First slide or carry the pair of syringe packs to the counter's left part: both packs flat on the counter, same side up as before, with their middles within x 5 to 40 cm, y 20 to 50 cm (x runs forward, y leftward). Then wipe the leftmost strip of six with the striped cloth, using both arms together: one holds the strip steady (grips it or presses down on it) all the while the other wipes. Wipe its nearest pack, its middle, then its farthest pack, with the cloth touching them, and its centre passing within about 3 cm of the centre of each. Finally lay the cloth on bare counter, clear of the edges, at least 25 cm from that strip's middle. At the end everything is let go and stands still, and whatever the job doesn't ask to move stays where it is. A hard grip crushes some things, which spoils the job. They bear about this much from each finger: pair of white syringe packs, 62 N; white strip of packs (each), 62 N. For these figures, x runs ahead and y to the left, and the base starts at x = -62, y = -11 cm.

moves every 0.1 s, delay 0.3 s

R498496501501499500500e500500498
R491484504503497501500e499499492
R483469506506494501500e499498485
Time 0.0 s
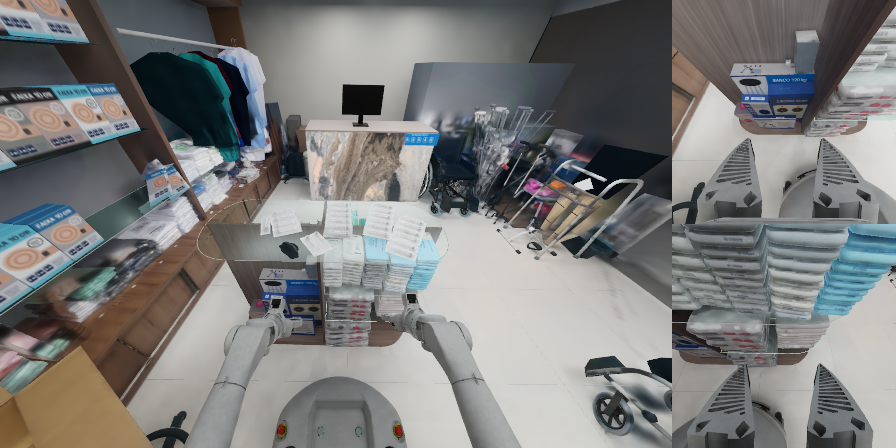C539 R566710352502585553600498500119e555607230 L447713345499586551600502500119e438607228 E500539

R475455505508491502500e499496477
R469443502510490502500e498495471
R467433499511489502500e498493468
R465426493511488503500e498491466
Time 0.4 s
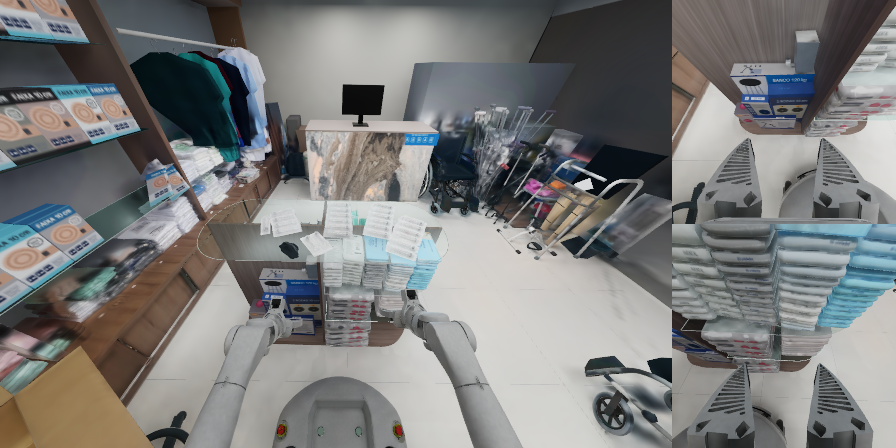C539 R560697355496580560600500508119e554607225 L447713345499586551600502500119e438607228 E500539

R467422489511489503500e498489466
R469424484510490503500e498488467
R473429482509491503500e498488470
R479439482508493502500e498489474
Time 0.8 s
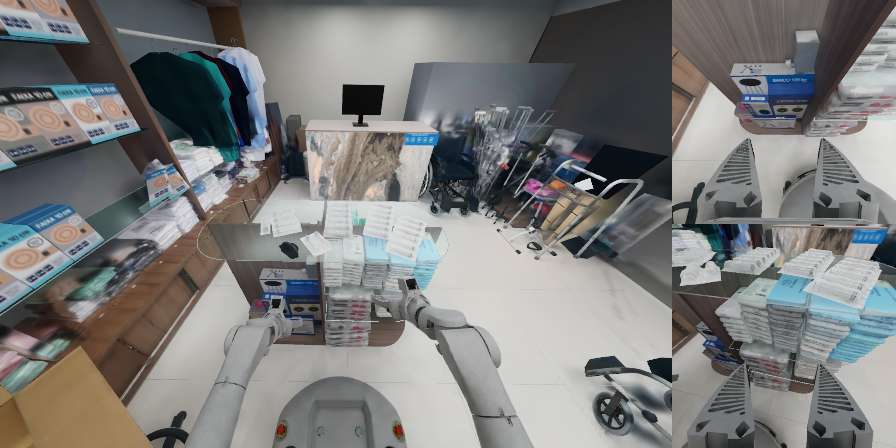C539 R546666355482568571597500524119e554604213 L447713345499586551600502500119e438607228 E500539

R485454484506495501500e498490480
R491473488503497501500e499494487
R496491494e499497495
R499500497
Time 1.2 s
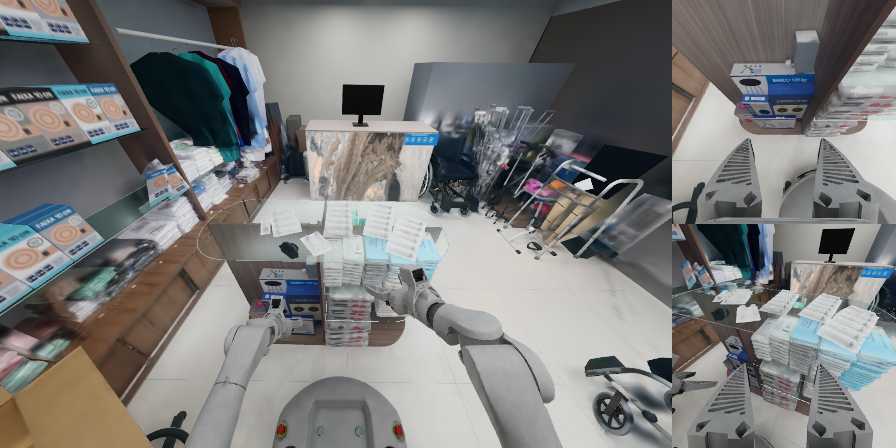C539 R538640349473559576594500534119e554600204 L447713345499586551600502500119e438607228 E500539

R500501499
R500501499
hold
L500495503501499500500e501500499
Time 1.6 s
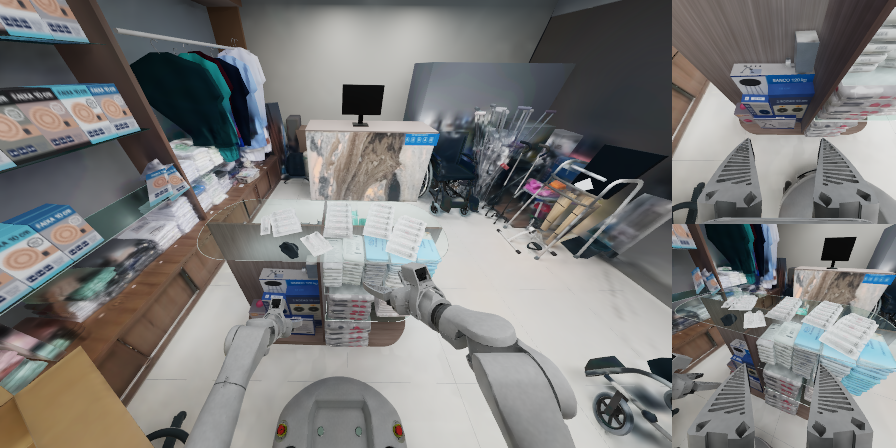C539 R537637347471558576594500535119e553599201 L447713345499586551600502500119e439607228 E500539

L502480511504497502500e504500496
L504460518508495503500e508500492
L506442522511493503500e512500487
L504427521513489503500e514499485
L502415516514487502500e516499484
L496410508513486501500e517498483
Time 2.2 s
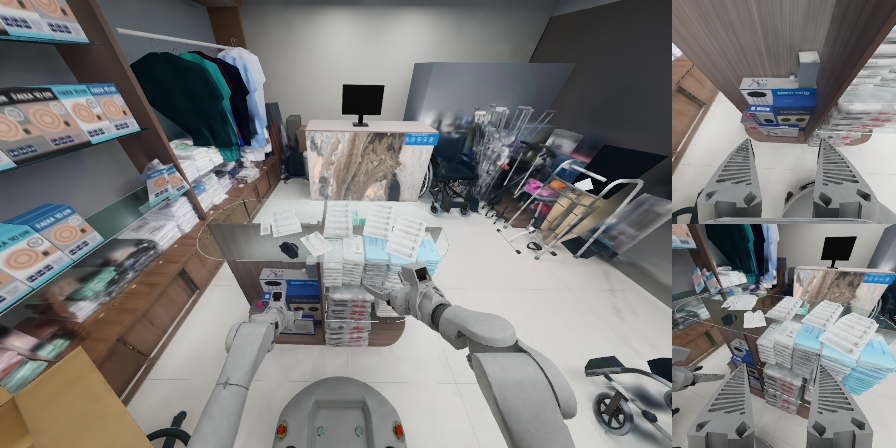C539 R537637347471558576594500535119e553599201 L447697353491580560600506507119e441607225 E500539

L491412499512485499500e517497483
L488418491511486498500e515497484
L487431486509488498500e513496485
L489449485506490498500e511497489
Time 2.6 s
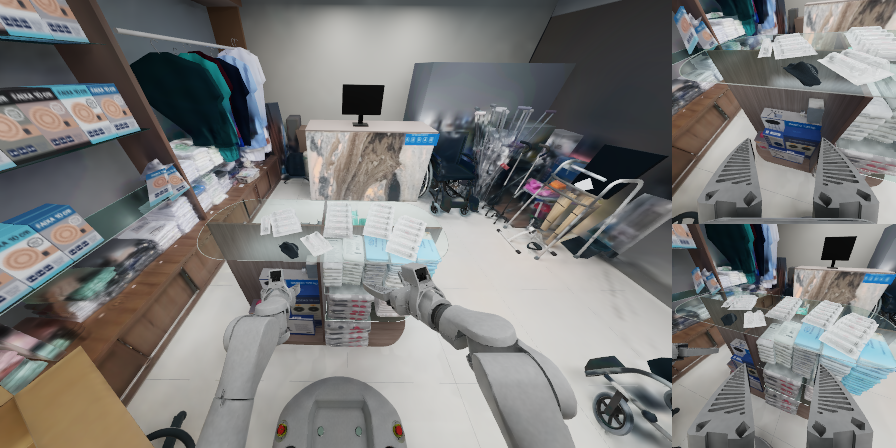C539 R537637347471558576594500535119e553599201 L445660358475566571596505528119e447607219 E500539

L493471489503494499500e507498494
L498490495e503499498
L501500498
L501501499
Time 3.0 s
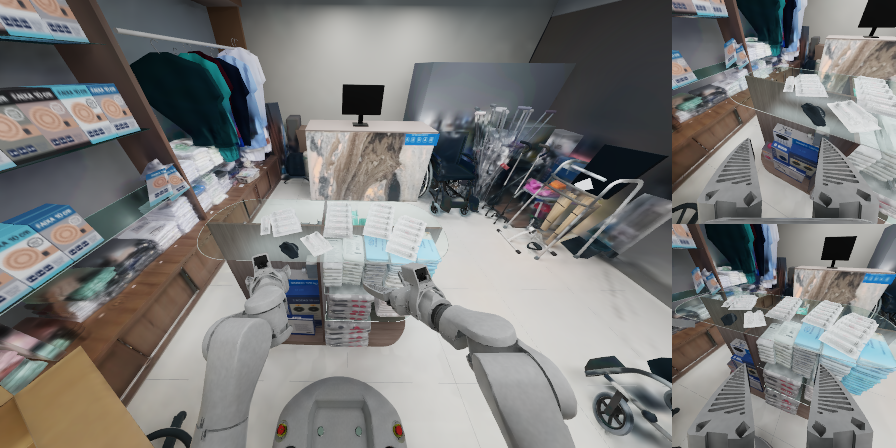C539 R537638347471558576594500535119e553599201 L440638353466559573591500542119e451606215 E500539

L501501499
hold
hold
hold
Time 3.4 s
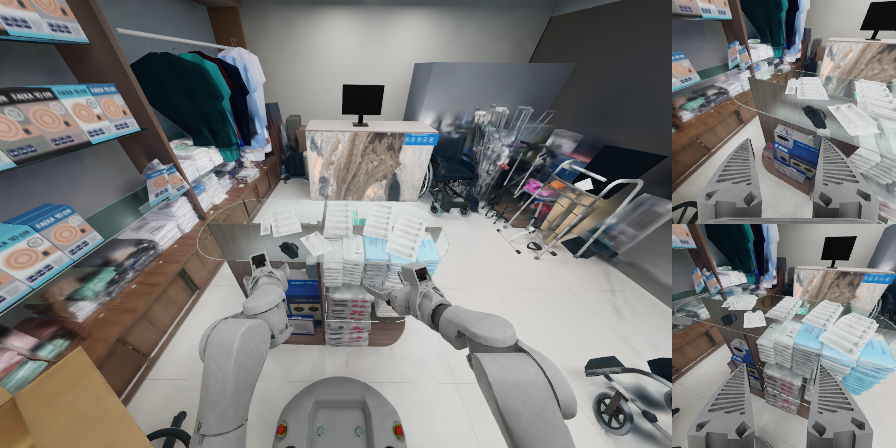C539 R537638347471558576594500535119e554599202 L440637352466560573591500542119e452605215 E500539

B504497500
B508494500
B512491500
B515488500
B516486500
B517485500
B517485500
B517485500
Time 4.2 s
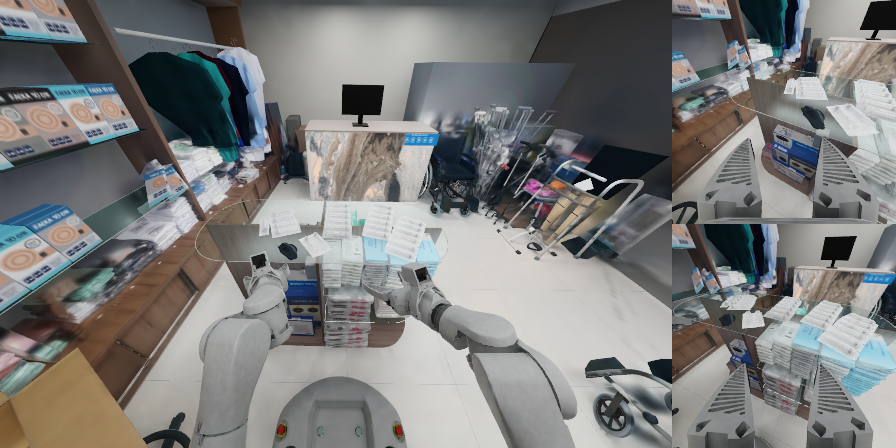C538 R540634349471558576594500535119e556596203 L443634354466560573591500542119e455602217 E500539

B517485500
B517485500
B517485500
B517485500
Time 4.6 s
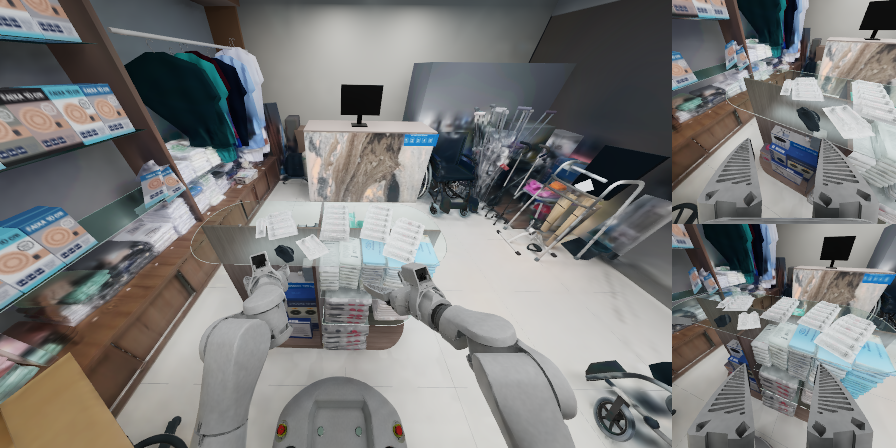C539 R539637348472558577594500534119e554599202 L443637354467560573591500541119e453605216 E500539

B517485500
B517485500
B517485500
B517485500
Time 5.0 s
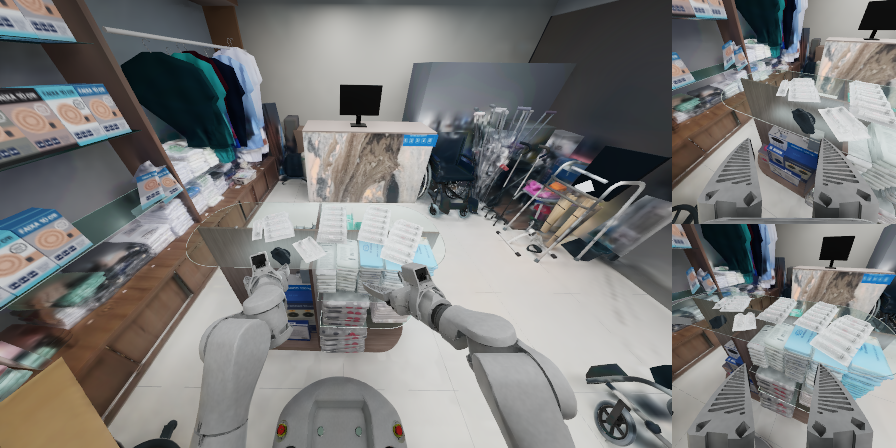C539 R536641348473558577594500533119e549602201 L439641355468560573592500540119e448609217 E500539

B517485500
B517485500
B517485500
B517485500
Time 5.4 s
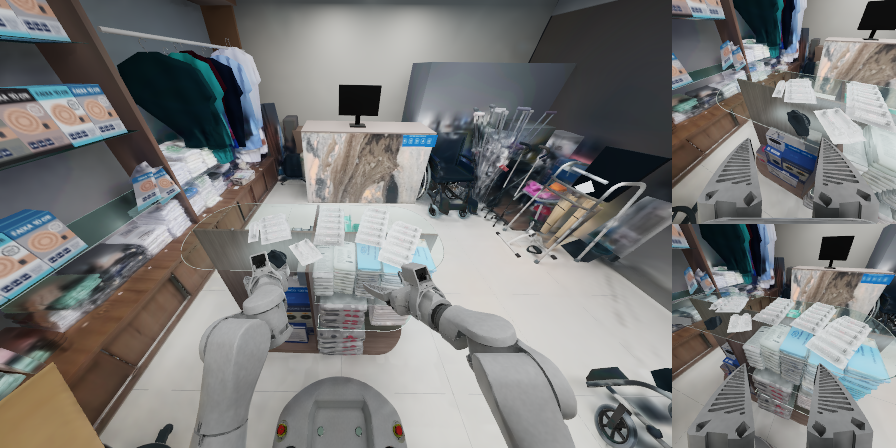C539 R539639346473558577594500533119e553600200 L443638353467560573591500541119e452606215 E500539

B517485500
B517485500
B517485500
B517485500
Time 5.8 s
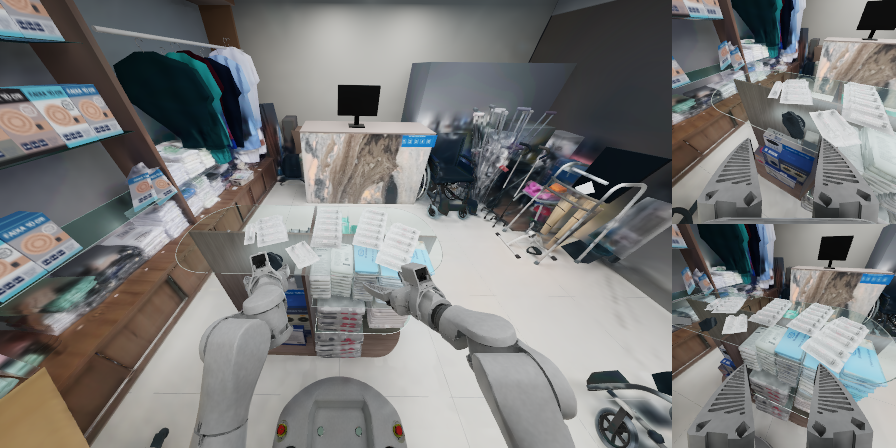C539 R540639350473558577594500533119e553600204 L443639357468560573592500540119e452607219 E500539

B517485500
B517485500
B517485500
B517485500
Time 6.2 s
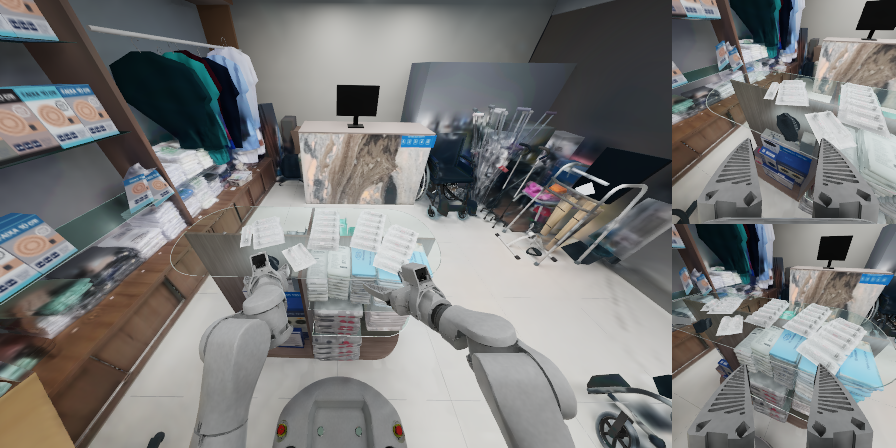C539 R538636348473558577594500533119e551598202 L441636356468560573592500540119e450604218 E500539

B517485500
B517485500
B517485500
B517485500
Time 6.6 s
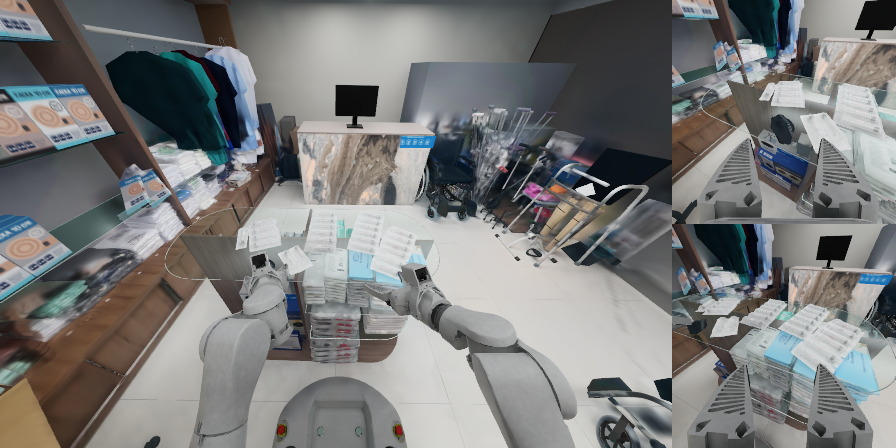C539 R535637346473558577594500533119e547598200 L438636353468560574592500540119e446604216 E500539

B517485500
B517485500
B517485500
B517485500
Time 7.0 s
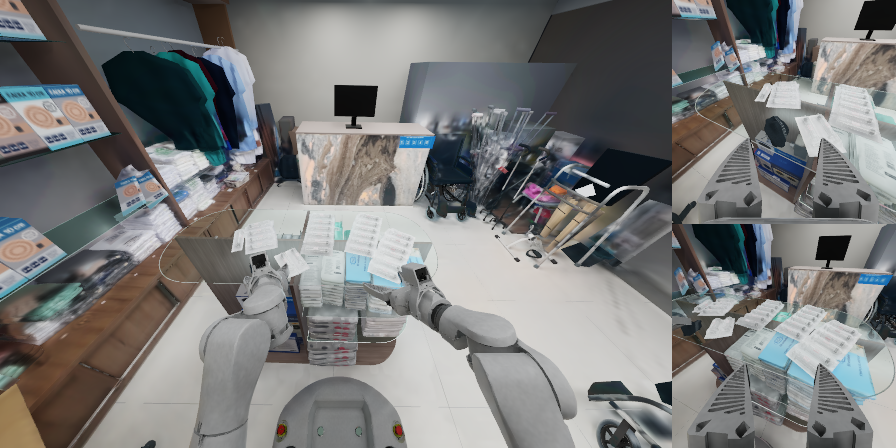C539 R539636349473558577594500534119e553597203 L443636356467560573591500541119e452604218 E500539

B517485500
B517485500
B517485500
B517485500
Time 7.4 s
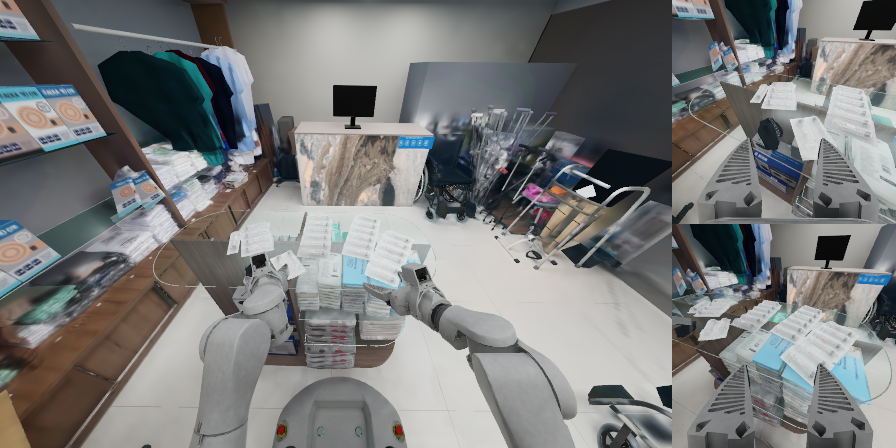C539 R540638349472558577594500534119e555599202 L444638355467560573591500541119e454606217 E500539

B517485500
B517485500
B517485500
B517485500
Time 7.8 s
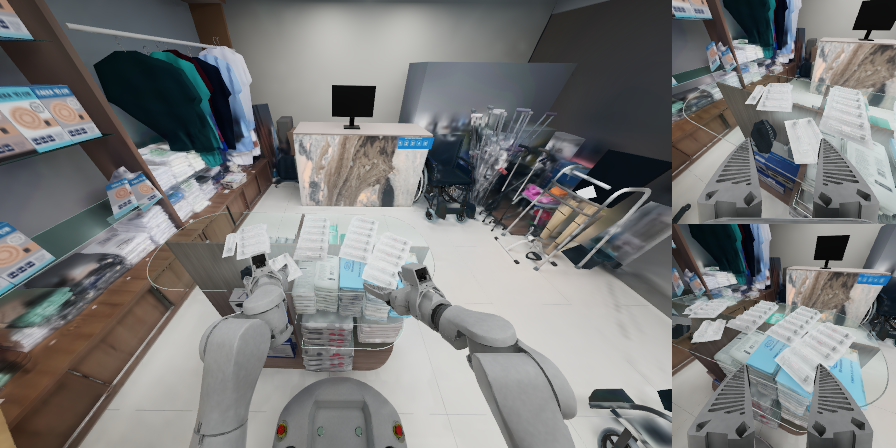C539 R537635348472558577594500534119e552596202 L441635354467560573591500541119e451603216 E500539

B517485500
B514488500
B510491500
B506494500
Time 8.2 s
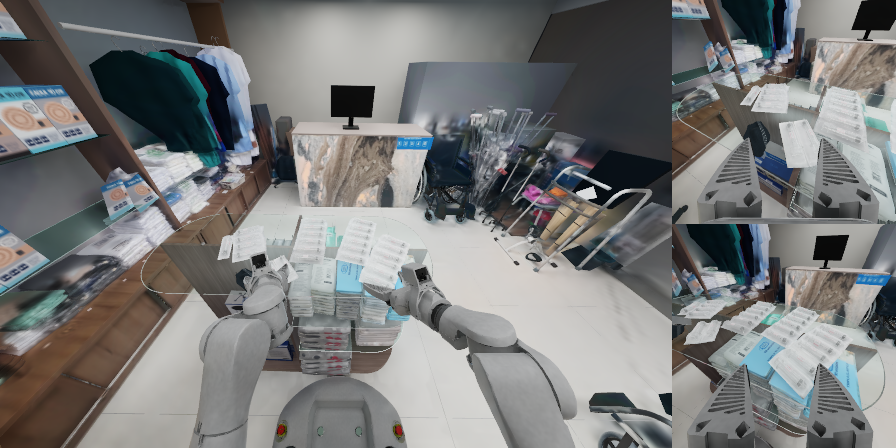C538 R541637350472558576594500535119e556599203 L445637355467560573591500542119e455605217 E500539

B503496500
hold
hold
hold
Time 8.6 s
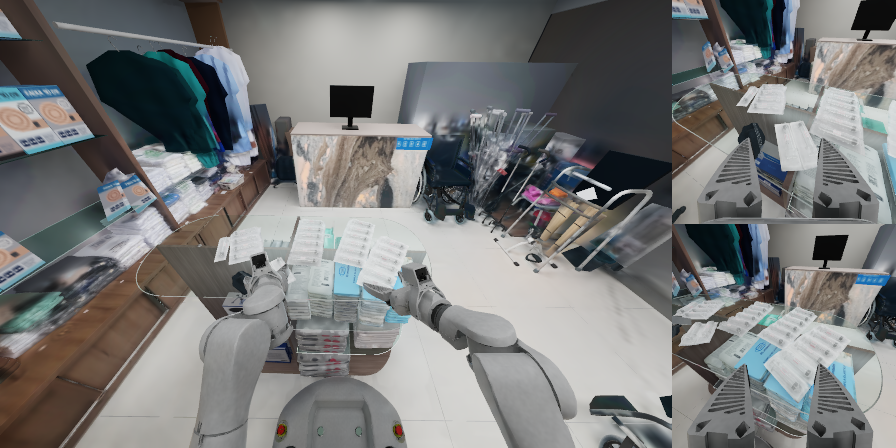C539 R538637346473558577594500534119e553599201 L442637353467560573591500541119e452605215 E500539

R495501503500497500500 L499503502500498500495
R490501506500495500500 L498505505500497500495
R489500509500494500500 L496505507500497500491
R488500510500493500500 L495505508500497500491
R488500510500493500495 L494505507500496500491
R490500510500494499495 L495505507500496500492
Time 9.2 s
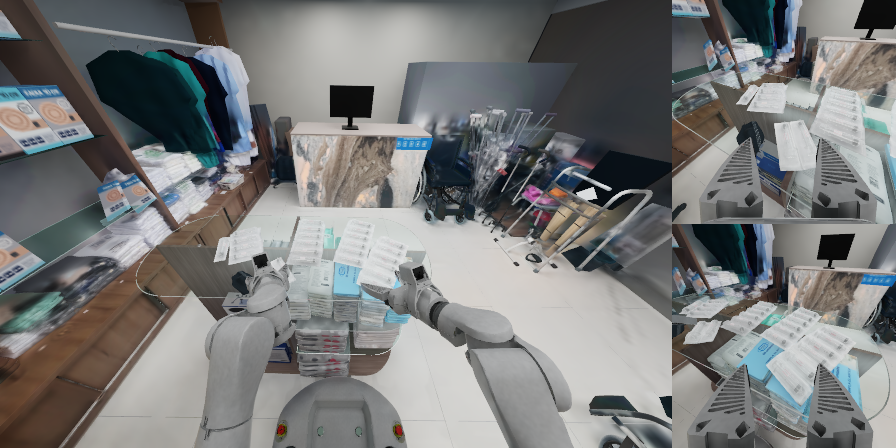C539 R535638347468558575592500539119e555600203 L442639354466560572590500543110e453605217 E500539

R490499510501494499494 L495505507500496500491
R488499510501493500500 L494505508500496500491
R486499509500492501500 L494504508500496500491
R488498510500493500500 L495504507500496500491
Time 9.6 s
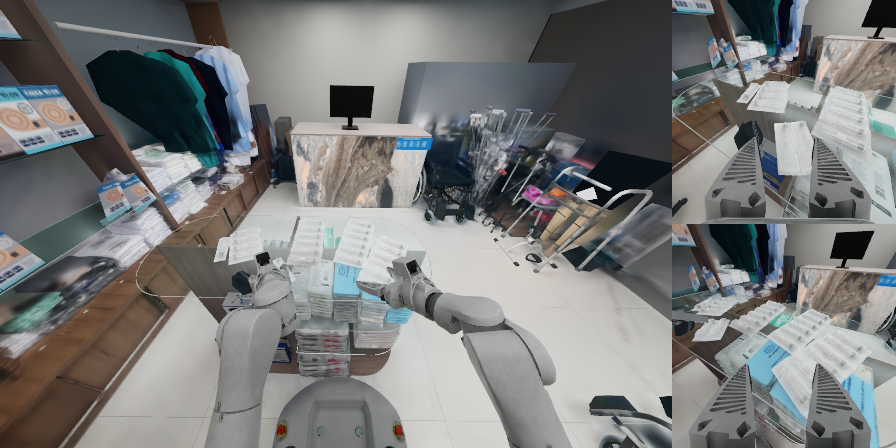C539 R531638351462559572588499547112e559603210 L441641356463561570588500547094e455606220 E500539

R490499511501494499495 L495505507500496500491
R488499510501493500495 L494505507500496501491
R486499510500493500495 L494505507500497501491
R488498511500493500500e504504521 L495505507501497500491
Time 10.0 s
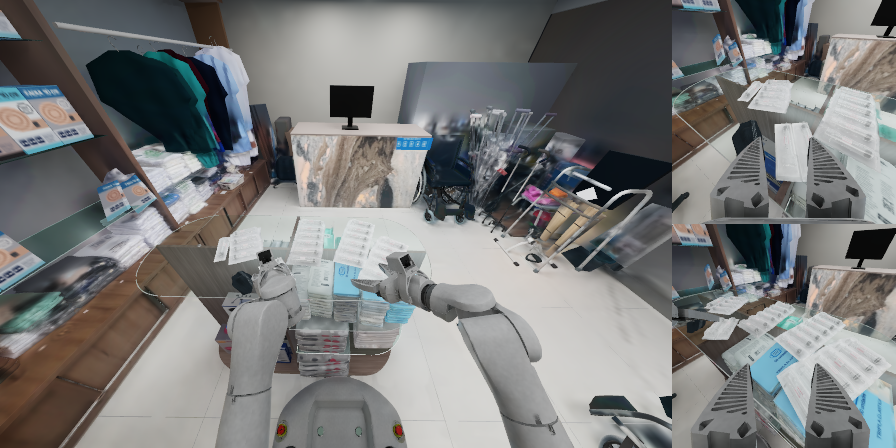C539 R526639354456559567583500555107e563606217 L440643359460562568586499551078e458606224 E500539

R487498510500493500500e503503519 L495505507501496500491
R489499511501494500500 L495505506500496500491
R489499511501493500495 L495505506500497500491
R488499510501493500495 L495505506500497500491
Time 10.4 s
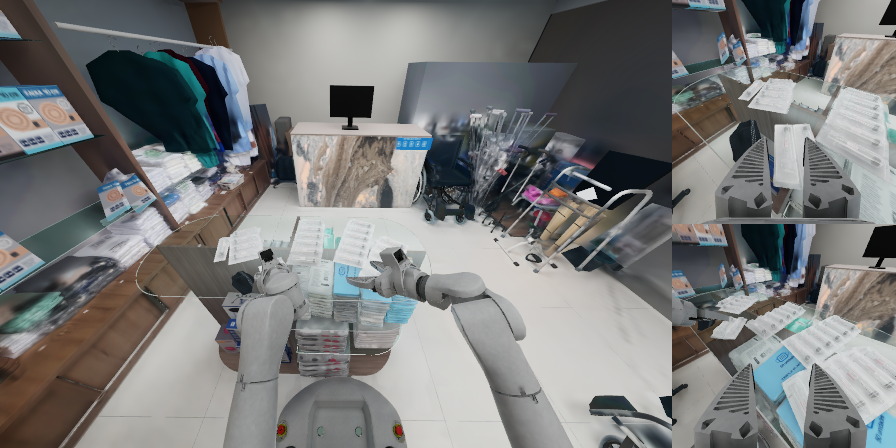C539 R520639356449559562577501563103e566607224 L439646362457561566584499555062e459607227 E500539

R487498510501493500496 L495508505500498501491
R486498509501493500500 L496509504500499501492
R487498510501493500500 L496510503500499501492
R487498510500493500500 L496510503
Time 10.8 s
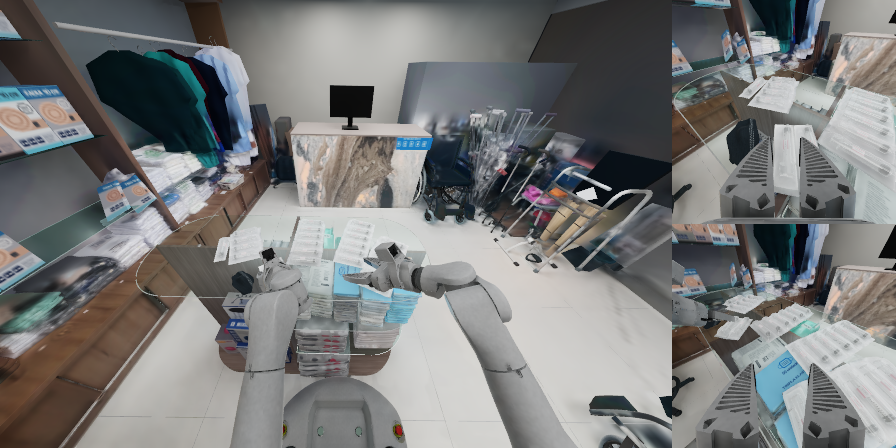C539 R516640360444559557571500570097e568608232 L438648364455562565582499557046e460607229 E500539

R488497510500493500495 L496511502
R488497510501493500495 L496511501
R487498510501493500495 L496506500500500500495
R487498509501493500500 L497502500500500500495
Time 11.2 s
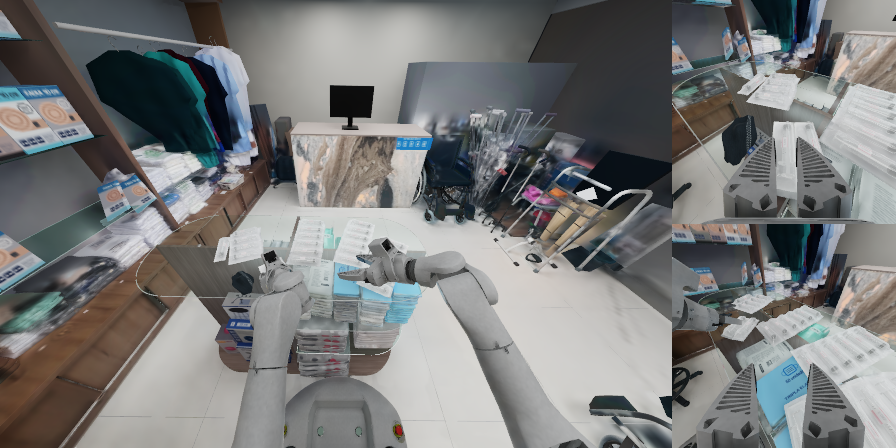C539 R511640363439560552565500576093e570608239 L438653364455562564582499558038e460607230 E500539

R488497510501493500500 L498501500500500501491
R488498510500493500500 L499501500500500501491
R488497510500493500495 L499501500500500500491
R488497510501493500495 L499501500500500500491
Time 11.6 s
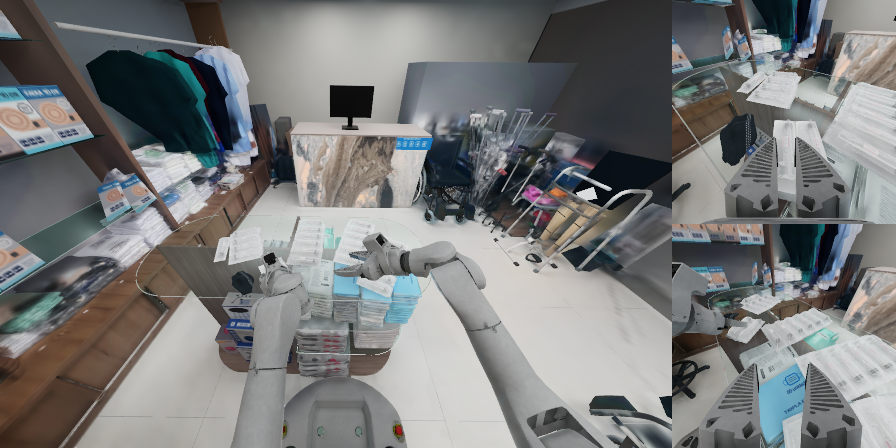C539 R506640365434560546557500582088e572607247 L437654365455562564581499558029e459607230 E500539

R488497510501493500495 L499500500500500500495e494501500
R488497510501493500500 L499500500500500500495e494501500
R488497511501493500500e509492524 L499495499500500501495
R488497510500493501500e510491524 L500490498501500501506
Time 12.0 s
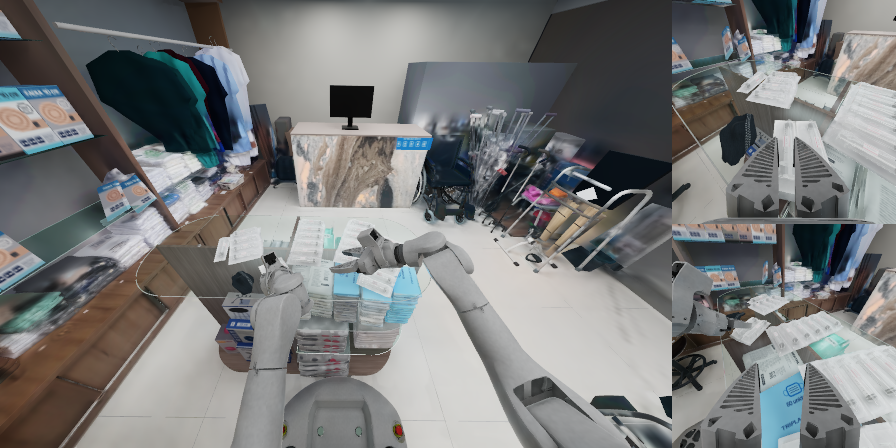C539 R501641368430560539549500587081e573605255 L437654365455562564581499558028e459607230 E500539

R493498513501494500495 L501487498
R491497512501494500495 L500488498
R488497510500493500495 L500487498
R487496511501493500500 L501486499
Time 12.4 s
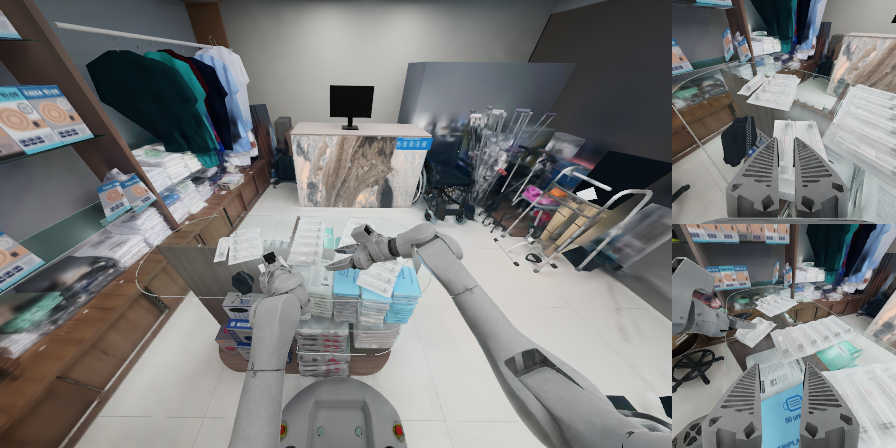C539 R496641371427560532540500592077e575603264 L437651364454561565582499558028e458607229 E500539

R487495511501494501500e504488524 L502486499
R487495510500494501500e506487524 L502487499501500501500
R498496512501497499500 L501491500
R497495511502497500495 L500492499
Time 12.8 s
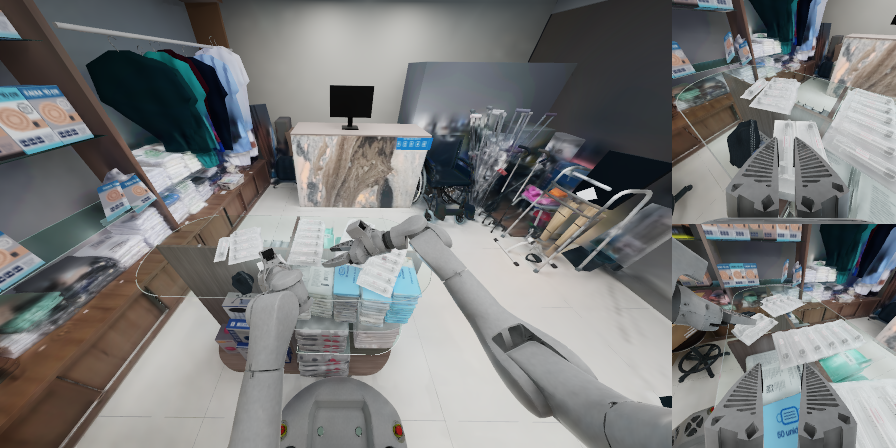C539 R490642373424560524530501595072e574600271 L437646363454561565582500558028e459607229 E500539

R493497507501495501495 L499491499
R492496506500495501500 L500491499e507499499
R491495507500496501500e503490516 L501491499e508499498
R491496506500497501500e504489515 L503492500
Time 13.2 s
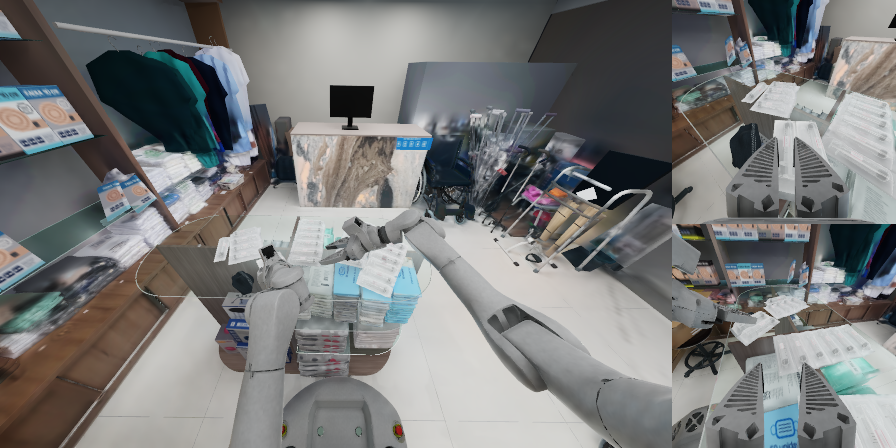C539 R488642376423561520525500597067e575596278 L438643363454560565582500558028e460607230 E500539

R498496511501498499500 L502493500501500500500
R497496509501497500500 L501493500
R495495506501497501495 L500495499
R494496505501498501495 L499497500
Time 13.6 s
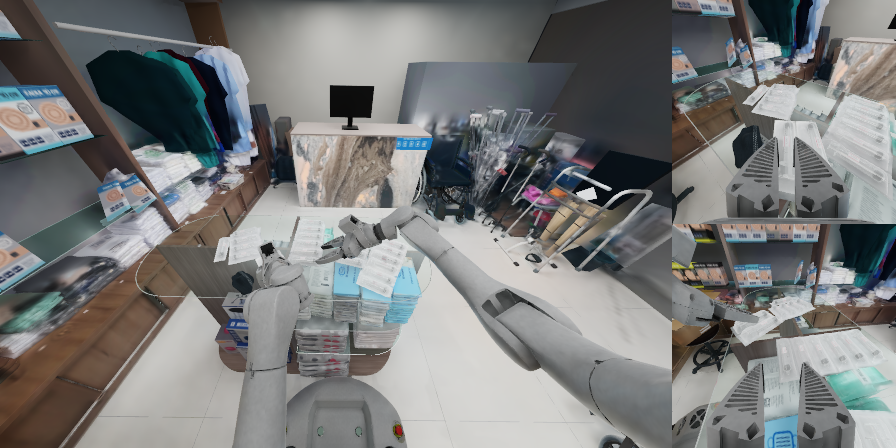C539 R485642378422561516520501598067e574593283 L438640363454560566582500558028e462607230 E500539

R494496504500498500500
R495497503500497500500e504491511
R496496505e506491511
R501495510502499500500
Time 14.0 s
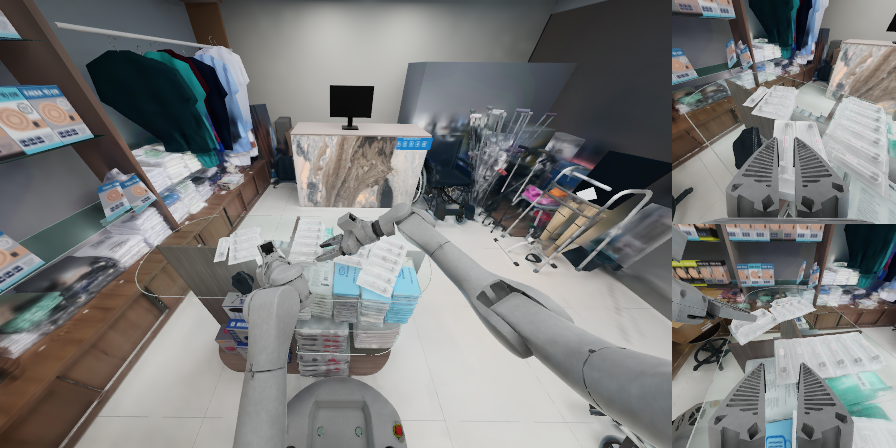C539 R484642379422561513517501599062e573591286 L438639363454559566582499558028e462607229 E500539

R499496507
R498496504
R497497502500499501500
R496497502
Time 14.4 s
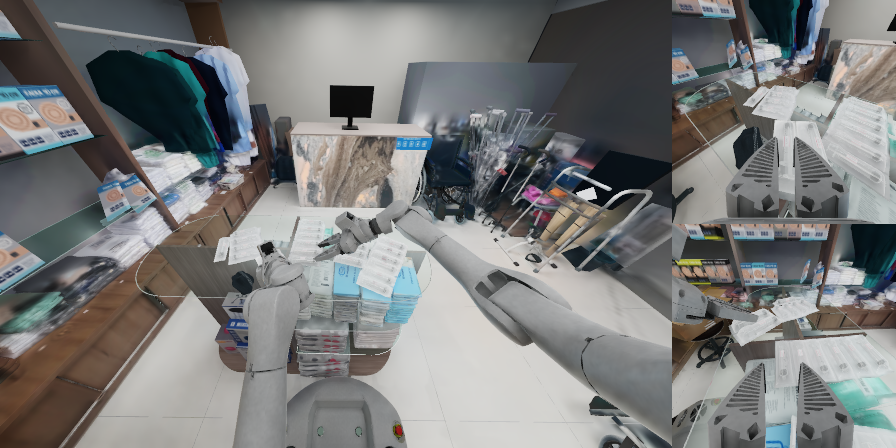C539 R483642380422561511514500599062e574588289 L438639363453559566581500558028e462607230 E500539

R496497503500498501500e503492508
R496496503e504491509
R502494509
R499496506501499500500
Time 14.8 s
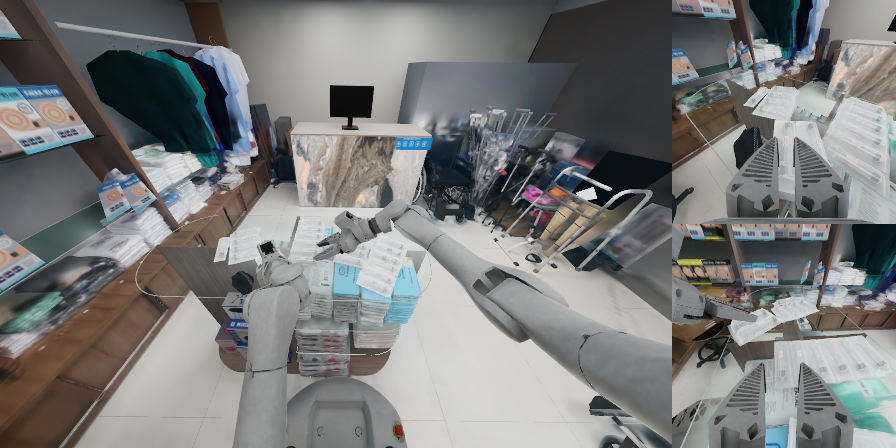C539 R480643379421561508511501599062e573587291 L438639363453559566581500558028e462607230 E500539

R498498504
R497496504
R497497503500498501500
R497497502
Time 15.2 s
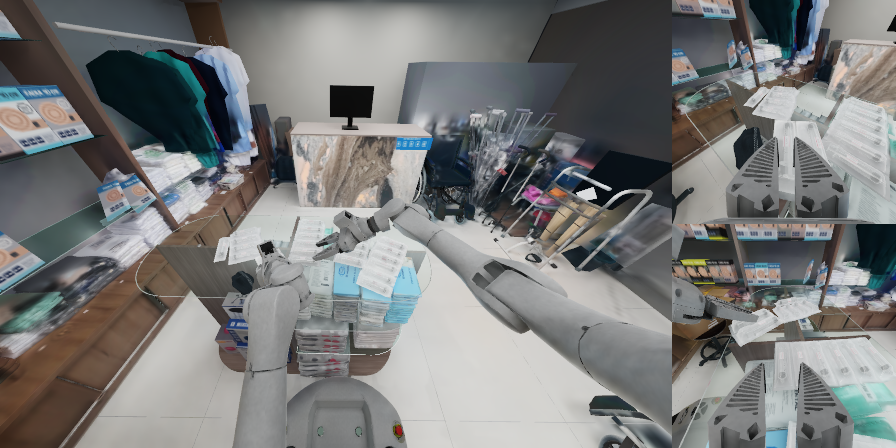C539 R481642381421561508511500599062e573585293 L438639363453559566581500558028e462607230 E500539

R498496503e504495505
R499497502e506496503
R503496506
R501496505
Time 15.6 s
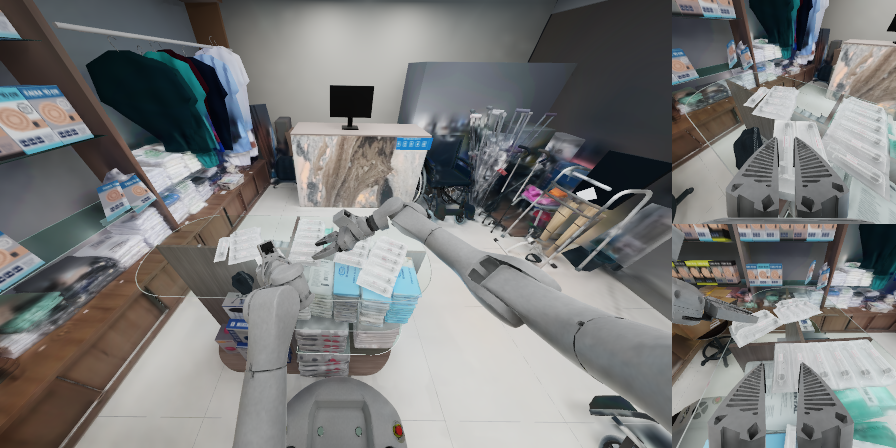C539 R479642380421560506508501600062e572584294 L438639363453559566581500558028e462607230 E500539

R500497503
R500497502
R500498502
R500499501
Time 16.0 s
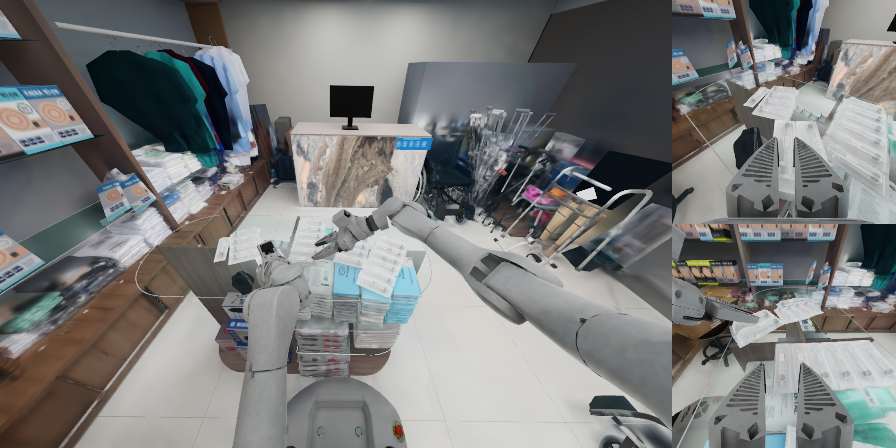C539 R480642381421561507509501600062e573583295 L438639363453559566581500558028e462607230 E500539

hold
hold
hold
L493501502500499501500e498501502
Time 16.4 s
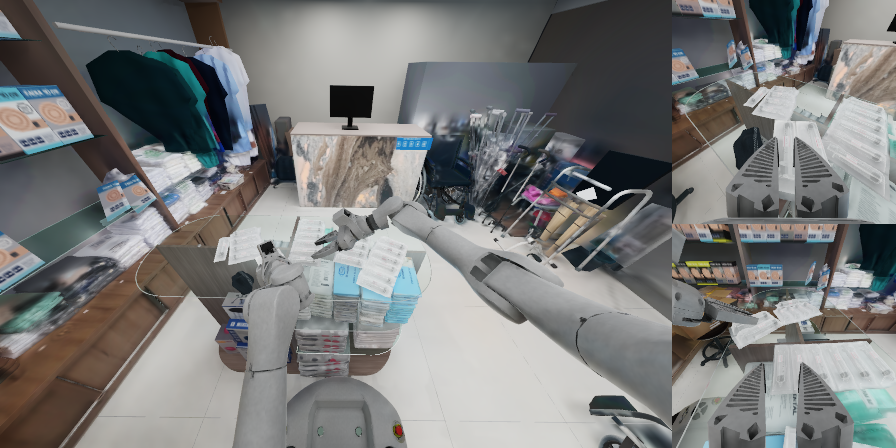C539 R480641382420560507509500600062e573583295 L438639363453559566581500558028e462607231 E500539

L471501510500496503500e494502512
L441501518500492506500e488503525
L417497525500488508500e484503538
L397492526501484508500e481501547
L387488523501482505500e480497553
L386487515501481502500e480492556
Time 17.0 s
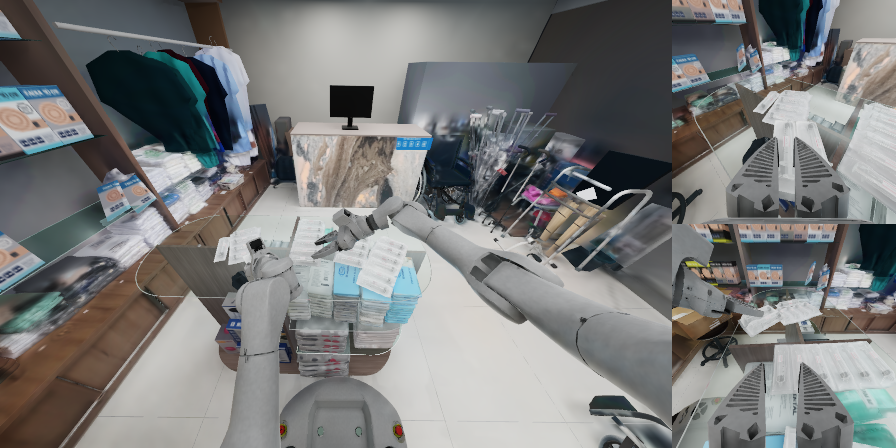C539 R480641382420560507509500600062e573583295 L416640368442556559574506567028e458607239 E500539

L394489507502481499500e481488555
L408494500503481496500e483485551
L425497497503483494500e485483547
L444500498503487493500e488483540
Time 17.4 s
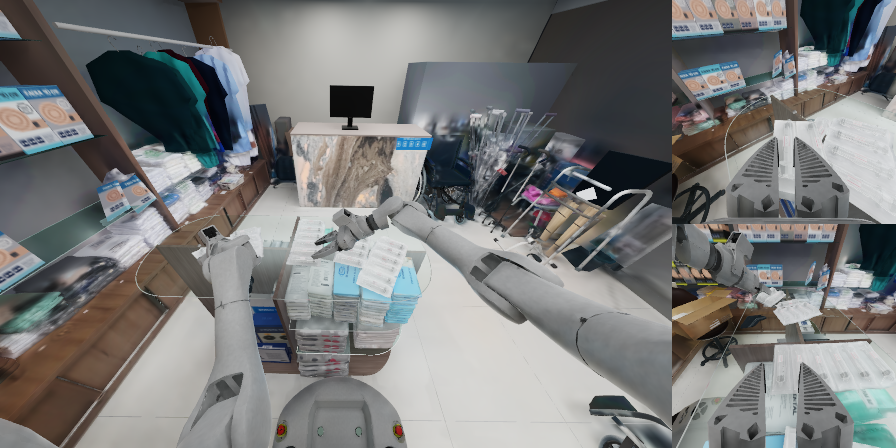C539 R480641382420560507509500600062e573583295 L369639371426554540553509585028e450605259 E500539

L463502500503490493500e491486530
L481502502503494495500e495491518
L493500502502498498500e499496507
hold
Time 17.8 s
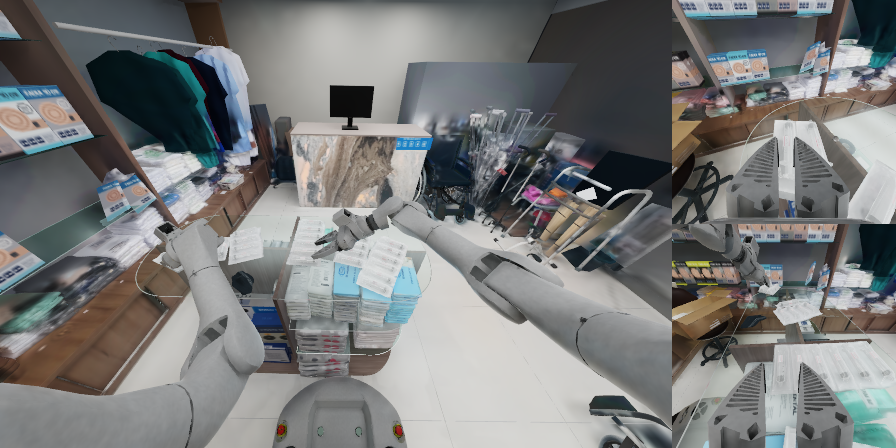C539 R480641382420560507509500600062e573583295 L344640368425561526534502594028e445600273 E500539

hold
hold
hold
hold
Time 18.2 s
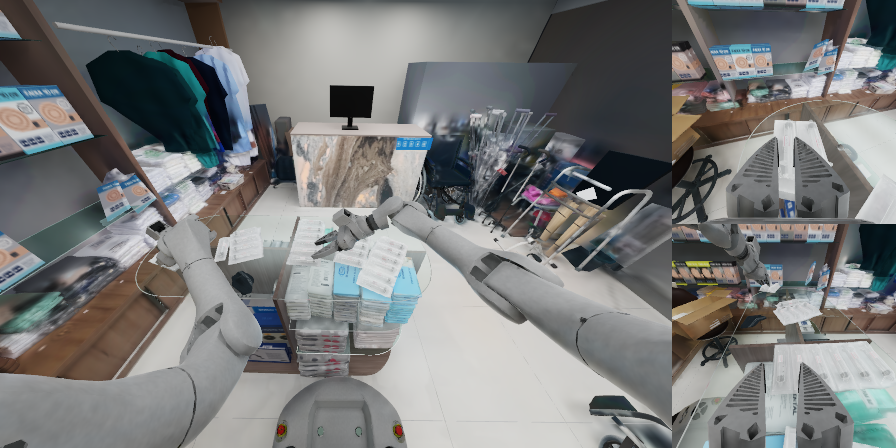C539 R480641382420560507509500600062e573583295 L342640369426562526533499595028e444598276 E500539

hold
L500506500
L500511500
L500515499
L500516499
L500515499
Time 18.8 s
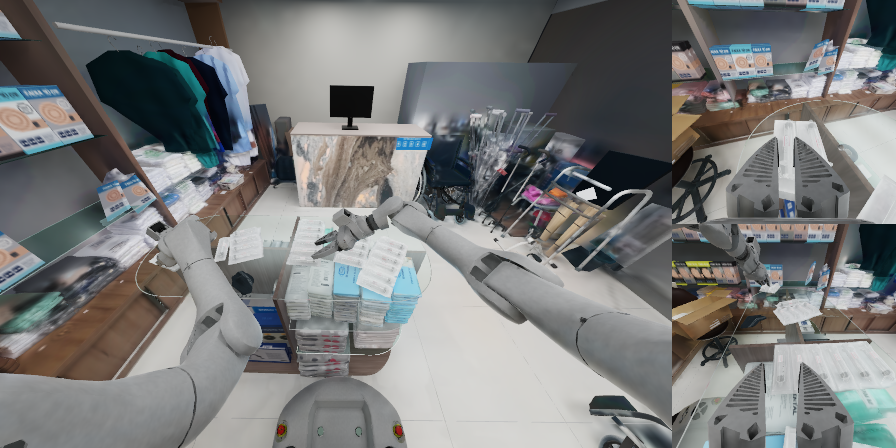C539 R480641382420560507509500600062e573583295 L342642369426561526533499595028e444598276 E500539

L499514498
L498514498
L499515498
L499513499
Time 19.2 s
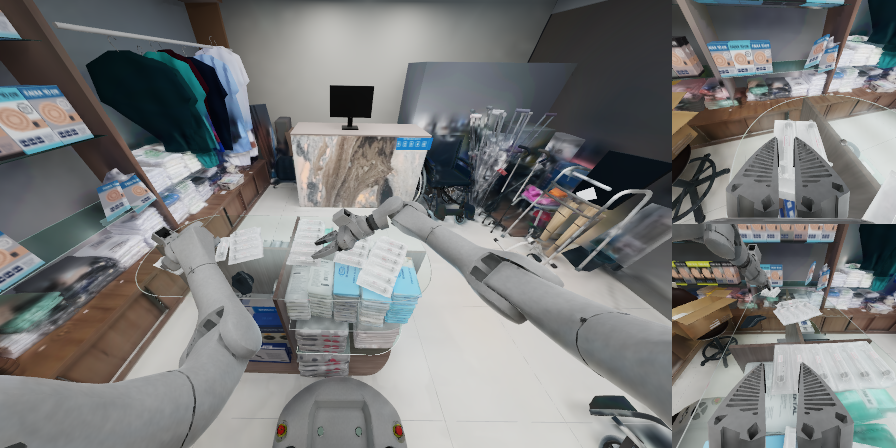C539 R480641382420560507509500600062e573583295 L342647369426562526533499594028e444599275 E500539

L499512498
L498507498499500501514
L498504498499500501511
L499501499500500500506
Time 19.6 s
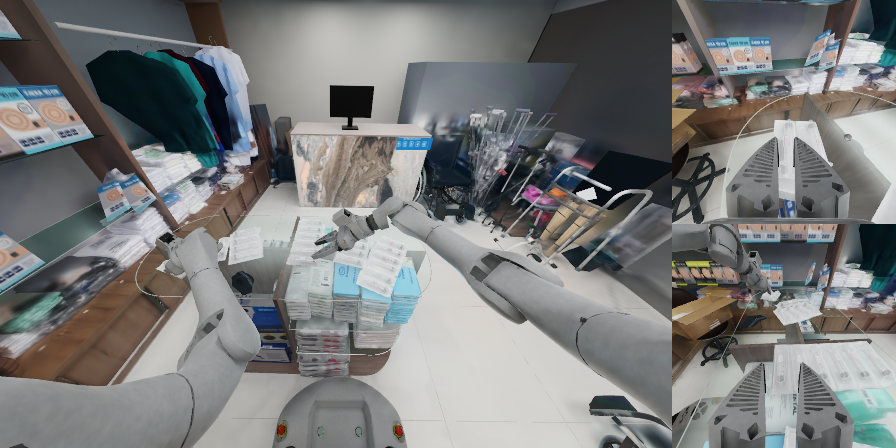C539 R480641382420560507509500600062e573583295 L342652369426562526533499594028e444599274 E500539

hold
hold
hold
L500494500
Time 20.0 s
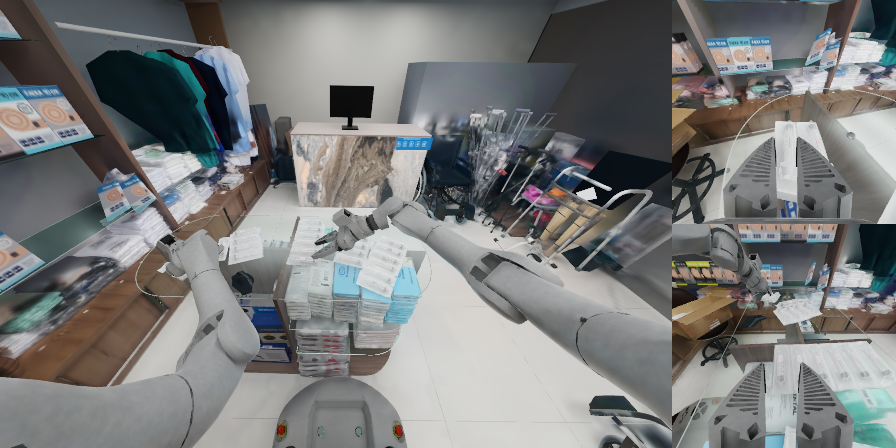C539 R480641382420560507509500600062e573583295 L342653369425561526533500595037e444600274 E500539

L500488500
L500486501
L502486502
L503486501500500500510
L504486501500500500510
L506486500500500500526
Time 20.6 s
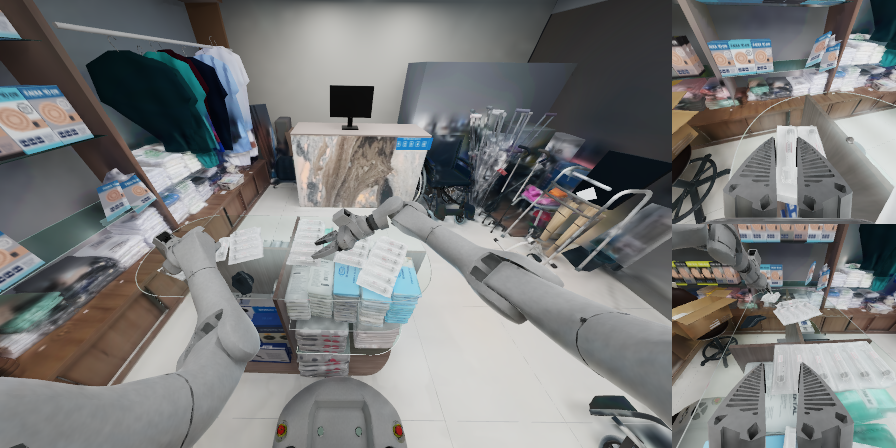C539 R480641382420560507509500600062e573583295 L341648368425561526532500595037e444599274 E500539

L507486499500500500522
L507487499500500500532
L507487498500500500523
L505492499500500500511
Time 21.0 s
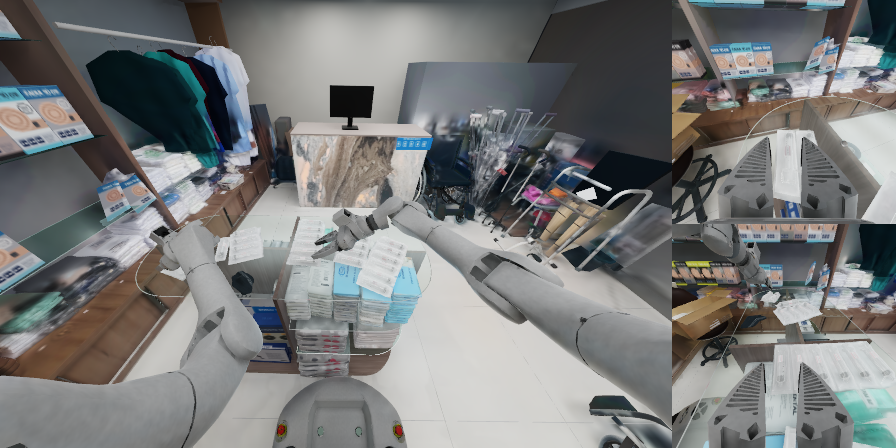C539 R480641382420560507509500600062e573583295 L343643368425561526532500595065e445599275 E500539

L502497500
hold
hold
L501499499e500501499
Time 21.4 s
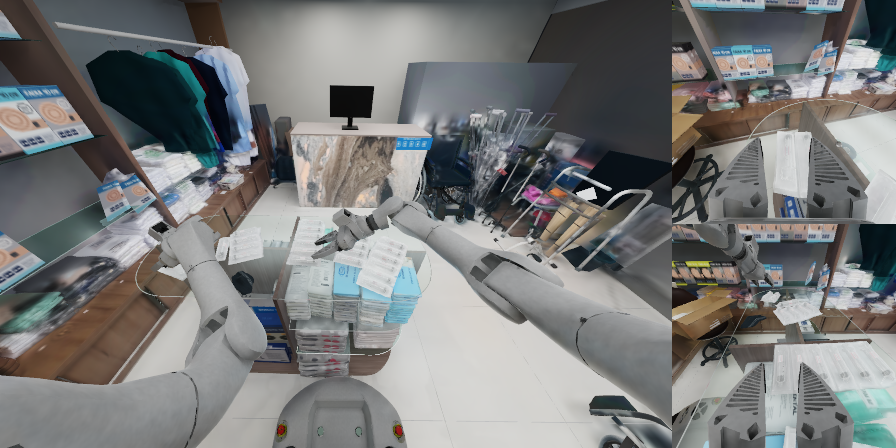C539 R480641382420560507509500600062e573583295 L345639368425561526532499595087e447599275 E500539

L504496497499502503500e500505491
L510493495499505505500e500510479
L516493491499508507500e500515466
L526494488499510508500e501517456
L540498488499513507500e502516448
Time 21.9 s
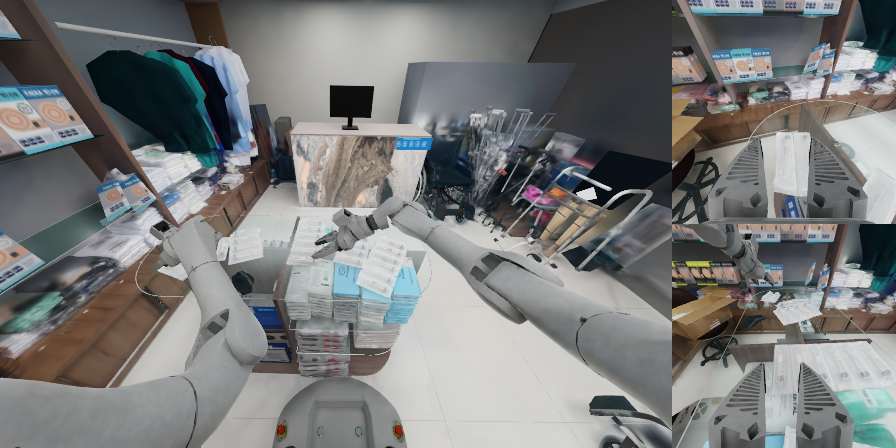C539 R480641382420560507509500600062e573583295 L347637368424558529536501593087e447601270 E500539

L553502486498515506500e502514442
L565507483498516504500e502510437
L574511478498517501500e503506435
L579513474498517498500e504501435
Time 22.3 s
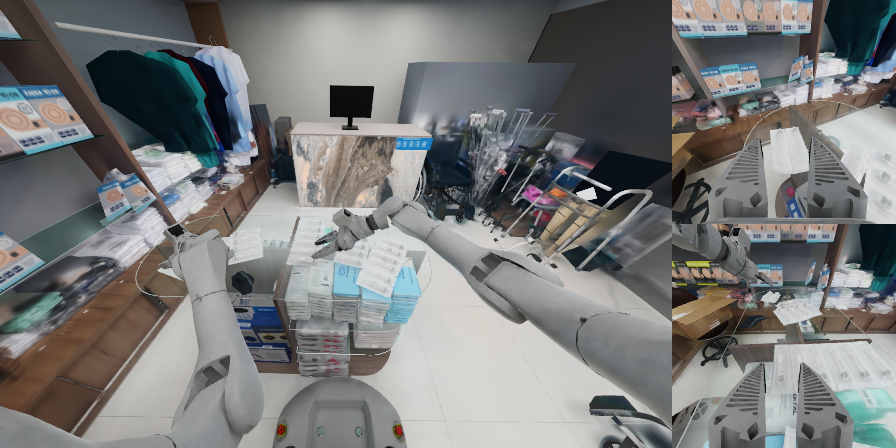C539 R480641382420560507509500600062e573583295 L364633366425550543552505585087e448606252 E500539

L580513471498516496500e504496438
L574512469498514495500e504493444
L562510469498511494500e504491452
L547507474498508495500e503491464
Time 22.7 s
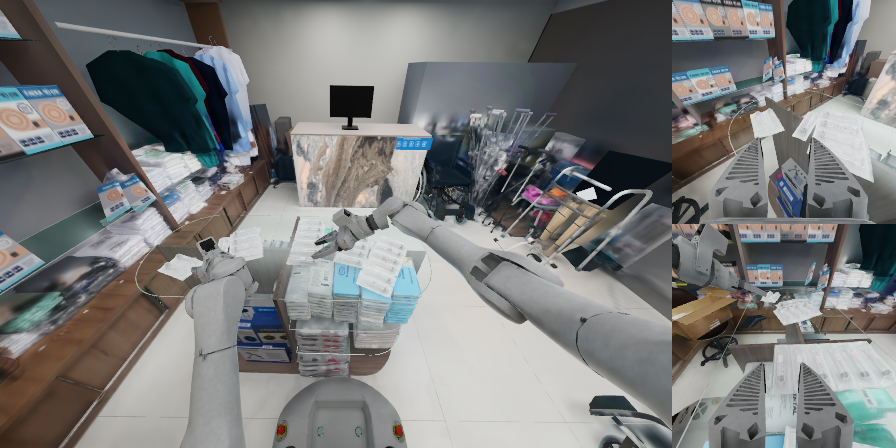C539 R480641382420560507509500600062e573583295 L397636359439552560572504569087e450607230 E500539

L528505483499505497500e501494477
L511504491e500497489
L503501498
hold
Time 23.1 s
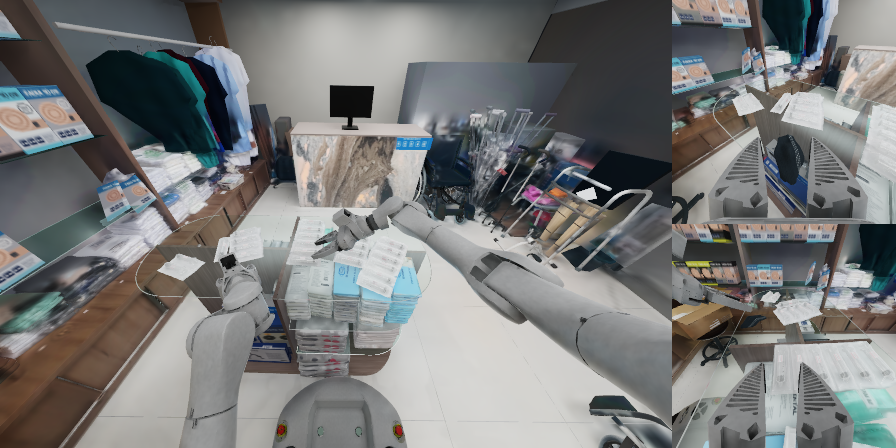C539 R480641382420560507509500600062e573583295 L417638350450556566580501560087e451605216 E500539

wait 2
R497503501500500500495 L499503504499500499500
R495506501500499500495 L497507506
R492507501501499500491 L496510507498500498500
R492506501501499500491 L495511507497499497500
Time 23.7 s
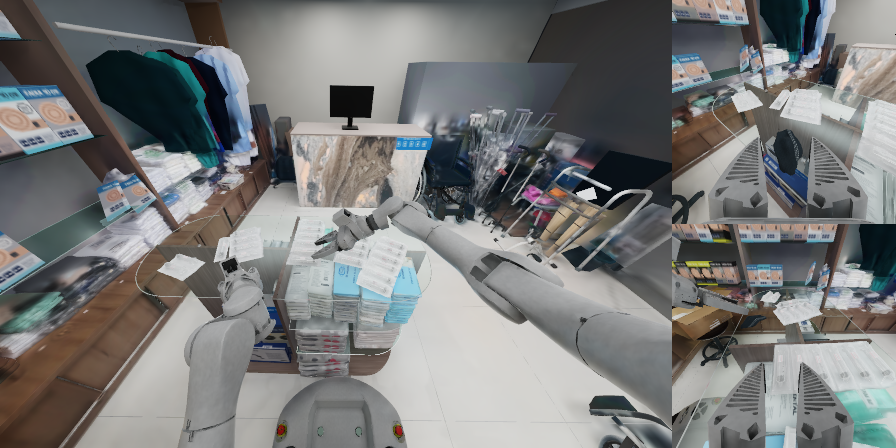C539 R480642382421560507509501600059e572583295 L417638350451557566580500559087e451605214 E500539

R493507501501499499491 L496510508497499498500
R493507502501499499491 L497510509498500498500
R494507502501499500491 L496511507498500498500
R495508502501499500495 L497512506497500498500
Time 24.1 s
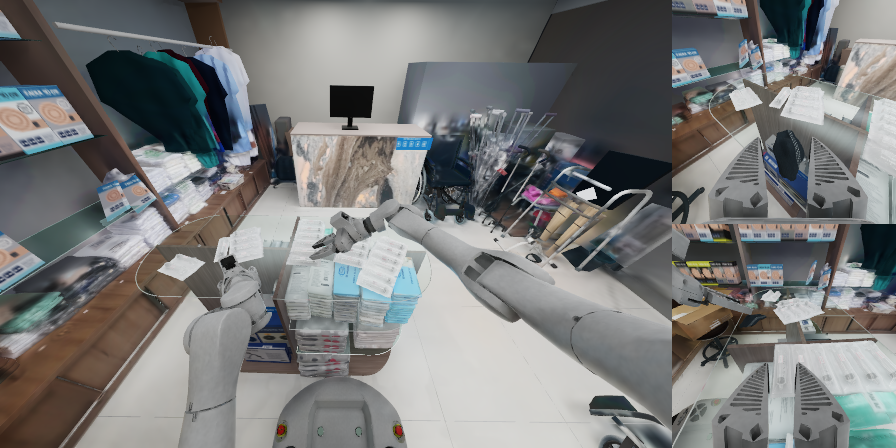C539 R477645382420560506508501600045e569583296 L415642353452560564580500560087e451606219 E500539

R496510502 L498513505
R497510502 L499513505
R498511501e496496504 L499513503
R499511501e496496504 L498513502
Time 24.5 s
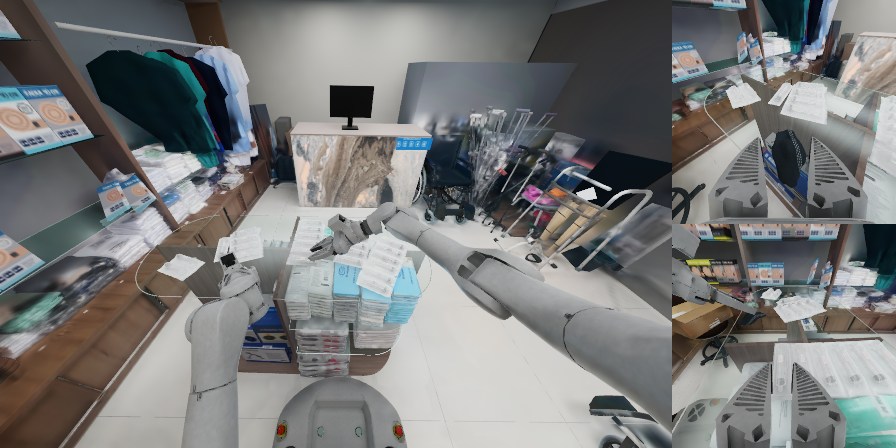C539 R475649382420560506508501600036e566582296 L413646355453563562580500560087e451607223 E500539

R501507504 L498514501
R499508502 L497515500
R498505501500500500495 L497509499500499500495
R498501501500500500495 L497504498500499500495
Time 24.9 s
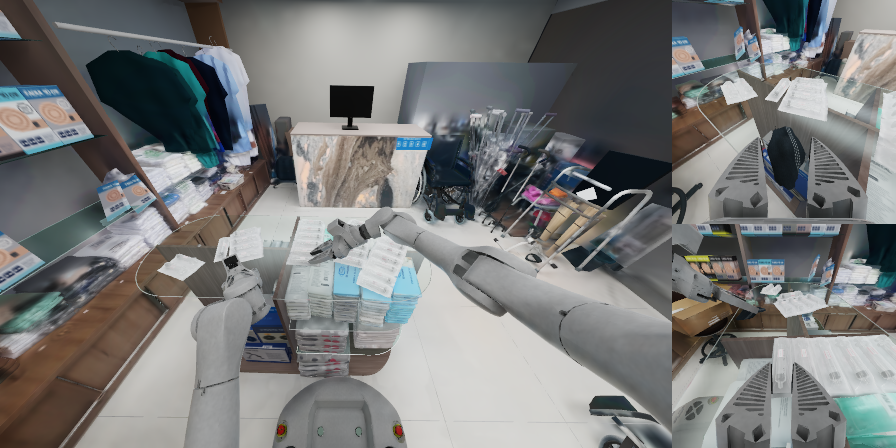C539 R475654382421561506508500600036e564582297 L414651357454563562580499560087e450607223 E500539

R498498501501499500491 L498502498500500501491
R499499501501499500491 L498502498499500500491
R499499500500499500491 L499502499499500500491
R499499499500500500492 L500501500500500500491
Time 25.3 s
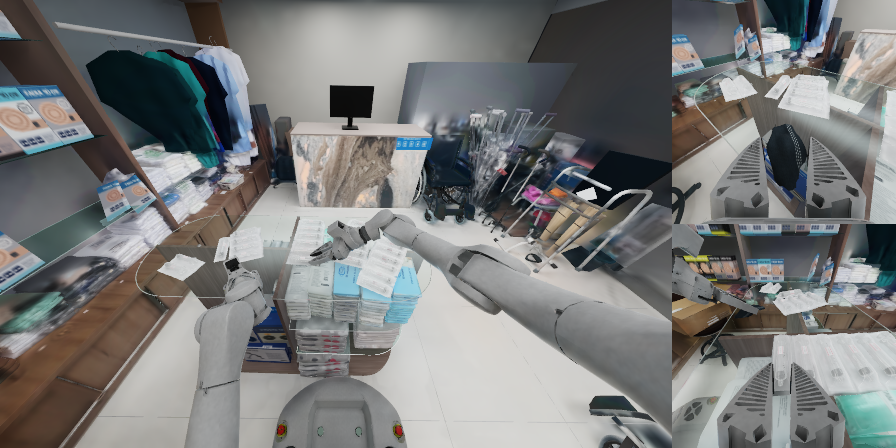C539 R475655382421560506508501600027e562581298 L413653357453563562580499560078e450607223 E500539

R499499500501500500495 L501501500500500500491
R501502500500500500495 L500501499500500500491
R501502500500500500506 L500501499500500500491
L500500500500500500491
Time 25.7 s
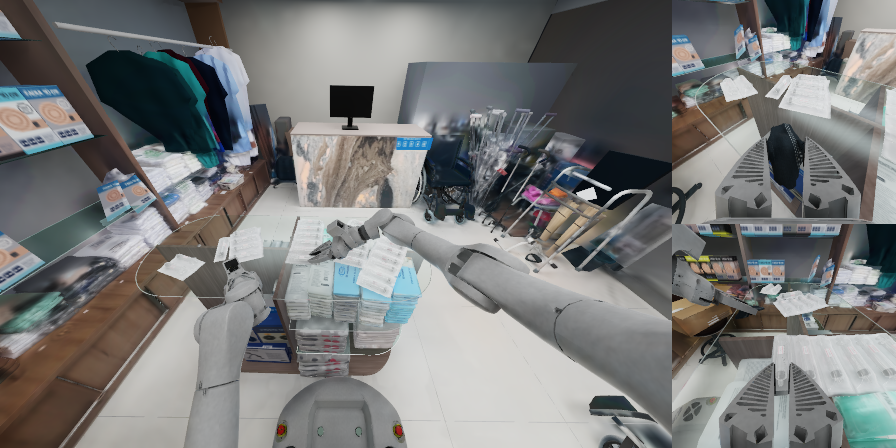C539 R474654382420560506507500600024e562581298 L413653357453563562580500560062e450607223 E500539

L500500501500500500491
L500500500500500500491
L500500500500500500491
L500500500500500500491
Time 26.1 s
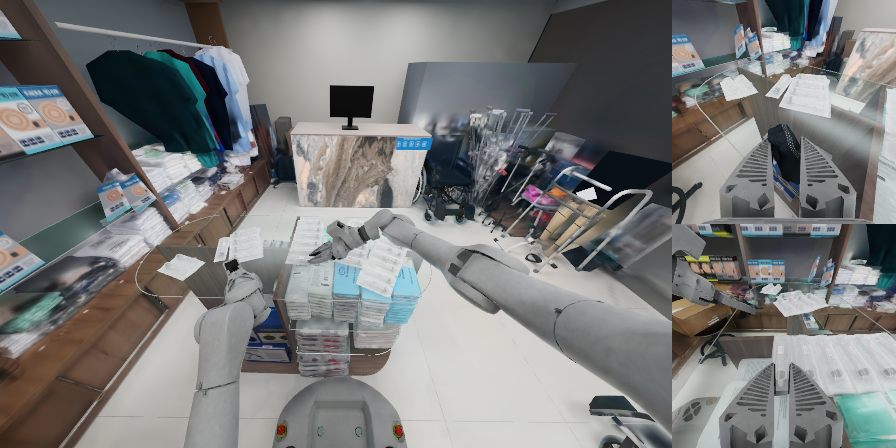C539 R474655382420560506507500600024e562581298 L413653356453563562580500560048e450607223 E500539

L500500500500500500495
L500500500500500500495
L500495499500500501495
L501490498501500501506
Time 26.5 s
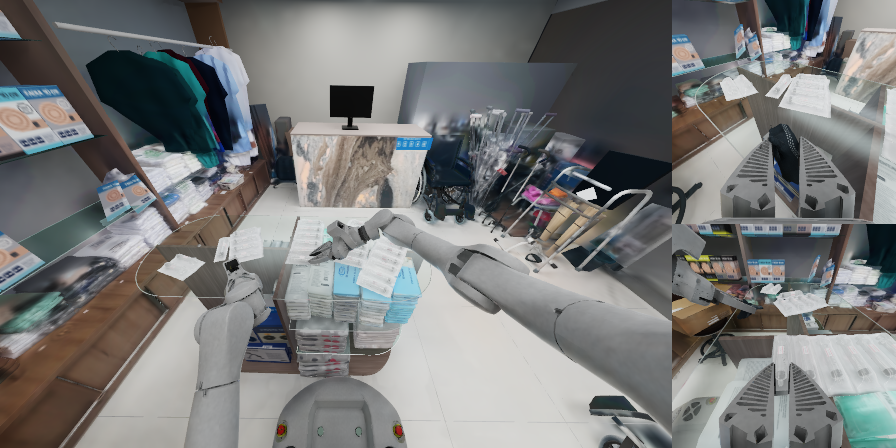C539 R474655382420560506507500600024e562581298 L413653356453563562580500560047e450607223 E500539

L501487498
L500487496501500501500
L501487497e497499496
L501489496501500502500
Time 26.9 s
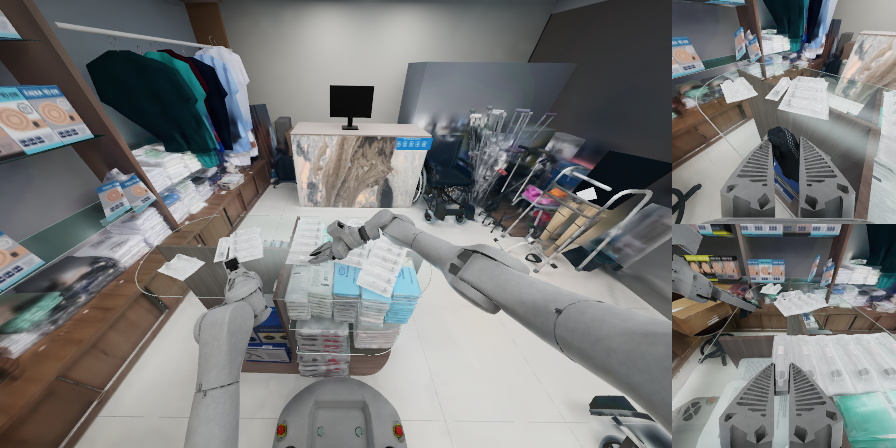C539 R475655382420560506507500600024e562581298 L413650356453562563580499560047e450607222 E500539

L501493498
L499493498
L498490498
L500491498501500501500
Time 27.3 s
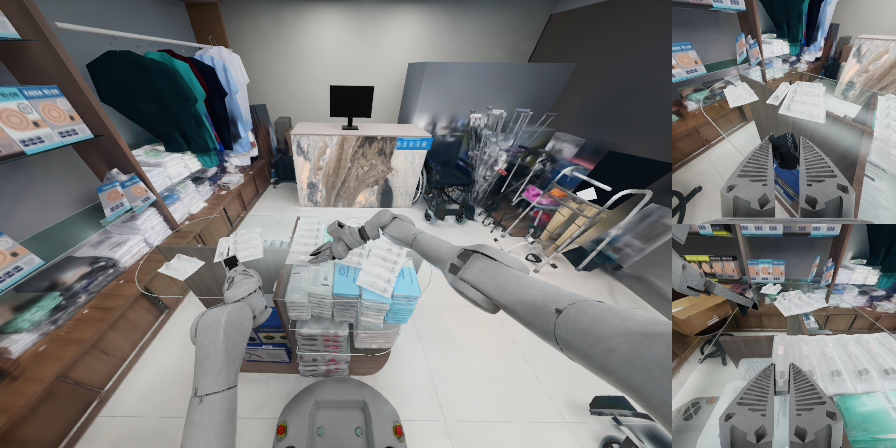C539 R475655382420560506507500600024e562581298 L415647355453561564580500560047e449607221 E500539

L501492499
L499492498
L499492498
L500494498501499501500
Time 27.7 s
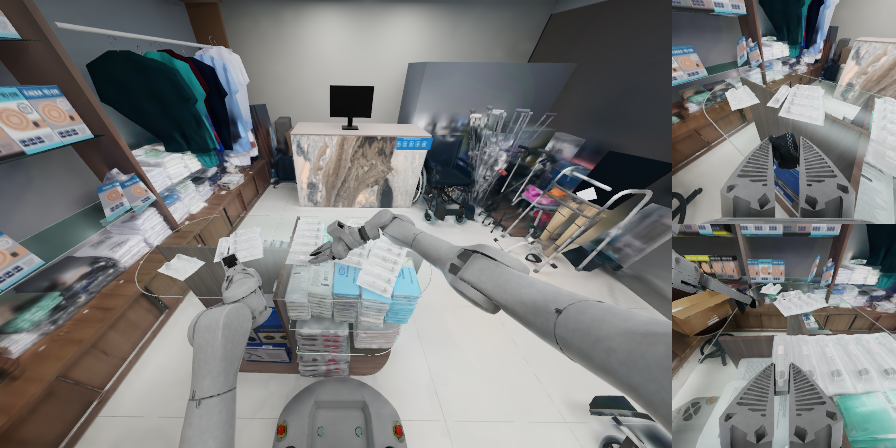C539 R475655382420560506507500600024e562581298 L415643355452559565580499560047e450606221 E500539

L501494499
L499494498
Re505498502 L499494498
Re505498502 L500496498
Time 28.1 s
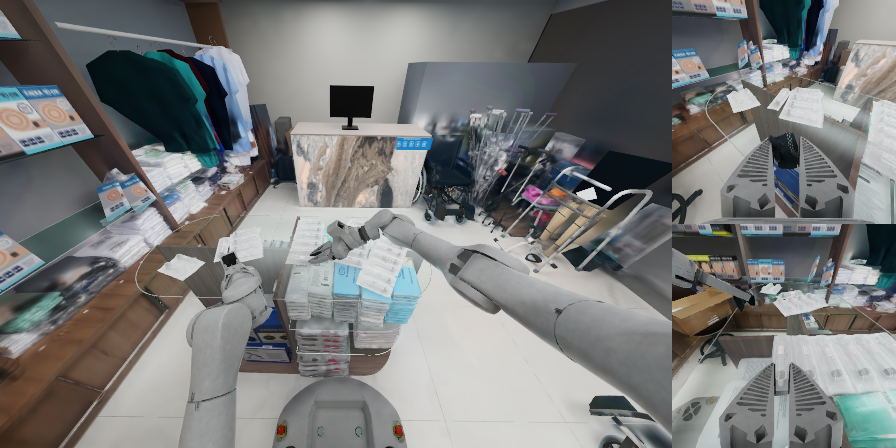C539 R475655382420560506507500600024e563581298 L415641355451558565580500560047e450606220 E500539

R502497502 L501496499
L501496499
L500497499501500501500
L500497499
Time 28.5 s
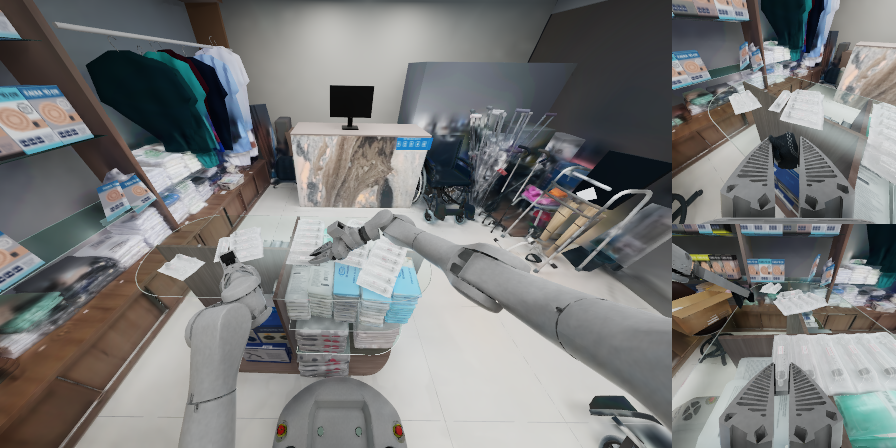C539 R475655382420560506507500600024e563581298 L415639354451558565580500561047e450606220 E500539

L499497499e506499498
L499496499e507500500
L501497499
L500497499
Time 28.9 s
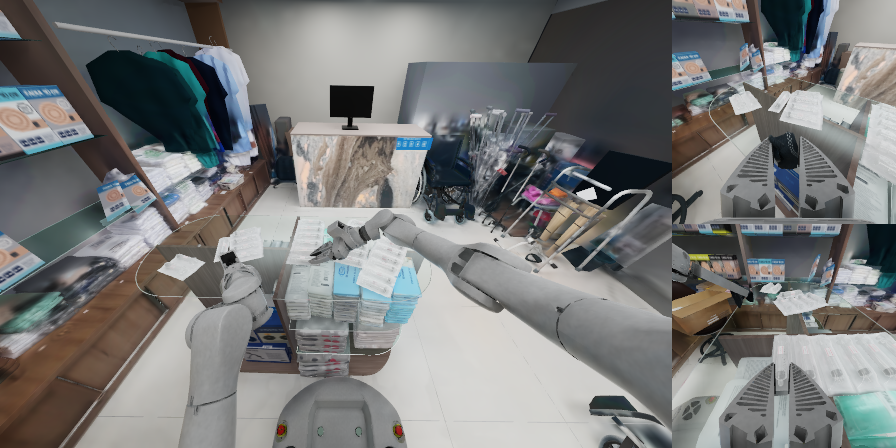C539 R475655382421560506507500600024e564581298 L415638354450557565580500561047e451606220 E500539

L500497499
L500497499
L500496499
L500496499
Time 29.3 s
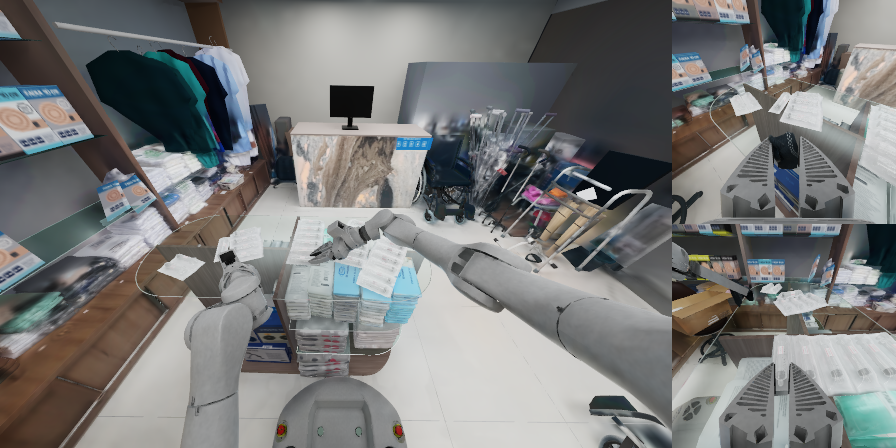C539 R475655382420560506507500600024e564581298 L415637354451557565580500560047e452606220 E500539

L500497499
L499498500
hold
hold
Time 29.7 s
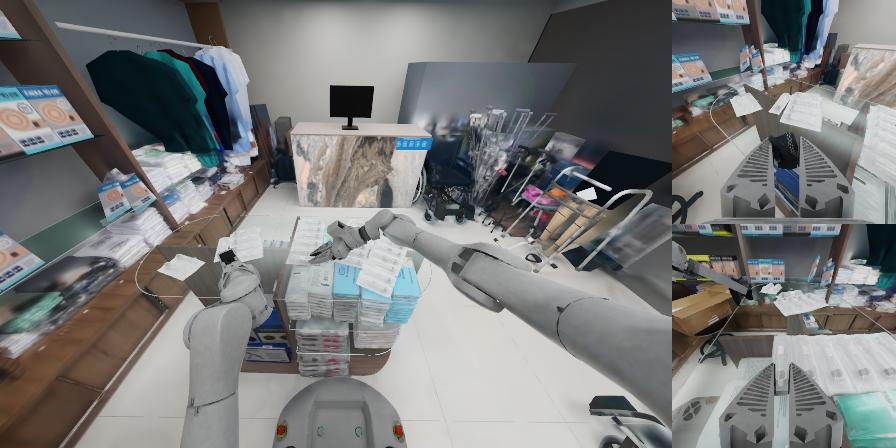C539 R475655382420560506507500600024e564581298 L415636354451557565580500560047e452606220 E500539

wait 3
L504498506502503501500e493500497
L518495522504511501500e480500499
L539492539506521502500e464500503
L558492547507529502500e451497507
L569494544506534502500e442493510
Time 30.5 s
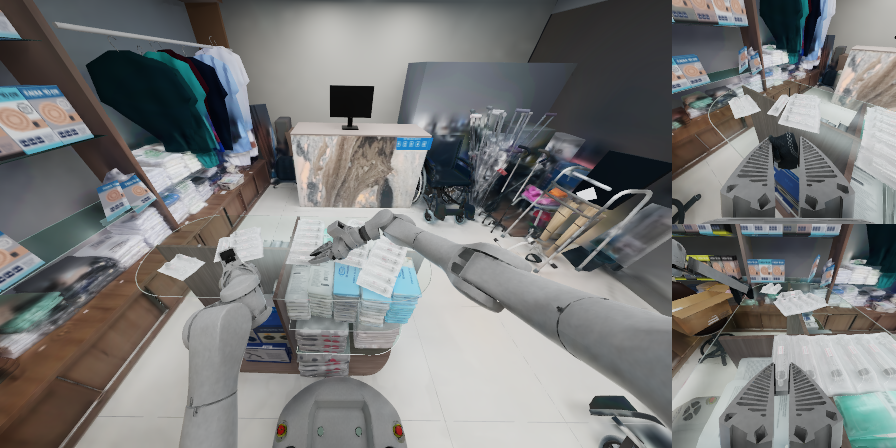C539 R475655382420560506507500600024e564581298 L418635357454555570583499555047e447606220 E500539

L574500532504536503500e439488513
L572505516502535503500e441483514
L562510502500531503500e448480513
L545512495499524503500e460482512
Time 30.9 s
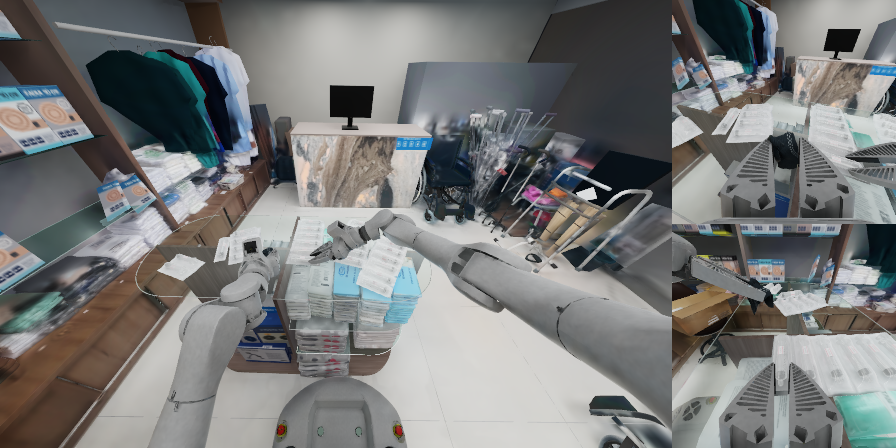C539 R475655382420560506507500600024e564581298 L446633374491548587599497512047e429603223 E500539

L526509494499515502500e475487508
L510504497499506501500e489494504
L504502499
L502502499
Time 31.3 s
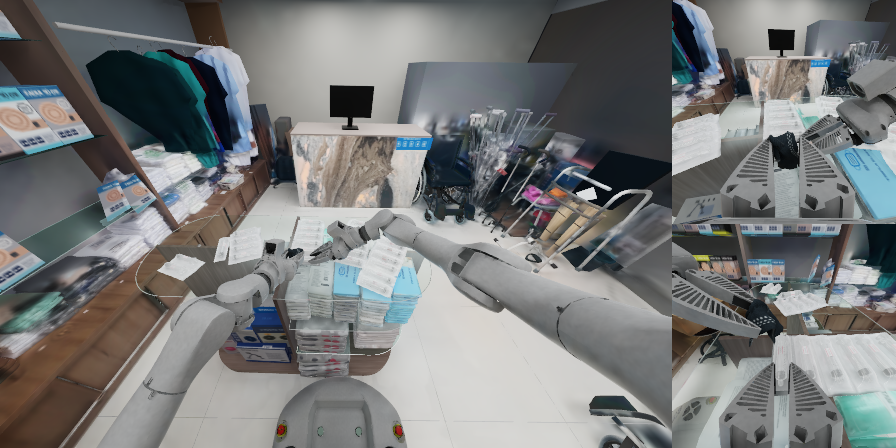C539 R475655382420560506507500600024e564581298 L465636374520549585597500477047e413598227 E500539

L502502499
L502502499
L502502499
L501502499
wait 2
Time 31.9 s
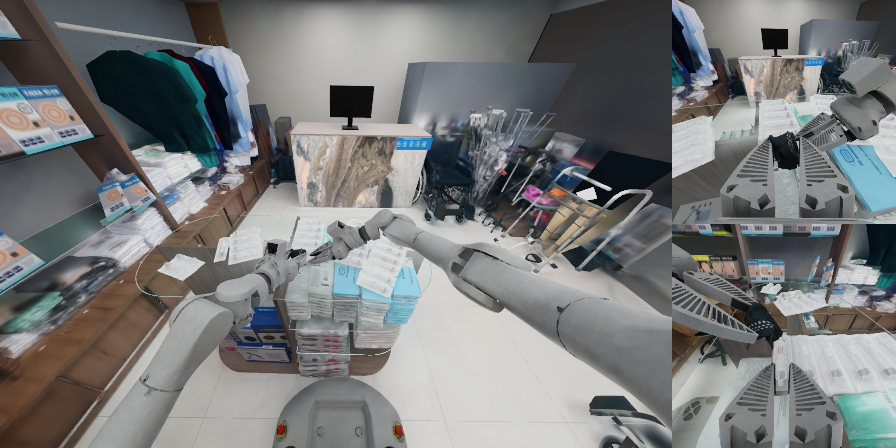C539 R475655382420560506507500600024e564581298 L466636374521549585597500476047e411597228 E500539

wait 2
L500506502502500499500
L500511505504500499500
L499512506505500499500
L499512506505500499500
L499511506505500499500
L499509507505500499500
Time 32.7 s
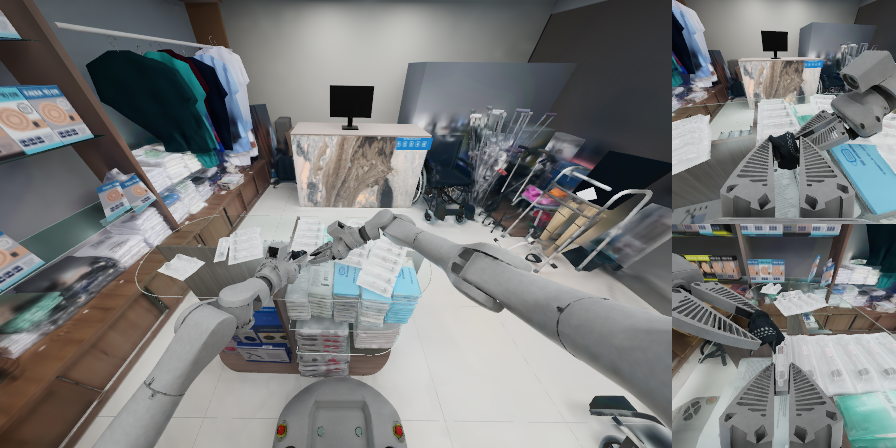C539 R475655382420560506507500600024e564581298 L466640375522545586597500476047e411597227 E500539

L499506510
L501505511
L501500514
L500497516
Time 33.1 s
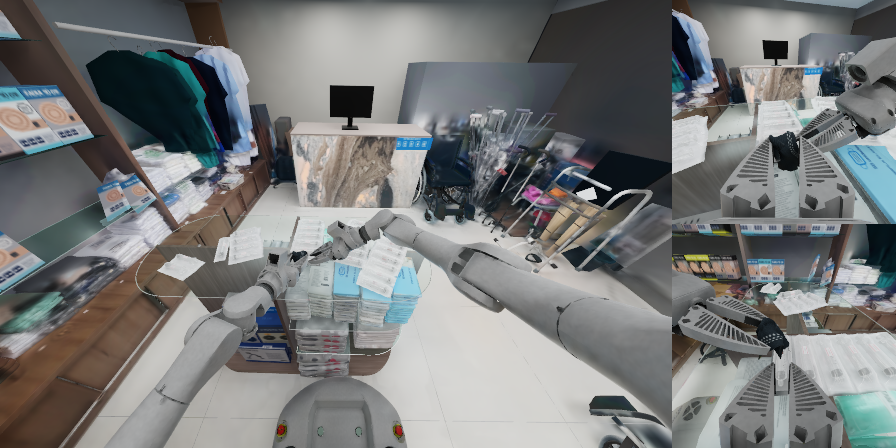C539 R475655382421560506507500600024e564581298 L466645378522540589597500476047e412597227 E500539

L500496516
L501497516
L501498515
L501498515
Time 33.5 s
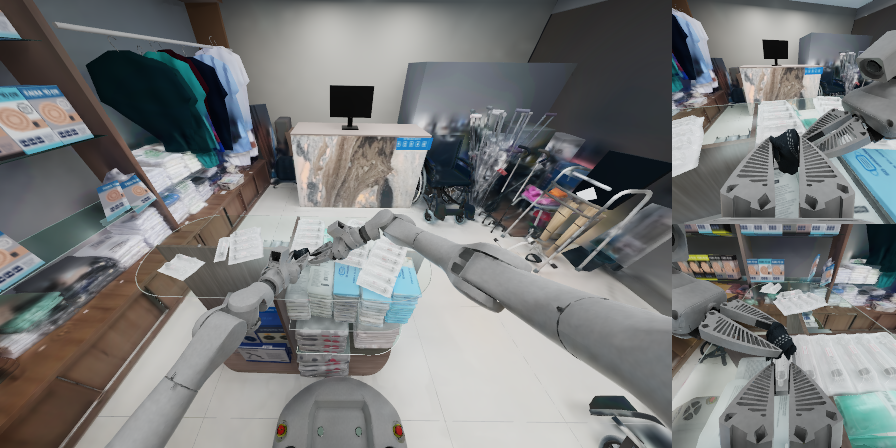C539 R475655382421560506507500600024e564581298 L466645383522540589597500476047e413598232 E500539

L502500514
L501498516
L501498516
L501498515
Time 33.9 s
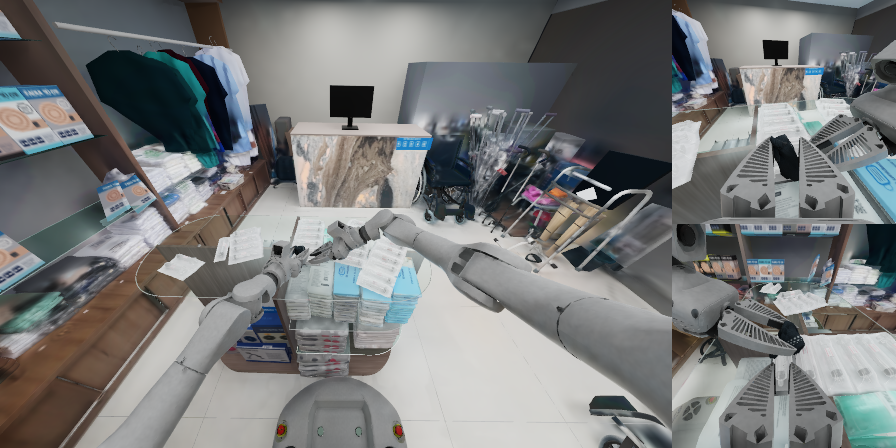C539 R475655382421560506507500600024e564581298 L466645389522540589597500476047e414599237 E500539

L501498515
L501498516
L501498516
L501499515
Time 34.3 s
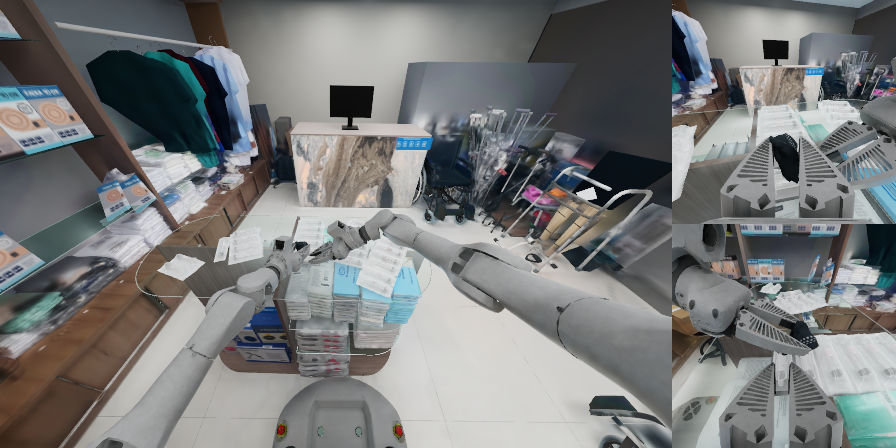C539 R475655382420560506507500600024e564581298 L466645395522540589597500476047e415599242 E500539

L501499515
L501498515
L501497516
L501497516
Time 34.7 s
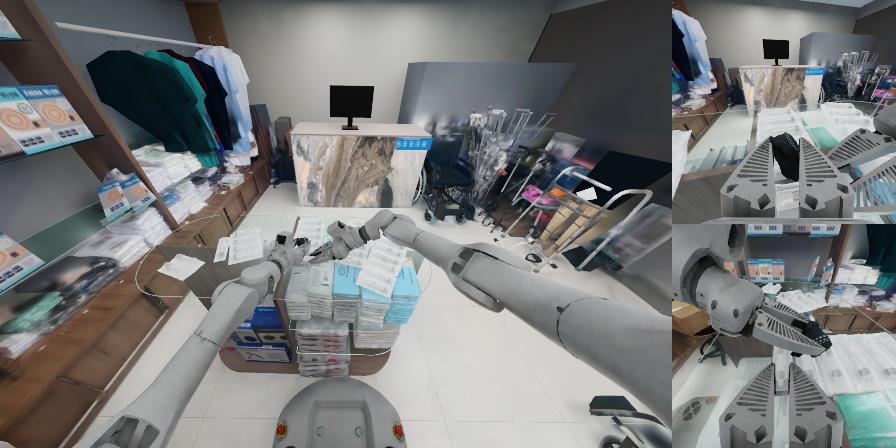C539 R475655382420560506507500600024e564581298 L466645401522540589597500476047e416599248 E500539

L501496516
L501496516
L500496516
L500497516
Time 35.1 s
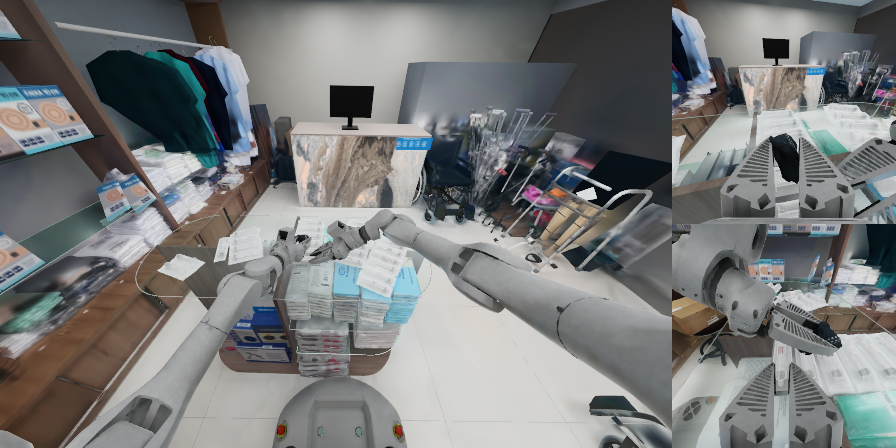C539 R475655382420560506507500600024e564581298 L466646406522541589597499476047e417599253 E500539

L501497516
L501496516
L501496517
L502496517
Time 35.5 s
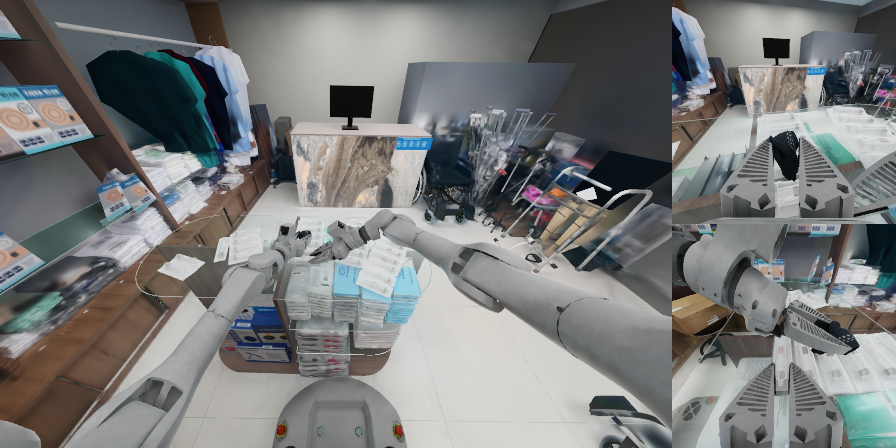C539 R475655382420560506507500600024e564581298 L466646412522541589597500476046e418598258 E500539

L502495516
L501495516
L501495517
L501496517
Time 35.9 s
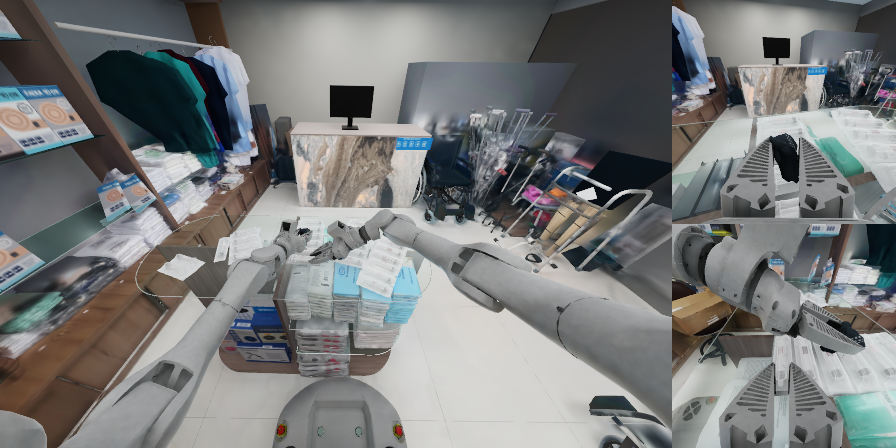C539 R475655382420560506507500600024e564581298 L466646418522541589597500476046e420597264 E500539

L501496516
L502495516
L502495516
L502495517
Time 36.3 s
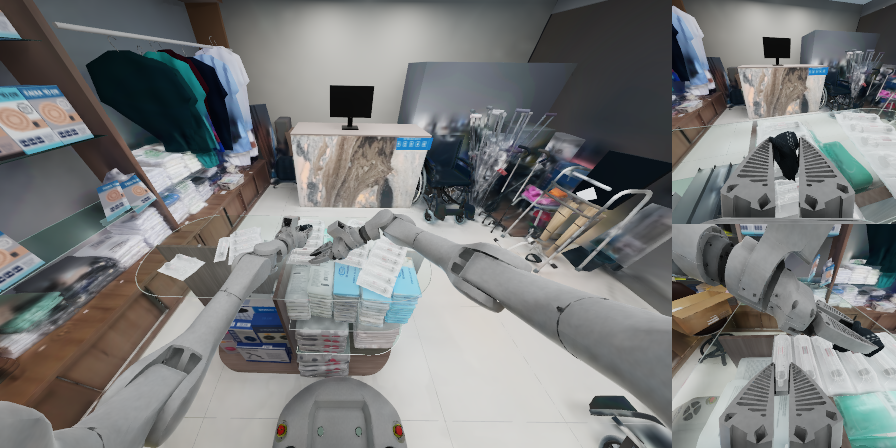C539 R475655382420560506507500600024e564581298 L466646423522541589597500476046e421595269 E500539

L502496517
L502495516
L502495516
L502495517
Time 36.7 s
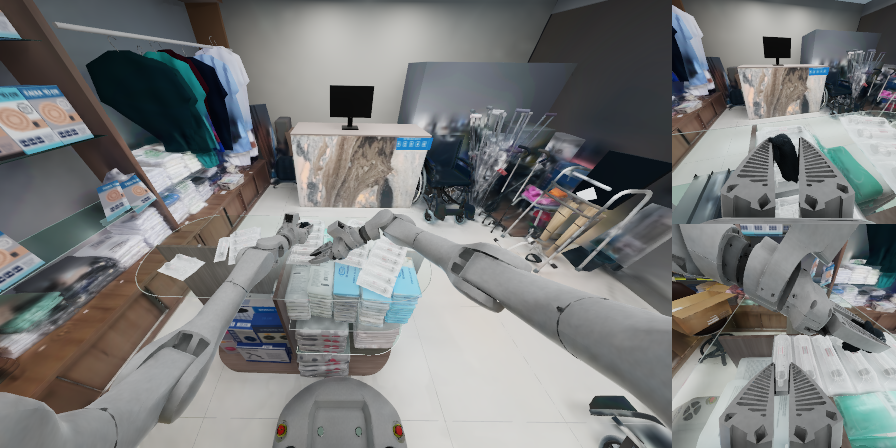C539 R475655382420560506507500600024e564581298 L467646429522541589597500476046e423593275 E500539

L502495517
L502495516
L502495516
L503495516
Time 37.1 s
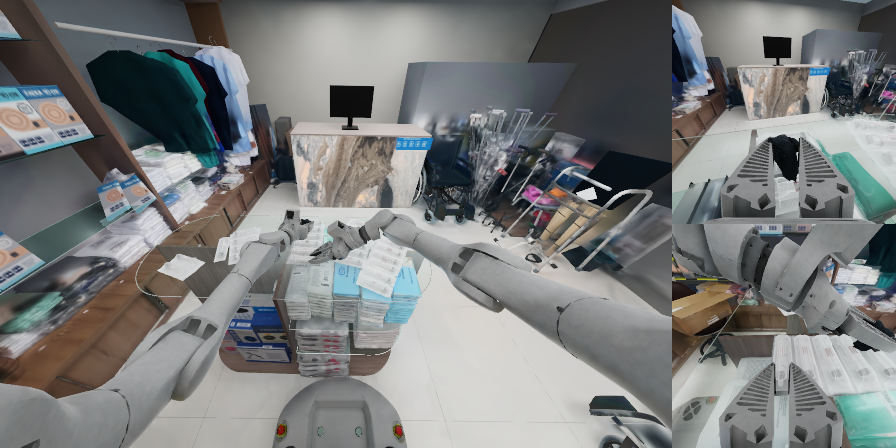C539 R475655382420560506507500600024e564581298 L467646435522541589597500476046e425591280 E500539

L503495516
L503495516
L503495517
L503495516
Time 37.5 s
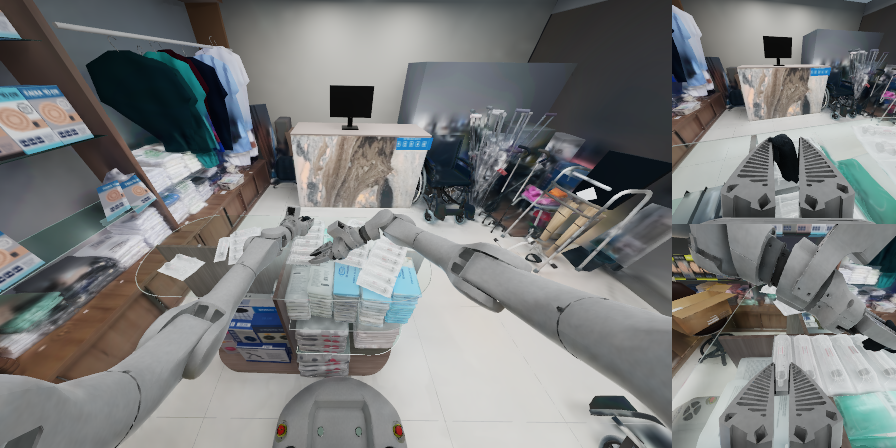C539 R475655382420560506507500600024e564581298 L467646441522541589597499476046e427587286 E500539

L503495511
L503495510
L503496511
L503495511
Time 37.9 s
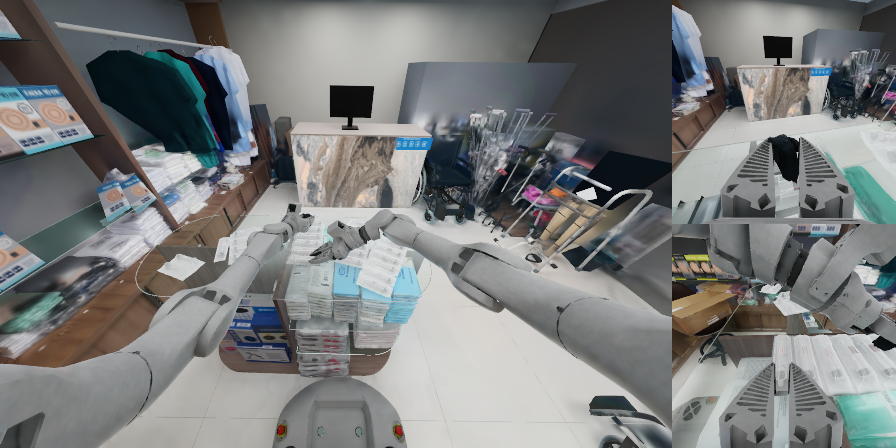C539 R475655382420560506507500600024e564581298 L467646446522541589597499477046e429583292 E500539

L503490505
L503485499
L501485496
L499487495
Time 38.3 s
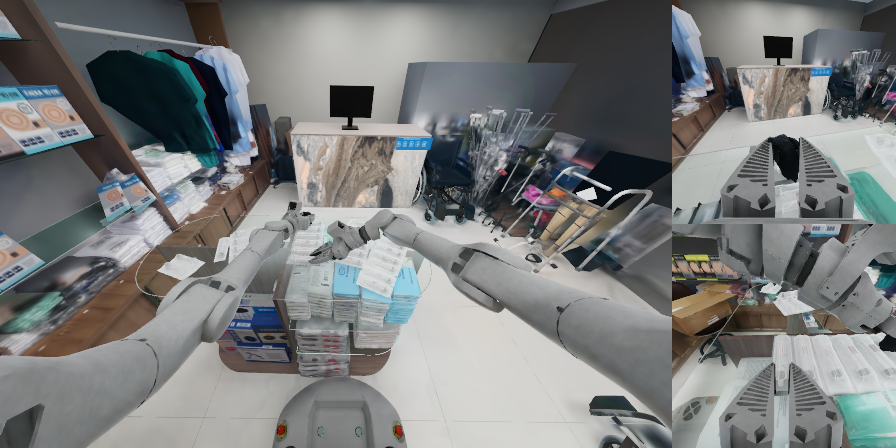C539 R475655382420560506507500600024e564581298 L467644449522540589597499476046e430581294 E500539

L499486495
L499486495
L499492497
L499497499
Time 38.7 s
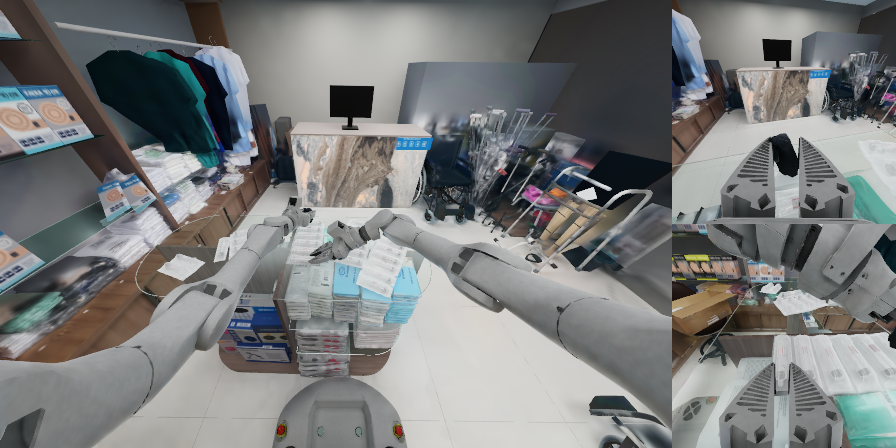C539 R475655382420560506507500600024e564581298 L468638447522540589597500476046e429583292 E500539

hold
hold
hold
hold
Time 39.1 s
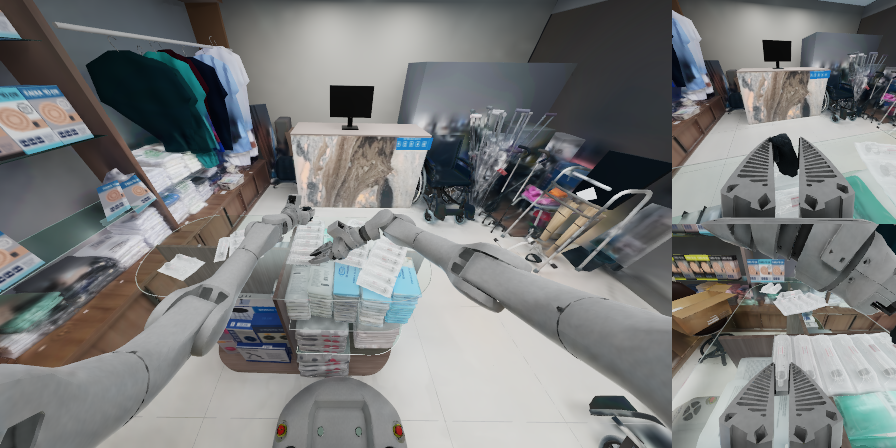C539 R475655382420560506507500600024e564581298 L467637447522540589597500476046e427584291 E500539

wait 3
L490499502500498500500e500500500
L463495506500492500500e497500499
L428492510499485501500e494499498
L396491508498479501500e491499497
L375492499497475501500e489499495
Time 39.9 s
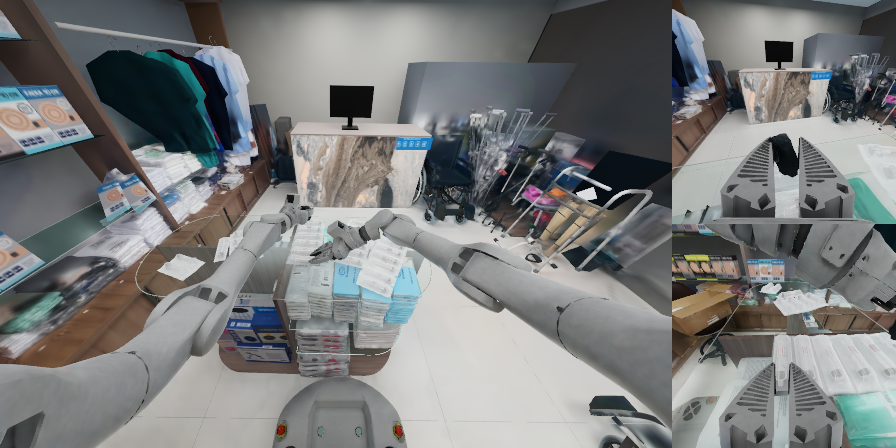C539 R475655382420560506507500600024e564581298 L461635448518540590598499481046e426584290 E500539

L364496486496473500500e489500493
L361501471496472499500e489501492
L369507458495472498500e490502492
L385513449494474498500e492502492
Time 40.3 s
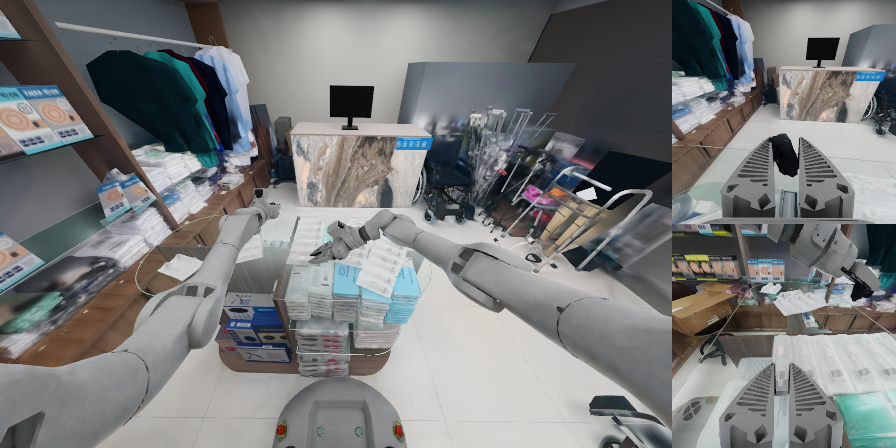C539 R475655382420560506507500600024e564581298 L409632447485543589599500517046e422584288 E500539

L407515448494478498500e493502493
L433513457495484498500e495501495
L461508473497491499500e498500498
L486504490498497500500e500500500
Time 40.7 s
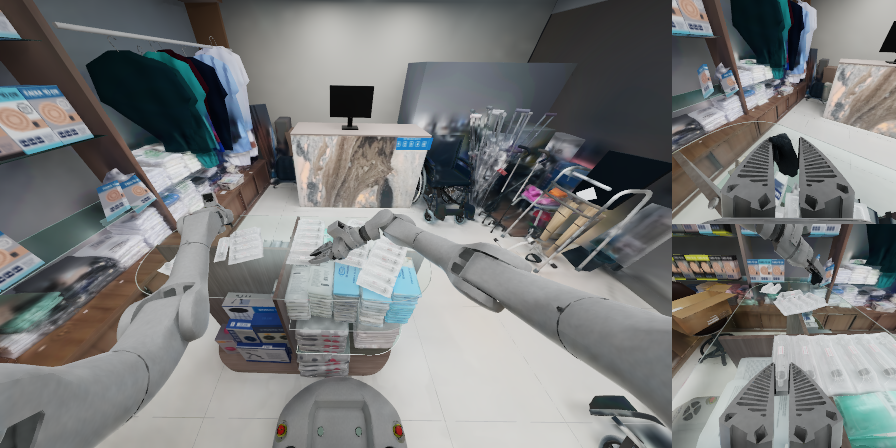C539 R475655382420560506507500600024e564581298 L360636427455551573585499553046e418585285 E500539

L499502498
L502501501
hold
hold
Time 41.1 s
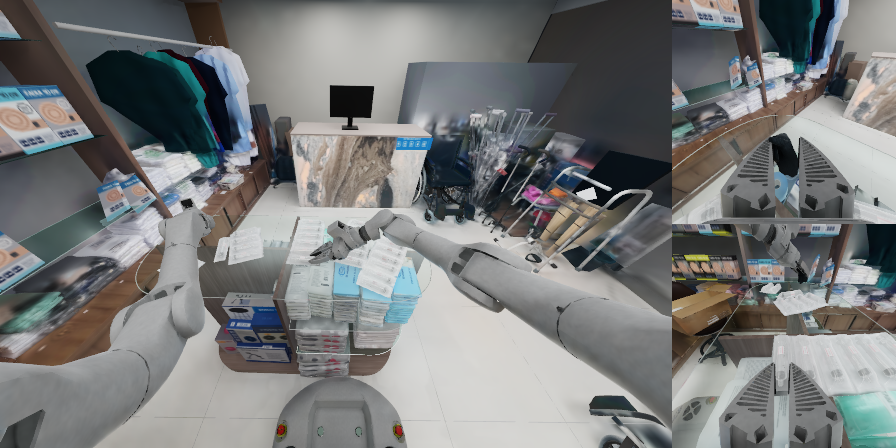C539 R475655382420560506507500600024e564581298 L349638420449553568580500560046e417585283 E500539

hold
hold
hold
L500506501
L499511502
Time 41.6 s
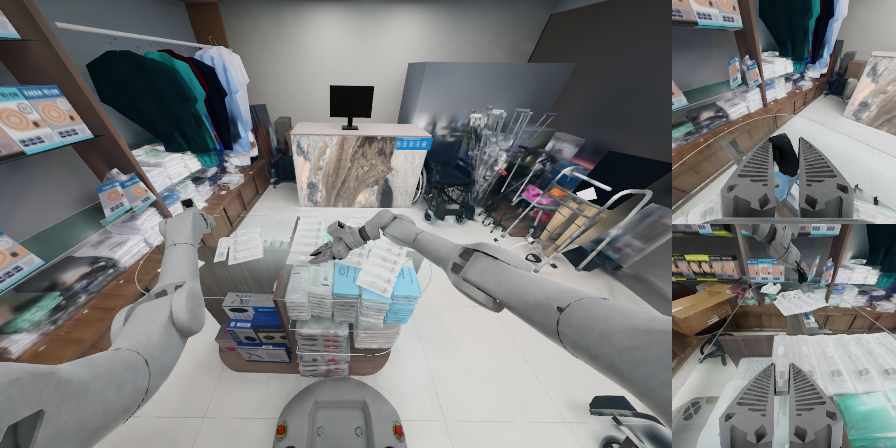C539 R475655382420560506507500600024e564581298 L350638420449553568580500560046e418585284 E500539

L498513503
L497512503
L497510503
L497509503
L496509503
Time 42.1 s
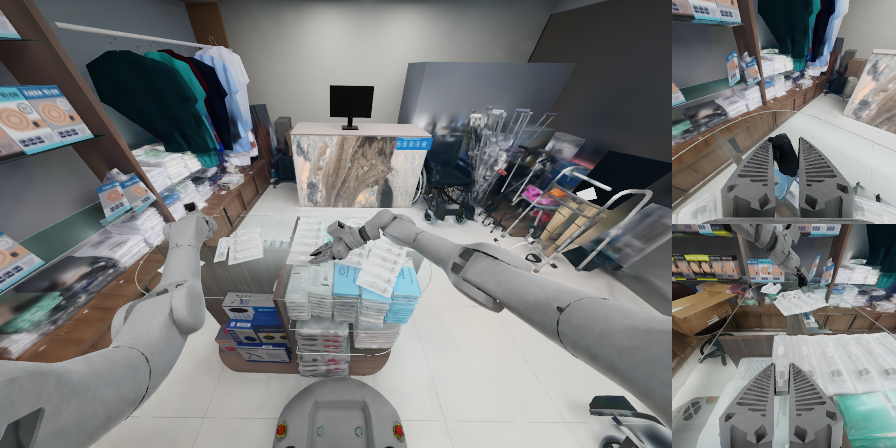C539 R475655382420560506507500600024e564581298 L350644421450554568580500560046e417584285 E500539

L496510504
R500499500 L496510504
R500498500 L496508504
R500499500499500500514 L497503502501500500535
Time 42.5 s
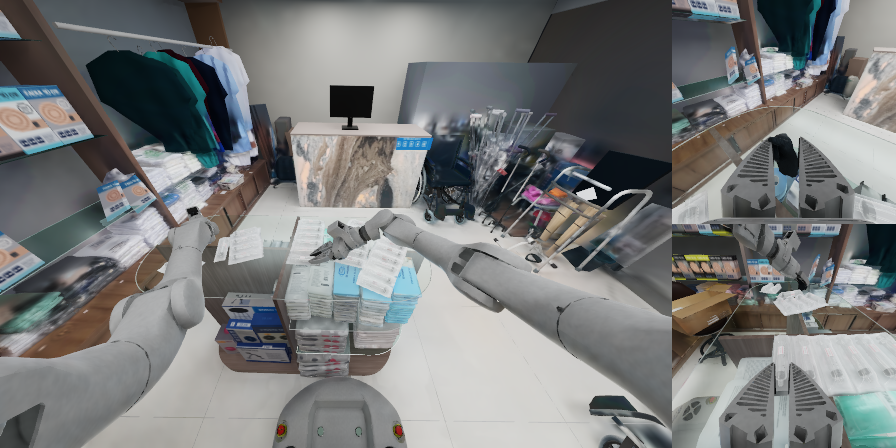C539 R475655382420560506507500600024e564581298 L349650422450554568580500560046e417582287 E500539

R501501501499500500506 L498499501501500500535
L498498500500499500519
Re505500500 L498498500
Re506501499 L498499500
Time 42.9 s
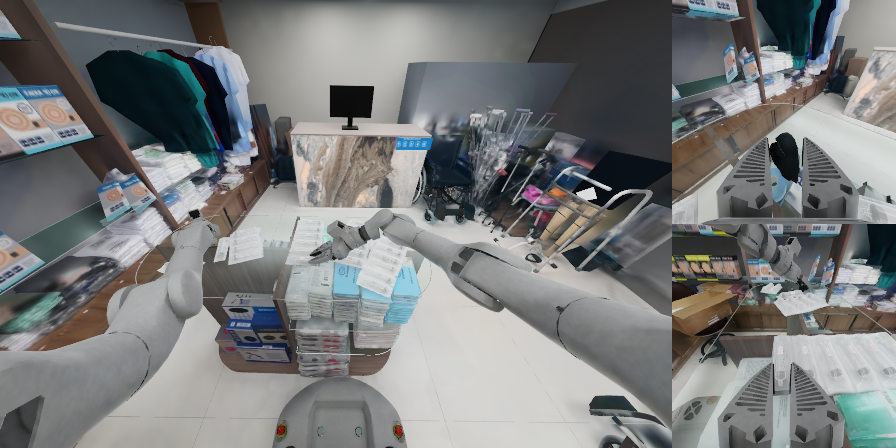C539 R475655382421560505507501600033e564581298 L349652423450554568581500559077e416579289 E500539

R503498504
R501499502
R501496499 L499493499
R501490499 L500488498
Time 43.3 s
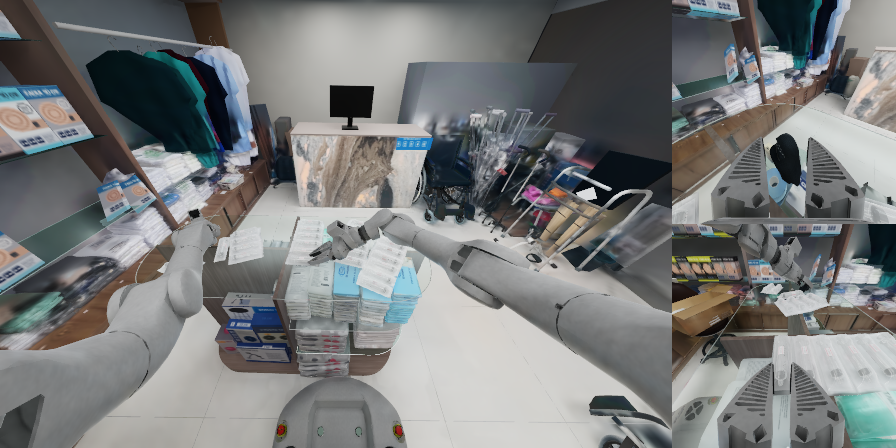C539 R474654382420560505507501600030e564580299 L348652423450554568580500560079e416579289 E500539

R502489500500501499508 L503488497
R501488500500501500508 L505489496
R501493499499501501505 L504494497
R502494498499501501510 L504495496500501500506
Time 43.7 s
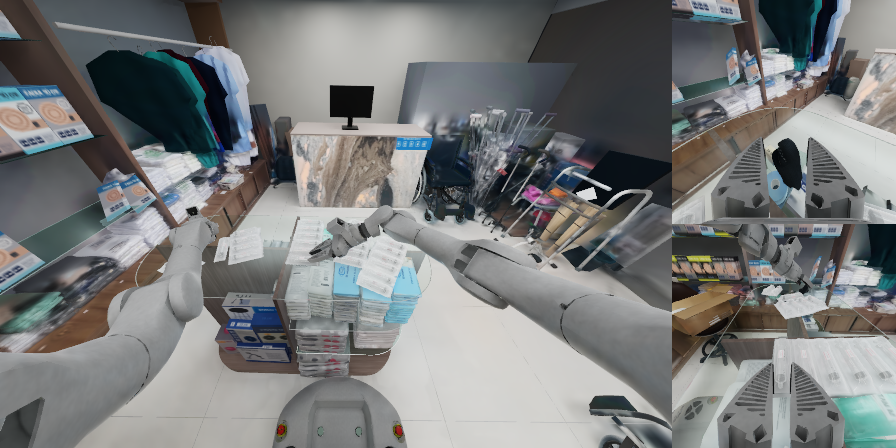C539 R475651383421561506506499600033e567580299 L348647422449553568580500560079e416581287 E500539

R503491498499500500510 L505493495500500500506
R505489498499500500518 L506492494500500500510
R506488498499501501515 L507492494500500499508
R507487498499501501521 L506492493499500499511
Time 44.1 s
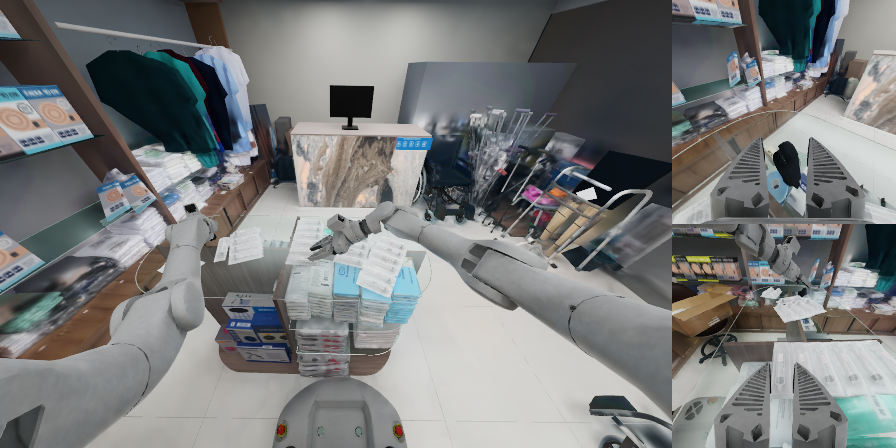C539 R475647383421561506507499600045e571580298 L349643421449553568580500560083e417584285 E500539

R508490498498500500515 L506491494499500500508
R508491498498500500521 L507491494500500500510
R507488498499500501515 L507491493500500499507
R507487498499500501521 L507491493500500499511
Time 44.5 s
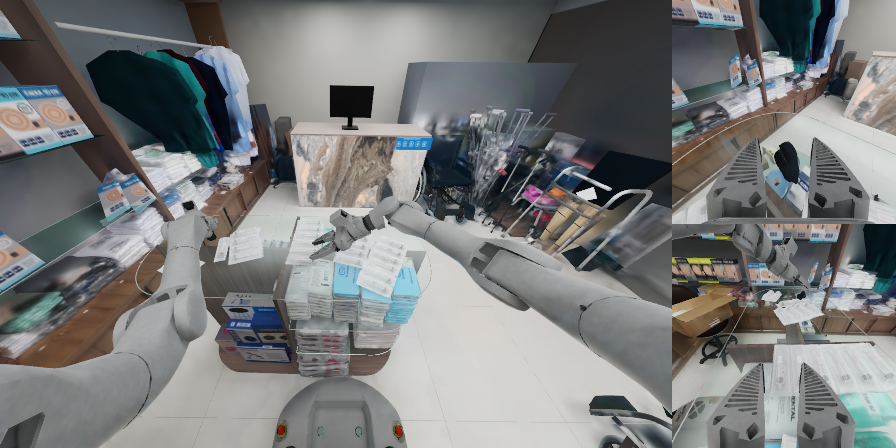C539 R478643382421561506507499600072e575579298 L350639419449553568580500560096e419587282 E500539

R508488497499500500515 L507491493500501500508
R505493498499500500507 L505496496
R501497498 L503501498
R499499498 L503502500
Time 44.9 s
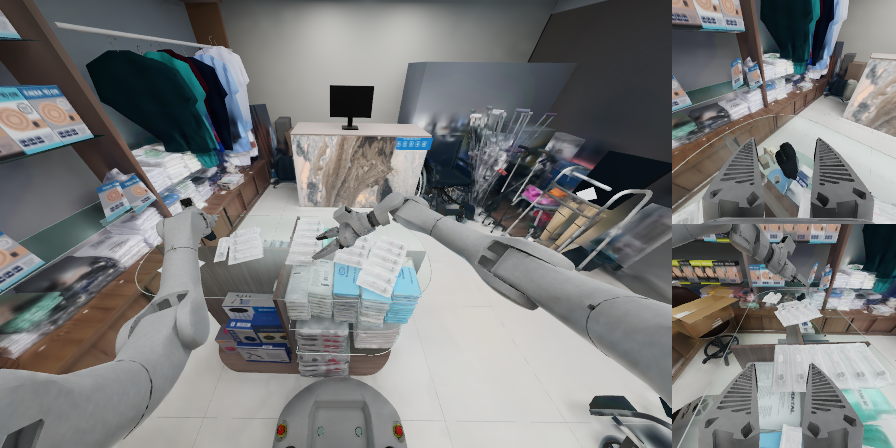C539 R481638382421561506507499600099e578578298 L352634416449552568580500560109e420589280 E500539

R499499498 L502502500
R499499498 L502501500
R499499498 L503501500
L502501500
R500501498
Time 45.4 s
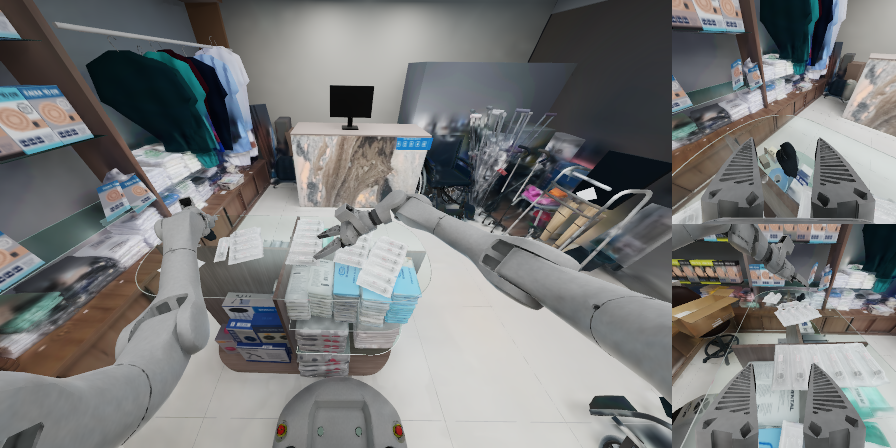C539 R482637382421561506507500600099e579578298 L353634416449553568580500560109e420590279 E500539

R500502498
hold
hold
hold
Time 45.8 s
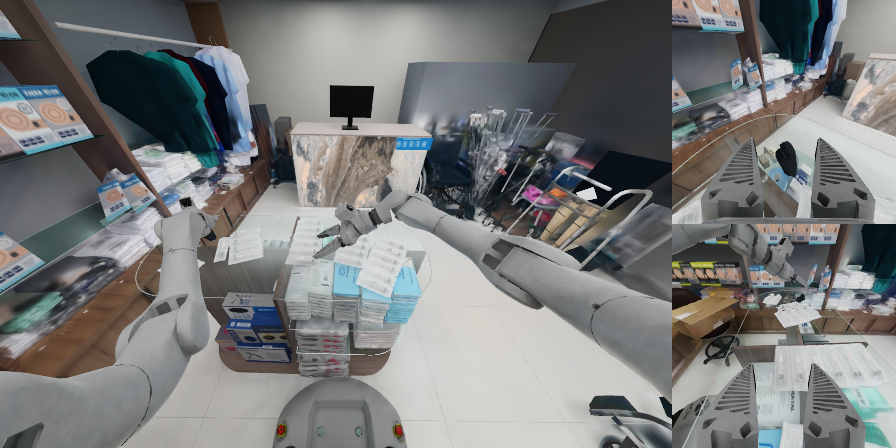C539 R482637382421561505507500600099e579578298 L353634416449553568580500560109e420590279 E500539

hold
hold
hold
hold
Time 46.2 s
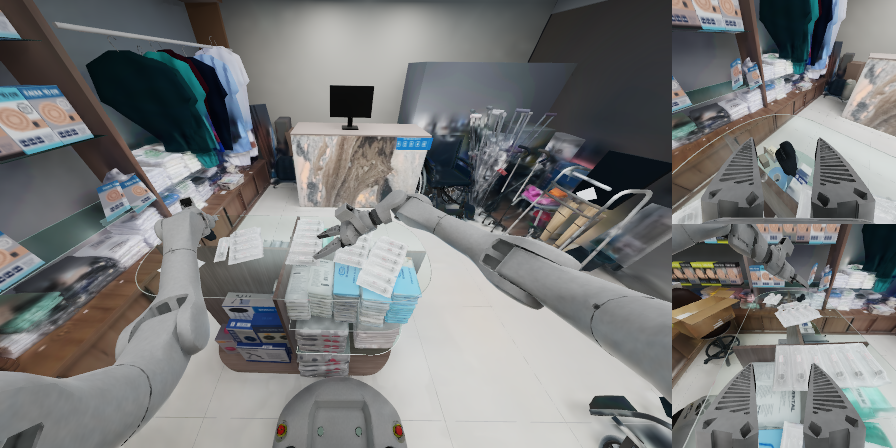C539 R482637382421561505507500600099e579578298 L353634416449553568580500560109e420590279 E500539

hold
hold
hold
hold
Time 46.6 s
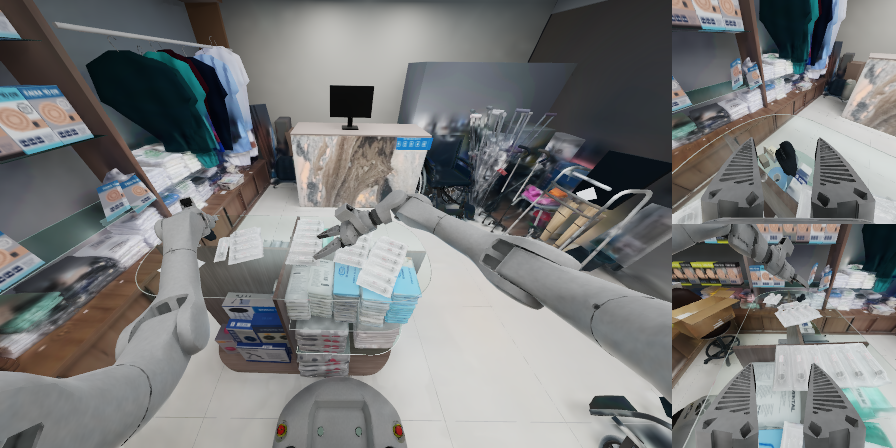C539 R482637382421561505507500600099e579578298 L353634416449553568580500560109e420590279 E500539

hold
hold
hold
hold
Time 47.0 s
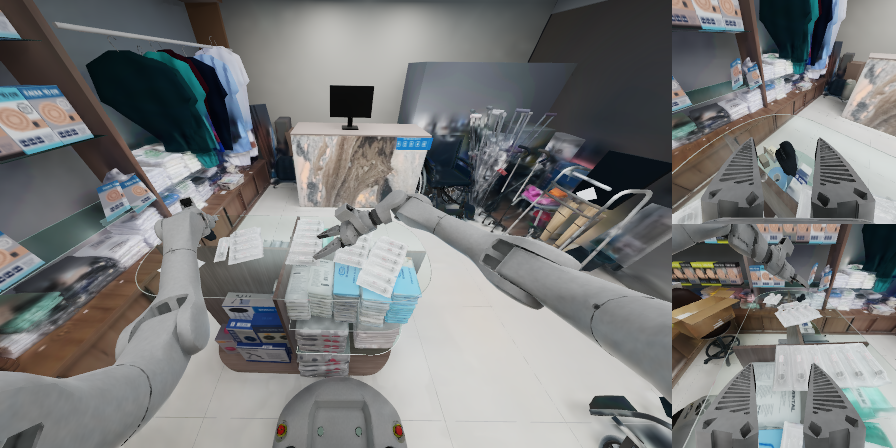C539 R482637382421561505507500600099e579578298 L353634416449553568580500560109e420590279 E500539

done
